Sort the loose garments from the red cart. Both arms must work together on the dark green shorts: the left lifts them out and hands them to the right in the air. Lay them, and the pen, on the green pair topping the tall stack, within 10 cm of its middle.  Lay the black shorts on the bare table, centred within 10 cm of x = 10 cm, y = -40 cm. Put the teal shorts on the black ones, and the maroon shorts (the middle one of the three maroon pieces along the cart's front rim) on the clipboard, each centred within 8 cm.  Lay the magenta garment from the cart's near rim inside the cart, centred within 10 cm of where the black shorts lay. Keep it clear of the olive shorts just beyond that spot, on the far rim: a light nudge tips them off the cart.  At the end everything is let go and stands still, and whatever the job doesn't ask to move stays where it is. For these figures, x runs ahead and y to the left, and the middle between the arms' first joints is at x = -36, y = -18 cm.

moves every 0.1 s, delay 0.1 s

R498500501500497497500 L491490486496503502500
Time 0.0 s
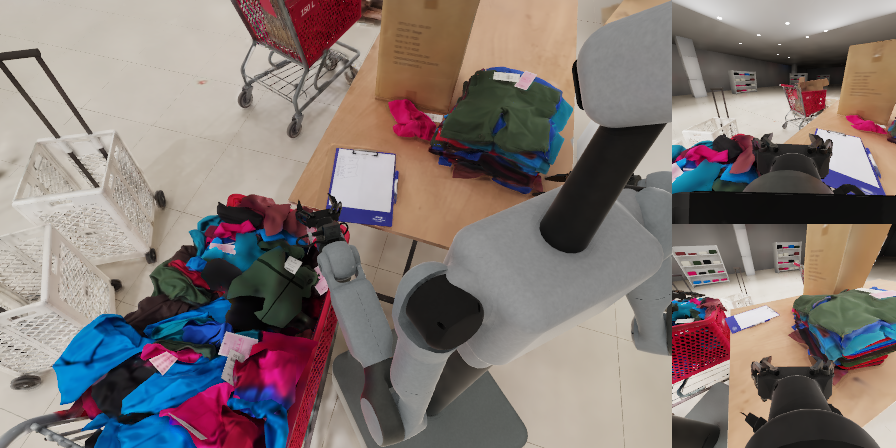C555 R656733455439560552566503575090e680712329 L482730440474525593596498528089e530727288

R496499503499493493500 L483481473491505504500
R492498505499486488500e547470517 L472470462486508509500
R489497507498482484500e560458526 L473469459482512511500e371424449
R489501506497480480500 L473474466480513513500e339373451
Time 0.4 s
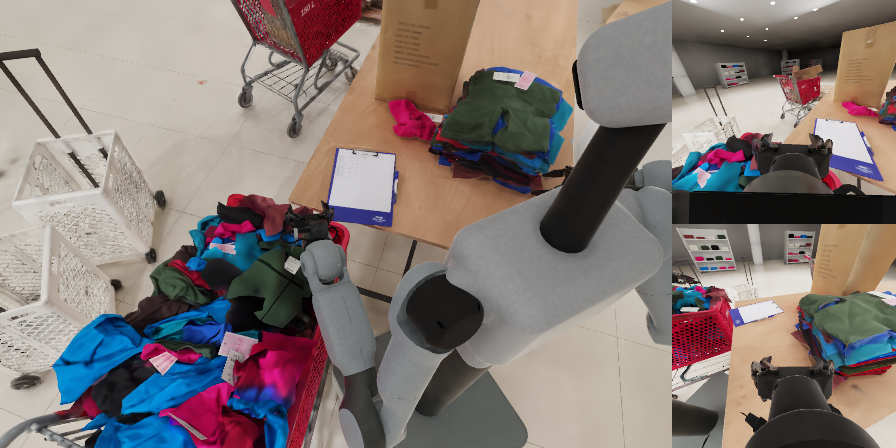C555 R654733457440567544557497582090e690706333 L475724429481538591598507518089e514718282

R488499507498479480500 L479488471474515514500e353347472
R486498507498479481500e548447549 L483494475472516515500e389344500
R487498508498479481500e545439553 L481494478473516515500e426355518
R489501505497479479500 L481494478477516514500
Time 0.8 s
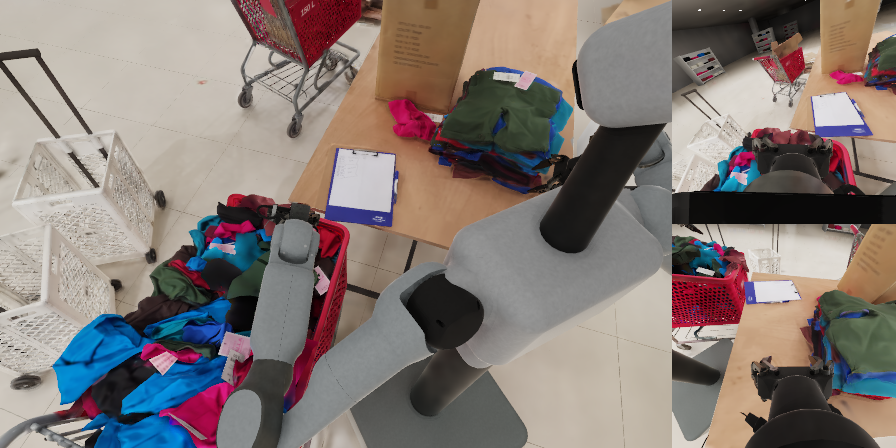C555 R649732459450582527531488594090e708689350 L468718418490562578597525493089e467671273

R488500506498479480500 L481494476480515512500
R487499507498479481500 L481493477483518511488
R487499507498479481500e510440565 L480492478485520511488e503413517
R487499507498479480500e502438566 L480495475486521511482e510418519
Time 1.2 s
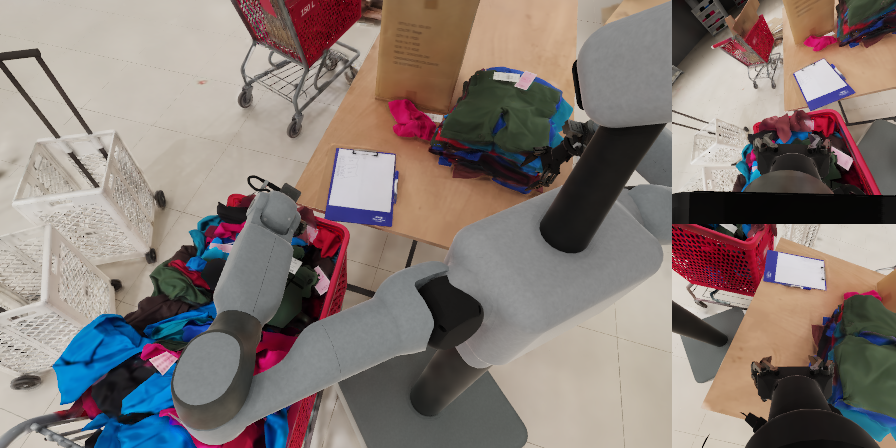C555 R644733461465593514505486599090e717673369 L464716410496579562587533464086e459638279

R488501505497479479500 L483499472486521511488
R481501507499479481500 L484501468485520510483
R475502509500479484500 L486499468486521510489
R460505511503478487488 L486498467486522510484
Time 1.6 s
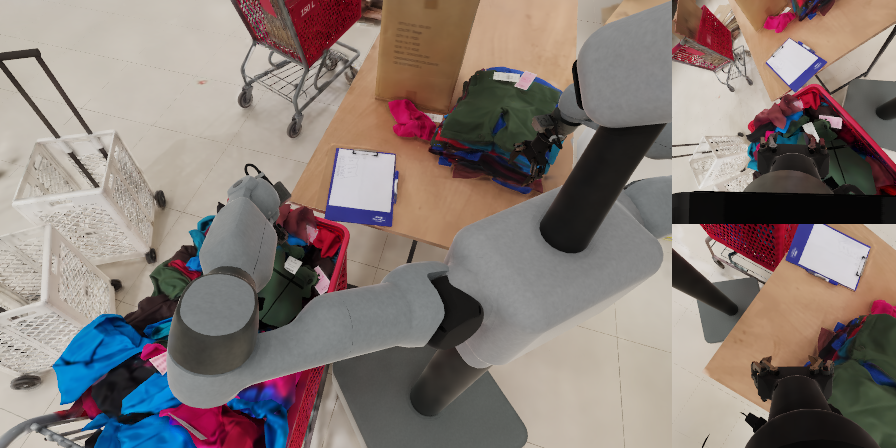C555 R637733464490599505471492595090e713650396 L457715397501590543562533429063e464609286

R447508513506477490488 L486498466486521510489
R441511508506477491483 L486498460486521510483
R441514503506478491490 L488498451486521510489
R441516502506478491485 L491500439487519509486
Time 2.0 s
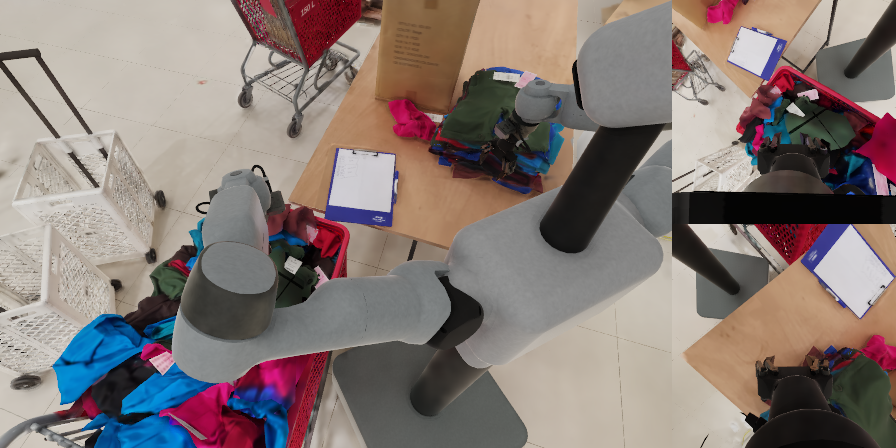C555 R620735468499599511447490584077e701636417 L453714384499596527535525410047e469598289

R440516502505477492490 L494501430488518508491
R439515503506478492485 L497502439491512505491e526486474
R439515503506478492490 L499502454495507503495e521491478
R438515502506478492485 L500502476498503501500
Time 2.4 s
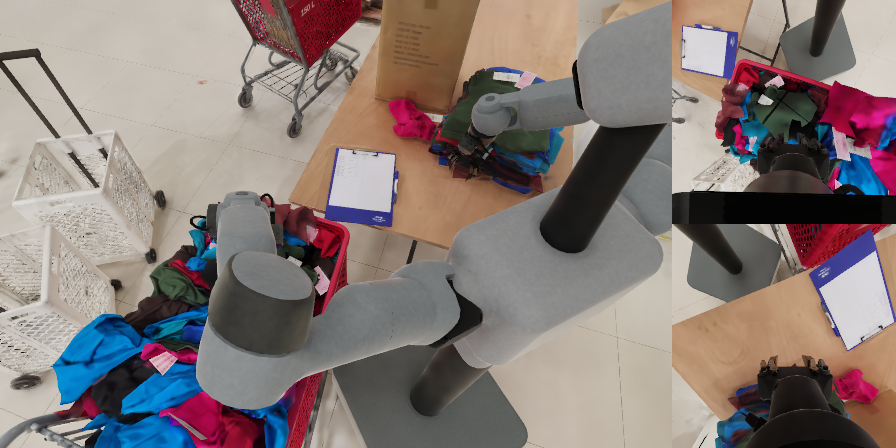C555 R597741470505598521424490564061e677629435 L449714360492599512509512401032e479589281

R438515503506478492490 L501501492
R437515503506478493485
R437515503506478493490
R442514502506480493487
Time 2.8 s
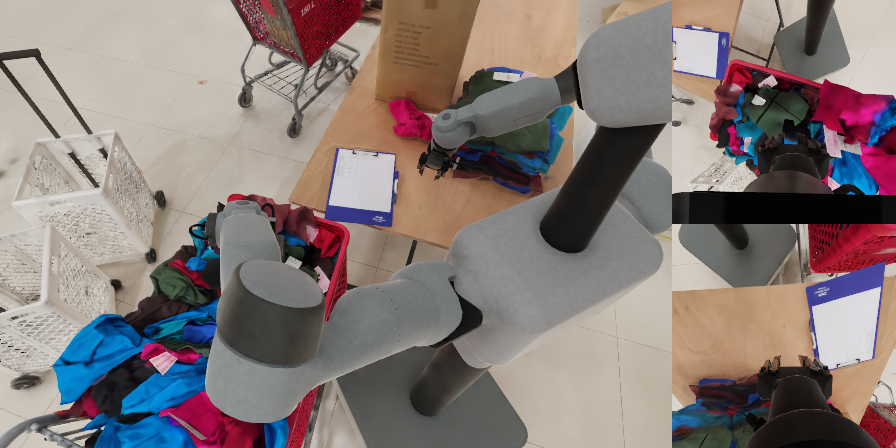C555 R572747472507594532406496535042e647628445 L449714354492599510507511401030e482588278

R447513501505482494492
R463510500504488495492
R476507500503492497500
R489505499501496498500
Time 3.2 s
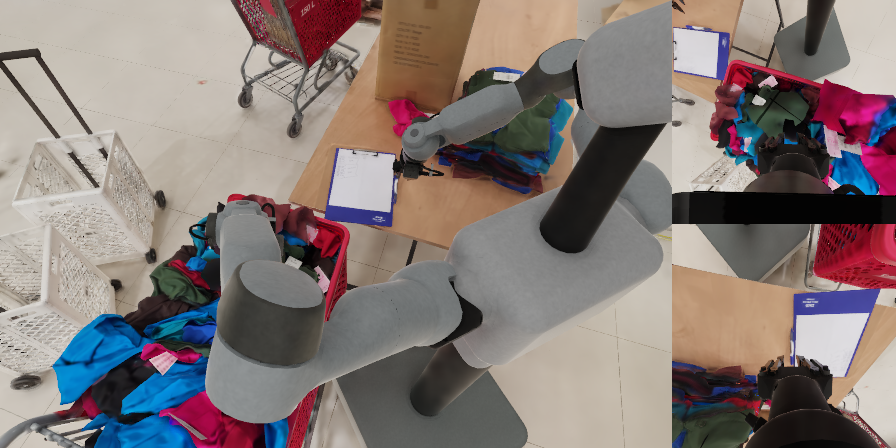C555 R555751473506592540401500515031e628629446 L449714354492599510506511401030e482588278

R497503499
hold
hold
hold
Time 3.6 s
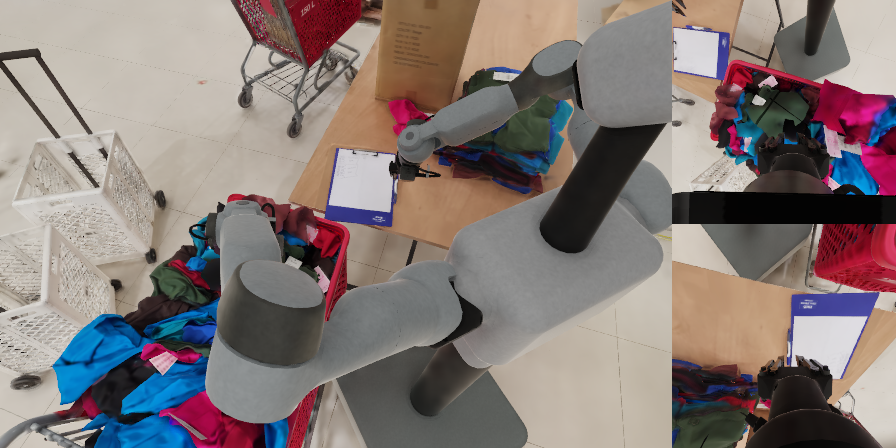C555 R552752473506591541401502512029e625630446 L449714354492599510507511401030e482588278

R502511504 L501511501
R503521509 L502522503
R506536517 L506540505
R507545521 L507551508
R508541518 L507547507
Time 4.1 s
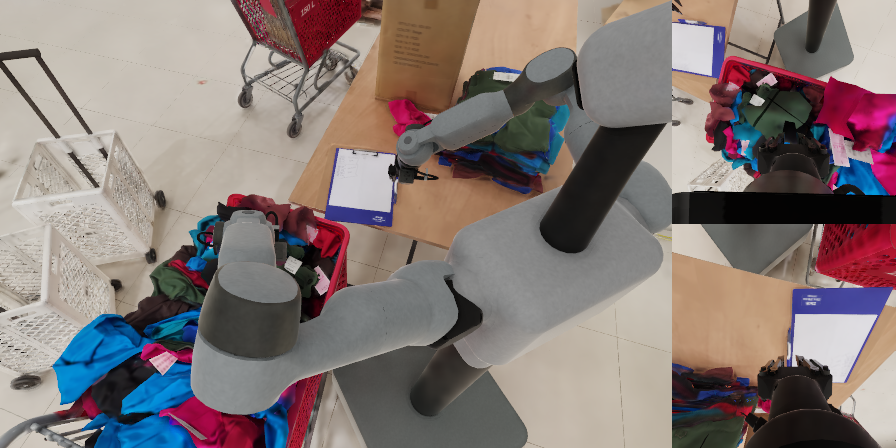C555 R553761478506591541401501512029e624635447 L450725355491599510507511401030e475594281

R507533513 L505537505
R503522509 L501525504
R503517507 L501520503
R500514505 L498516504
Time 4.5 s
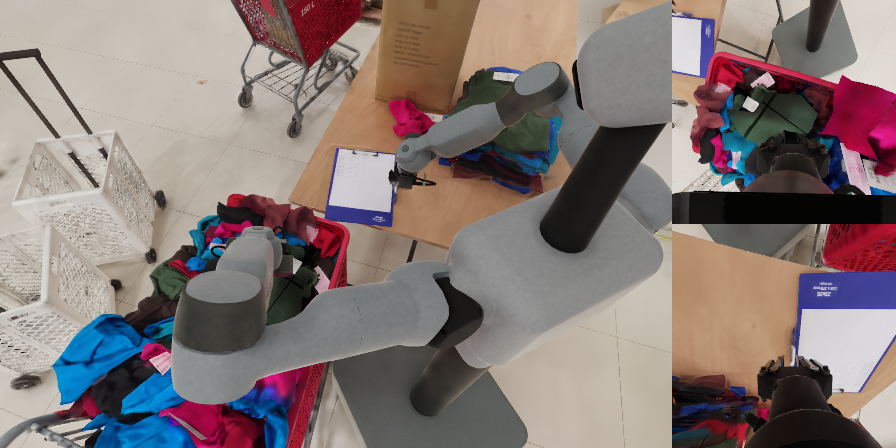C555 R555773483507591541401502512029e622643447 L451739357492599510506511401030e466604285

R500513505 L498515503
R500508503500500500472 L499510501499500500470
R503508499499500500472e504508500 L501505499499500500470
R506507497499500499482e505507501 L501503498499500500480
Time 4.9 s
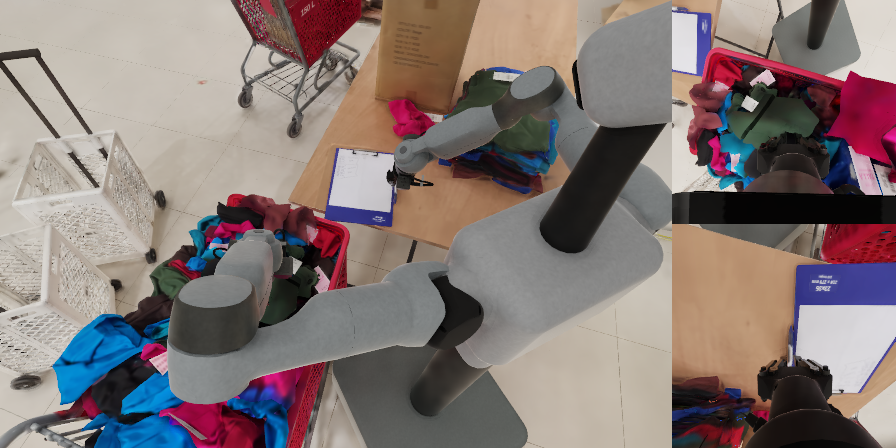C555 R553775485506591541401501512014e621646447 L451743359491599510506511401015e464609286

R500500500500500500492 L500500500500500500491
R500500500500500500491 L500500500500500500491
R500500500500500500491 L500500500500500500491
hold
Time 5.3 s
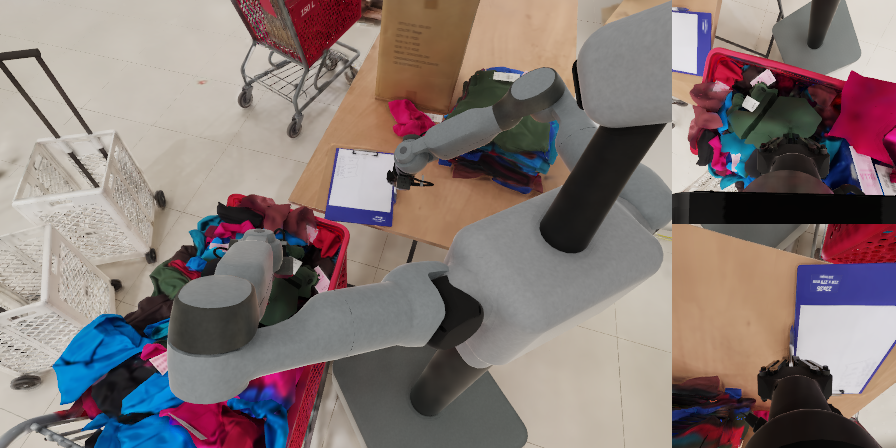C555 R554775485506591542401501512010e622646447 L450743359491599511506511401009e464608286

hold
R503488500 L500490499
R505475500 L500479499
R510455504 L499469501
R514442507 L500466501
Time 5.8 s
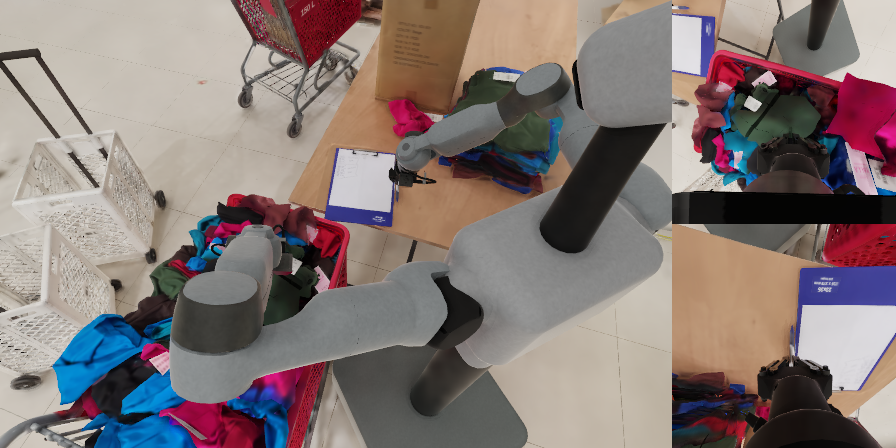C555 R556770484507591541401502511010e625642447 L451738359491599510506511401009e466604285

R523435514 L499464505
R530433519 L499463509501500501491
R535434522501502501491 L497460519503500502491
R537434523501503501491 L497458524504500503491
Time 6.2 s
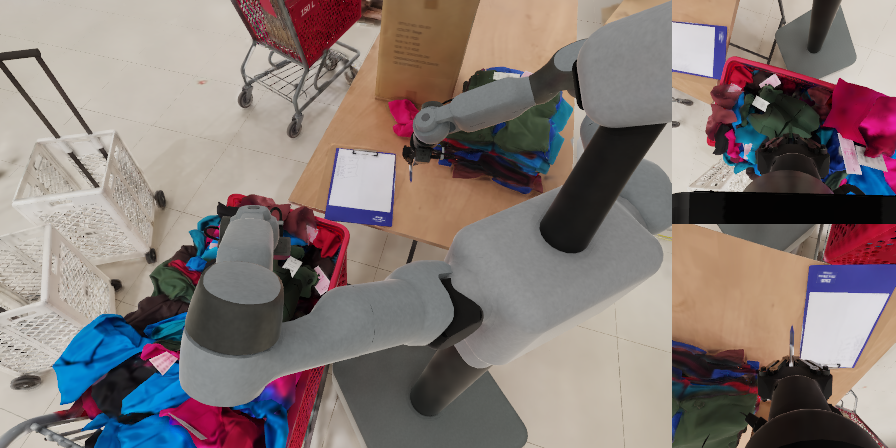C555 R564749488506591541401502511010e637629446 L451726360491599510506511401009e472597283

R540438526501503501491 L496458528505500503491
R542441529501503501491 L496458529505500503491
R547450535501503501491 L498460531505500503491
R549456539501503501491e543494484 L500461533505500503491e500498503
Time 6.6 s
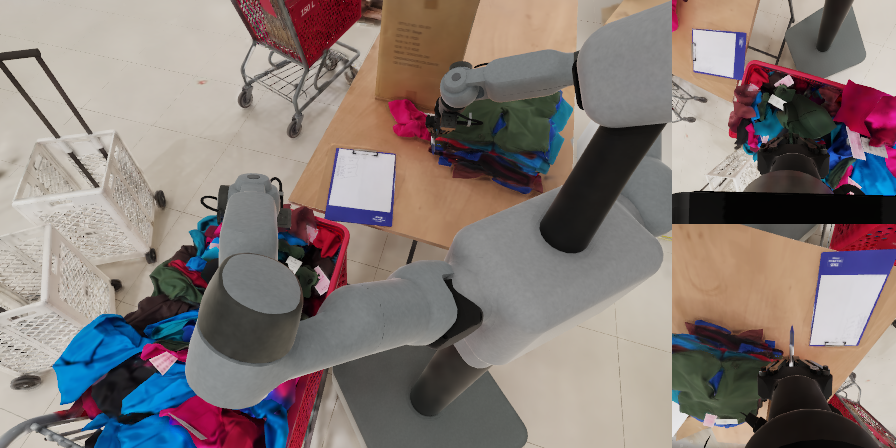C555 R581724498508591541401503513010e656617440 L450708371487598516506517402009e476593282

R555467545501504501491 L505464534504500502491e497498508
R554474548501504502491 L509466537504499501491
R556483550500504501491 L512470538504497500491
R556488552500504501491 L514472538503496498491
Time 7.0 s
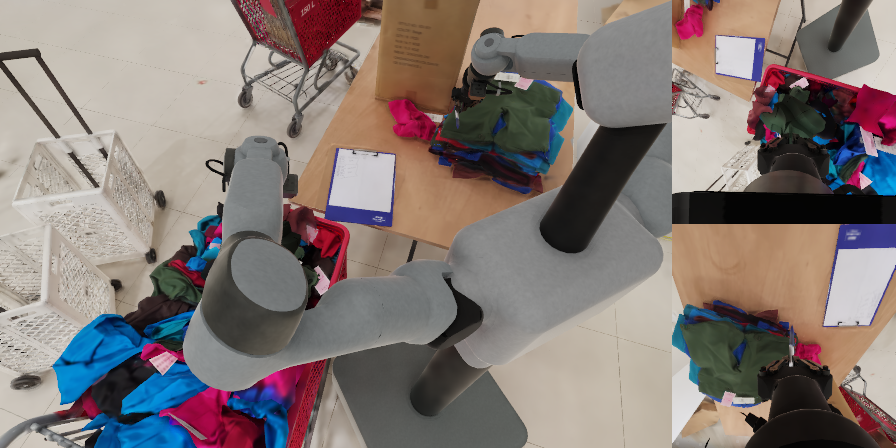C555 R601712515508591540401502515010e669617436 L453694385485597521508523403009e475590286

R555492551501504501491 L518476538502496497491
R555494549501504500491 L519477540503496498491
R546503540 L521479540503497498491
R538508533 L522480540503497498491
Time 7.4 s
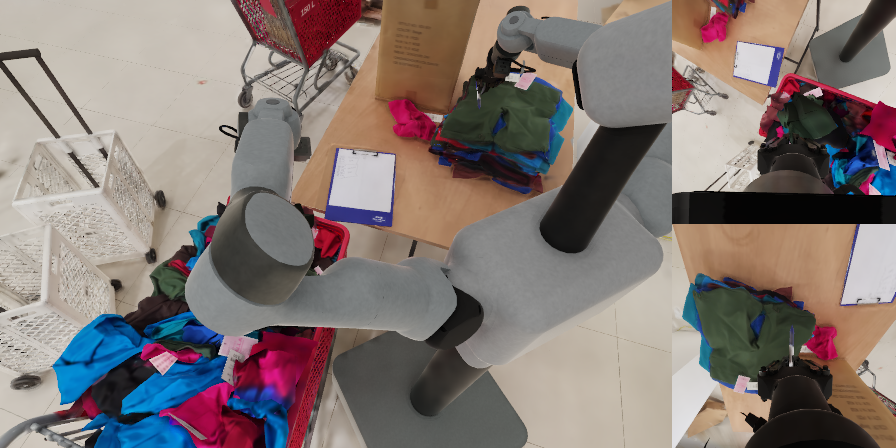C555 R621709534509591541402502518010e672619435 L460685399488596524515526404009e476585298

R529519524 L522480540503496498491
R524525520 L522480540503496498491
R517527513 L522480540503497498491e503494531
R513525509 L522480540503497498491e504496531
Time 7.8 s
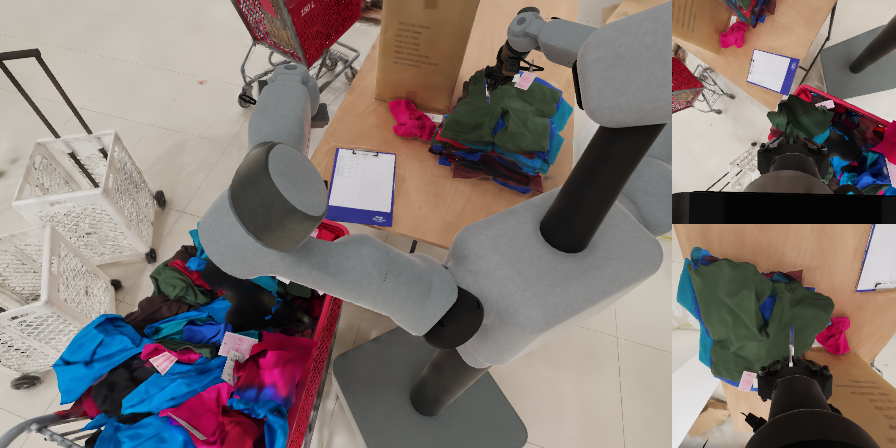C555 R631716544509591541402501519010e671623437 L469678415489596526521528406009e478581310

R506520505 L523480540503496497491
R503517502 L523480540503496498491
R500509501500500500519 L522480540503496498491
R500503500500500500519 L523480540503496497491
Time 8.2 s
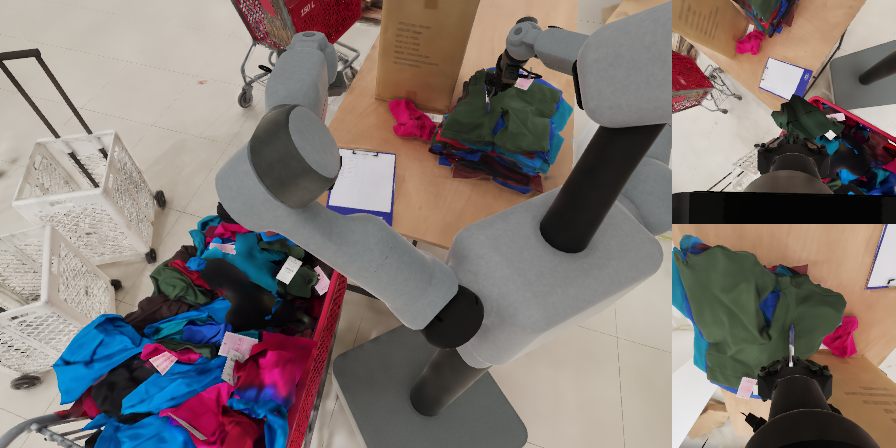C555 R634723545510591540402502519011e670626438 L479671430491595529527531409009e481578322

R500500501500500500516e496494500 L522479540503496497491
R500499501500500500505e496493500 L523479540503496498491
R500492499500500500508 L523479540503496498491
R499485496500500500508 L524480540503496497491
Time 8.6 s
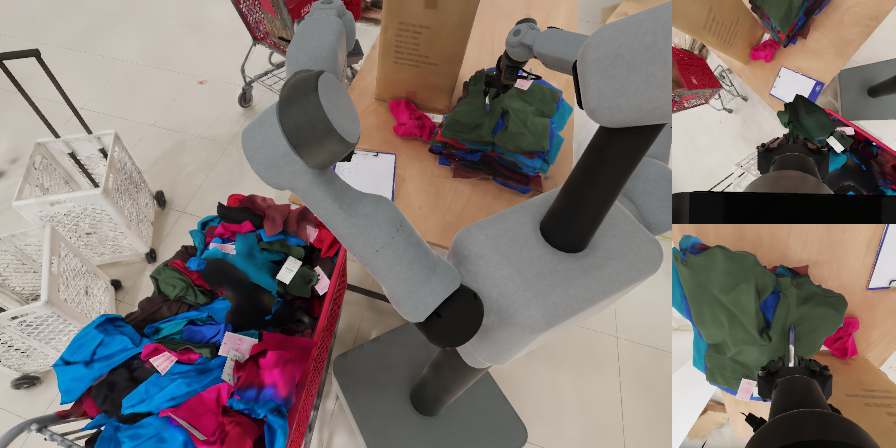C555 R634724545510591540402502519027e669625439 L486664443492595532533532411009e486576333

R497479492500500501516 L522481538503496497491
R496475490501500501512 L521481536503497497491
R497479492501500501513 L515485527502498498491e517498520
R497483494500500501507 L510489519e514498514
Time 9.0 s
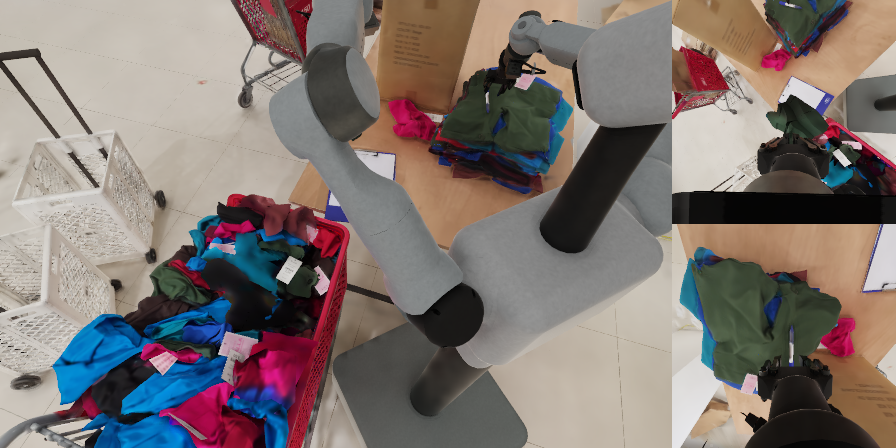C555 R633716542510591540402502519044e672622436 L496657459494594535539534414009e493576346

R499491497 L503495509
R499496500 L501498503
hold
hold
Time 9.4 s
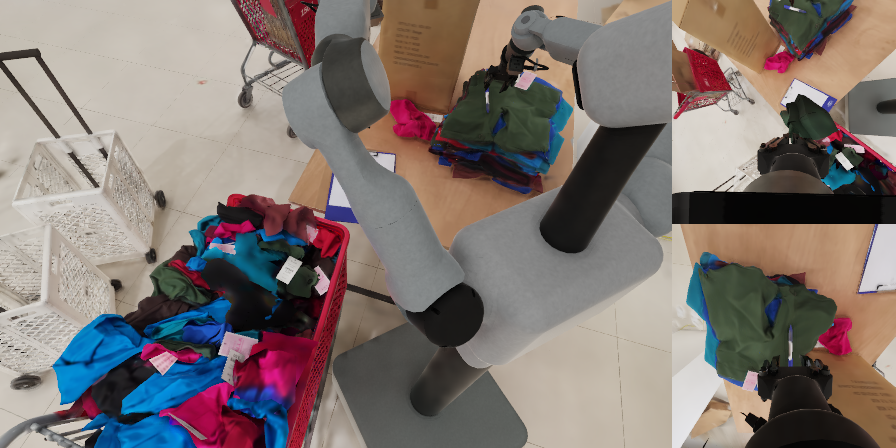C555 R633713541510591540402502519049e673621435 L498655462494593535540534415009e496576349

hold
hold
hold
hold
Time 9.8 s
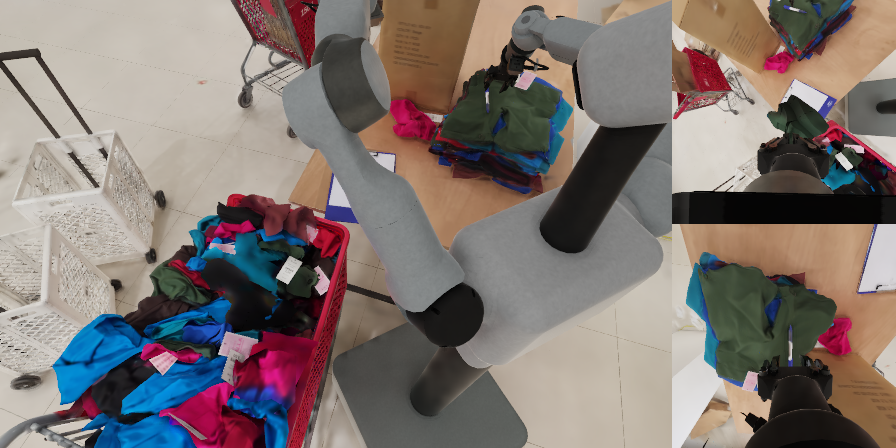C555 R633713541509591540402502519049e673621435 L498655462494594535540534415009e496576349

hold
hold
hold
hold
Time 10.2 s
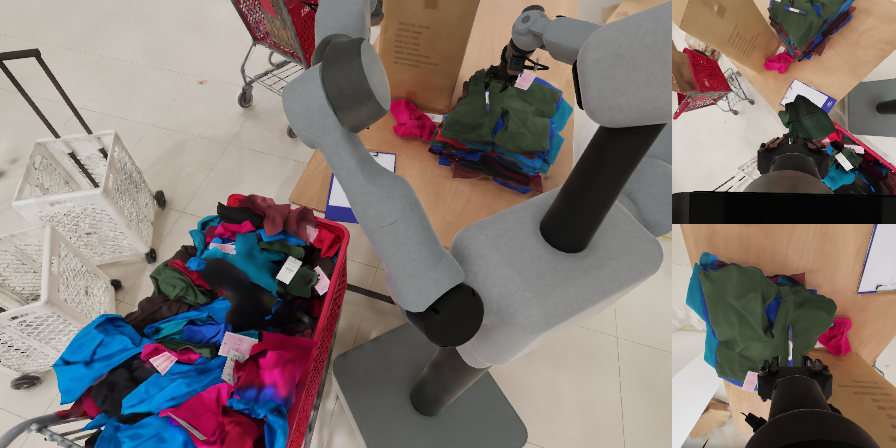C555 R633713541509591540402502519049e673621435 L498655462494594535540534415009e496576349

hold
hold
hold
hold
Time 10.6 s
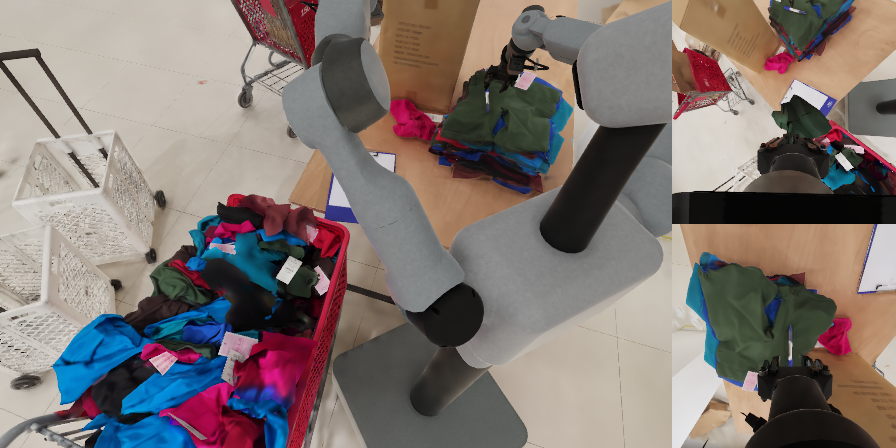C555 R633713541509591540402502519049e673621435 L498655462494593535540534415009e496576349

hold
hold
hold
hold
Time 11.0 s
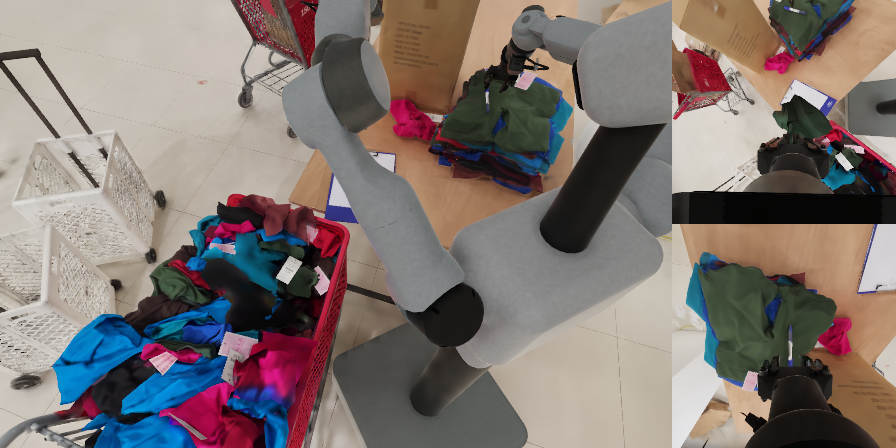C555 R633713541509591540402502519049e673621435 L498655462494593535540534415009e496576349

hold
hold
hold
hold
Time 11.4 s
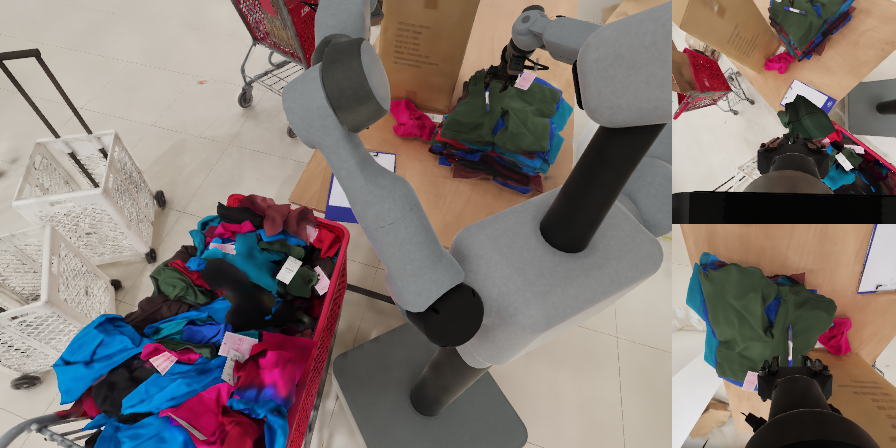C555 R633713541509591540402502519049e673621435 L498655462494593535540534415009e496576349

hold
hold
hold
hold
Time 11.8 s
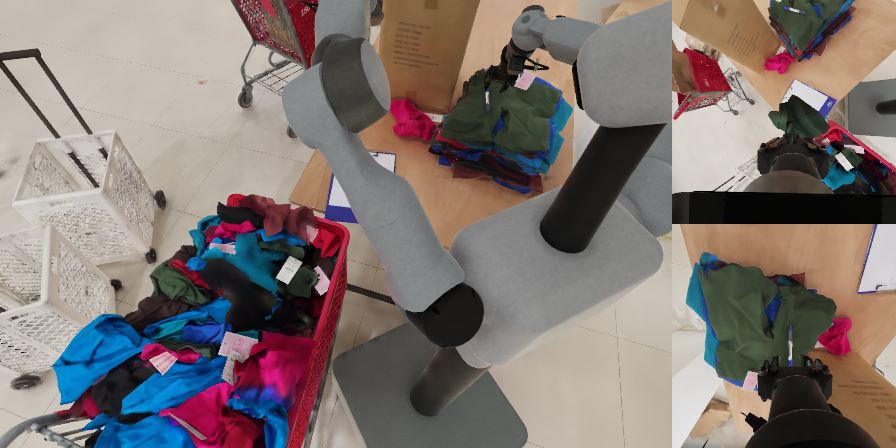C555 R633713541509591540402502519049e673621435 L498655462494593535540534415009e496576349

hold
hold
hold
hold
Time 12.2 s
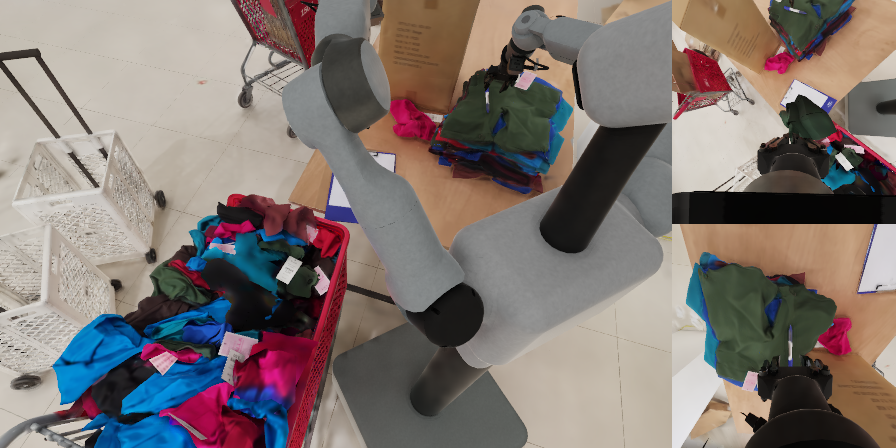C555 R633713541509591540402502519049e673621435 L498655462494593535540534415009e496576349

hold
hold
hold
hold
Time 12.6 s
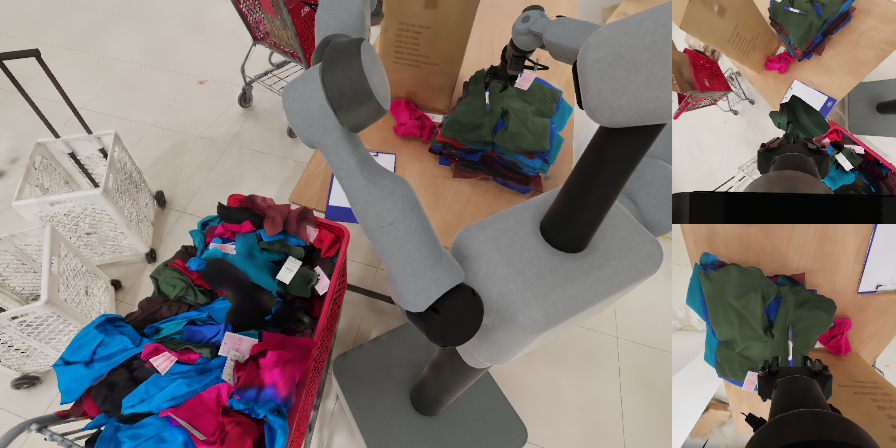C555 R633713541509591540402502519049e673621435 L498655462494593535540534415009e496576349

hold
hold
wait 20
R496491495501500501500
R493481490501500503500
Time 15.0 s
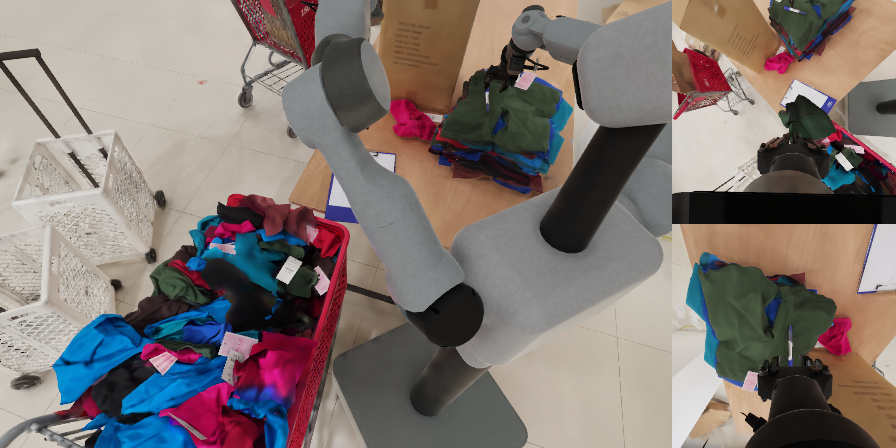C555 R633713541509591540402502519049e674621434 L498655462494593535540534415009e496576349

R478477485503498514507
R466478483506496523507
R462481479506496527511
R460482478506496528508
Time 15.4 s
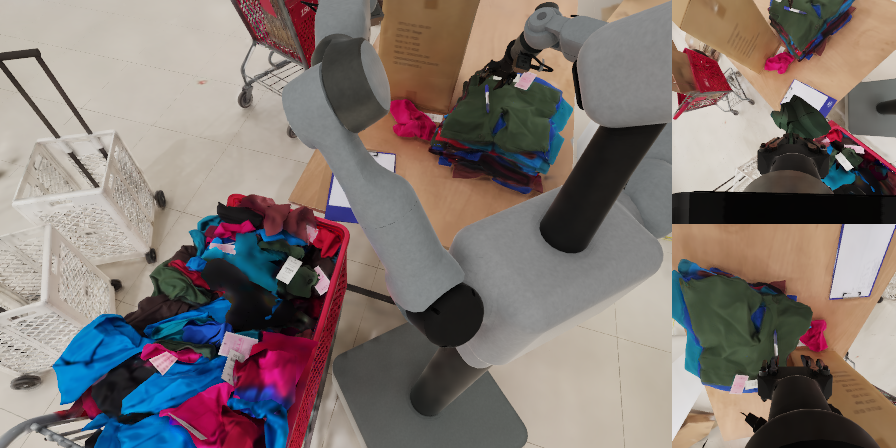C555 R621705535488589545403480514056e684622428 L498655462494593535540534415009e496576349

R460481479507495528511
R460482478506495528508
R461483478506496528511
R462484478506496528508
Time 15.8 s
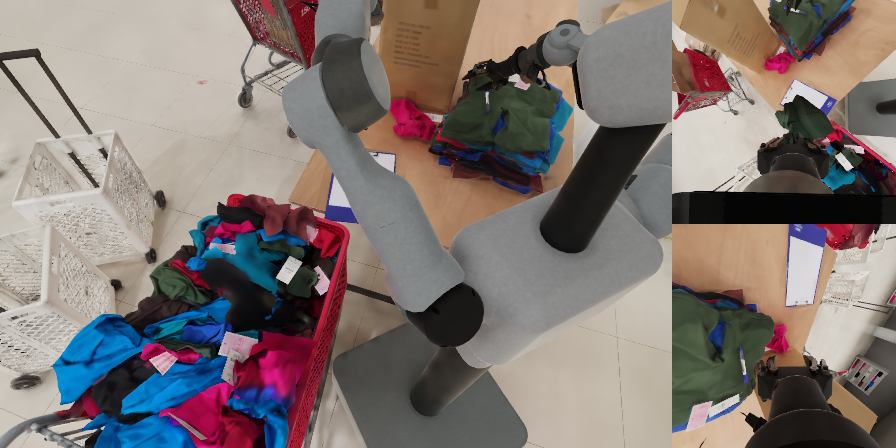C555 R605697528456575550416447505067e697630419 L498655462494593535540534415009e496576349

R463488475505496528511
R465490475505496527507
R466493472505495526511
R467497471505495526507
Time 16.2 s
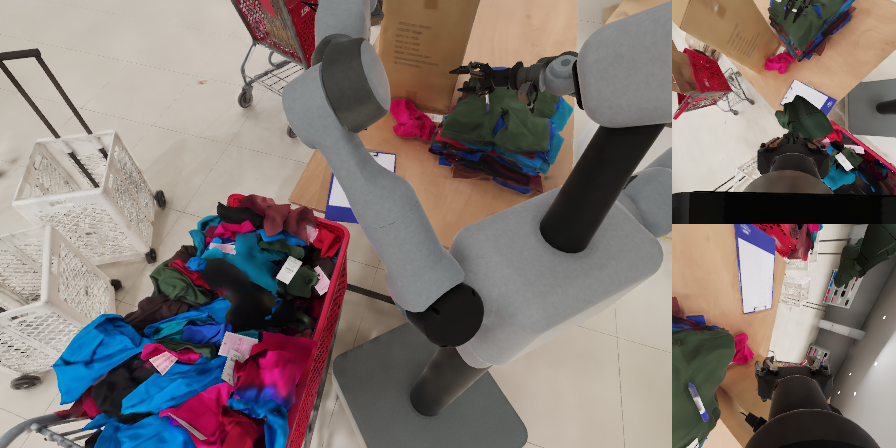C555 R587687518424540551449415492080e704639413 L498655462494593535540534415009e496576349

R466500467505495525508
R463503462504495525505
R457504453504494525500
R454508447504493525500
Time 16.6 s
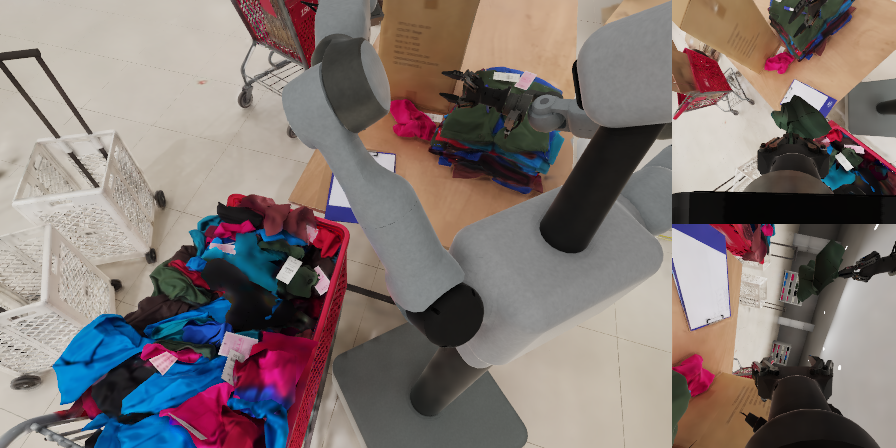C555 R573681506413502549487403480089e701642417 L498655462494593535540534415009e496576349

R454513440504493525500
R455516437504493524500
R455517435504492525500
R455516436504492525500
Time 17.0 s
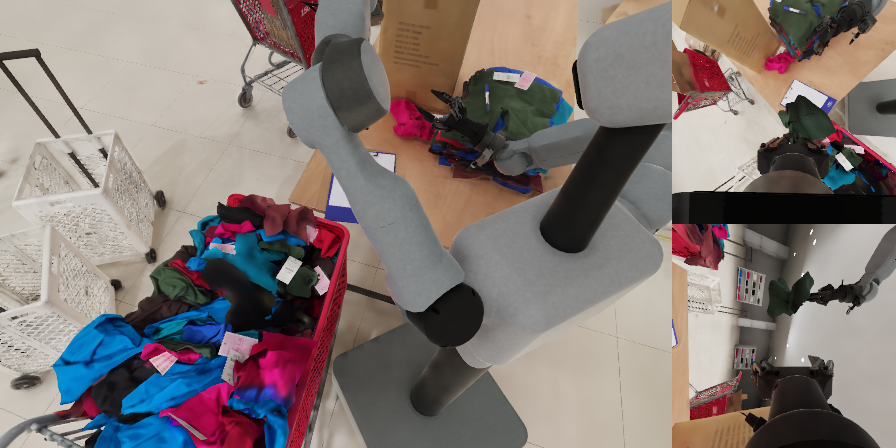C555 R558680485416464540526408471089e684650431 L498655462494593535540534415009e496576349

R452516440504493524500
R451513444504493524500e435578506
R447510451503494520500e445580491
R448509459502497516500
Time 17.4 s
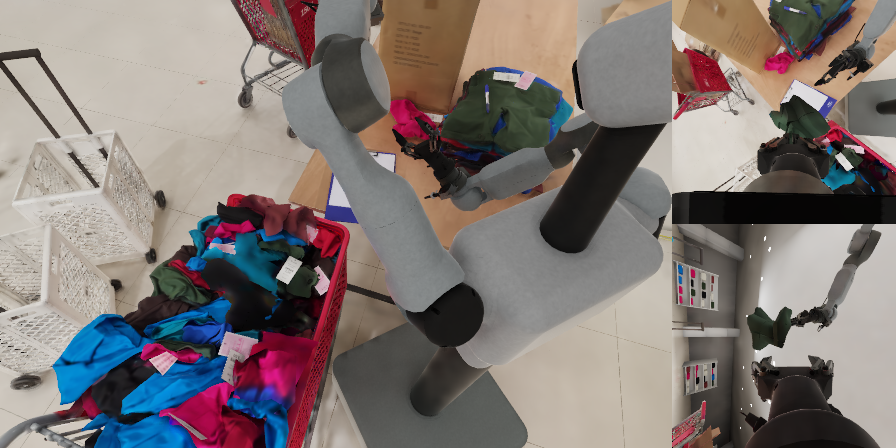C555 R541683462430434529558425468089e660674438 L498655462494593535540534415009e496576349

R451506466502498514500
R453504470501498513500e451560469
R465503480500499510500e462545472
R476503487499500507500
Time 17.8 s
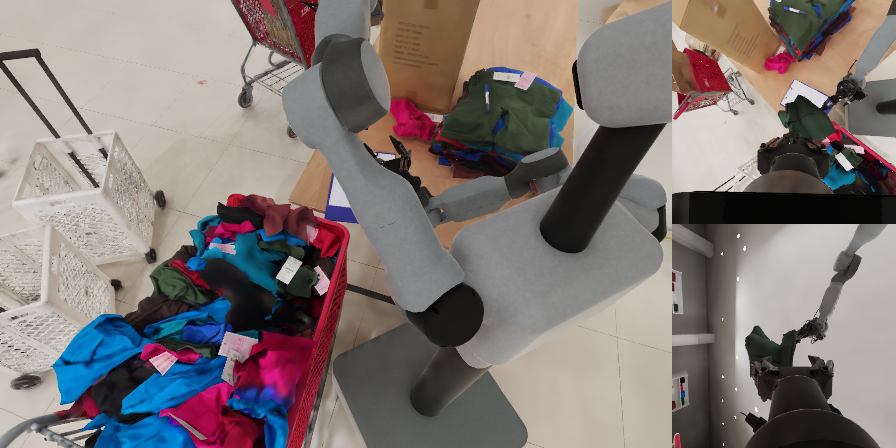C555 R523684449443421523572438467089e642697430 L498655462494593535540534415009e496576349

R488502494500500503500
R495501497
Re501505496
Re502504496
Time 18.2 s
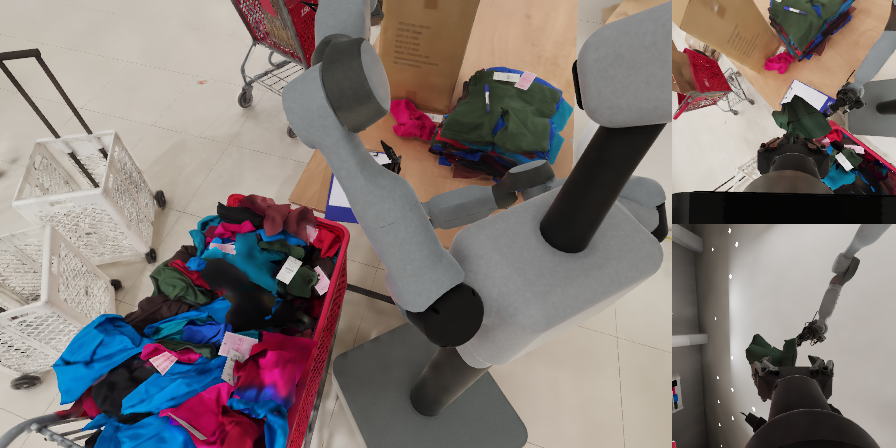C555 R518685446446419523574441468089e635702426 L498655462494593535540534415009e496576349

R501501502
hold
hold
hold
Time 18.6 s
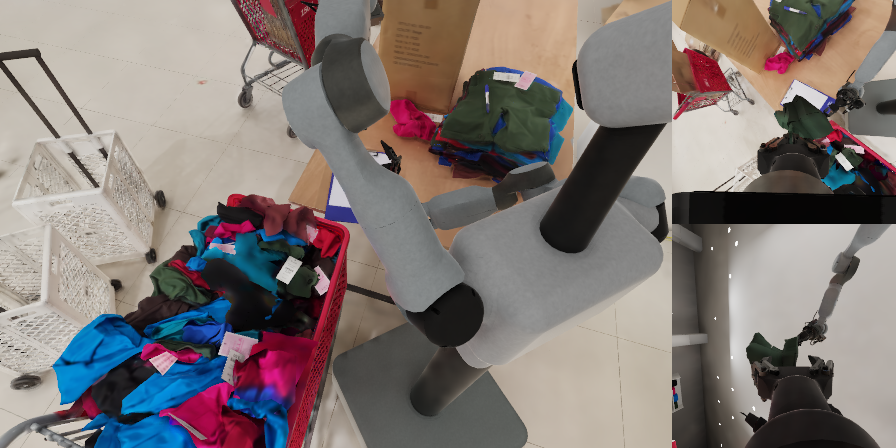C555 R519685447446419524574441468089e636703426 L498655462494593535540534415009e496576349

hold
hold
hold
hold
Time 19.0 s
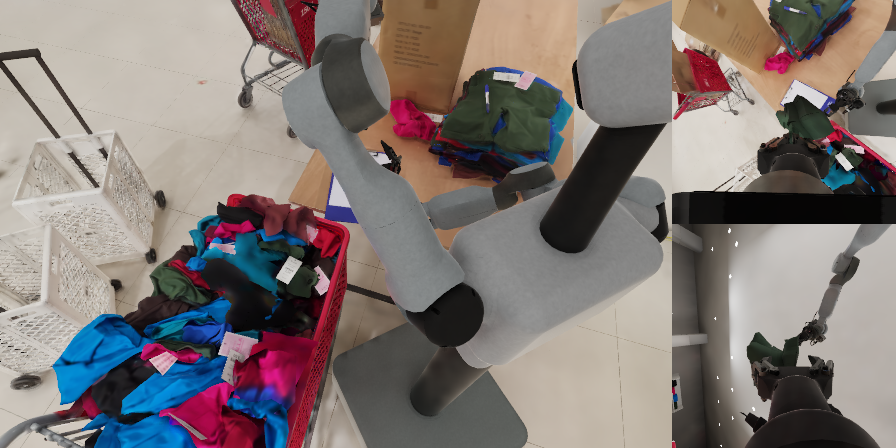C555 R519685447446419523574441468089e636703425 L498655462494593535540534415009e496576349

hold
hold
hold
hold
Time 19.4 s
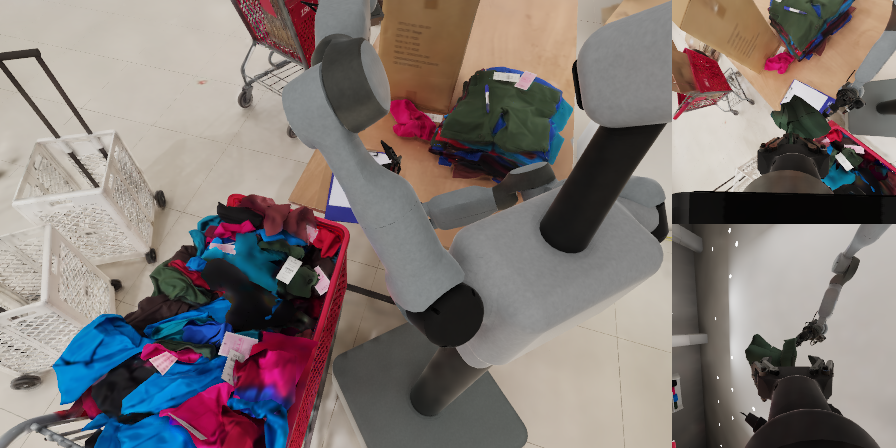C555 R519685447446419523574441468089e636703425 L498655462494593535540534415009e496576349

hold
hold
hold
hold
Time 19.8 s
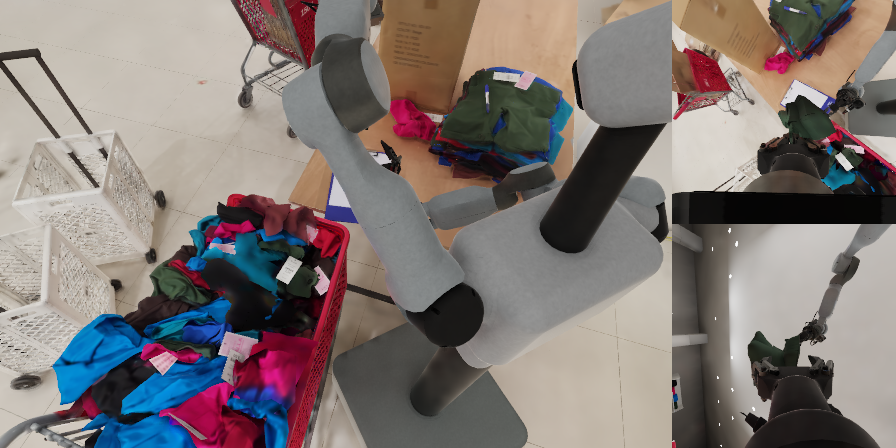C555 R519685447446419523574441468089e636703425 L498655462494593535540534415009e496576349

hold
hold
hold
hold
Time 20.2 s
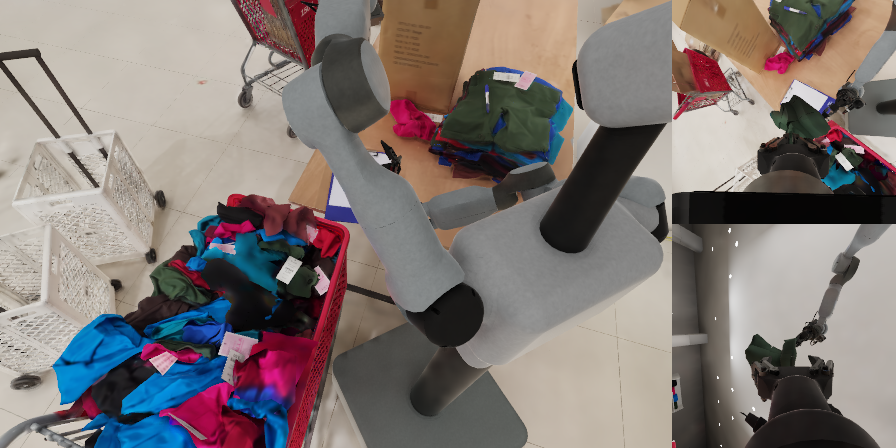C555 R519685447446419523574441468089e636703425 L498655462494593535540534415009e496576349

hold
hold
hold
hold
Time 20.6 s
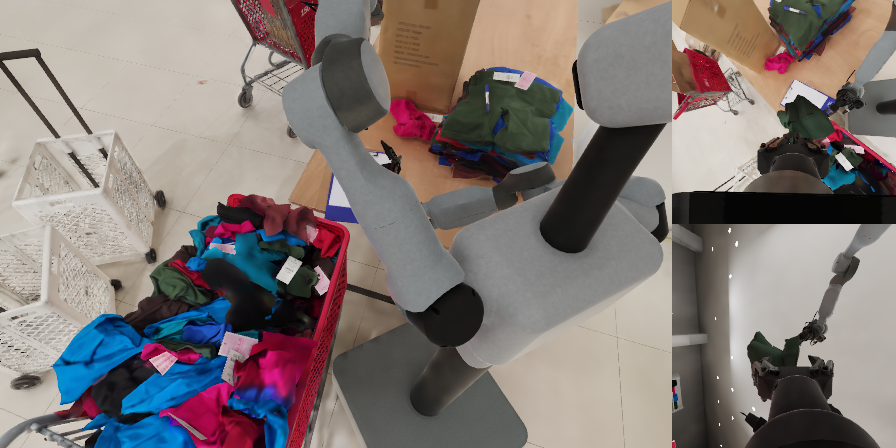C555 R519685447446419523574441468089e636703425 L498655462494593535540534415009e496576349

R493493502
R486486504
R482478505e492504496
R482476505e493506494
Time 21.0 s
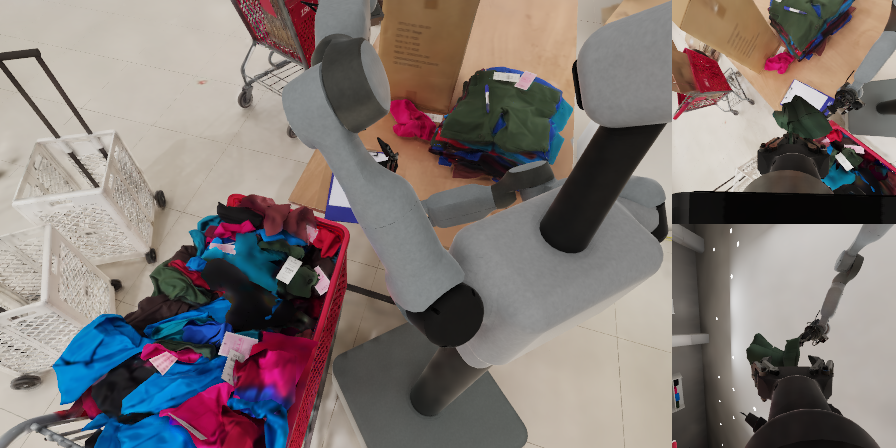C555 R515682448445420523574440468089e635703426 L498655462494593535540534415009e496576349

R485477507
R485477505
R487476504499500499500
R490477503498500497500e508497502
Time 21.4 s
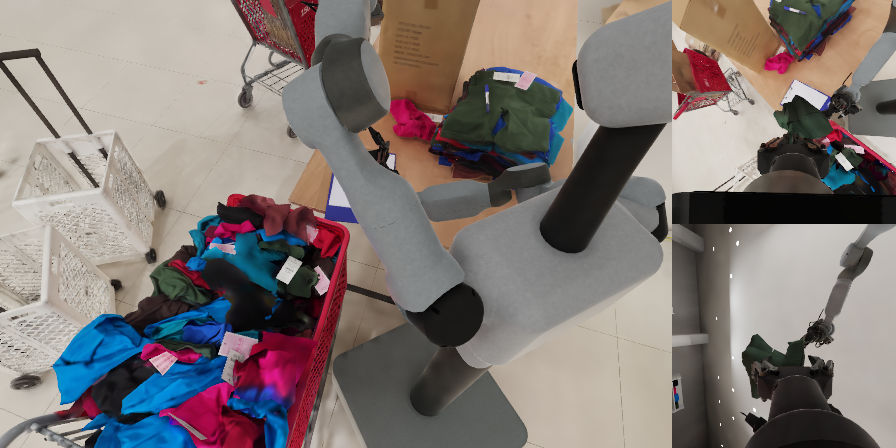C555 R509674450445420524573440468089e633703426 L498655462494593535540534415009e496576349

R498483501496500490493e530493505
R505489501493501485493
R510491498493500485491
R509490497494499487494
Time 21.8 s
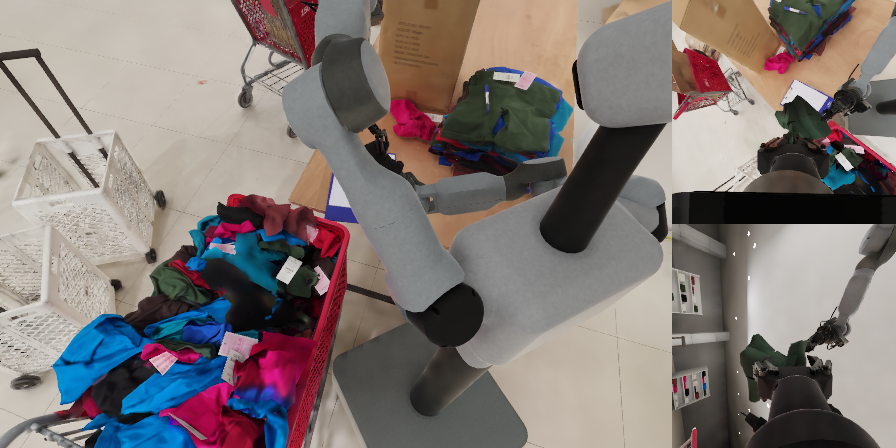C555 R506669451433432530562427473083e643699428 L498655462494593535540534415009e496576349

R506493498497499493460
R504495499500500498460
R500499500500500500460
R499498500500500500460
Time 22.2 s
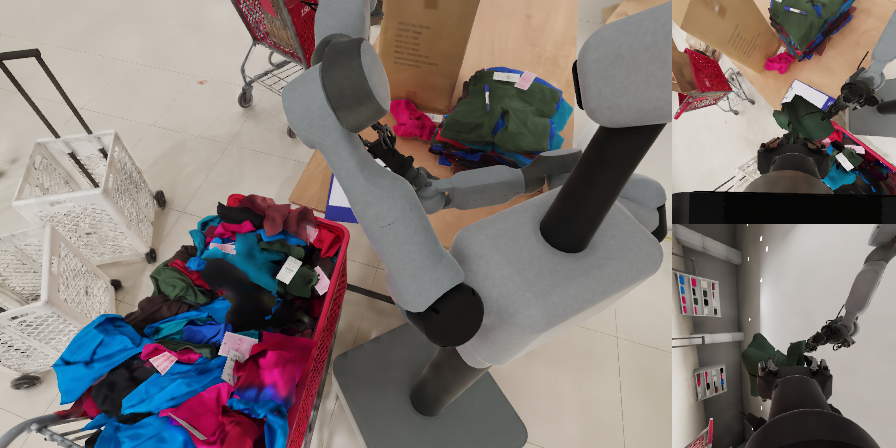C555 R508668451427440532555420476068e651695430 L498655463494593535540535415009e496576349

R499498500500500500460
R499498500500500500460
R500499500500500500460e501504497
Re501504497
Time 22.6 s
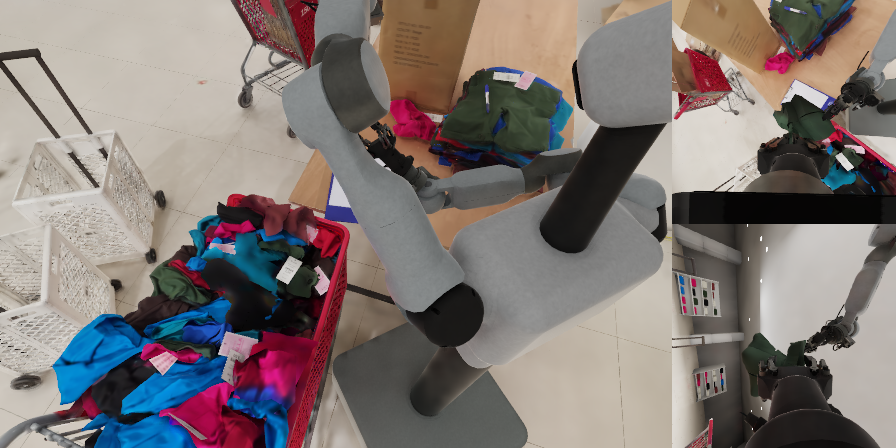C555 R508667451427440532555420476065e651695430 L498655463494593535540535415009e496576349

hold
hold
hold
hold
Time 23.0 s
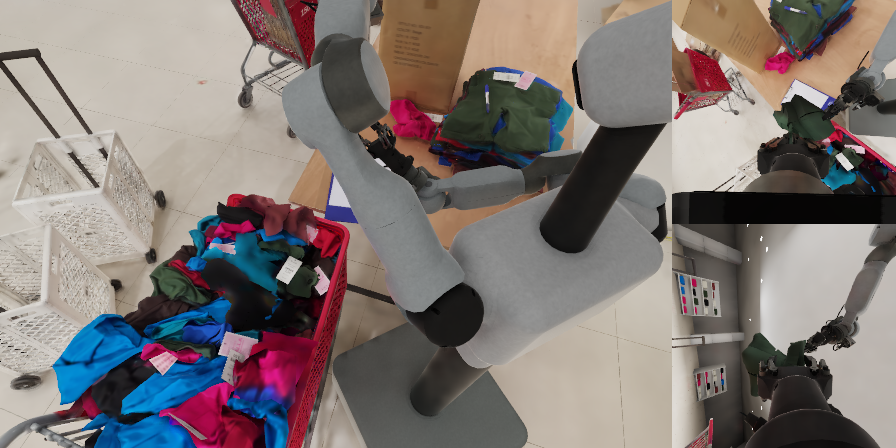C555 R508667451427440532555420476065e652695430 L498655463494593535540535415009e496576349

hold
hold
hold
hold
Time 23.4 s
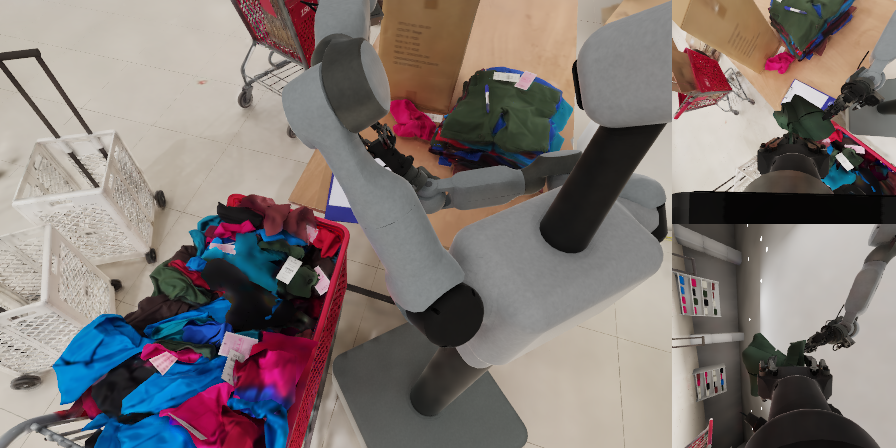C555 R508667451427440532555420476065e652695430 L498655463494593535540535415009e496576349

hold
L500500500500499500527
L500500500500499500527
L500498500500500500523
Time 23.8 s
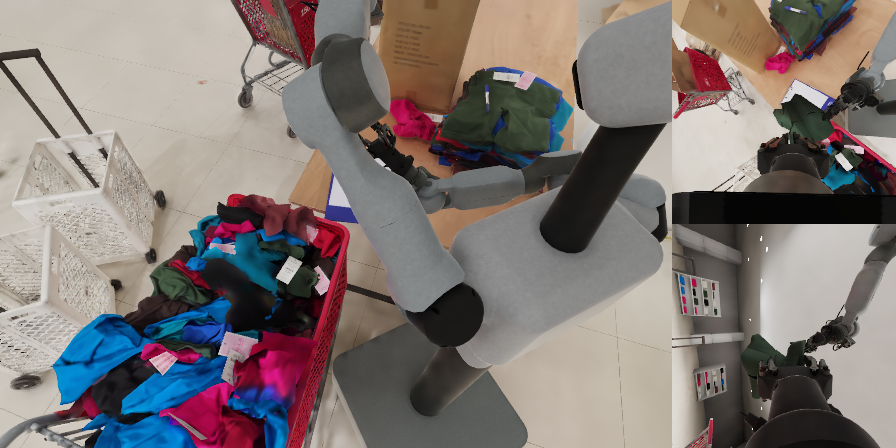C555 R508667450427440532555420476065e652695430 L498655463494593535540535415020e496576349

L502499498500500499508
L502490491
L501480486
R509500509498501495490 L484487471497497499500
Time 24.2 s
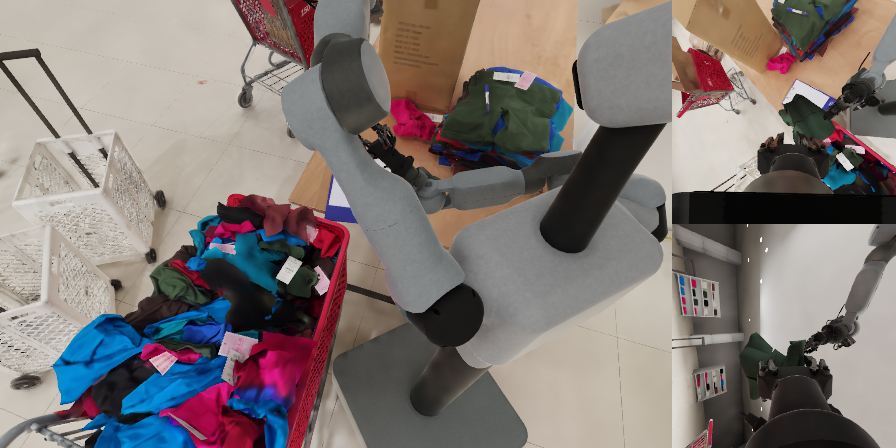C555 R508667450427440532555420477065e653695430 L497651461494593536541535416034e495575346

R519499516496502491490e534484500 L465499462495494498500
R537496526494502484490e560465500 L448513458495492498500
R548497534491502480460 L447521460495492499500
R557494538492502478460 L447528459494491498500e486503478
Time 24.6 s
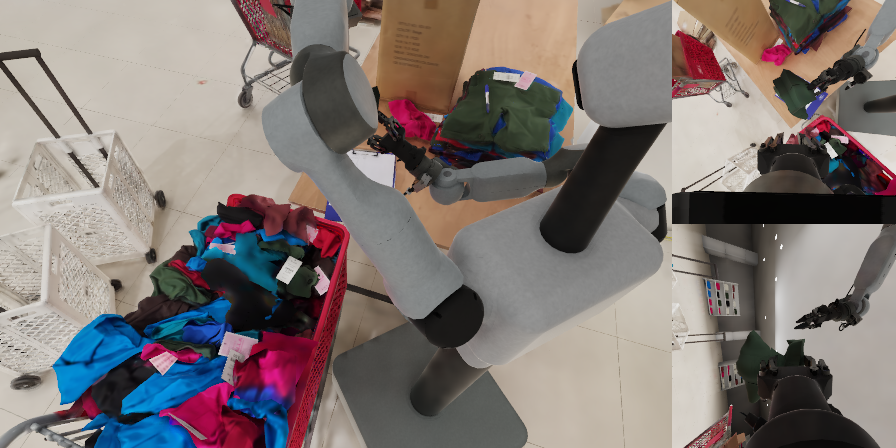C555 R513669456420453537543412483062e663689430 L488651448495595530547529416035e492574338

R557493538492503477460 L448528460495491498500e487504480
R559492539493504479490 L446529460495491499500
R560491539493505482490 L447532461495492499500
R563493543494507486490 L450536462495492498500
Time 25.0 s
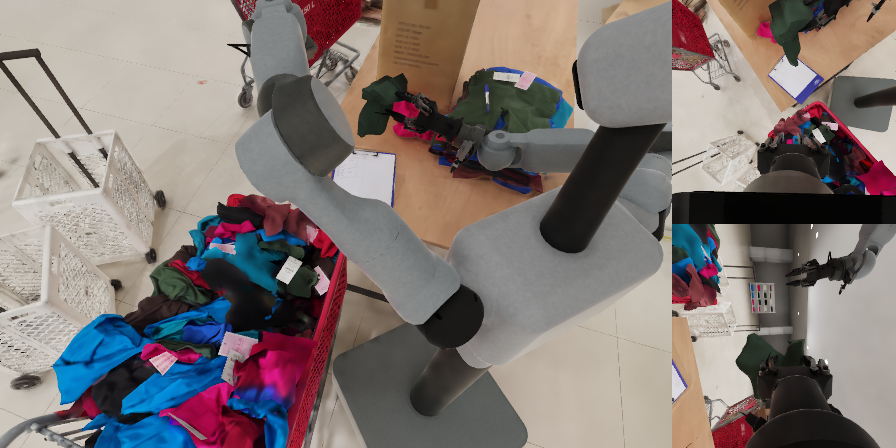C555 R536669472410490544510400498062e692665423 L466665429496598520558519421035e484577329

R565492544496508489490 L451538462495492498500
R566496544496509490490 L453542463495493499500
R567497544495509490490 L454543465495493499500
R567498544495509490490 L457546465495493499500
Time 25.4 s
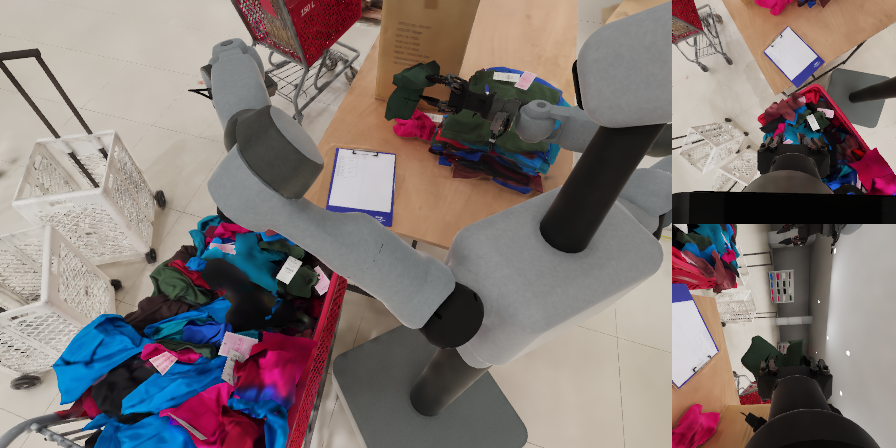C555 R559669488415510551493401507061e706652410 L448681414498599512566511425035e476583324

R567497545496509490490 L456547467496493499500
R566497544495509490490 L457550467496494499500
R566497544495509491490 L457551468496494499500
R565496543495510492490 L459551469497494499495
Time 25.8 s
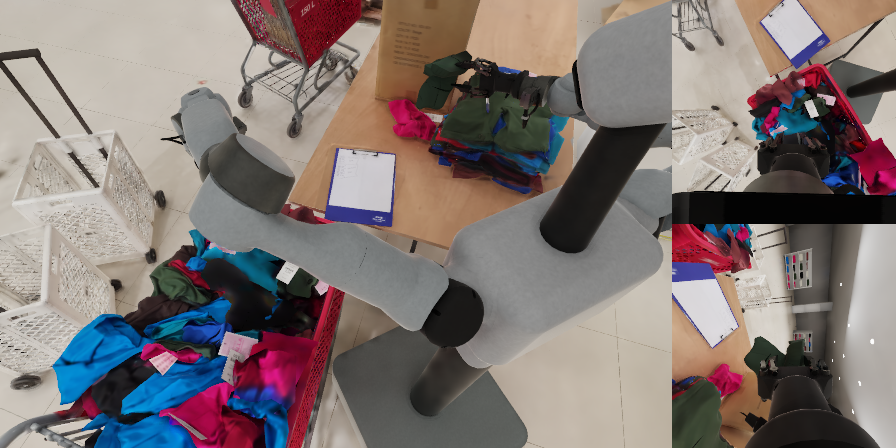C555 R580670503422525558481403516061e712647401 L435698402500600506571505430035e470591323

R566498543495512493490 L459551469497494500495
R564497542495513495490 L464545472496494500500
R564499541495513495490 L468539476497495500500
R564500541495513495490 L475526484498497501500
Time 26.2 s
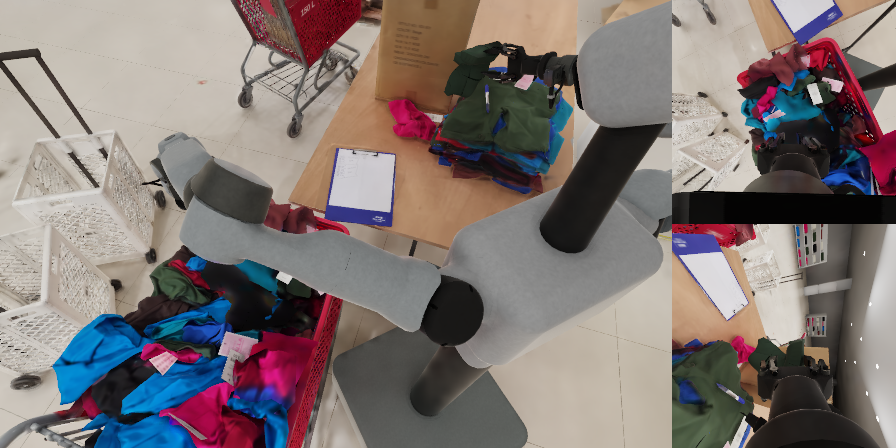C555 R608670521437539567474408529061e713645398 L421719389503600501576499435031e462602324

R564500541495513496490 L481518488499497501500
R561500541495513496490 L488507496e496508498
R560501541494514496490 L492502498
R554502546495514496490 L495499501
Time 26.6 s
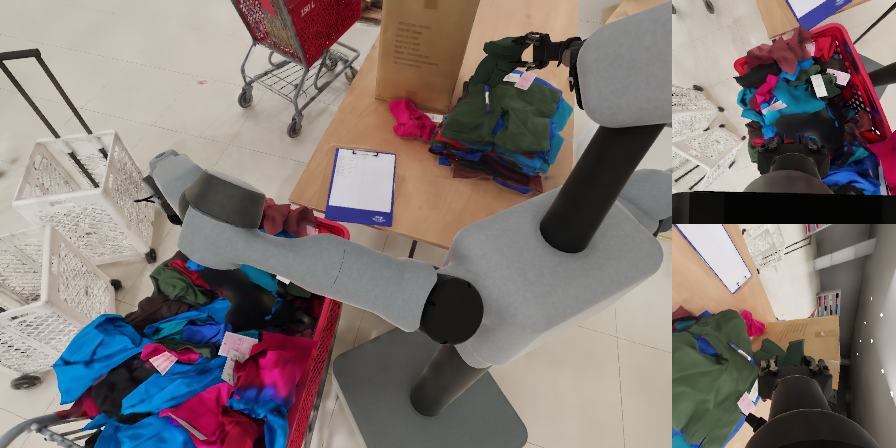C555 R630672535451548572474412540061e713646399 L416726385503600499578497438031e460606325

R548504549496515497490 L495499500
R536507553497516499490 L495499500
R526509555498517500490e474499538 L495499500
R517512555498518500490e468496541 L496499500
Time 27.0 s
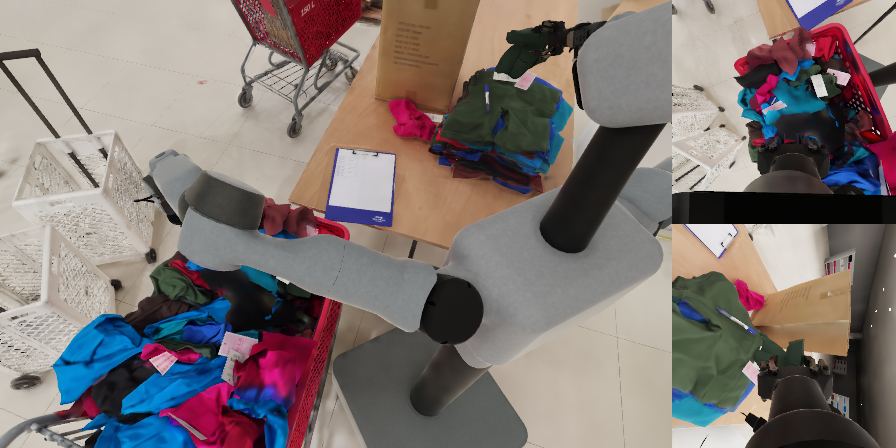C555 R652674555470555578480417551061e707649409 L416726385503600499578497438031e460607324

R515511556499518499490 L497499500
R507515526502511500490
R503524495504506500490
R506528470504501499490
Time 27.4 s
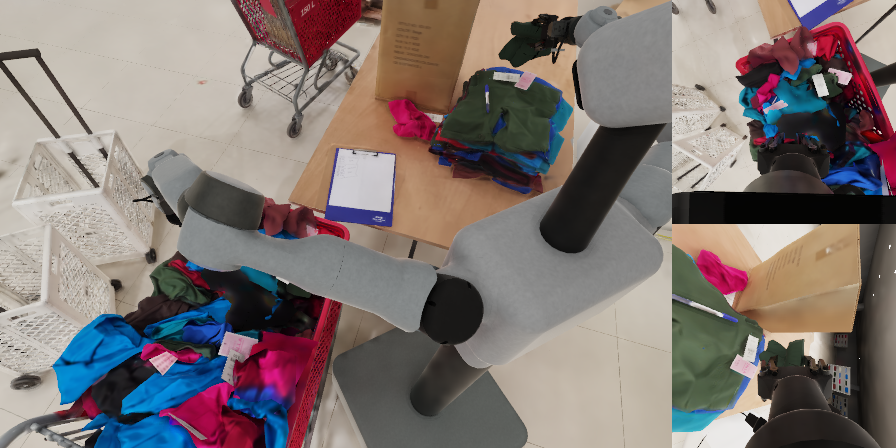C555 R658679573489554583494416554061e697649421 L415726385502600500578498438031e460607324

R508528459503499499490
R508525454502499499490
R508524453501498499490
R507524453501498499490
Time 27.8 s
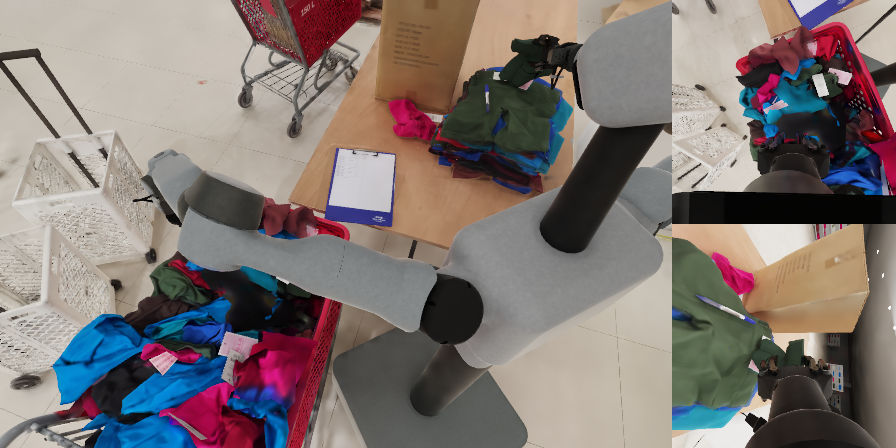C555 R659687559488549586494413549060e707648408 L415725385502600500578498438031e460607324

R508526453501498499490
R507528455
R507528458
R506529461
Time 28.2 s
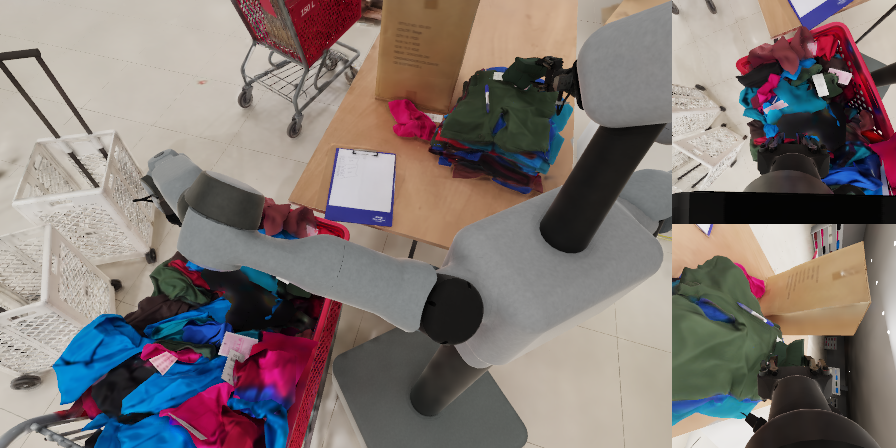C555 R660695542485547587493412547060e715644395 L415725385502600500578498438031e460607324

R505530462
R505529468
R505528473
R504525479
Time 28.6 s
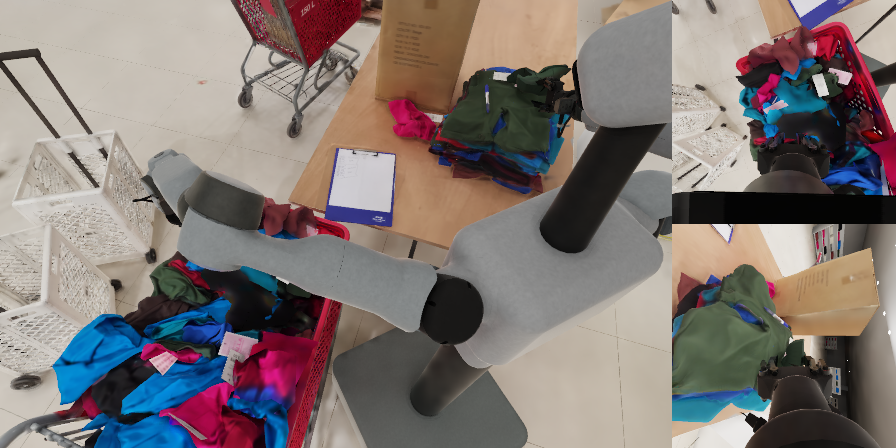C555 R660704530485547587493412547060e717641388 L415725385502600500578498438031e460607324

R503523481
R503515489499501499525
R503508494499501499525
R501503498499500499522
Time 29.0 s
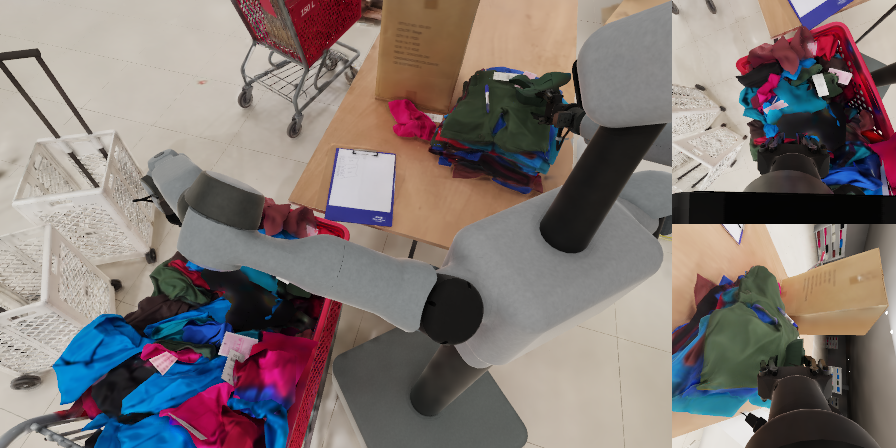C555 R661710525486548587493412547070e718639386 L415725385502600500578498438031e460607324

R500502498499500500507
R501501498
R501502498
R501502499
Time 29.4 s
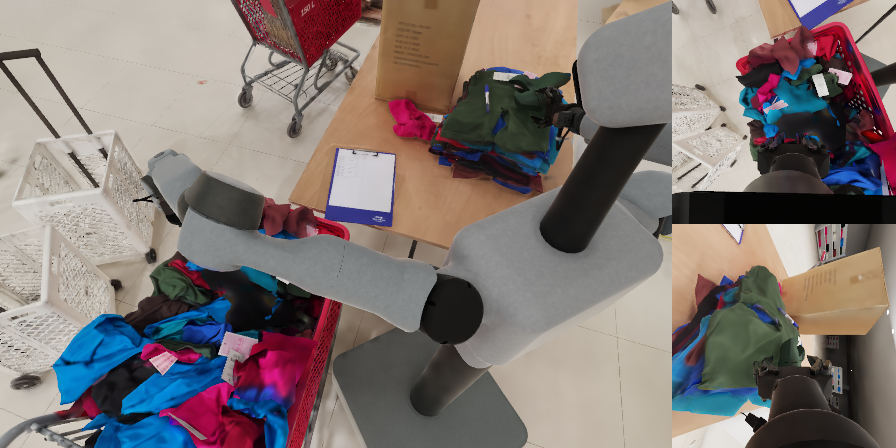C555 R661710524487548587493412548084e718639386 L415725385502600500578498438031e460607324

hold
hold
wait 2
R502495489 L499512500
R503489479 L499523500
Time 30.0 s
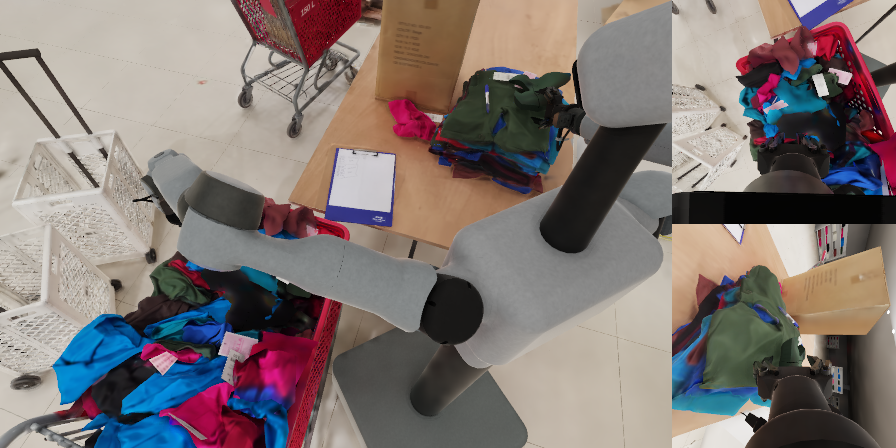C555 R661711524487549586493413548084e718639386 L415725385502600500578498438031e460607324

R506483470 L500540499499501500500
R508479466 L499548500
R508475466498502503500 L500545499
R507474468494503506500 L500535500499501500500
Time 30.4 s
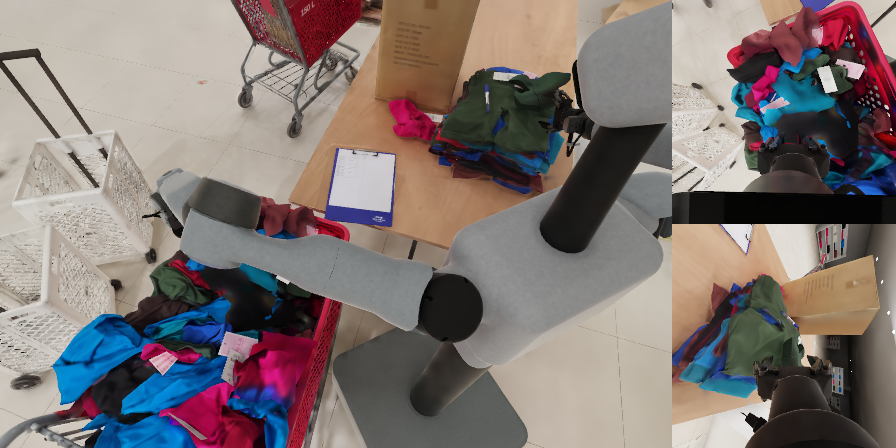C555 R663705511486550585494413550084e720635374 L413741385501600499578499437031e458614329

R506468471488505511500 L500525501
R506465471484507516500 L502519502
R506458475484508518500 L502515502
R507460476483508517500 L502515502
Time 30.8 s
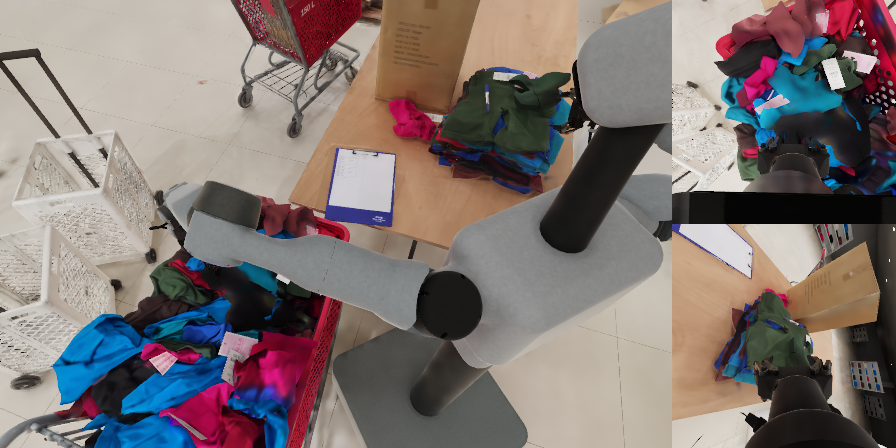C555 R664696498482565574512427567084e721632361 L413751384500600498577499437031e456620333

R507462479484508516500 L503512501500500499469
R506465481485508515500 L504509500500500499469
R505474487490505511500 L505506498500500499478
R504480493494503507500 L505505497500500499489
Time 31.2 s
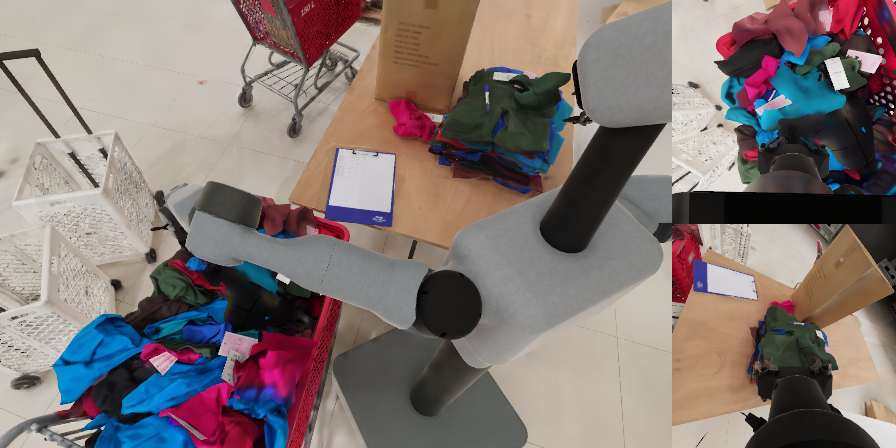C555 R666684488473577558534451580084e721633357 L412753385500600499578500437011e456621334

R503491496497502504500 L505504497500500499489
R501495500 L505504497499500499489
L505504497
L505505497
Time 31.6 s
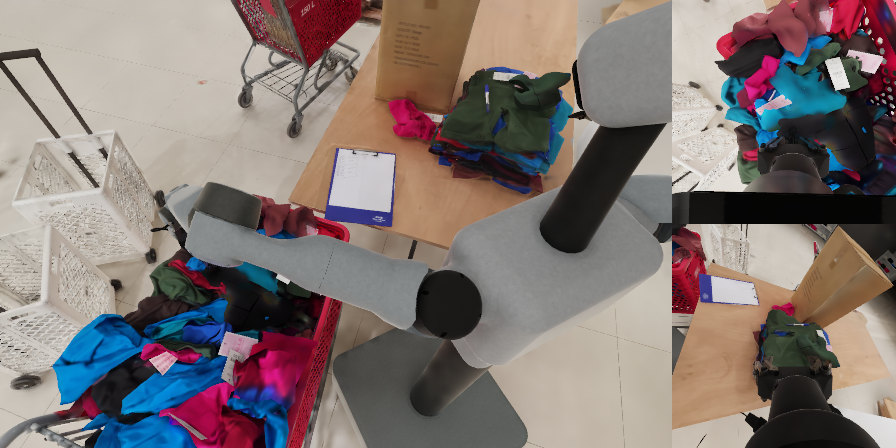C555 R667681487470577556538456581084e721633356 L412753385499600499578500437011e456621333

L505505497
L505505497
L505505497
L505505497
L505505497
L505505497
L505505497
L505504497
L505504497
L507493497
L508482496
L509468496
L509460497
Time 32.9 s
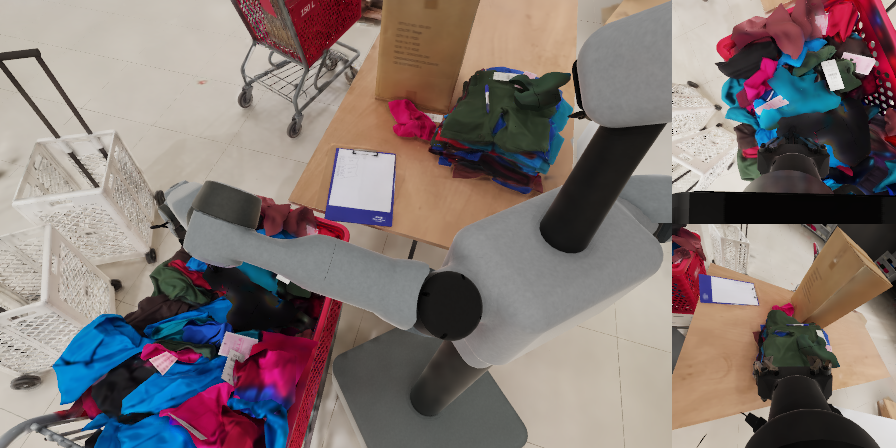C555 R667680487470577556538456581084e721633356 L414748384500600498578499437011e457617331

L512454497503502502490
L513452496505504504490
L519444494508506507490
L522437494510507509490e517473429
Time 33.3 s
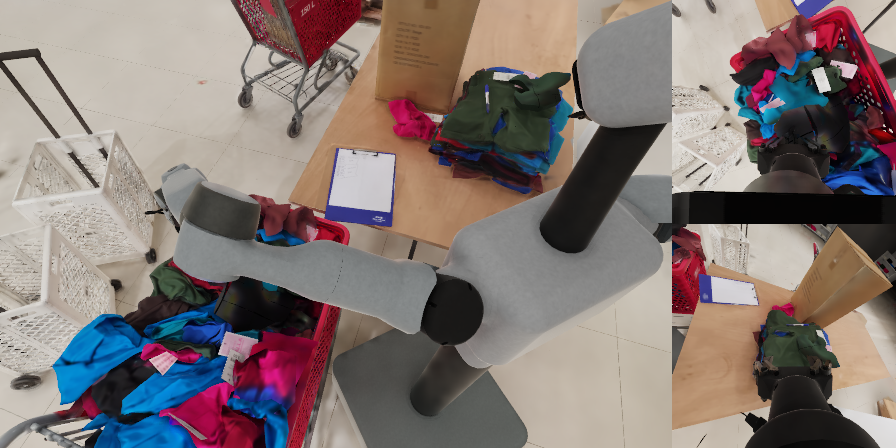C555 R667680487470577556538456581084e721633356 L417729382495600503576506435011e460606317

L526434493511508510490e521479425
L527435493512509509490
L532437498513509511490
L537441502513509512490
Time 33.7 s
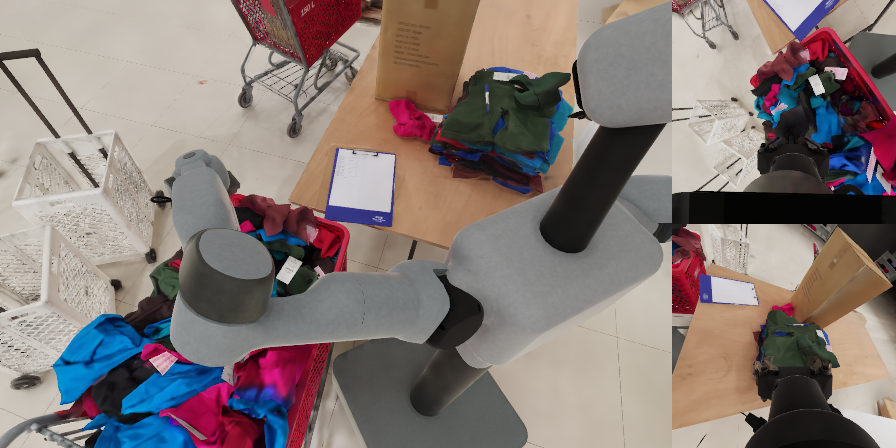C555 R667680487470577556538456581084e721633356 L424702379480596519566527430011e469597290

L551454512511515506490
L558466520509520499490
L561482528507521496490
L561491533507519495490
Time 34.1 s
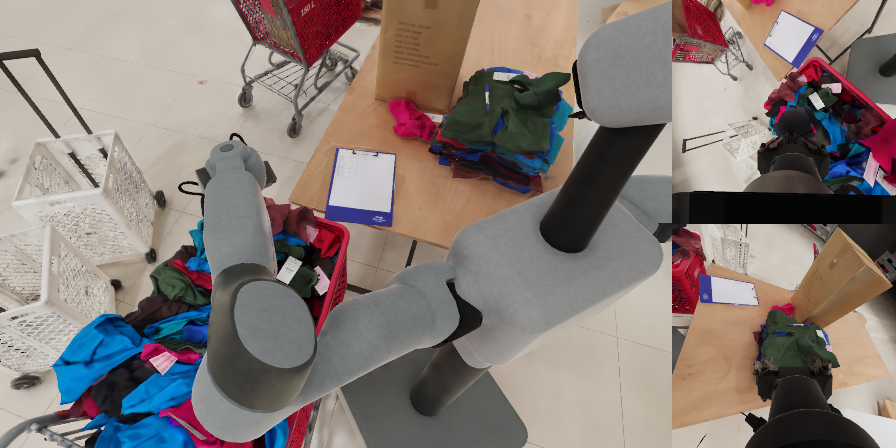C555 R667680487470577556538456581084e721633356 L443686386481591538548542423011e478595275

L564499536506519494490
L564500536506519495490e480519511
L565502533506519495490e479520514
L567503530506520495490
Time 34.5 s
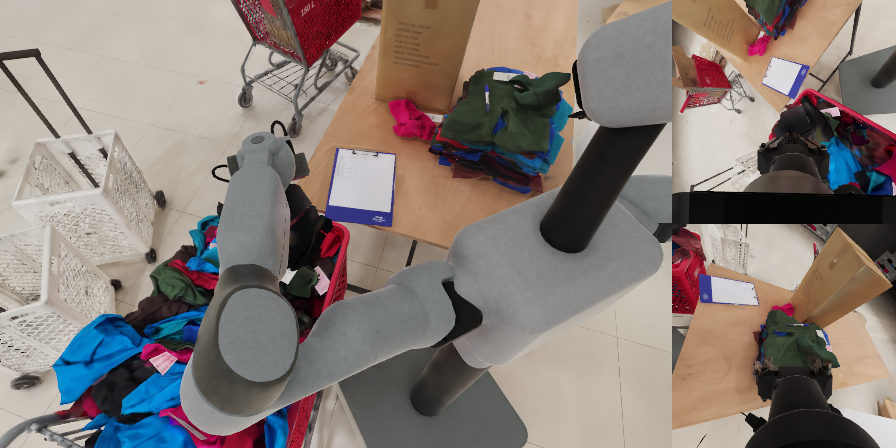C555 R667680487470577556538456581084e721633356 L464684398497588548533546417011e473600276

L567505526506519495490
L568507523505519494490
L571511518503516494490
L570512514501512495490e492491538
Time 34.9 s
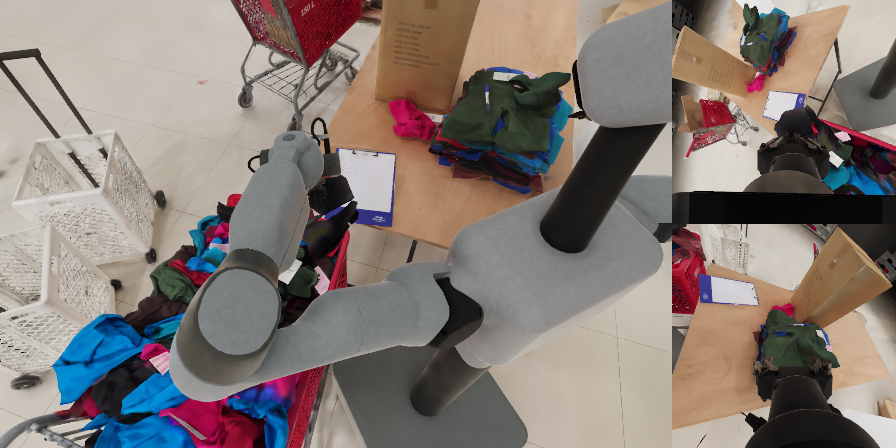C555 R667680487470577556538456581084e721633356 L494687411519582554512552416011e467603286

L571514509499510495490e495488542
L571515507498510495490
L571518503498510495490
L571519501498509495490
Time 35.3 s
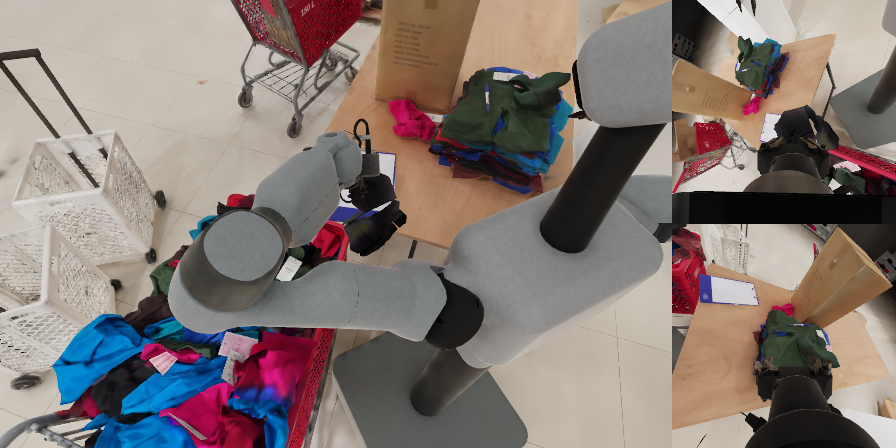C555 R667680487470577556538456581084e721633356 L521692416532580550505552414011e466597303

L571520498498509495490
L571519496499509496490
L570520495498509495490
L571520495498509495490e511506565
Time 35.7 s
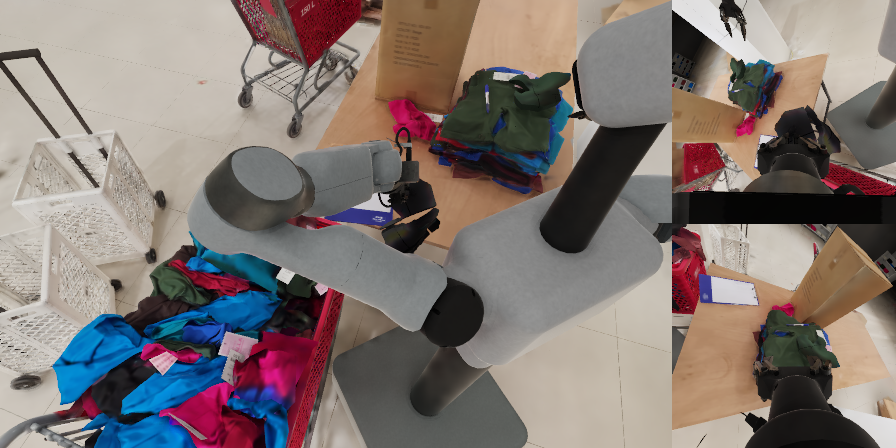C555 R667680487470577556538456581084e721633356 L549699417542579545499550414011e469593326

L569520497498509495490e514511566
L570519497499509495490
L556523504500507496490
L546527508500505496490
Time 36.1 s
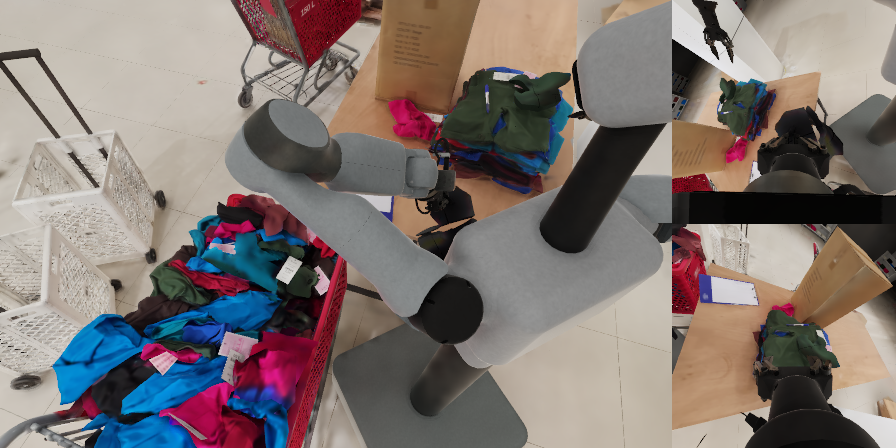C555 R667680487470577556538456581084e721633356 L575707416552576539492550414011e475597351

L525532520502502497490
L511534528504500498490
L503529540506498498490
L503521548508498498490e503534524
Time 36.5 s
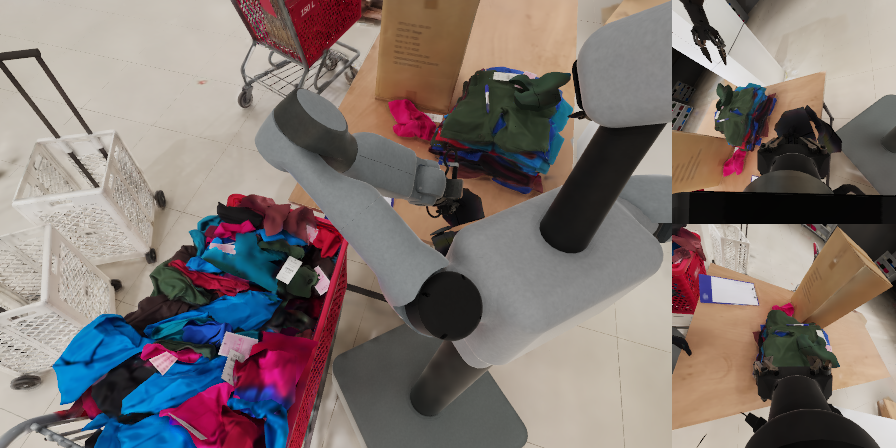C555 R667680487470577556538456581084e721633356 L584720426555572541492554416011e481607369

L503517554509497499490e503536522
L504516554508496499490
L505518552508497499490
L504522551507498499490e508539519
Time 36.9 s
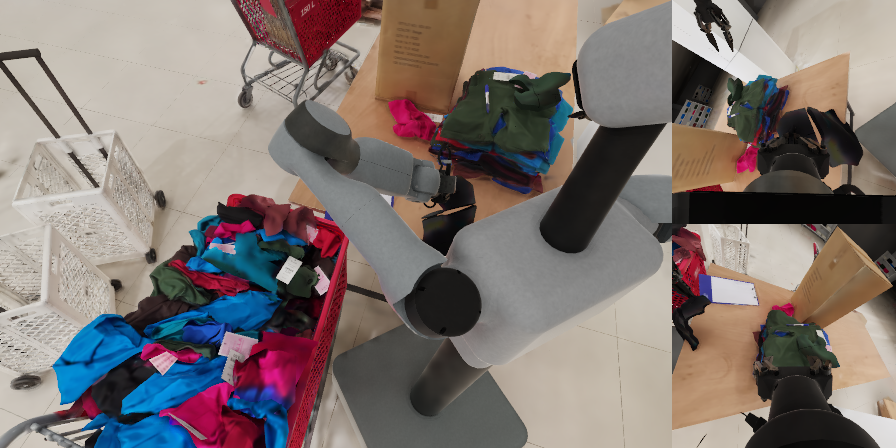C555 R667680487470577556538456581084e721633356 L585727446554566552495564423011e484620378

L502528549506498499490e507545517
L502529549506497498490
L503527543505498499490
L502527538504498500490
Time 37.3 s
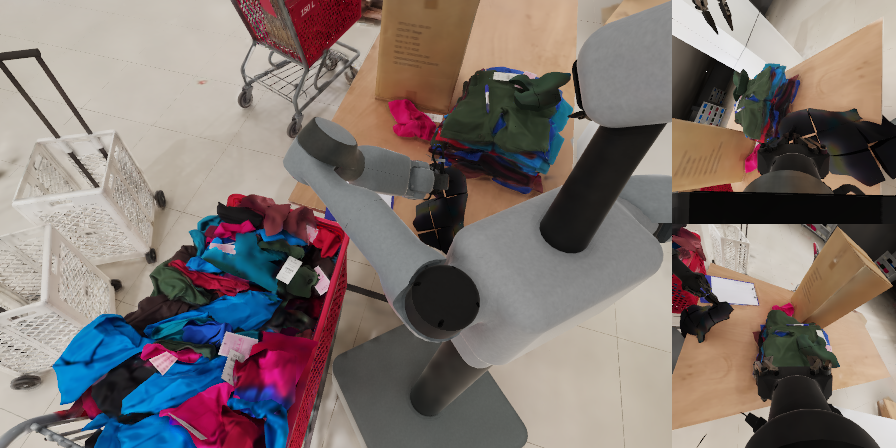C555 R667680487470577556538456581084e721633356 L587737465554560559498571429011e488635385

L501528534503499500490e508541507
L501529531e507543504
L500529531
L502526532501498499490
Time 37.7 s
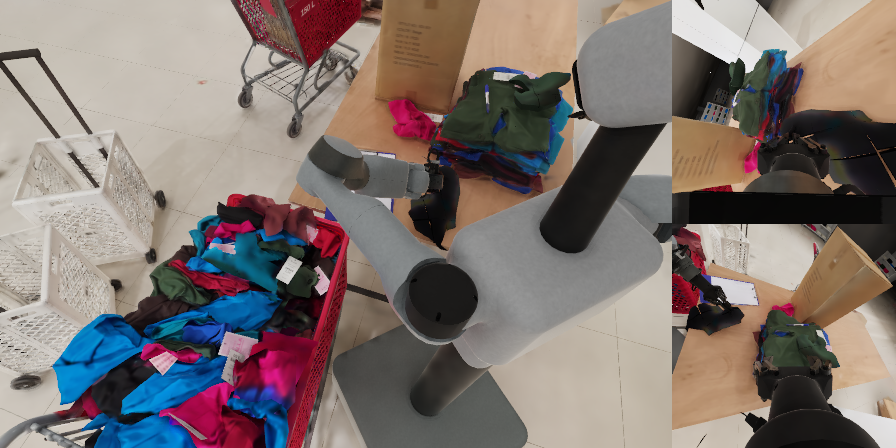C555 R667680487470577556538456581084e721633356 L587749478553559561498573432011e493649389

L501522525
L501518518
L500509510500500500524e504515499
L500503503500500500524e498510497
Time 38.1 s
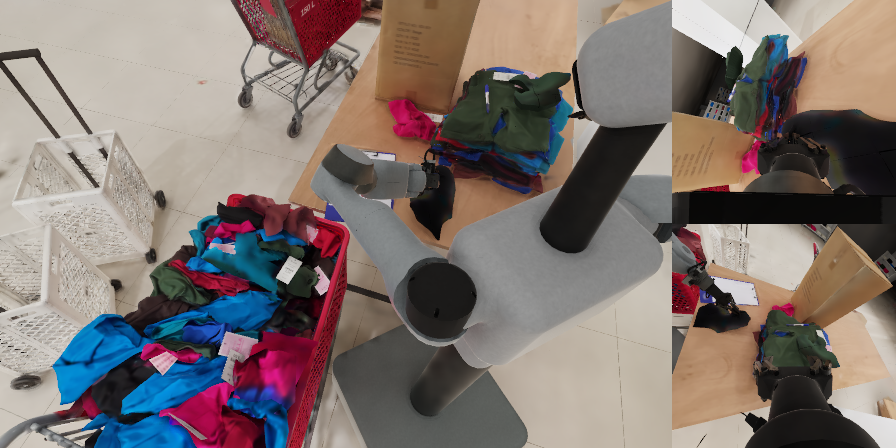C555 R667680487470577556538456581084e721633356 L587757487553558562499574432012e498657391

L500499500500500499520
L502499499500500500505
L503500499
L503500499
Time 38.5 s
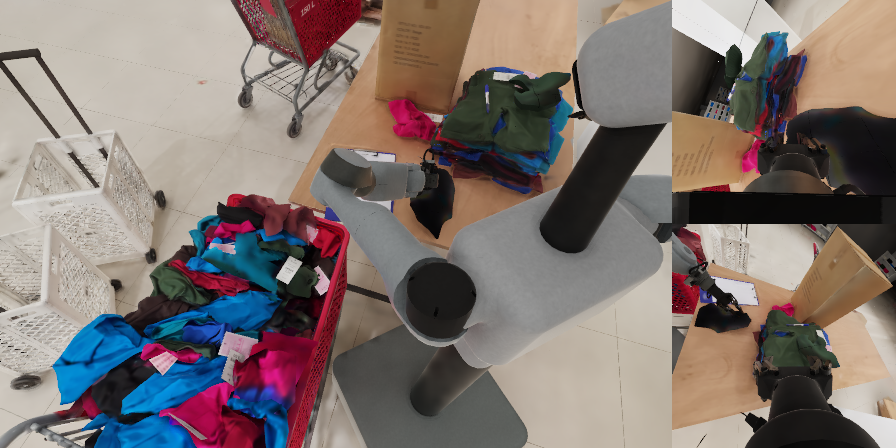C555 R667680487470577556538456581084e721633356 L587757488552558563499574433033e498659391

L502500499
hold
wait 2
L496490493
L490480488
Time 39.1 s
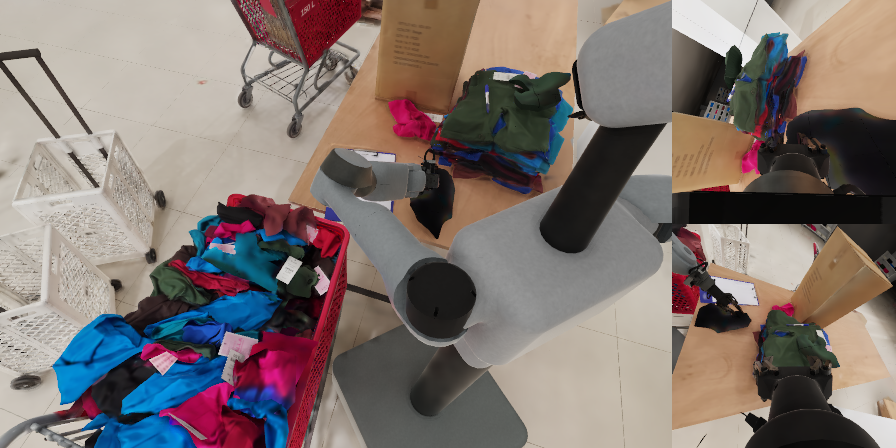C555 R667680487470577556538456581084e721633356 L587757487552558562499574432033e497658390

L481467482500499499500
L476460476499498498500
L475464476493490493500
L477471479488483488500
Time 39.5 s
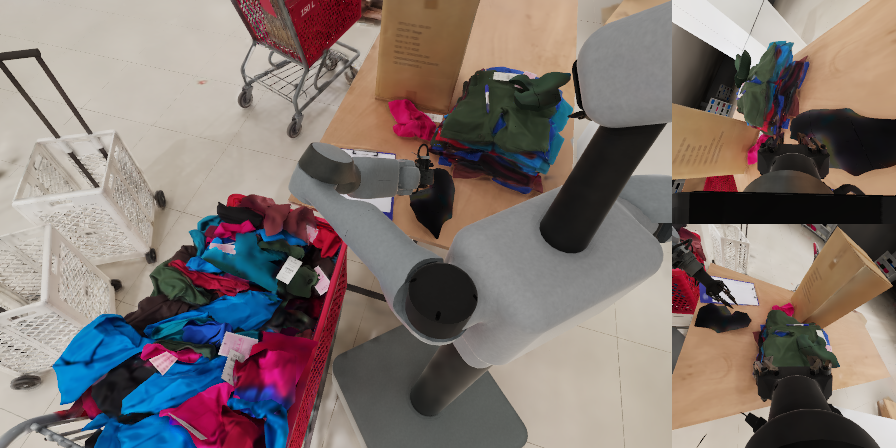C555 R667680487470577556538456581084e721633356 L578745480551558564505572431033e486650384

L478476479487481486500e469501472
L475477481487480486500
L474478481487480486500
L474477481487480486500
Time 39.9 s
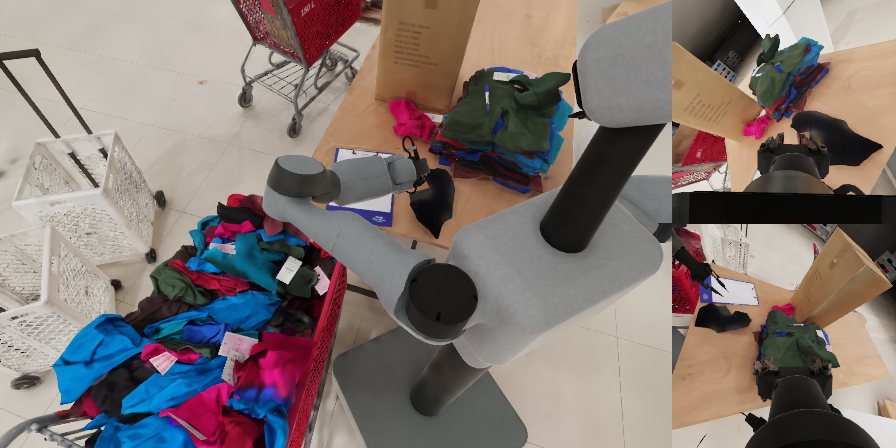C555 R667680487470577556538456581084e721633356 L569737473544561565534556424033e475649375

L472478482487480486500e479490475
L472479483487480486500e482485476
L467481485487480488500
L466483485487479487500
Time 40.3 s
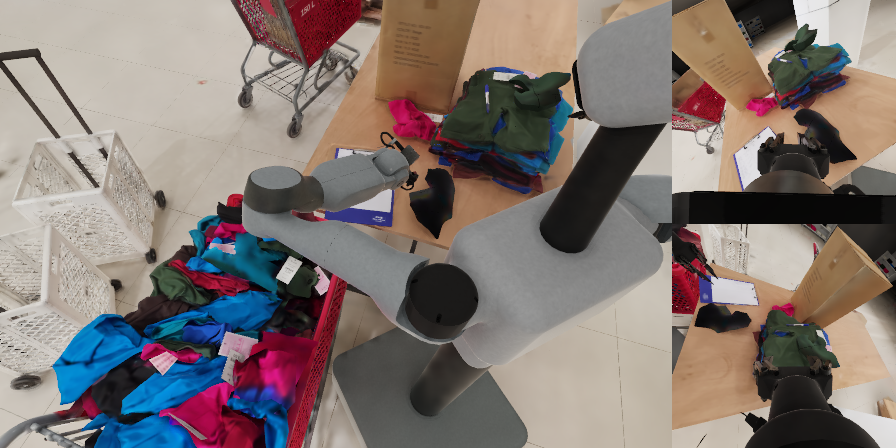C555 R667680487470577556538456581084e721633356 L556728464537567564568527432033e465645362

L459482485489480489500e484482472
L454484483489482492500e486472471
L441485484491484498500
L433488482492485501500
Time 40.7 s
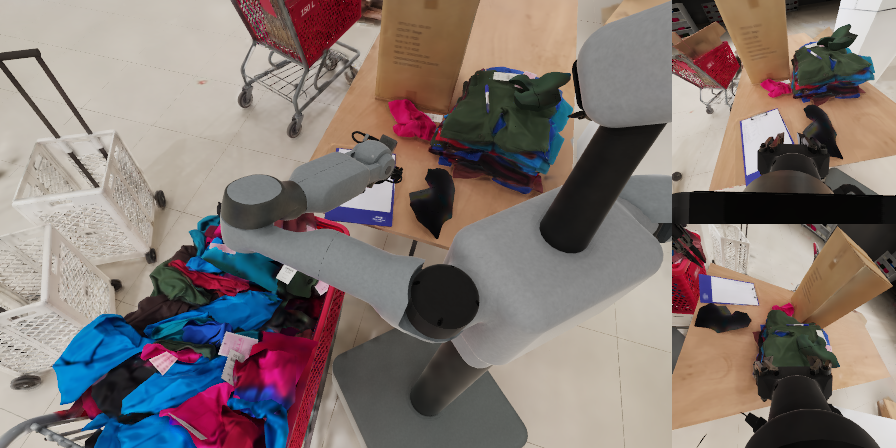C555 R667680487470577556538456581084e721633356 L539722457530573561587505451033e459639350

L429492483492486502500e490471464
L429494485492487502500e495467469
L426495486493487502500
L425497485493486502500
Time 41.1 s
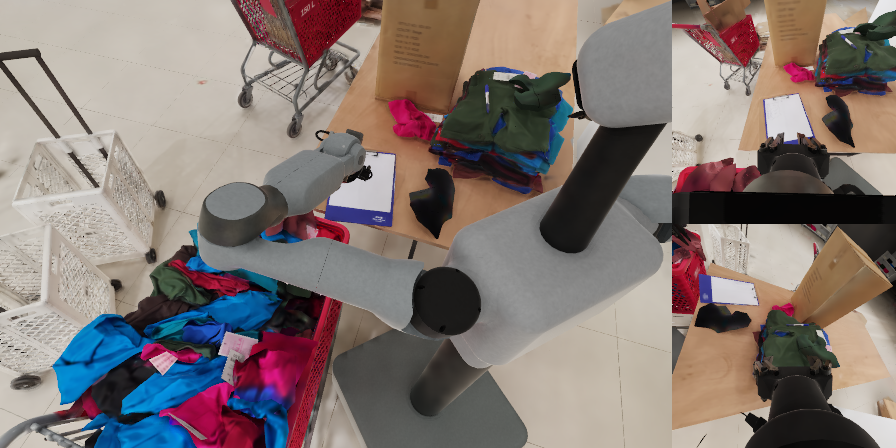C555 R667680487470577556538456581084e721633356 L512719450518581557595502468033e455629337

L427499482492486502500e499480475
L428499481492486501500e503470481
L426500477492486502500
L427503472491486502500
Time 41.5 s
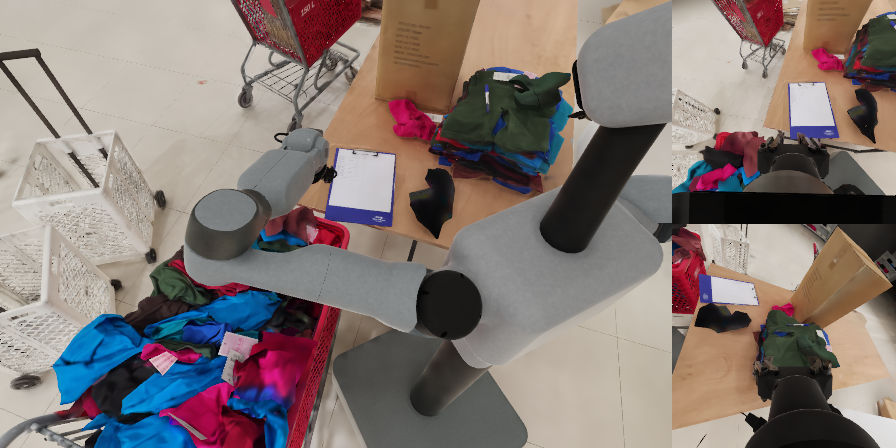C555 R667680487470577556538456581084e721633356 L488718443508586550599500484033e454623328

L431506468489488501500e514459496
L431507465488490500500e518457505
L431508461489490500500
L432510458489489501500
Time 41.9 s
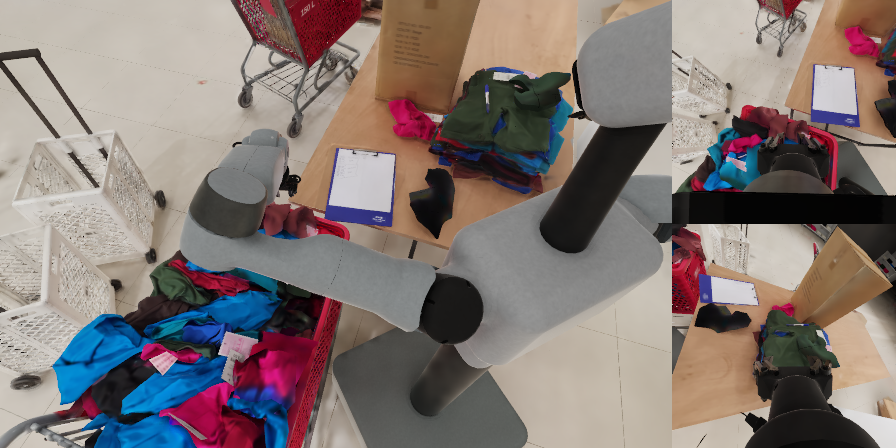C555 R667680487470577556538456581084e721633356 L460721429502593536600498501033e460607326

L443511461489491501500e514479515
L450509466491492501500e513483518
L462506476494494501500
L473504482496496501500
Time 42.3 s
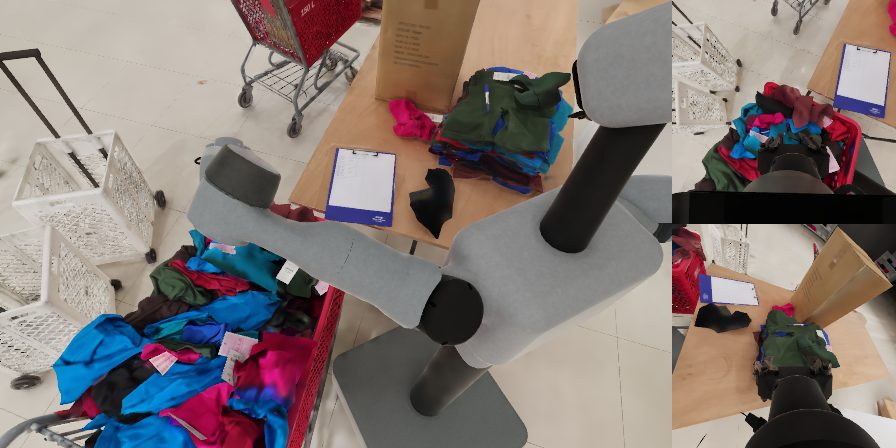C555 R667680487470577556538456581084e721633356 L440725414499597523599498513033e464600331

L487502492e505495510
L494501496e506494509
L497500498
L497499499
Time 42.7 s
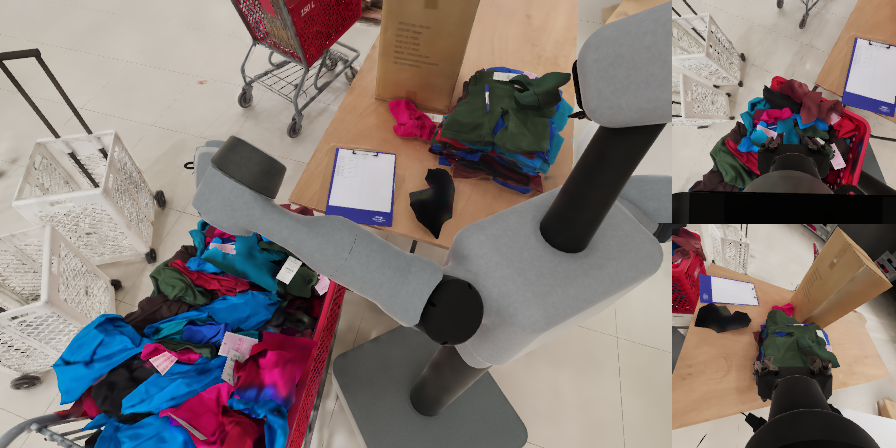C555 R667680487470577556538456581084e721633356 L435726411498598520599499515033e466599333

hold
L498499500
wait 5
R506504509500500497495
R512507517501500494495
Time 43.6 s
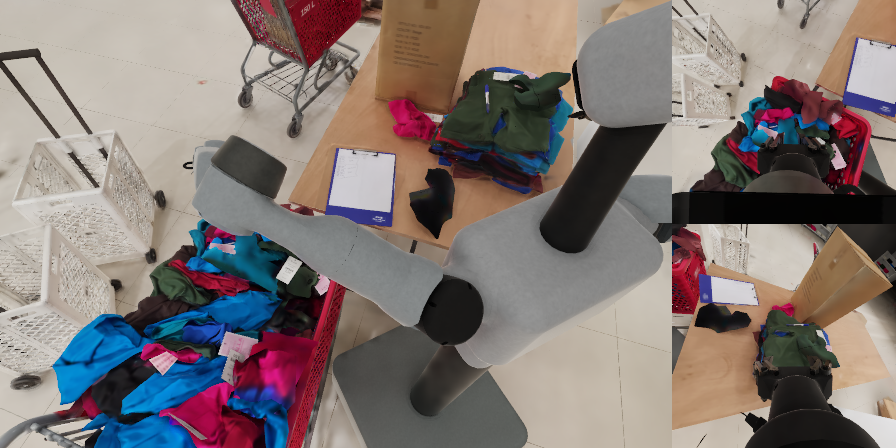C555 R668681487471577556537455581083e721633357 L435726411498598520599499515033e466599333

R520514530502500490481
R527518540503500487483
R529522545504500486471
R529523547504500485480e496499537
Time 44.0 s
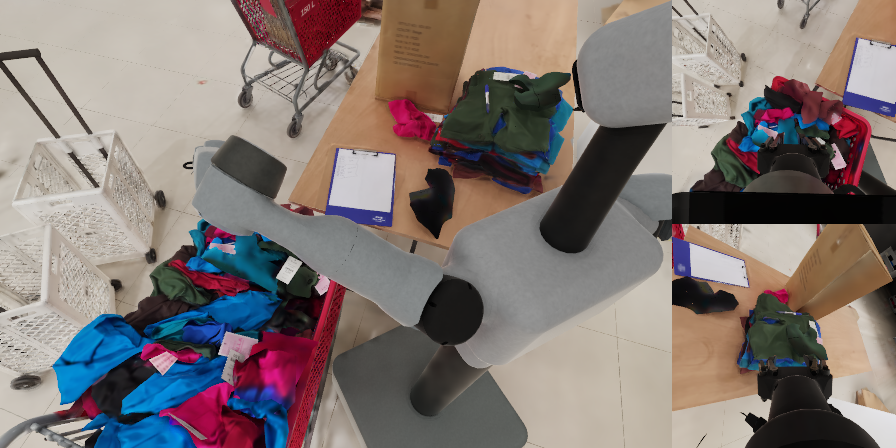C555 R678686500484578560530446579063e721633366 L435726411498598520599499515033e466599333

R529525546503500485471e495502539
R529525546502500485480
R525523542502500487475
R521520538502499489484
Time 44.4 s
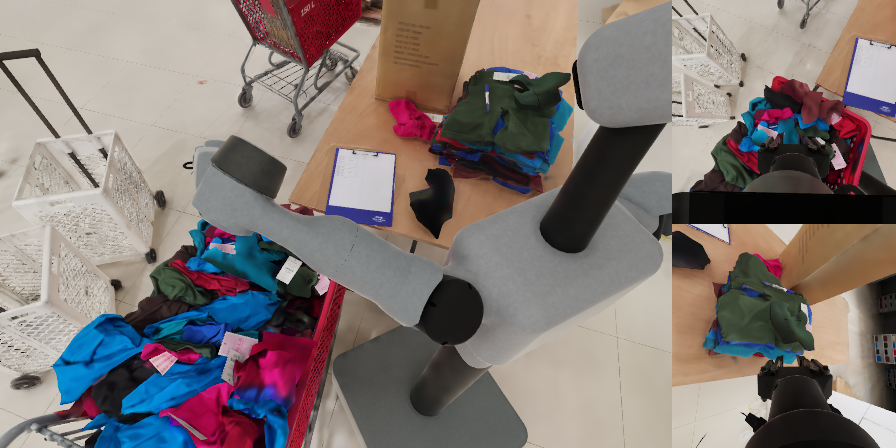C555 R691694518502576564518436575031e719634379 L435726411498598520599499515033e466599333

R515516527502499492485
R510511519501500495492
R503507509500500497495
R499503503
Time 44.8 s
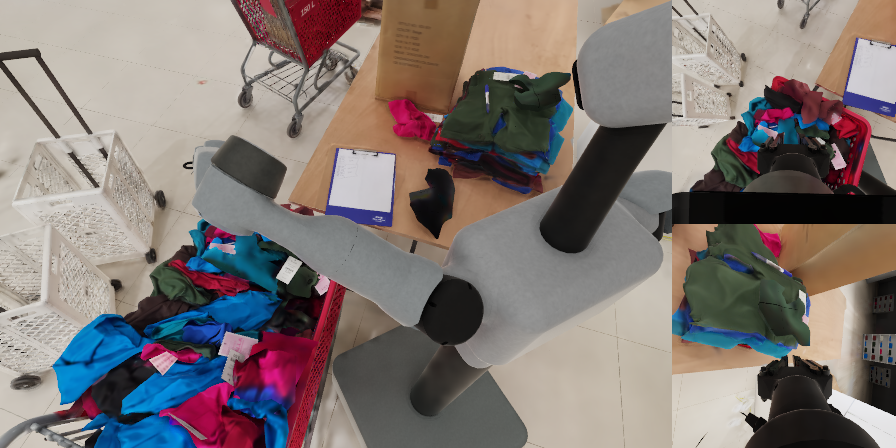C555 R697699528509574566510433573014e717637388 L435726411498598520599499515033e466599333

R498501501
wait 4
R498508506
R496515512
R492525516
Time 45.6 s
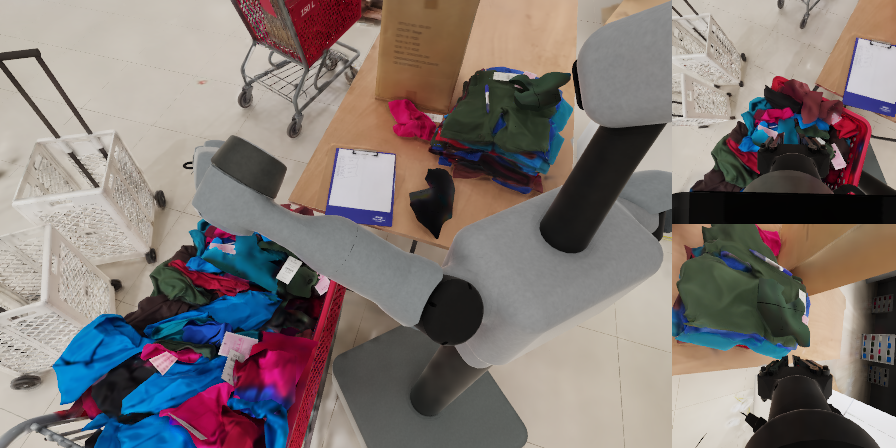C555 R697700530510574567510433573013e716639390 L435726411498598520599499515033e466599333

R490529519
R489529519
R489527518
R487521514
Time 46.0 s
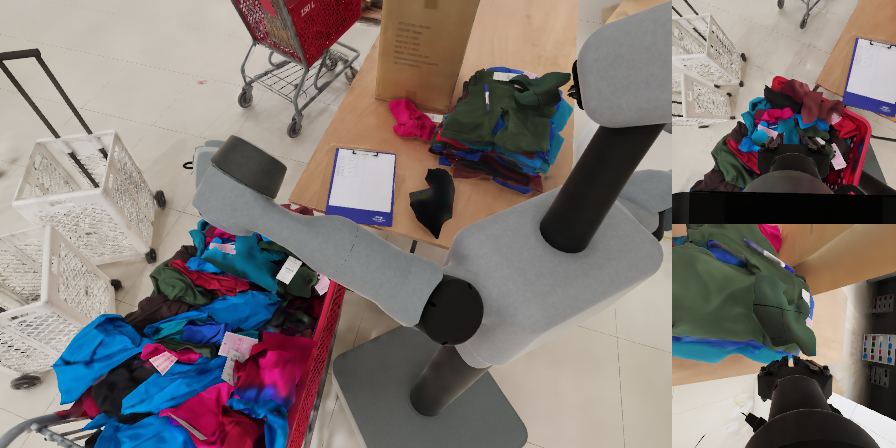C555 R694709537510574567510433573013e714643397 L435726411498598520599499515033e466599333

R486516511
R484509507
R483505504
R482501503
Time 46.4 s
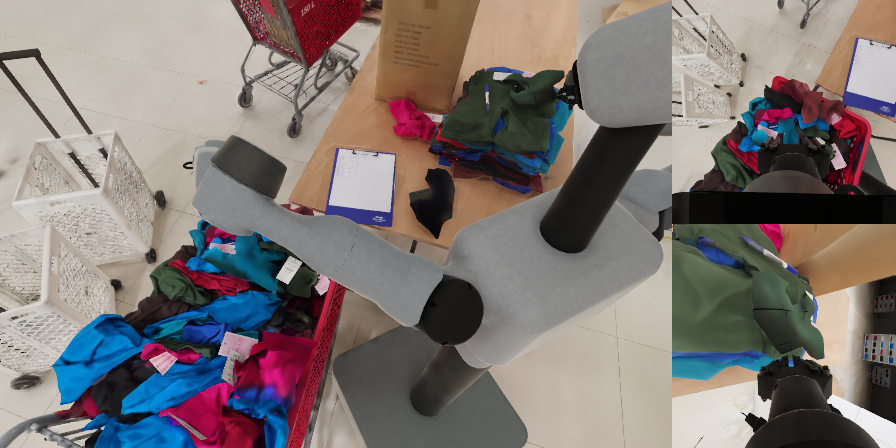C555 R689715542510574566510433573013e711648403 L435726411498598520599499515033e466599333

R480499503
R481499502
R481499502
R482499502
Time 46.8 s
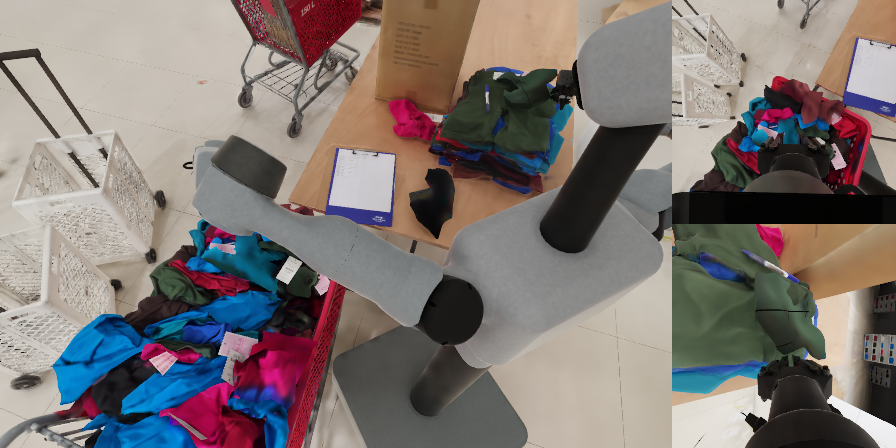C555 R683715542510574566510433574013e709649405 L435726411498598520599499515033e466599333

R482499502
R487499501
R493499501
R498499501
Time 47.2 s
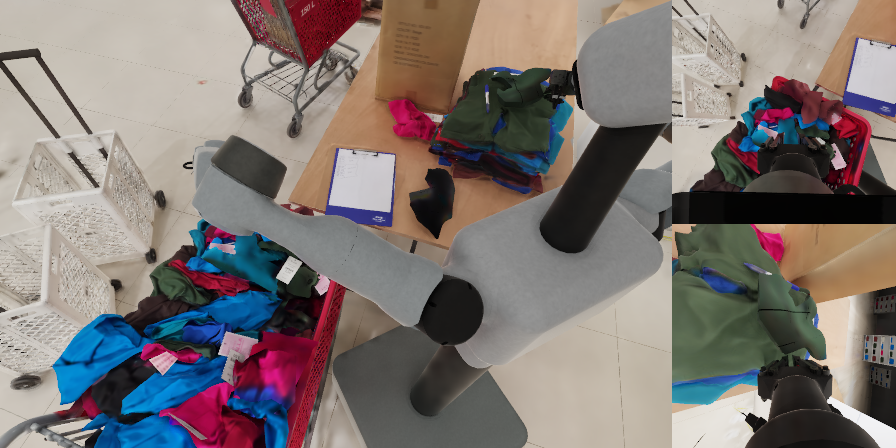C555 R678715543510574566510433574013e708651407 L435726411498598520599499515033e466599333

hold
hold
hold
hold
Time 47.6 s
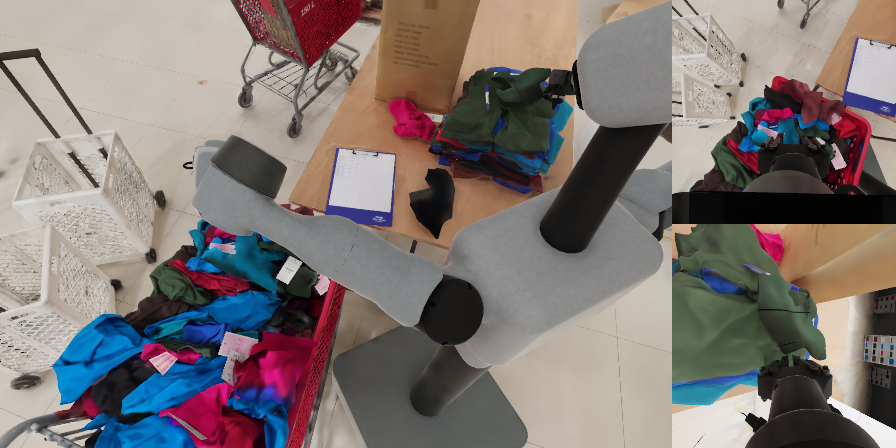C555 R678715543510574566510433574013e708651407 L435726411498598520599499515033e466599333

hold
hold
hold
hold
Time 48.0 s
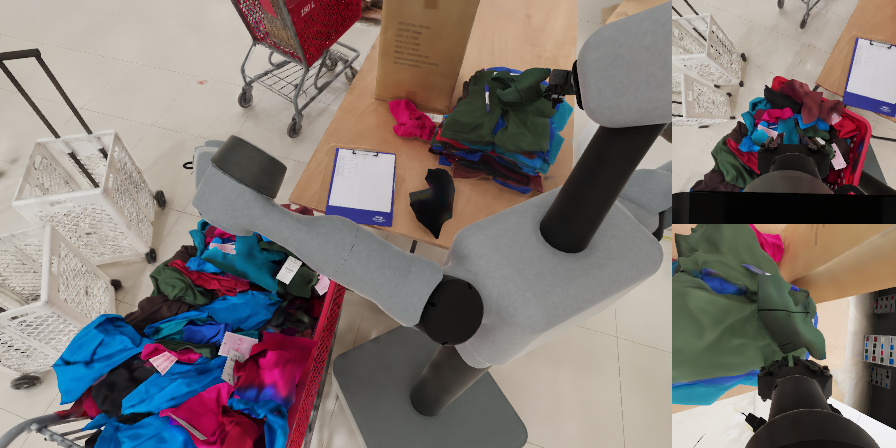C555 R678715543510574566510433574013e708651407 L435726411498598520599499515033e466599333

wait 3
R501492493 L500511502
R502485485 L499522504
R504474477 L500539506e501515532
R506470472 L500548509e503521540
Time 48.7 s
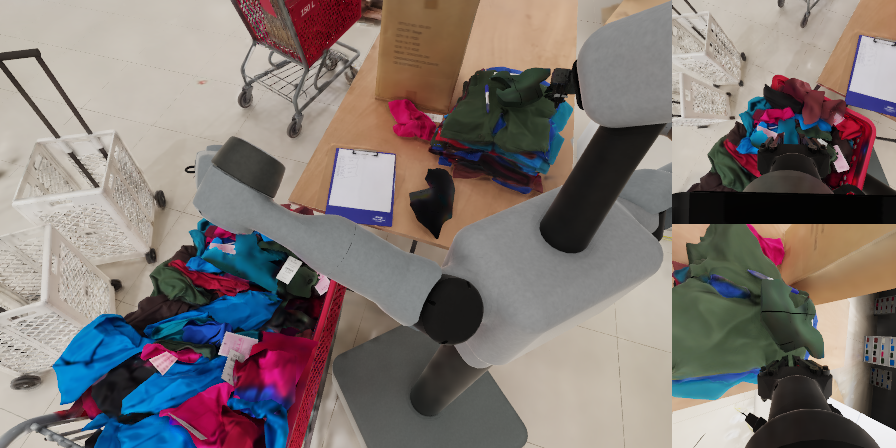C555 R677712539509575566510433574013e710648404 L434732413498598521599499515033e465602337

R503468466500500503508 L499545504498500499500
R501470462499501506508 L498537502
R499471457498501510523 L499525506
R494472453497500513519 L500519506e506509521
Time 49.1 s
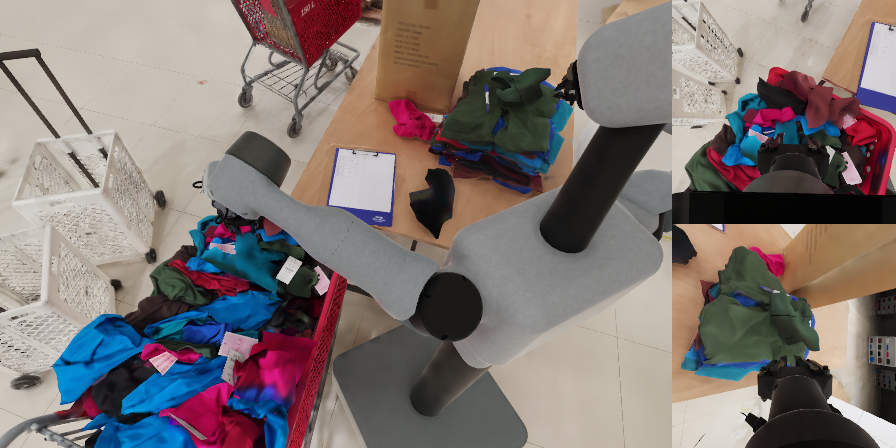C555 R676701525503576565515436575021e715641392 L434748415499598520599498516033e465609348

R495473452497501514529 L499515505e508506521
R495474451496501514519 L499515502
R495475451496501513528 L500513497499500500466
R495474452497501514519 L501509495499500500467
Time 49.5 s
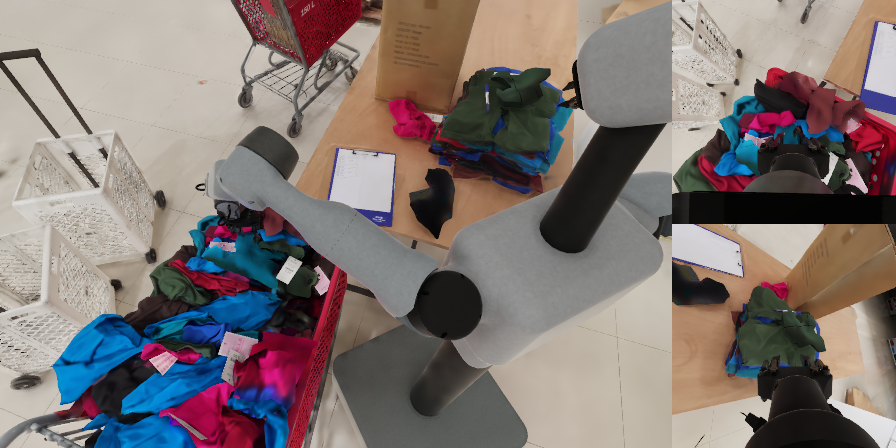C555 R671692509488579560526444579050e719635378 L434752418499598521599498515033e467612354

R494477456497501513525 L503508495499500500476e505500509
R497480460497501511516 L506507495499500499487e507499511
R498486471498500508515 L506506495499501498487
R500491481499501505508 L506506495499501498487
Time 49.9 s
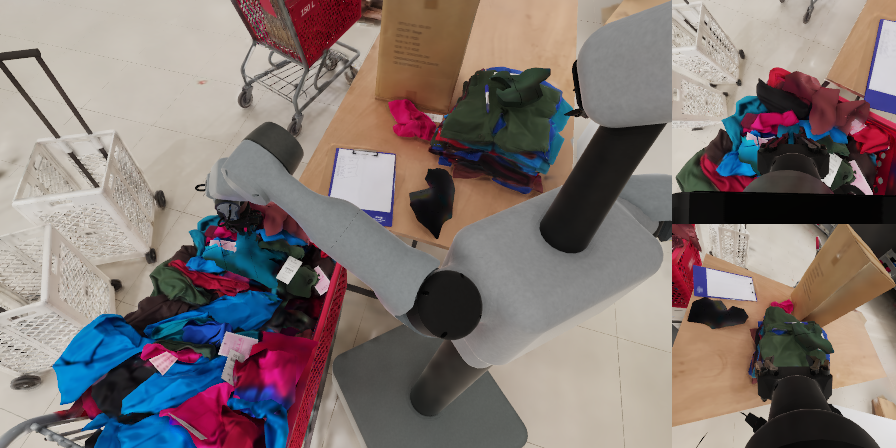C555 R667682490472578556536454581081e721632361 L432753418497598521599500516013e469612357

R501497490 L506506495
R501500495e499494494 L506506495e502501505
R502502498e499494497 L506506495e502501505
R502502499 L506506495
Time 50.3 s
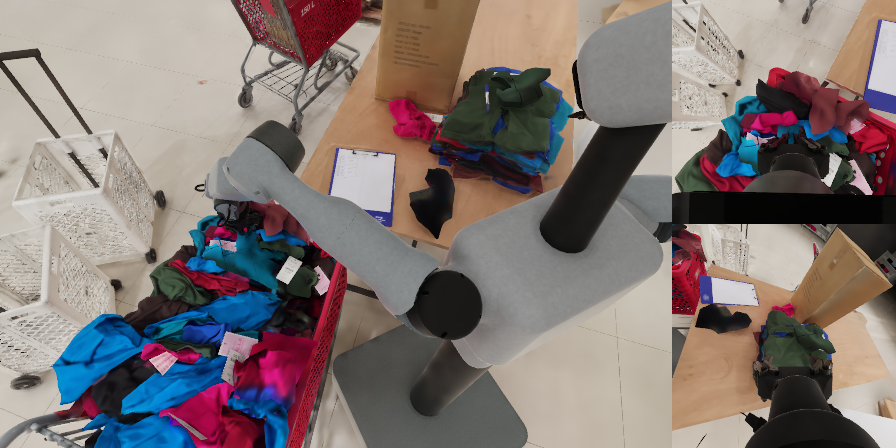C555 R667680487470577556538456581086e721632356 L432753418497598521599500515013e469612357

L506506495
L506506495
L506506495
L506506495
L506506495
L506506495
L506506495
L506506495
L506506495
L506494495
L506483495
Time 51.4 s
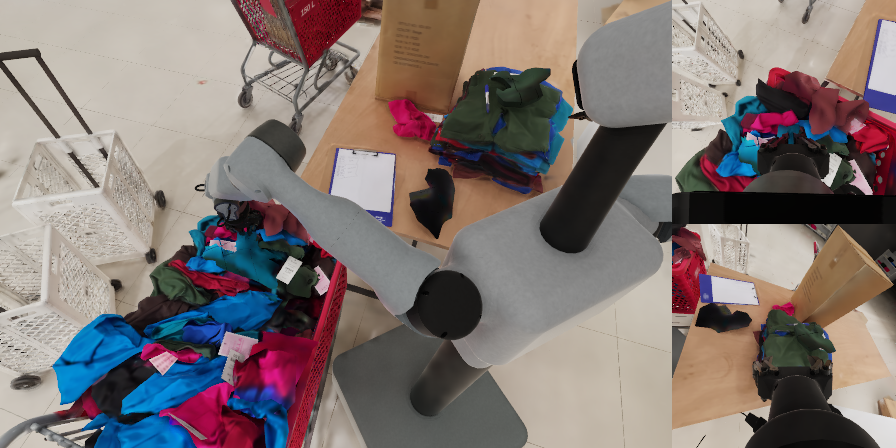C555 R667681486470578556538456581086e721631356 L433752417497598521599499515013e470611357

L504468498
L503459501
L505451501503501500490
L507446501506502500490e515461478
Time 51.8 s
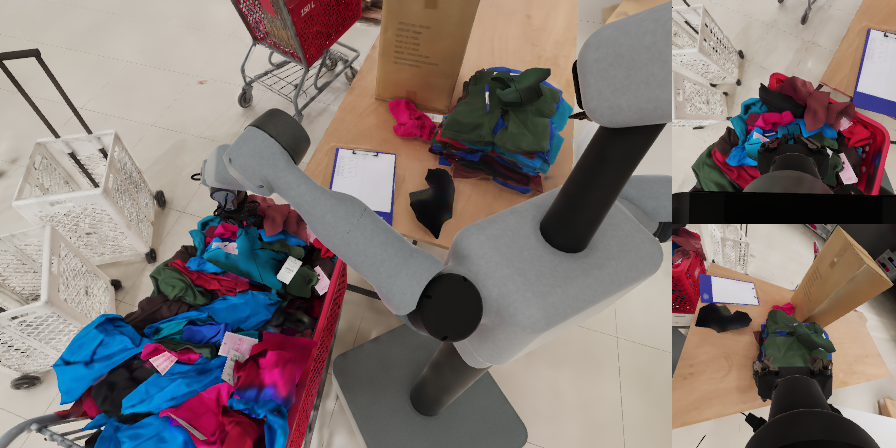C555 R667681486470578556538456581086e721631356 L434739417498598521599499515013e472602353

L510438501509503500490e517457469
L513434501510504500490
L526437505511505500490
L537443509512505500490
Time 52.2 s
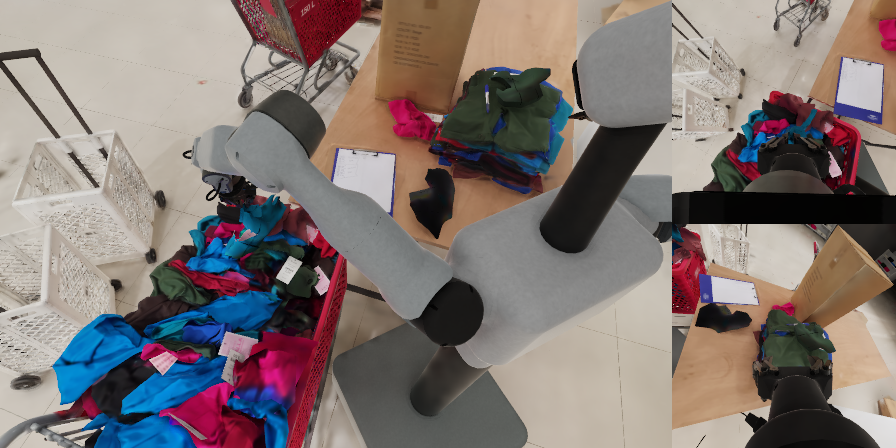C555 R667681486470578556538456581086e721631356 L438714418499594533599498511013e479586341

L553462514510505497490
L563476519509505494490
L570492522507505494490
L570499523506505495490
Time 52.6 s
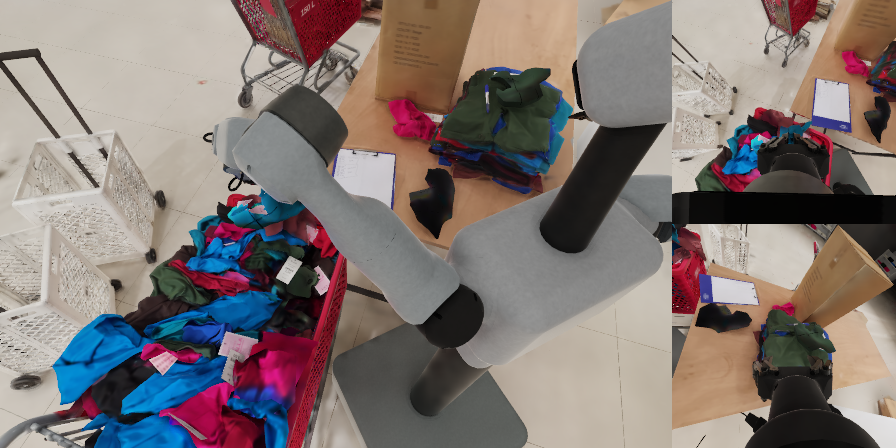C555 R667681486470578556538456581086e721631356 L458700425505589546600493504013e484577330

L572506520505505495490e497502500
L571508519506505495490e493506502
L573511517505504493490
L573513515503504492490
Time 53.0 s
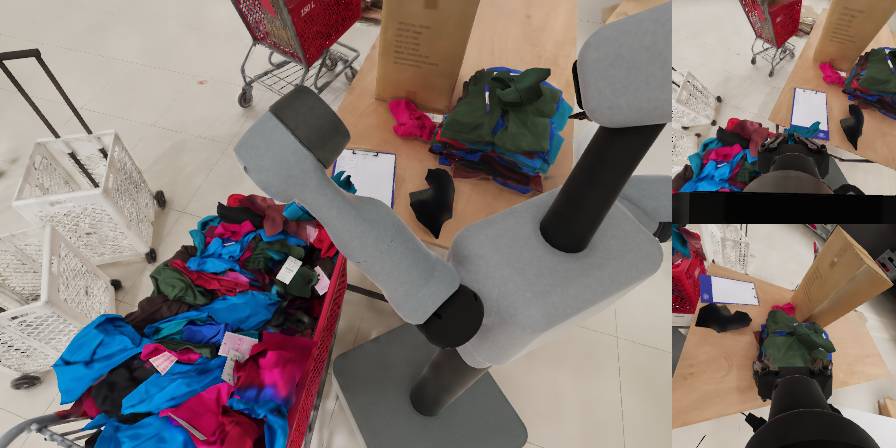C555 R667681486470578556538456581086e721631356 L485701434513584553599486498013e484578331

L572515514502504491490e491514519
L571516513502503491490e488518521
L572517512502502490490
L572518511502503490490
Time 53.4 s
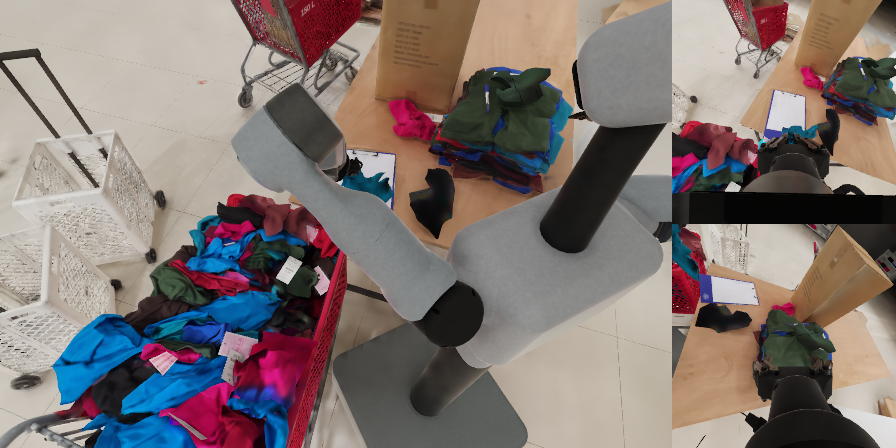C555 R667681486470578556538456581086e721631356 L512707440524580556597475495013e482583340

L571519510502503491490
L570519510501502491490e491531534
L571520510501503491490e489538536
L571519511502502490490
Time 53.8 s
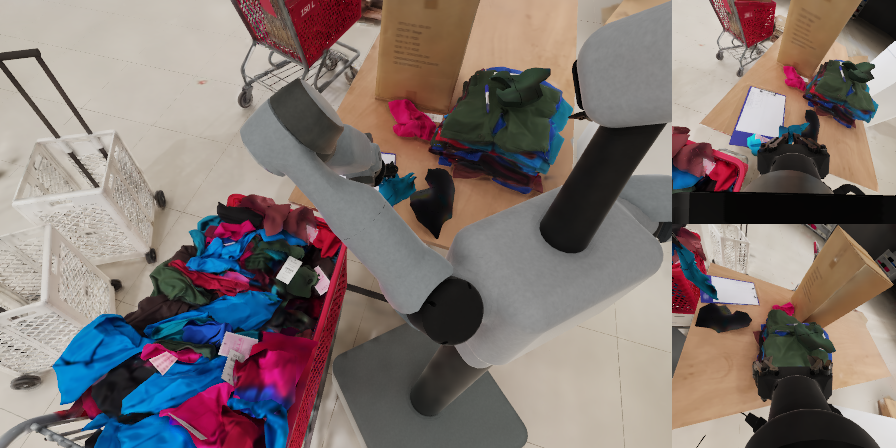C555 R667681486470578556538456581086e721631356 L539715445534575557593464492012e481592354

L563519514502502491490
L556519515501502492490e499544535
L546519520500501493490e495549530
L542519522500501492490
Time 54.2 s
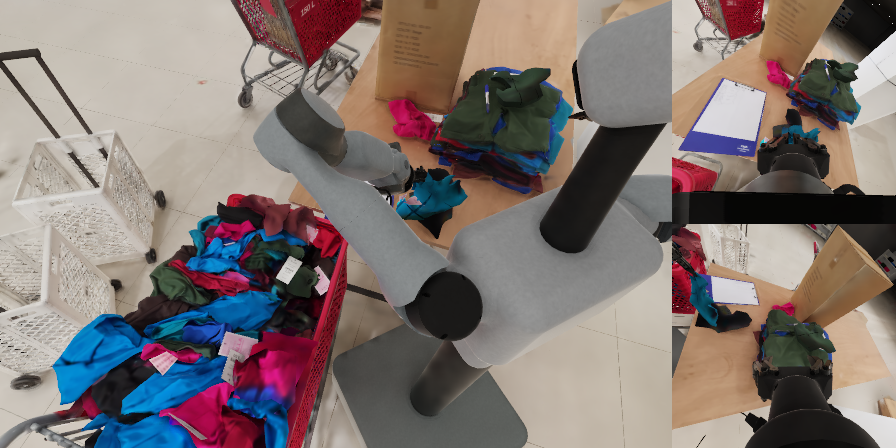C555 R667681486470578556538456581086e721631356 L563723451544570557588454489012e481607369

L537520525501501493490
L534522527500500493490e505549524
L530523525500500494490e502553519
L527524523500500495490
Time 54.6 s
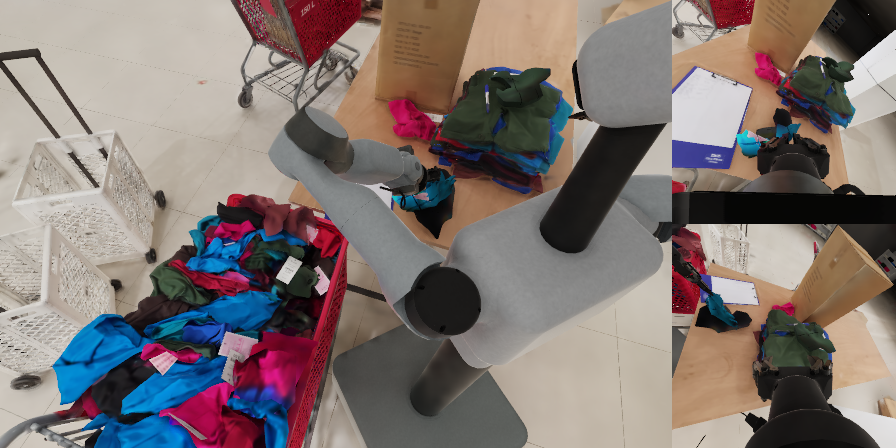C555 R667681486470578556538456581086e721631356 L576731458550566556584447488012e483622378

L524524520500500497490
L522524519e511539513
L519525518500500499490e508542509
L518527515499500498490
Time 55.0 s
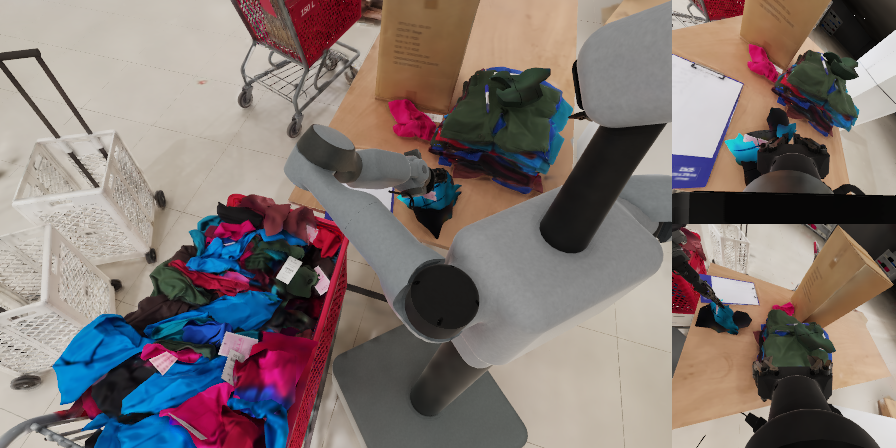C555 R667681486470578556538456581086e721631356 L587742467553564555582444488012e488639386

L515522513
L512518511499500499490
L506509507500500499522e503517500
L501502503500500499522e496513497
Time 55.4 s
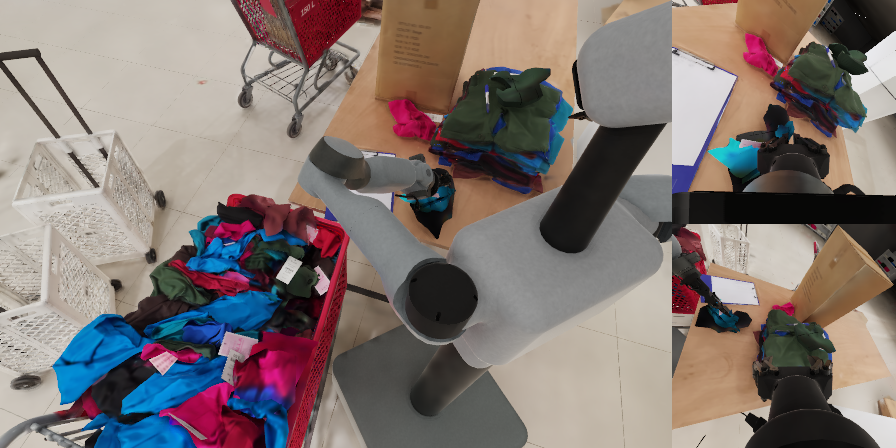C555 R667681486470578556538456581086e721631356 L592751471554564554581442488013e492649389

L499499501500500499519
L498501501500500500505
L499501500
hold
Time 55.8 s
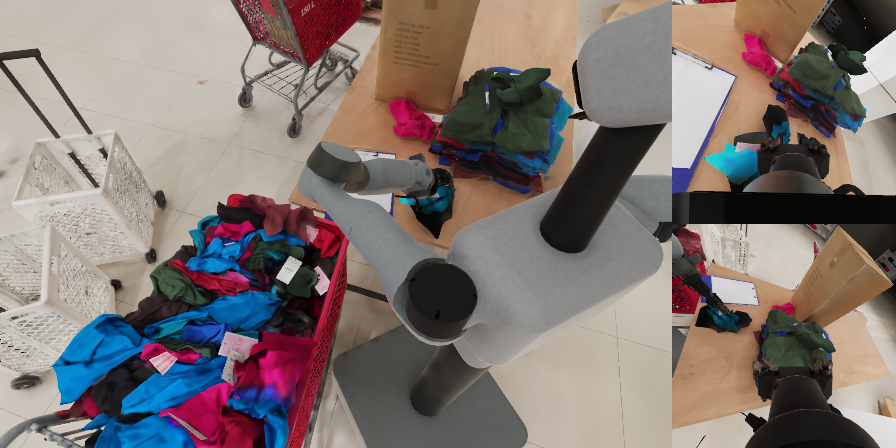C555 R667681486470578556538456581086e721631356 L593751472555564554580442488033e492652388

hold
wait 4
L495490495
L491480490
L481465486
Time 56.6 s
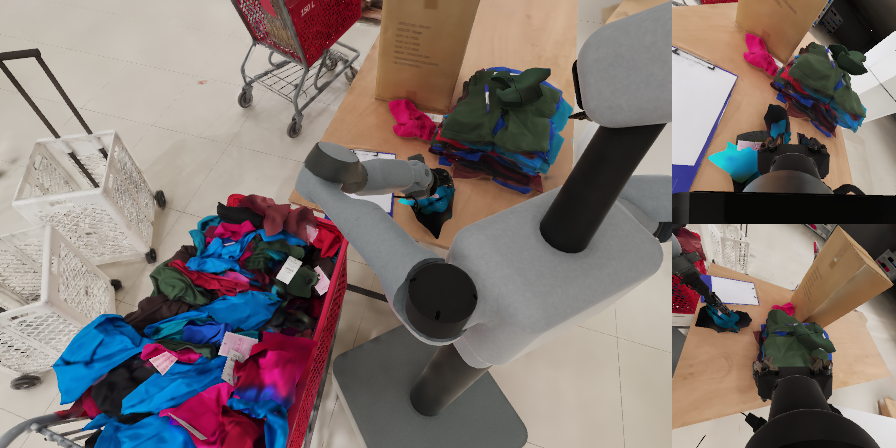C555 R667681486470578556538456581086e721631356 L591749470554564554581442488033e489650386

L475456481501501501500
L458456483502502507500e465465470
L451460484503504512500e469462468
L443464488504504514500
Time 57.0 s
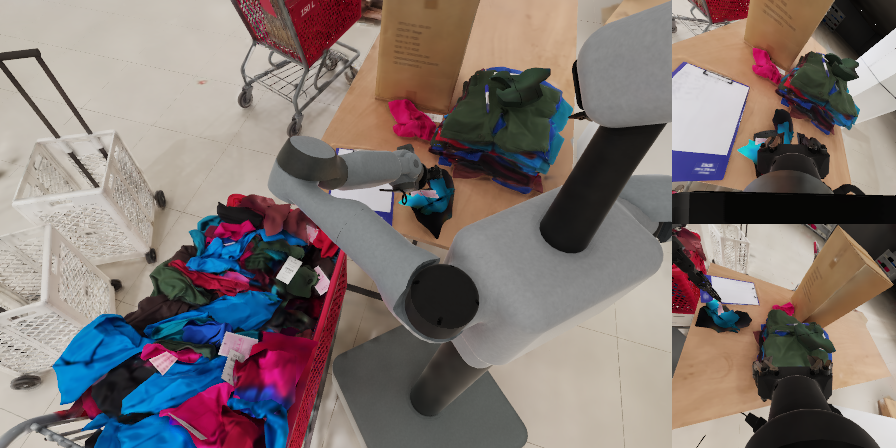C555 R667681486470578556538456581086e721631356 L576735464550567554584448486033e478638377

L441468488504504515500
L436476488503503514500
L436479487503503513500
L434484487500500512500
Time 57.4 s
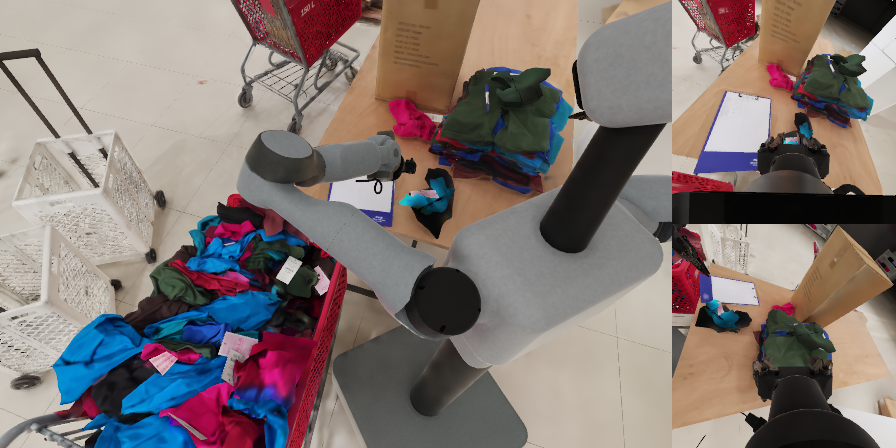C555 R667681486470578556538456581086e721631356 L550724459538574555592467480033e469623363

L435486486497497510500
L433489486496497509500
L432492486497497508500
L431494487497496508500
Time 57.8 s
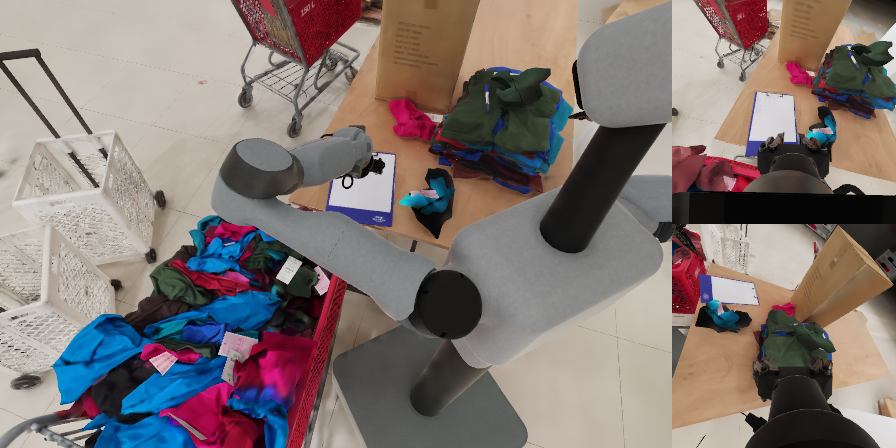C555 R667681486470578556538456581086e721631356 L523720453526581553597480483033e463615348

L431495486496496508500
L432495486497496508500e500481477
L431496485497496509500e503479480
L430499481496496510500
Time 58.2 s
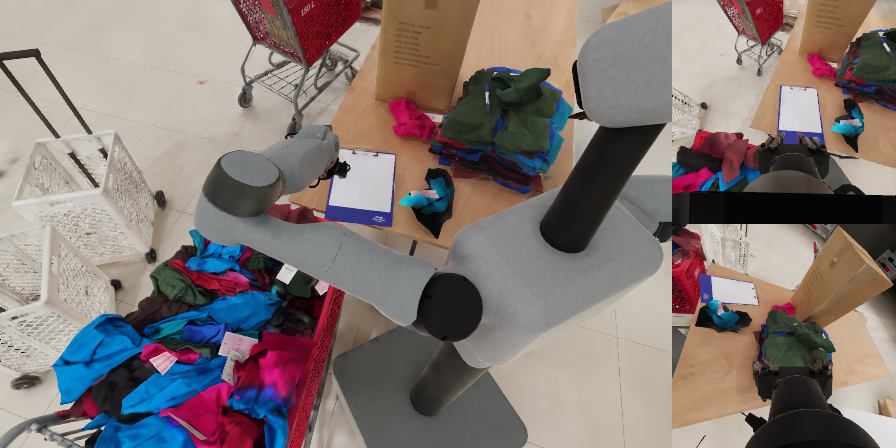C555 R667681486470578556538456581086e721631356 L499719447515585550599489488033e461611338

L431501479496495509500
L435505475494498505500e503487487
L438507472492500501500e506485494
L441508473492500501500
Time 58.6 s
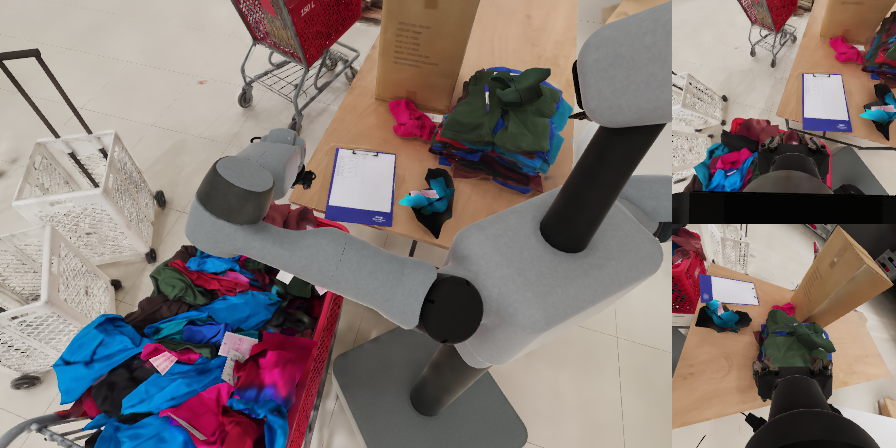C555 R667681486470578556538456581086e721631356 L470721436504590542600499492033e461607330

L449510475493500500500
L465508482495500499500e506491508
L475506487496500500500e510487513
L488501494
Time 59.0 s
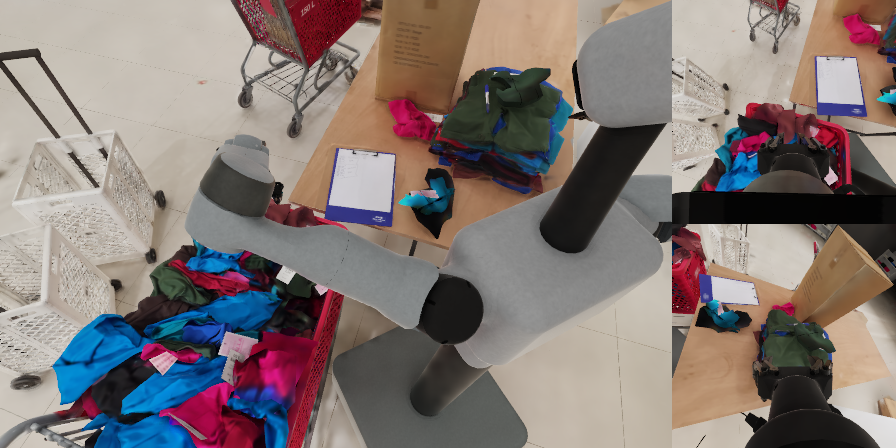C555 R667681486470578556538456581086e721631356 L453725427505594535600498491033e462605330

L495499499
L500498502
L500498502
L501498501
L501498501
hold
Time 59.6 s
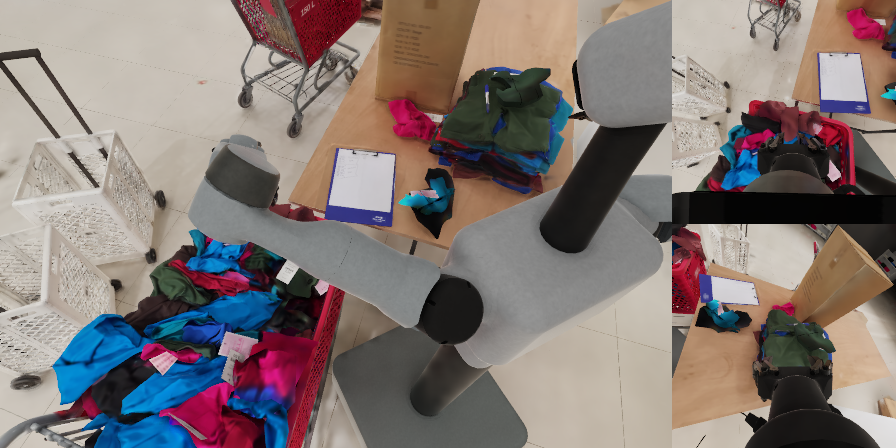C555 R667681486470578556538456581086e721631356 L450725426504594533600498491033e463603332

hold
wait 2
L501511504
L501521508
L503537513
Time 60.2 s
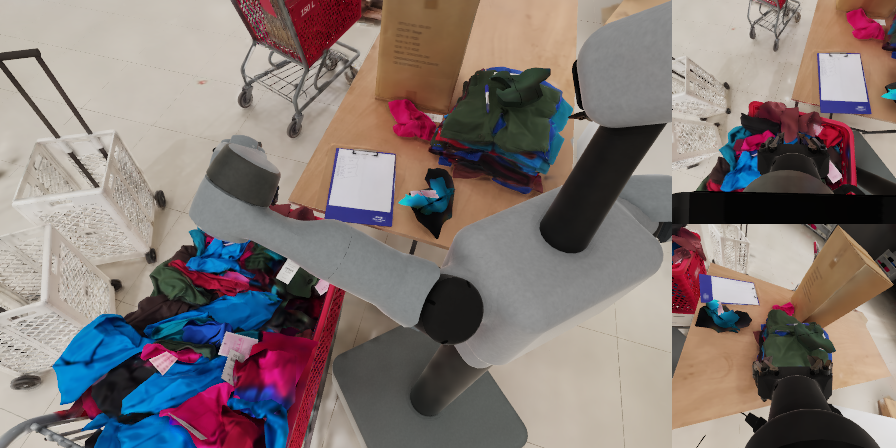C555 R667681486470578556538456581086e721631356 L450726427504594533600499491033e463603333

L503546518501500500500e504518539
L503543515e506517537
L499535508
L497524507
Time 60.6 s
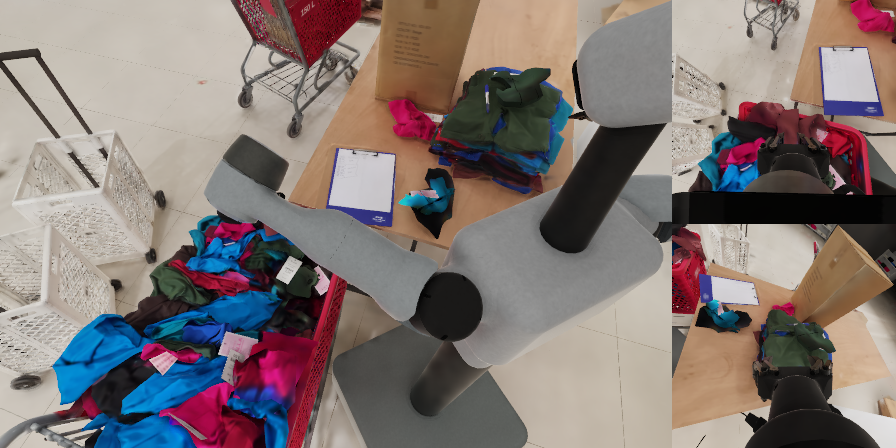C555 R667681486470578556538456581086e721631356 L452743433505594534599498490033e464610347

L500518507
L500514508
L501514507
L500509504501499500467e504503510
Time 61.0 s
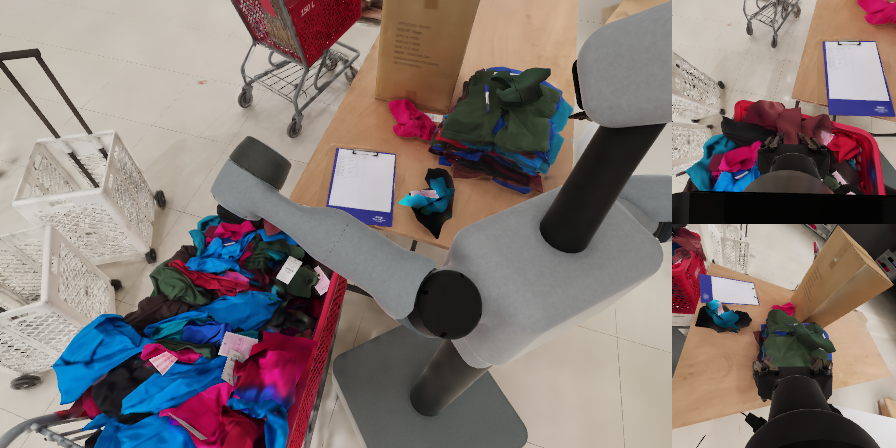C555 R667681486470578556538456581086e721631356 L452750436505594534600499490033e465615352

L501507499500499500467e504500508
L501506494498500499477
L501505495498500499486
L501505495498500500486
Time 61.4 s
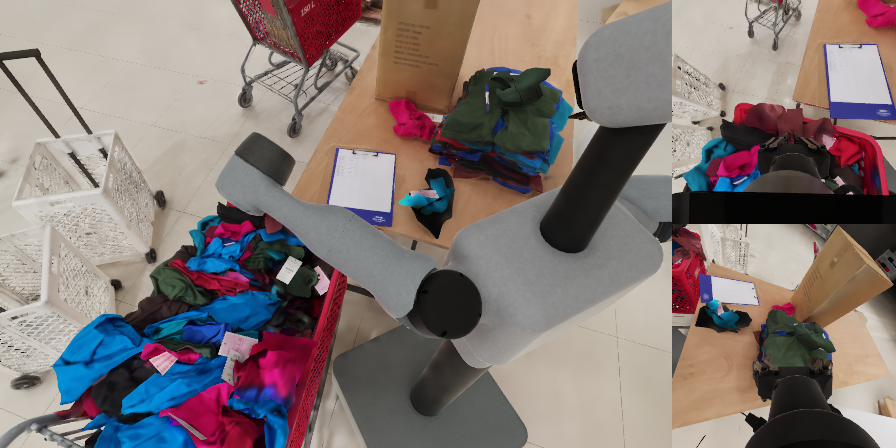C555 R667681486470578556538456581086e721631356 L452751437505594535600499491014e466615354

L501505495499500500486
L501504495
L501504495
L501504495
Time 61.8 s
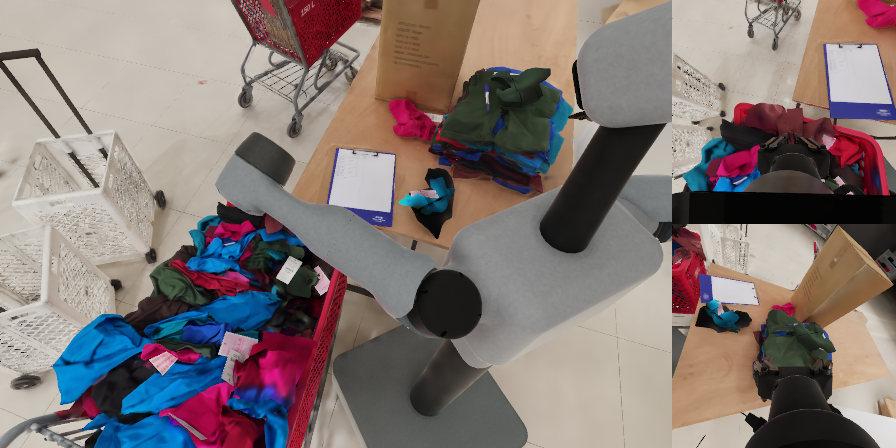C555 R667681486470578556538456581086e721631356 L452751437504594535600499490014e466615354

L501504495
L501504495
L501504495
L501504495
L501504495
L501504495
L501504495
L501504495
L501493495
L501483496
L503471501
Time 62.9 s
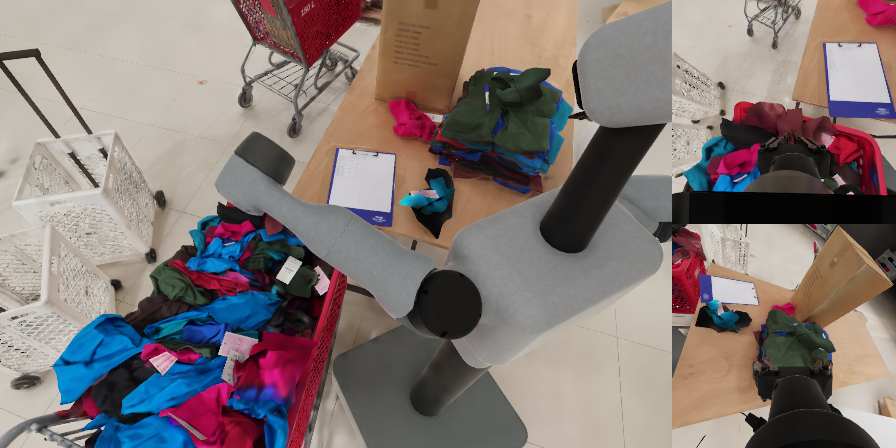C555 R667681486470578556538456581086e721631356 L452750436505594534600498491014e466614353

L505463506
L514456511502502499490
L522452515503503499490
L534460524505504499490e517473502
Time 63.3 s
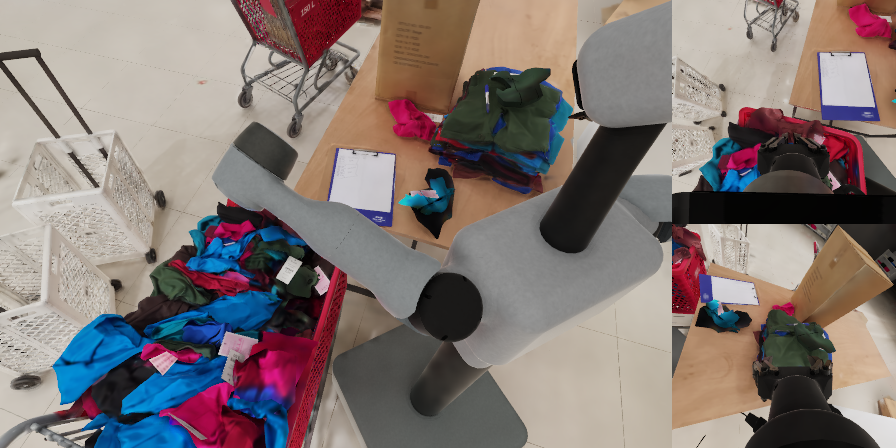C555 R667681486470578556538456581086e721631356 L455735437505594534599498489014e468606350

L544471530505504499490e520479511
L551491532503504500490
L556502536504504500490
L560511538504505499490
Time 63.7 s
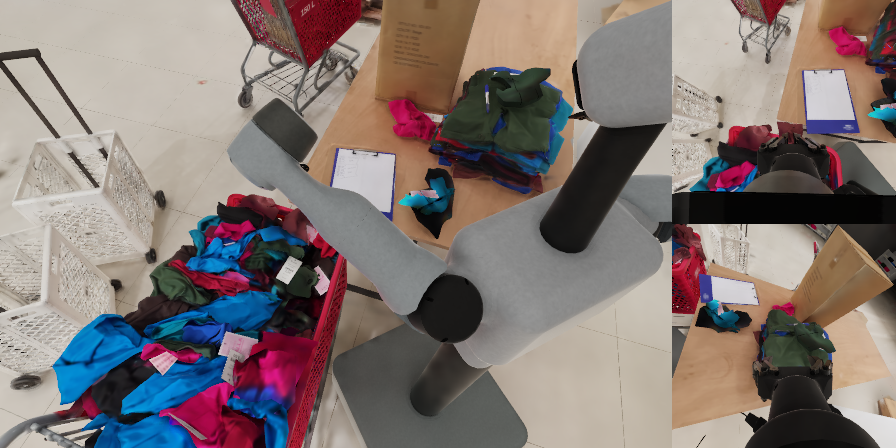C555 R667681486470578556538456581086e721631356 L472727449507592539599499485014e475600355

L559513537504504498490
L557514539504504499490
L556515539504504499490
L550517534503503499490
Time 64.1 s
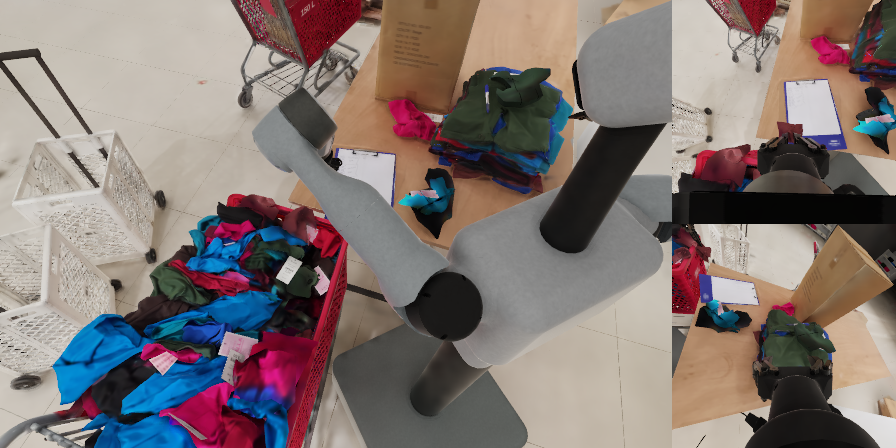C555 R667681486470578556538456581086e721631356 L492732462510590543598499480014e480604366

L542519530502502499490
L535523526e505532522
L532526525e503537519
L530529521
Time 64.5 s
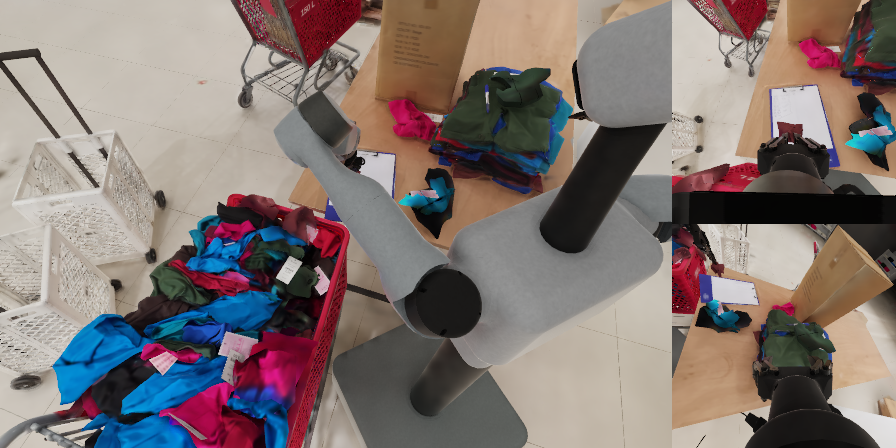C555 R667681486470578556538456581086e721631356 L511743474512589544597499476014e487615379

L529530521
L521526518
L514521515e501532508
L506516513e495529502
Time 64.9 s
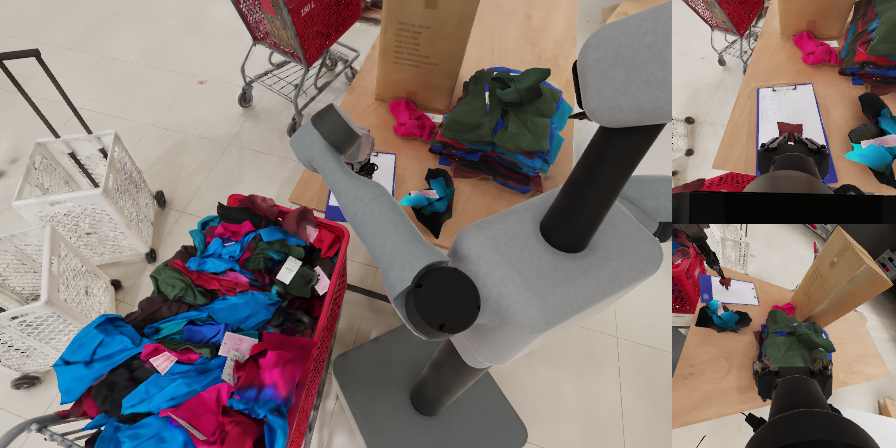C555 R667681486470578556538456581086e721631356 L521755480512589544597499475014e491627386

L505515510
L501507507501500499520
L500501503501500500520
L499500500500500500518
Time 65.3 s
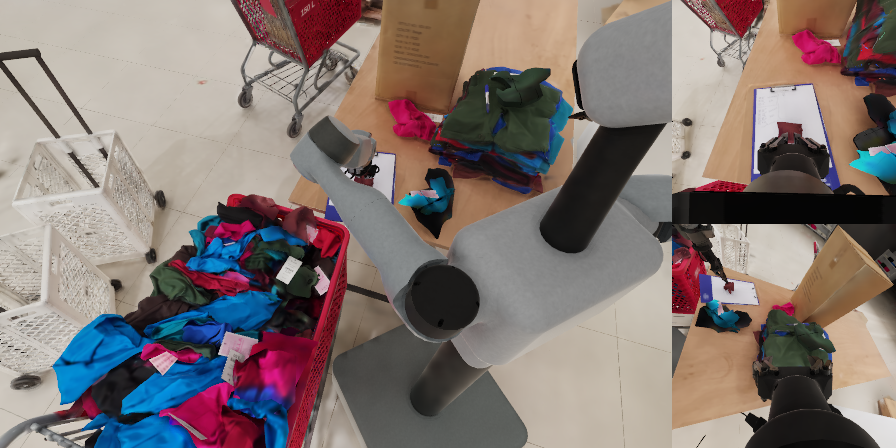C555 R667681486470578556538456581086e721631356 L523759483513588545597498476015e491635387

L500499500500500500505e492508496
Le492508496
L501499501
hold
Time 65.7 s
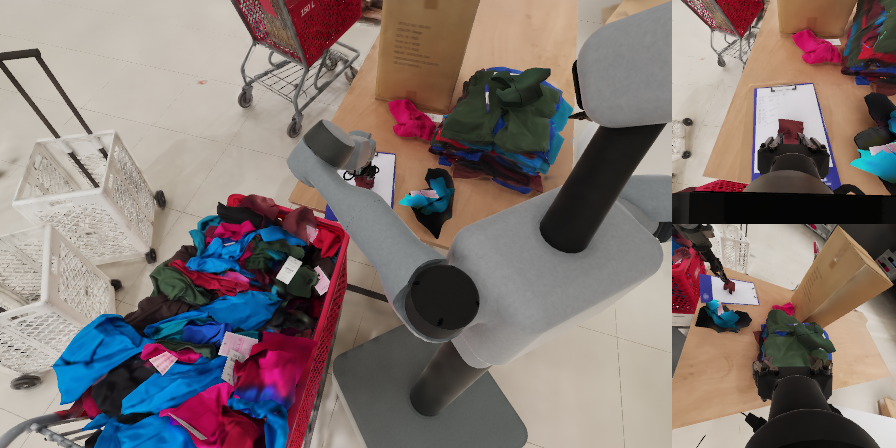C555 R667681486470578556538456581086e721631356 L523760483513588545597499476033e489636386

hold
hold
hold
hold
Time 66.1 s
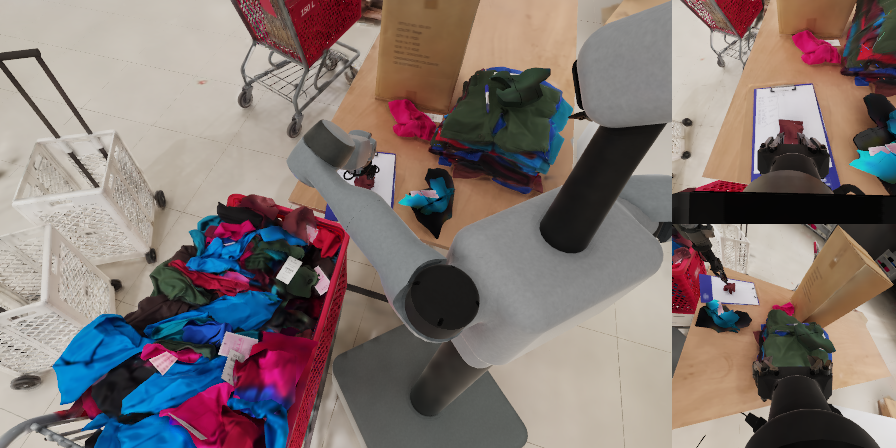C555 R667681486470578556538456581086e721631356 L523759483513588545597498476033e489636386

hold
hold
hold
hold
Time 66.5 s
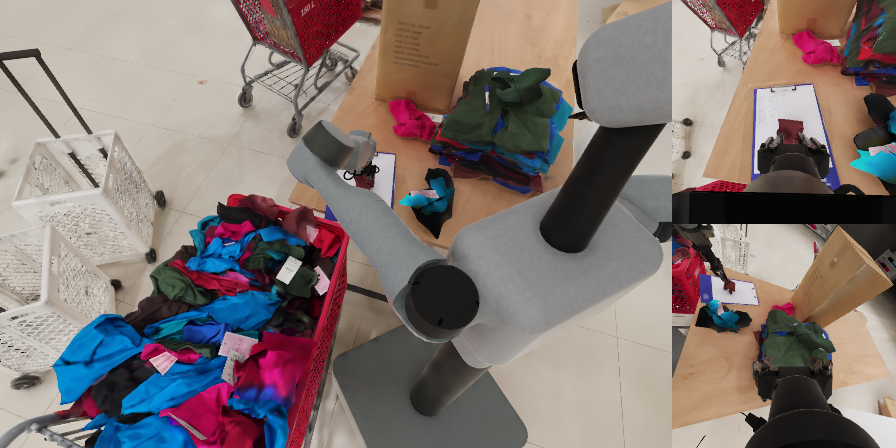C555 R667681486470578556538456581086e721631356 L523759483513588545597498476033e488637386

hold
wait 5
L499489497
L498477493
L495460486
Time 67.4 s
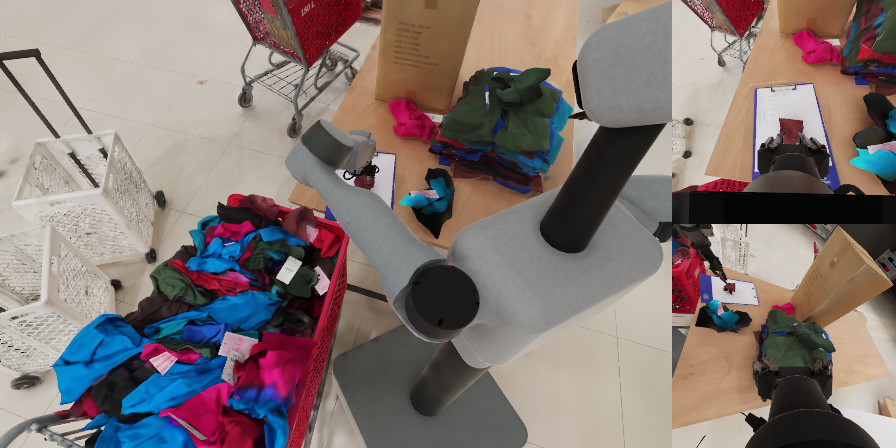C555 R667681486470578556538456581086e721631356 L522757482512589545597499476033e487634384

L493452478
L483454465499499500500
L475460455497499500500
L468468447496499501500
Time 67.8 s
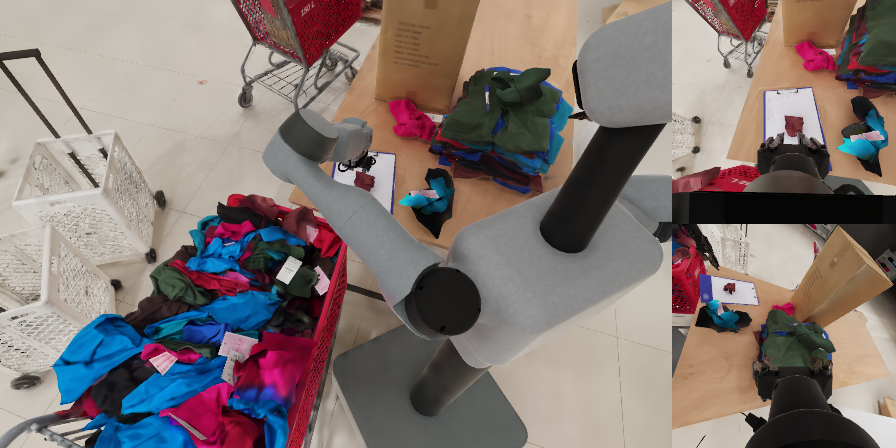C555 R667681486470578556538456581086e721631356 L518741475512588545597499477033e480622376

L467471446497499501500
L466473445497499501500e487461453
L466473446496498501500e493459453
L464472446496498502500
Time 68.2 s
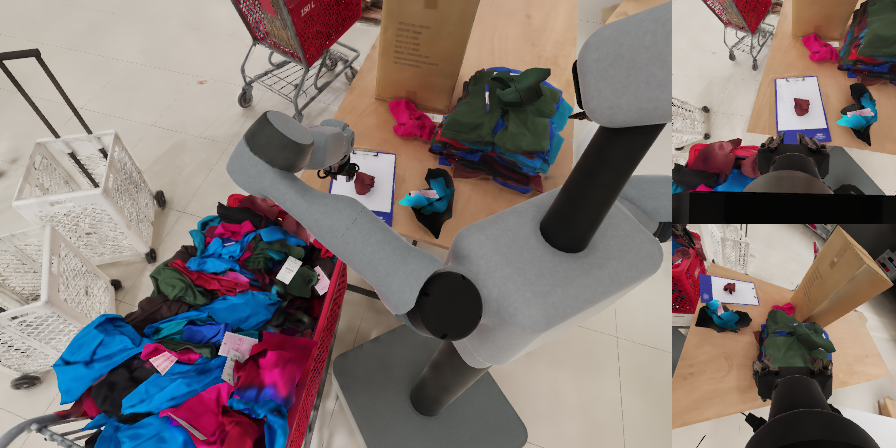C555 R667681486470578556538456581086e721631356 L502728451509591541598499479033e470607354

L465474445496498501500
L468476443497498501500e499472444
L469477442497498501500e505471445
L470480438496499501500
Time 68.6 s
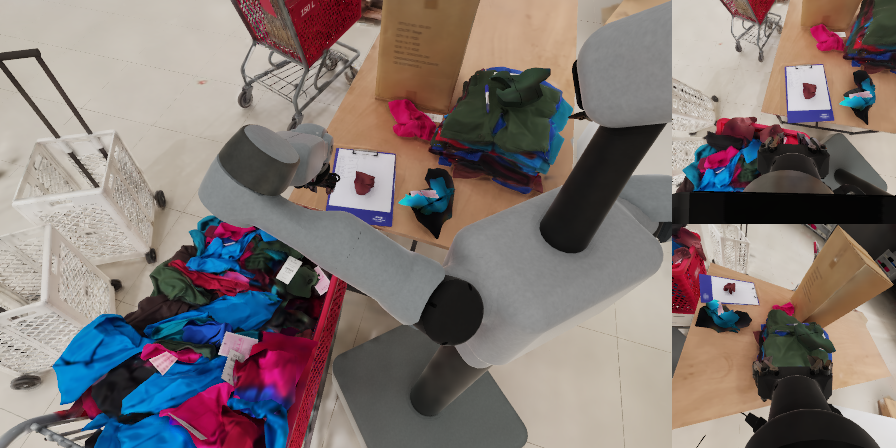C555 R667681486470578556538456581086e721631356 L488717429506593536598500482033e468596332

L471483437496499501500
L476486436494500501500e512482448
L479487436493500500500e521477456
L478490434492500501500
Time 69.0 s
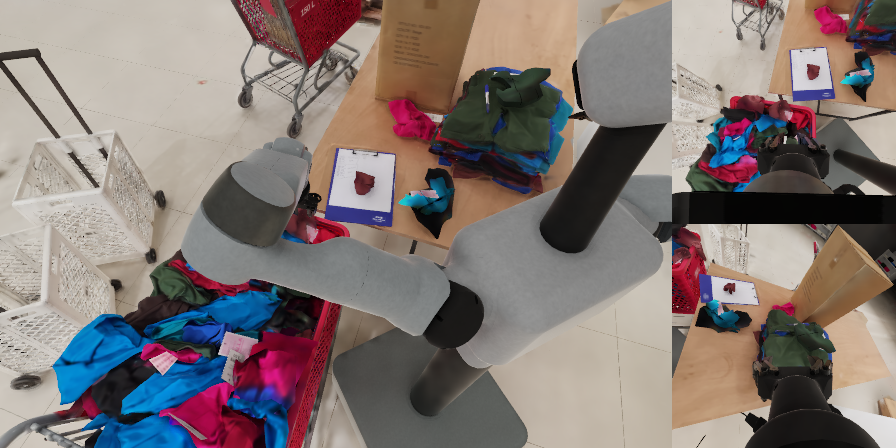C555 R667681486470578556538456581086e721631356 L477711403505596529598501482033e471589310

L480493432492500501500
L484495432492501501500e529480465
L485496431492501500500e536474474
L484497430492500501500
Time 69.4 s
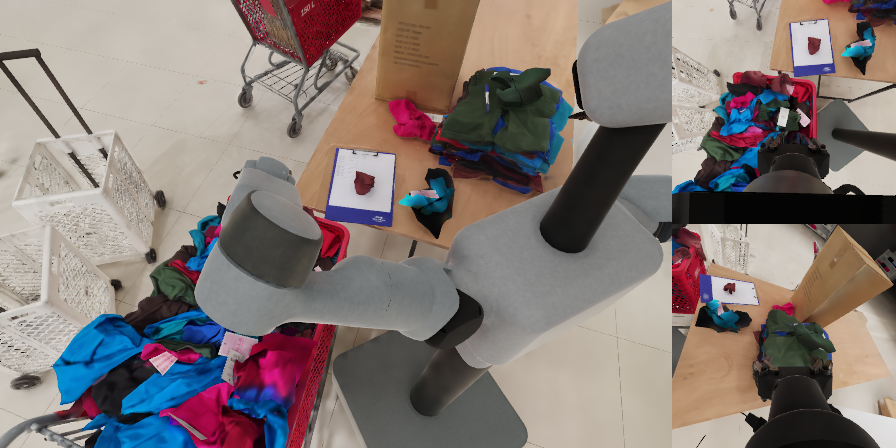C555 R667681486470578556538456581086e721631356 L469708376504598518598500479033e481582294

L484498430493500501500
L486497432493500501500e539476491
L486497432492500500500e539475501
L488498438492500501500
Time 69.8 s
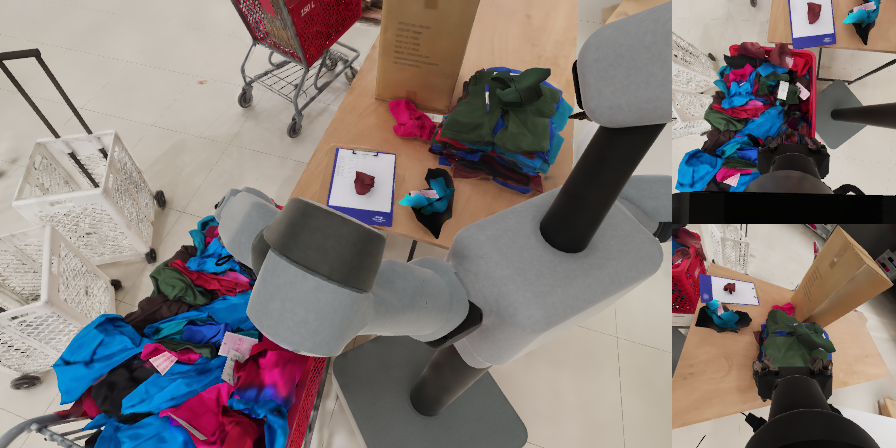C555 R667681486470578556538456581086e721631356 L462707349502600508597500477033e494574287

L490498448494499500500
L494498466497500500500
L495499477498499500500e511493505
L498499489e507494507
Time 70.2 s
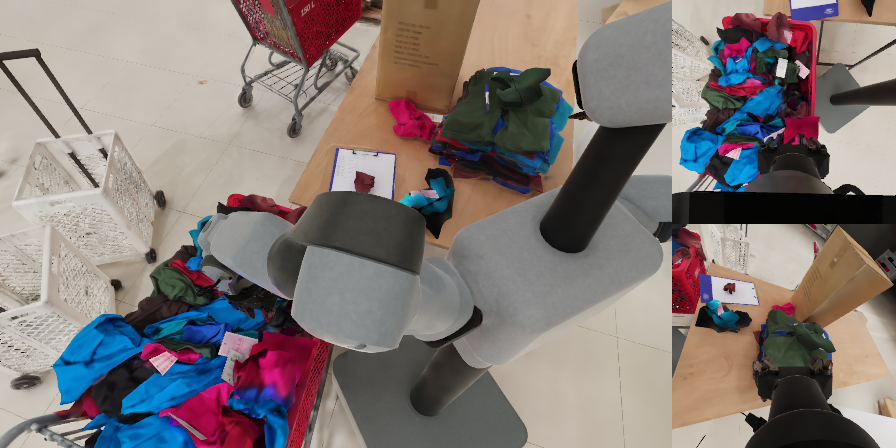C555 R667681486470578556538456581086e721631356 L459706332501600500597499477033e502570287

L500500495
hold
hold
L501510500
L500521499
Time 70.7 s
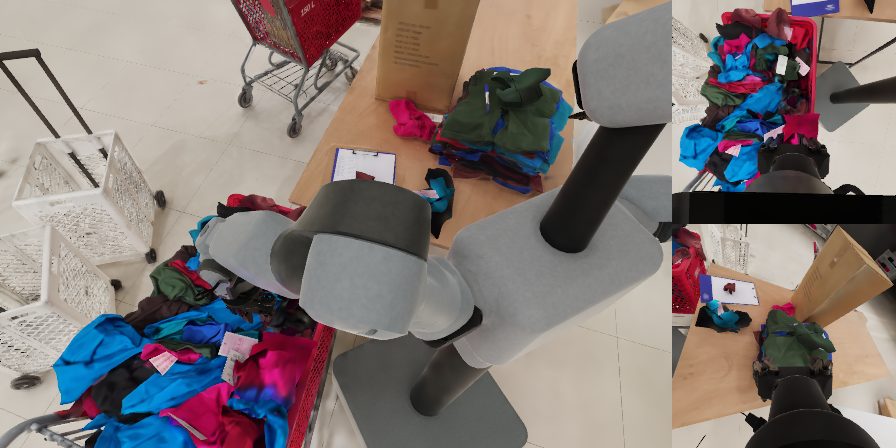C555 R667681486470578556538456581086e721631356 L458706329501600500597499477033e502569289

L502538498
L501548498
L503543497
L502533497
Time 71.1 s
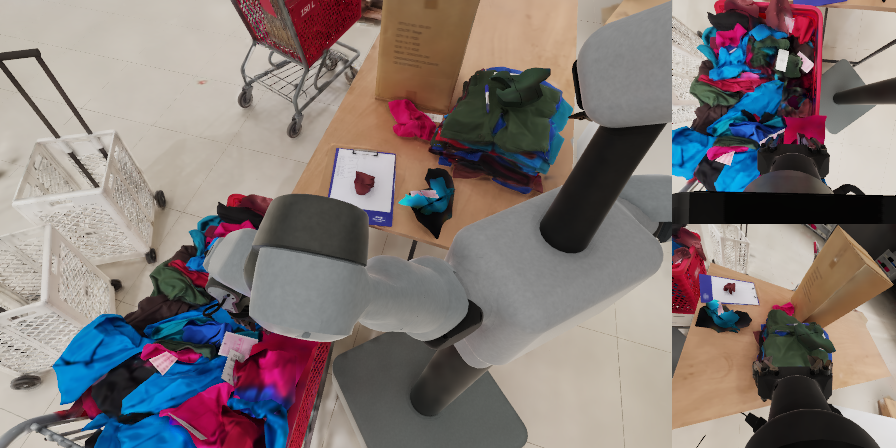C555 R667681486470578556538456581086e721631356 L457719329501600500597499478033e492574290

L500523498
L500519498e486508511
L499516499e489506512
L500515500
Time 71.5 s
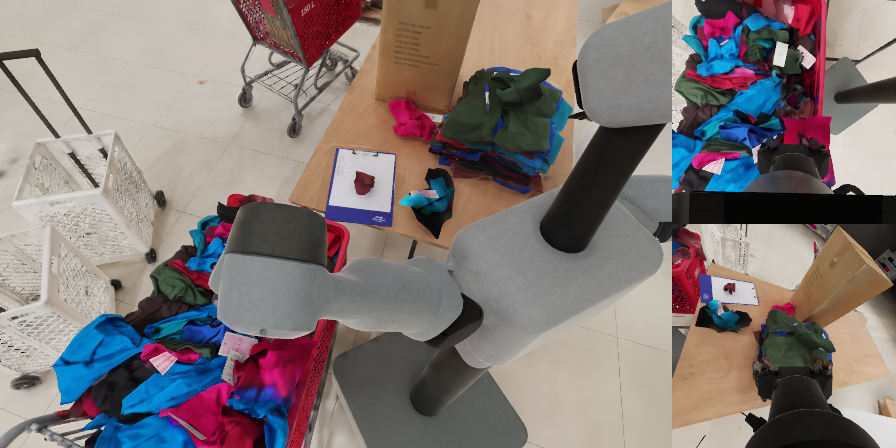C555 R667681486470578556538456581086e721631356 L458731329502600500597498478033e483580292

L501509501500500500467
L502504500500500500467
L500502500500500500476
L499501500500500500486
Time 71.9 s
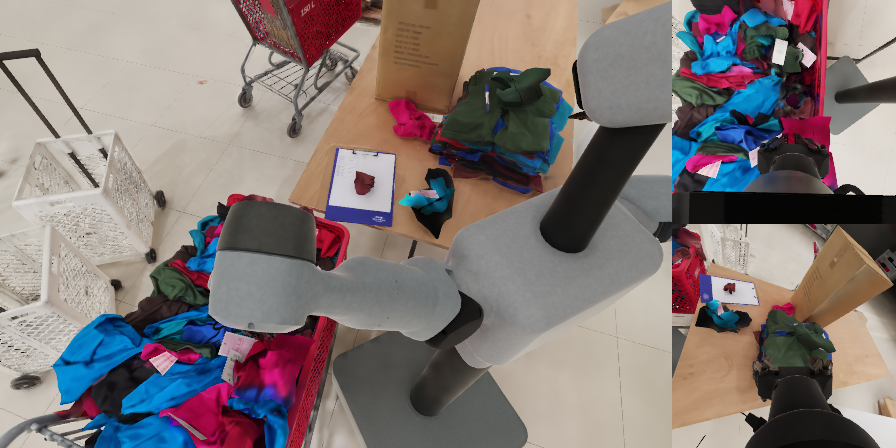C555 R667681486470578556538456581086e721631356 L458733329502600499597498478014e481581294

L499500500500500500486e501497506
L499500500500500500486e501497506
hold
hold
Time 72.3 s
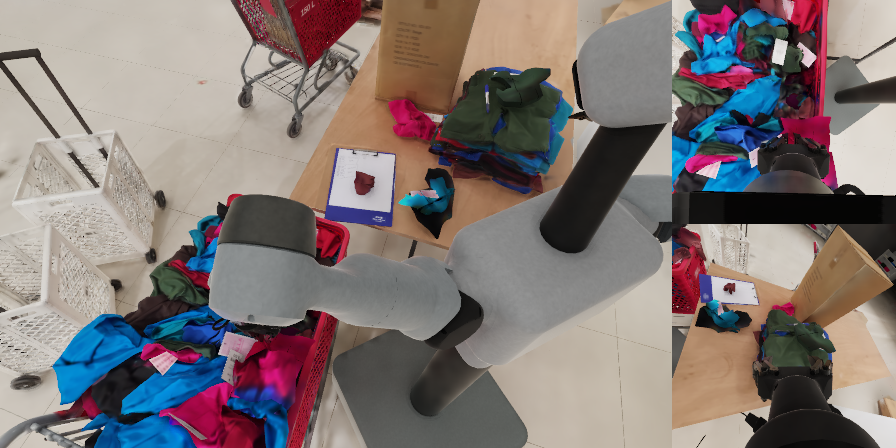C555 R667681486470578556538456581086e721631356 L458733329502600499597498478014e481581295

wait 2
L501498510502500500490
L503497520
L505495530504500499490
L505494534505501499490
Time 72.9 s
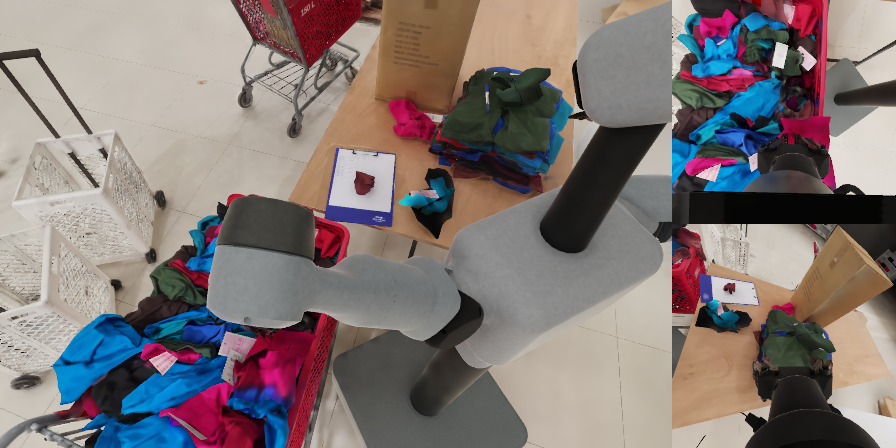C555 R667681486470578556538456581086e721631356 L459733333503600500598498478014e480582295

L503492534507501500490
L503490534509501500490e503497501
L502486533513500500490e508496492
L500484531515500501490
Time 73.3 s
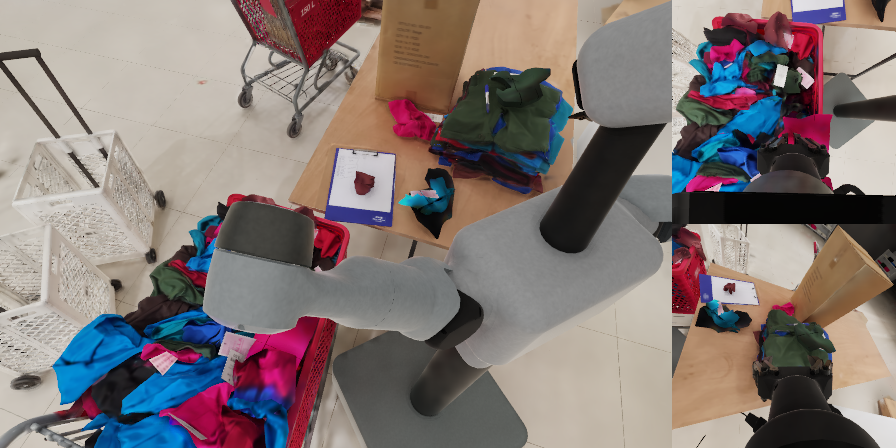C555 R667681486470578556538456581086e721631356 L461731344504600509598498478014e480582294

L499480525517500502490
L498477521518500504490
L494475517518499506490
L493475517519499506490
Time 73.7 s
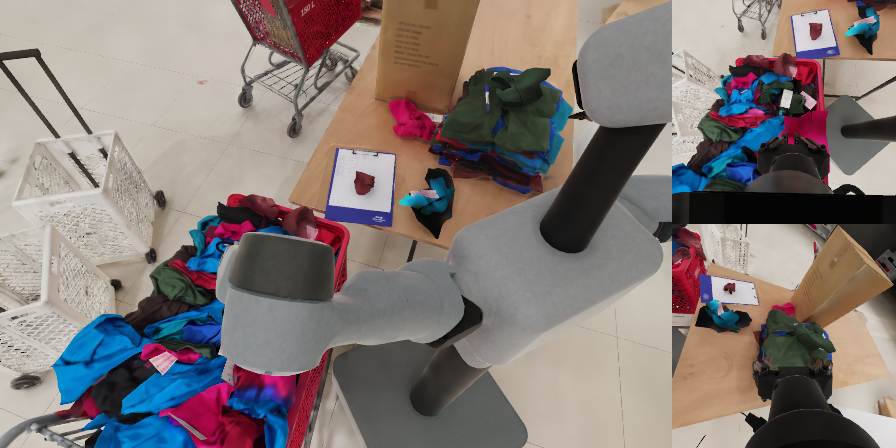C555 R667681486470578556538456581086e721631356 L461723356501594534597507478014e486581284

L487484517516498508490
L482493518512497511490
L482503519508498510490
L481509518505498508490e480520497
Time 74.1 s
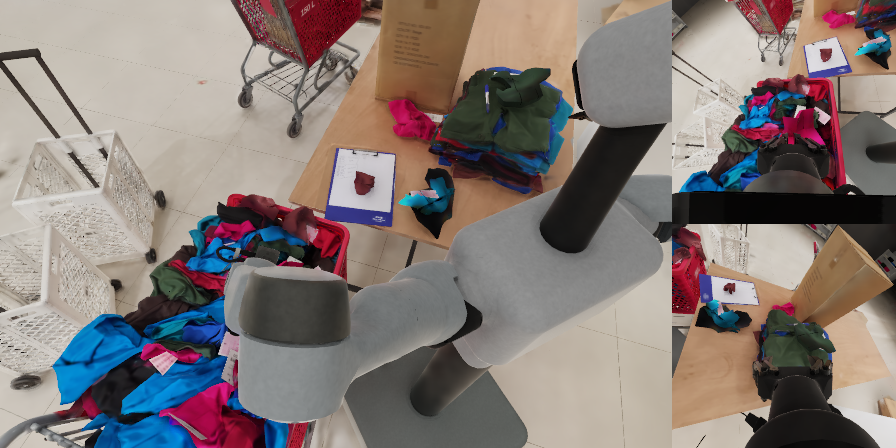C555 R667681486470578556538456581086e721631356 L455718364488584553596524484014e488584277

L482519517500498504490e471526502
L481523519498499503490
L479524520498499504490
L478525519497499504490
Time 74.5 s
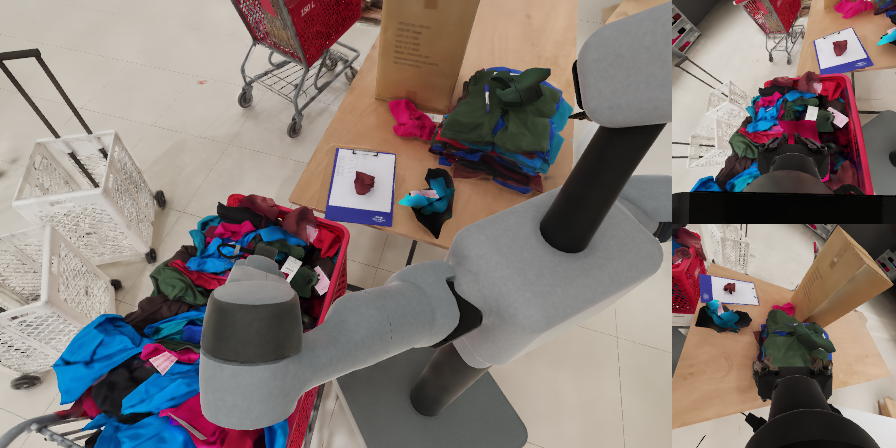C555 R667681486470578556538456581086e721631356 L447726371481583552594531487014e477594278

L480525517496499502490
L479523517495499501490
L480523515494500499490
L480523515493500498490
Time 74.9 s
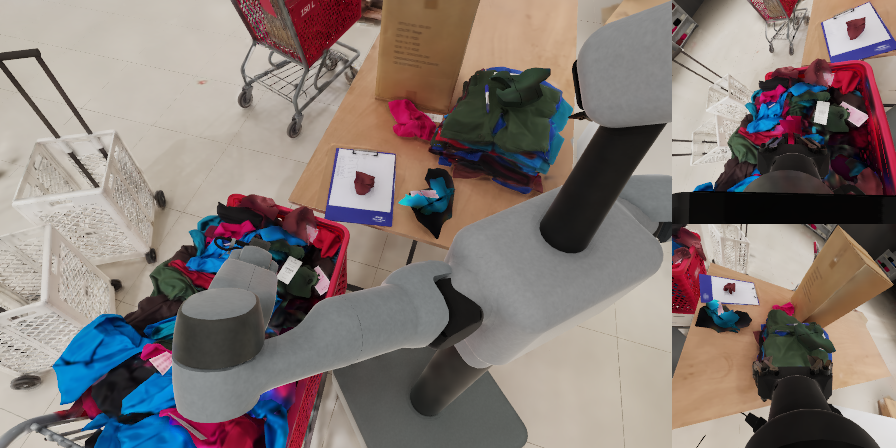C555 R667681486470578556538456581086e721631356 L440737377478586546594532485014e466609281

L479523514493499498490
L480522515493499498490
L482519512494499498490e487519523
L485515510496499498490e490497533
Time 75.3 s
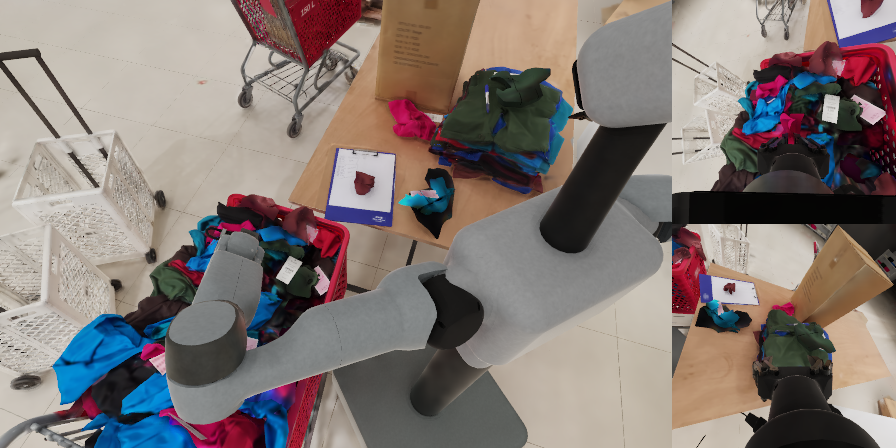C555 R667681486470578556538456581086e721631356 L433745381480591537594528482014e459624284

L492509505497501499520
L499506500498500499520
L502503498499500499518e500484516
L505504497499500499506e501480518
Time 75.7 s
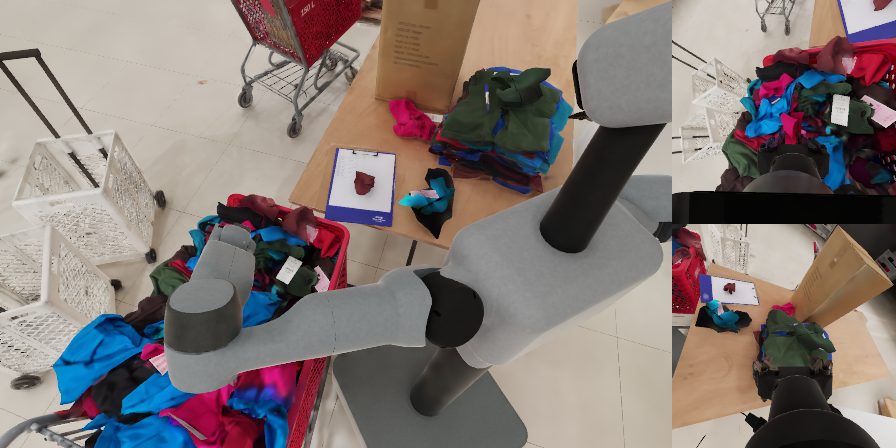C555 R667681486470578556538456581086e721631356 L428748384480592534595527482027e456624292

L505505495
L506505496
L505503498
L504502498
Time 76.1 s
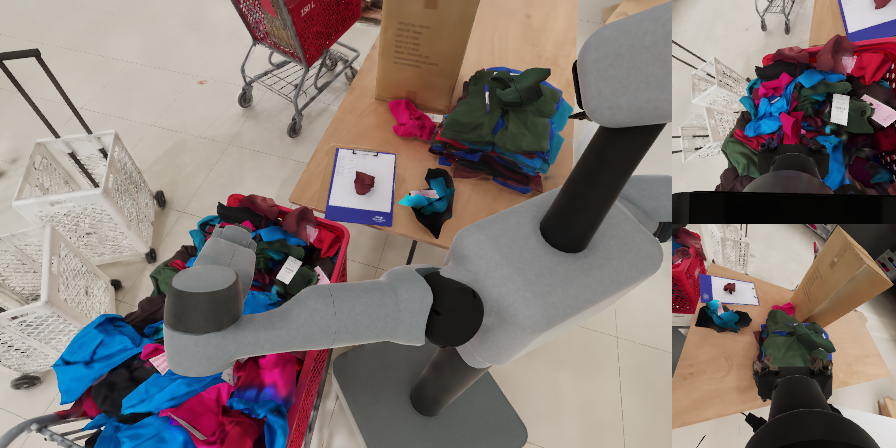C555 R667681486470578556538456581086e721631356 L428748384480592533595527482034e457620295

L504502498
L503502498
L503501499
L503501499
L503501499
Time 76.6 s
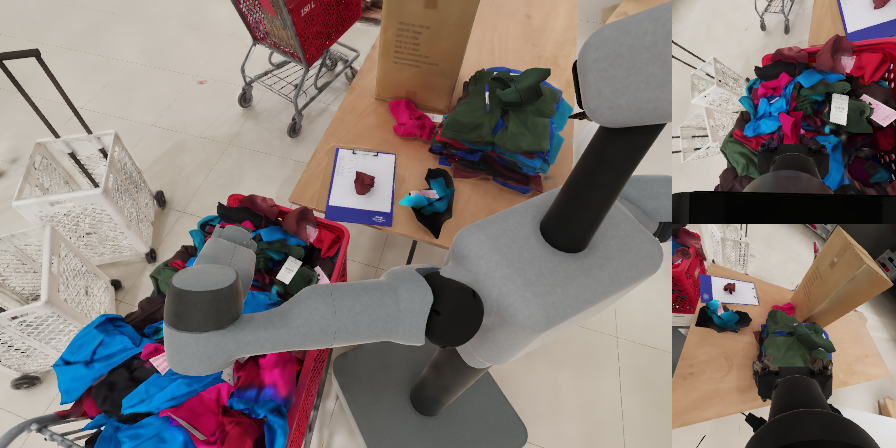C555 R667681486470578556538456581086e721631356 L429749384480592533595527482034e457619296

L502501499
L502501499
L501501499
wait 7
L503492496
L504483493
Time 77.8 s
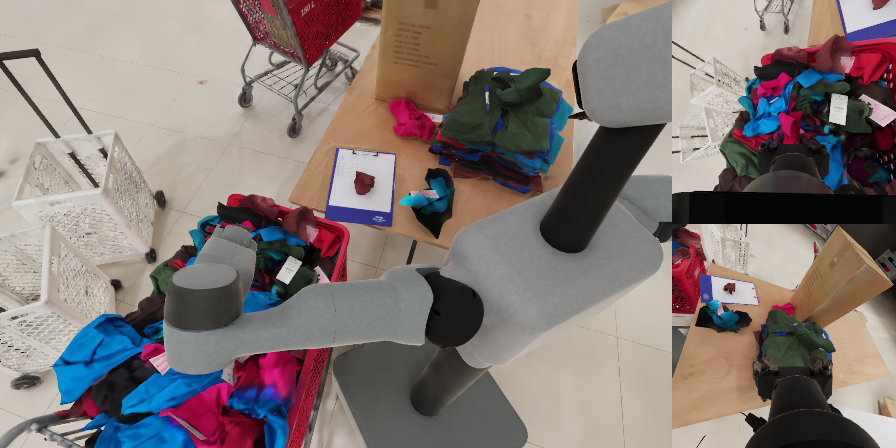C555 R667681486470578556538456581086e721631356 L429748383481592533595526482034e457618296

L505467490e515463496
L504452491e523449496
L504446489
L505447487
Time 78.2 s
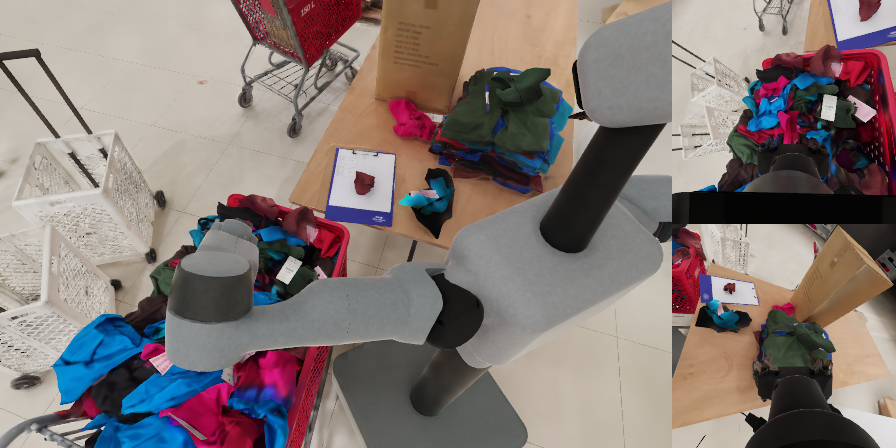C555 R667681486470578556538456581086e721631356 L433736378482593532595524482034e463605293

L504451489
L502455491e533460494
L501467493e527468500
L498475495
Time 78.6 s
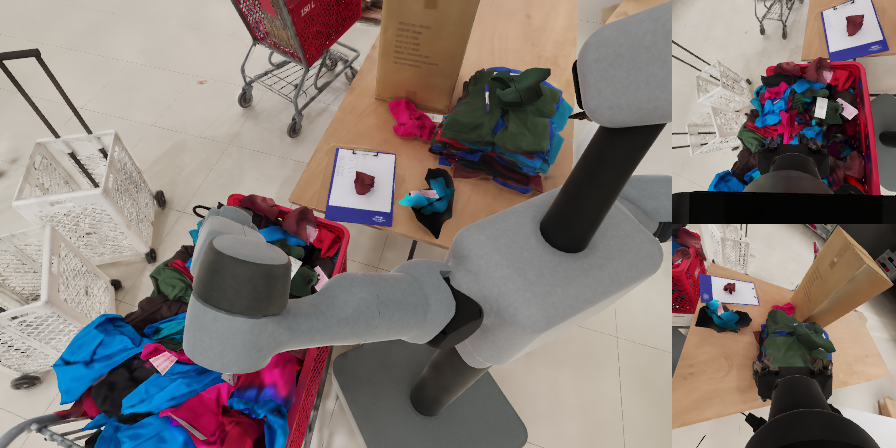C555 R667681486470578556538456581086e721631356 L436719373482593532595524482034e474591289

L498487498
L496492502
L496496502
L495495503
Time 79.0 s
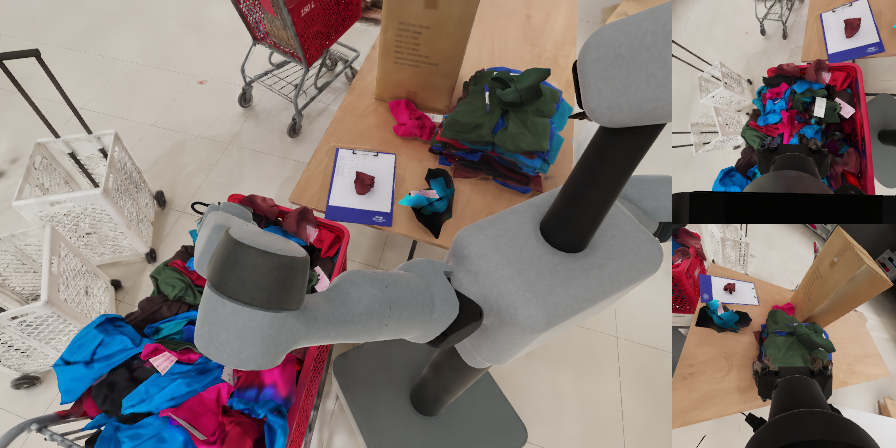C555 R667681486470578556538456581086e721631356 L437715372482593532595524482034e478587288

L495495503
L495495503
L496496502
L497497502
L498498501
hold
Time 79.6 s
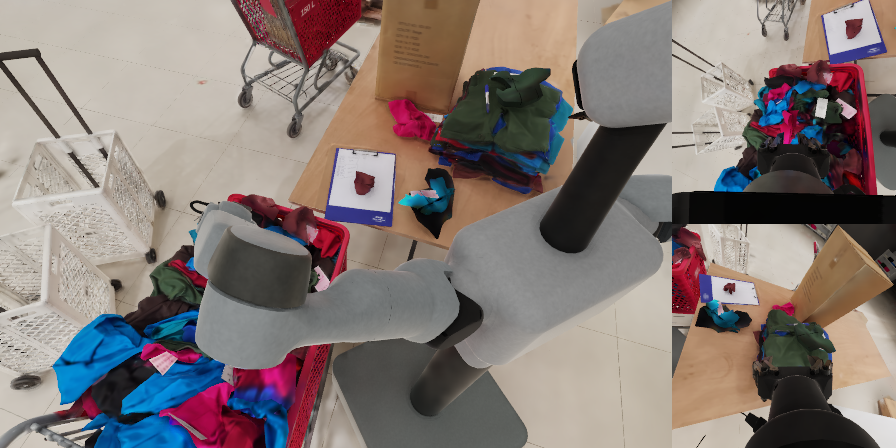C555 R667681486470578556538456581086e721631356 L436714372481593533595526482034e478586288

hold
hold
hold
hold
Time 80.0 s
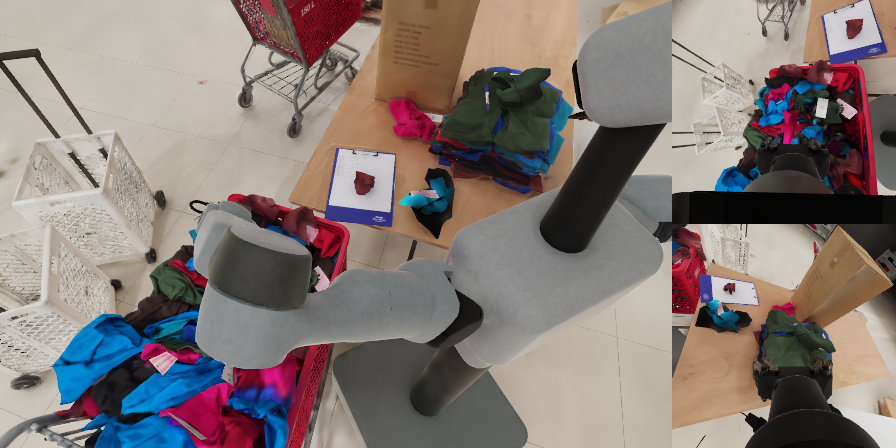C555 R667681486470578556538456581086e721631356 L436714372481593533595526482034e479586288

hold
hold
hold
hold
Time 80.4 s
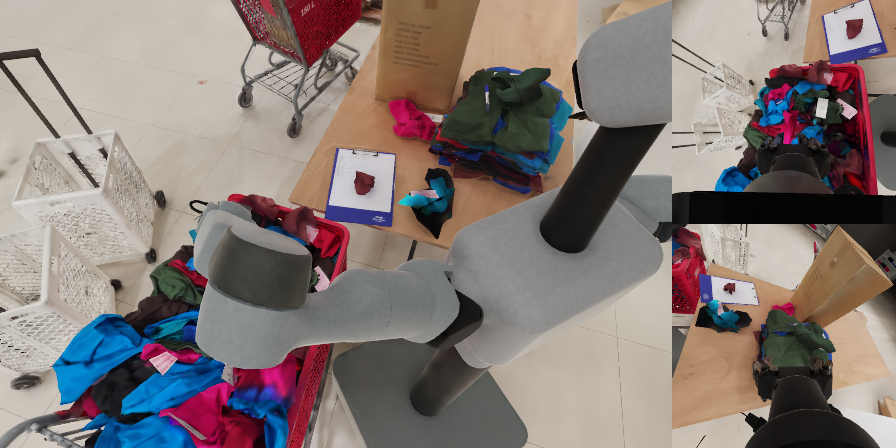C555 R667681486470578556538456581086e721631356 L436714372481593533595526482034e479586288

hold
hold
hold
hold
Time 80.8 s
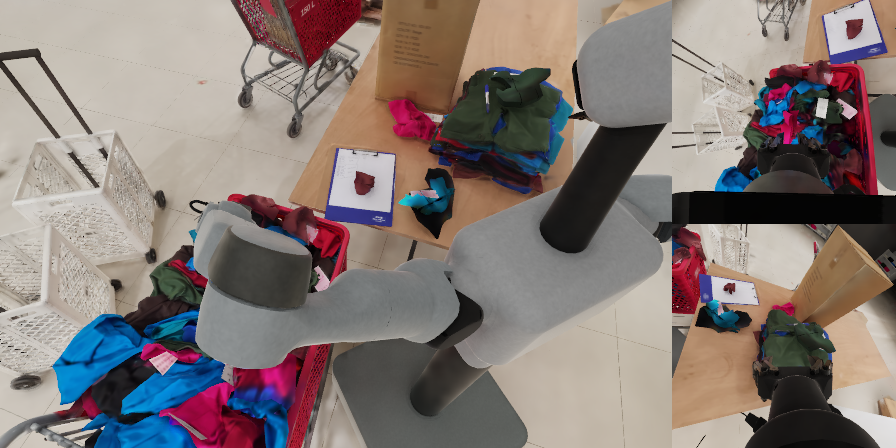C555 R667681486470578556538456581086e721631356 L436714372481593533595526482034e479586288

done
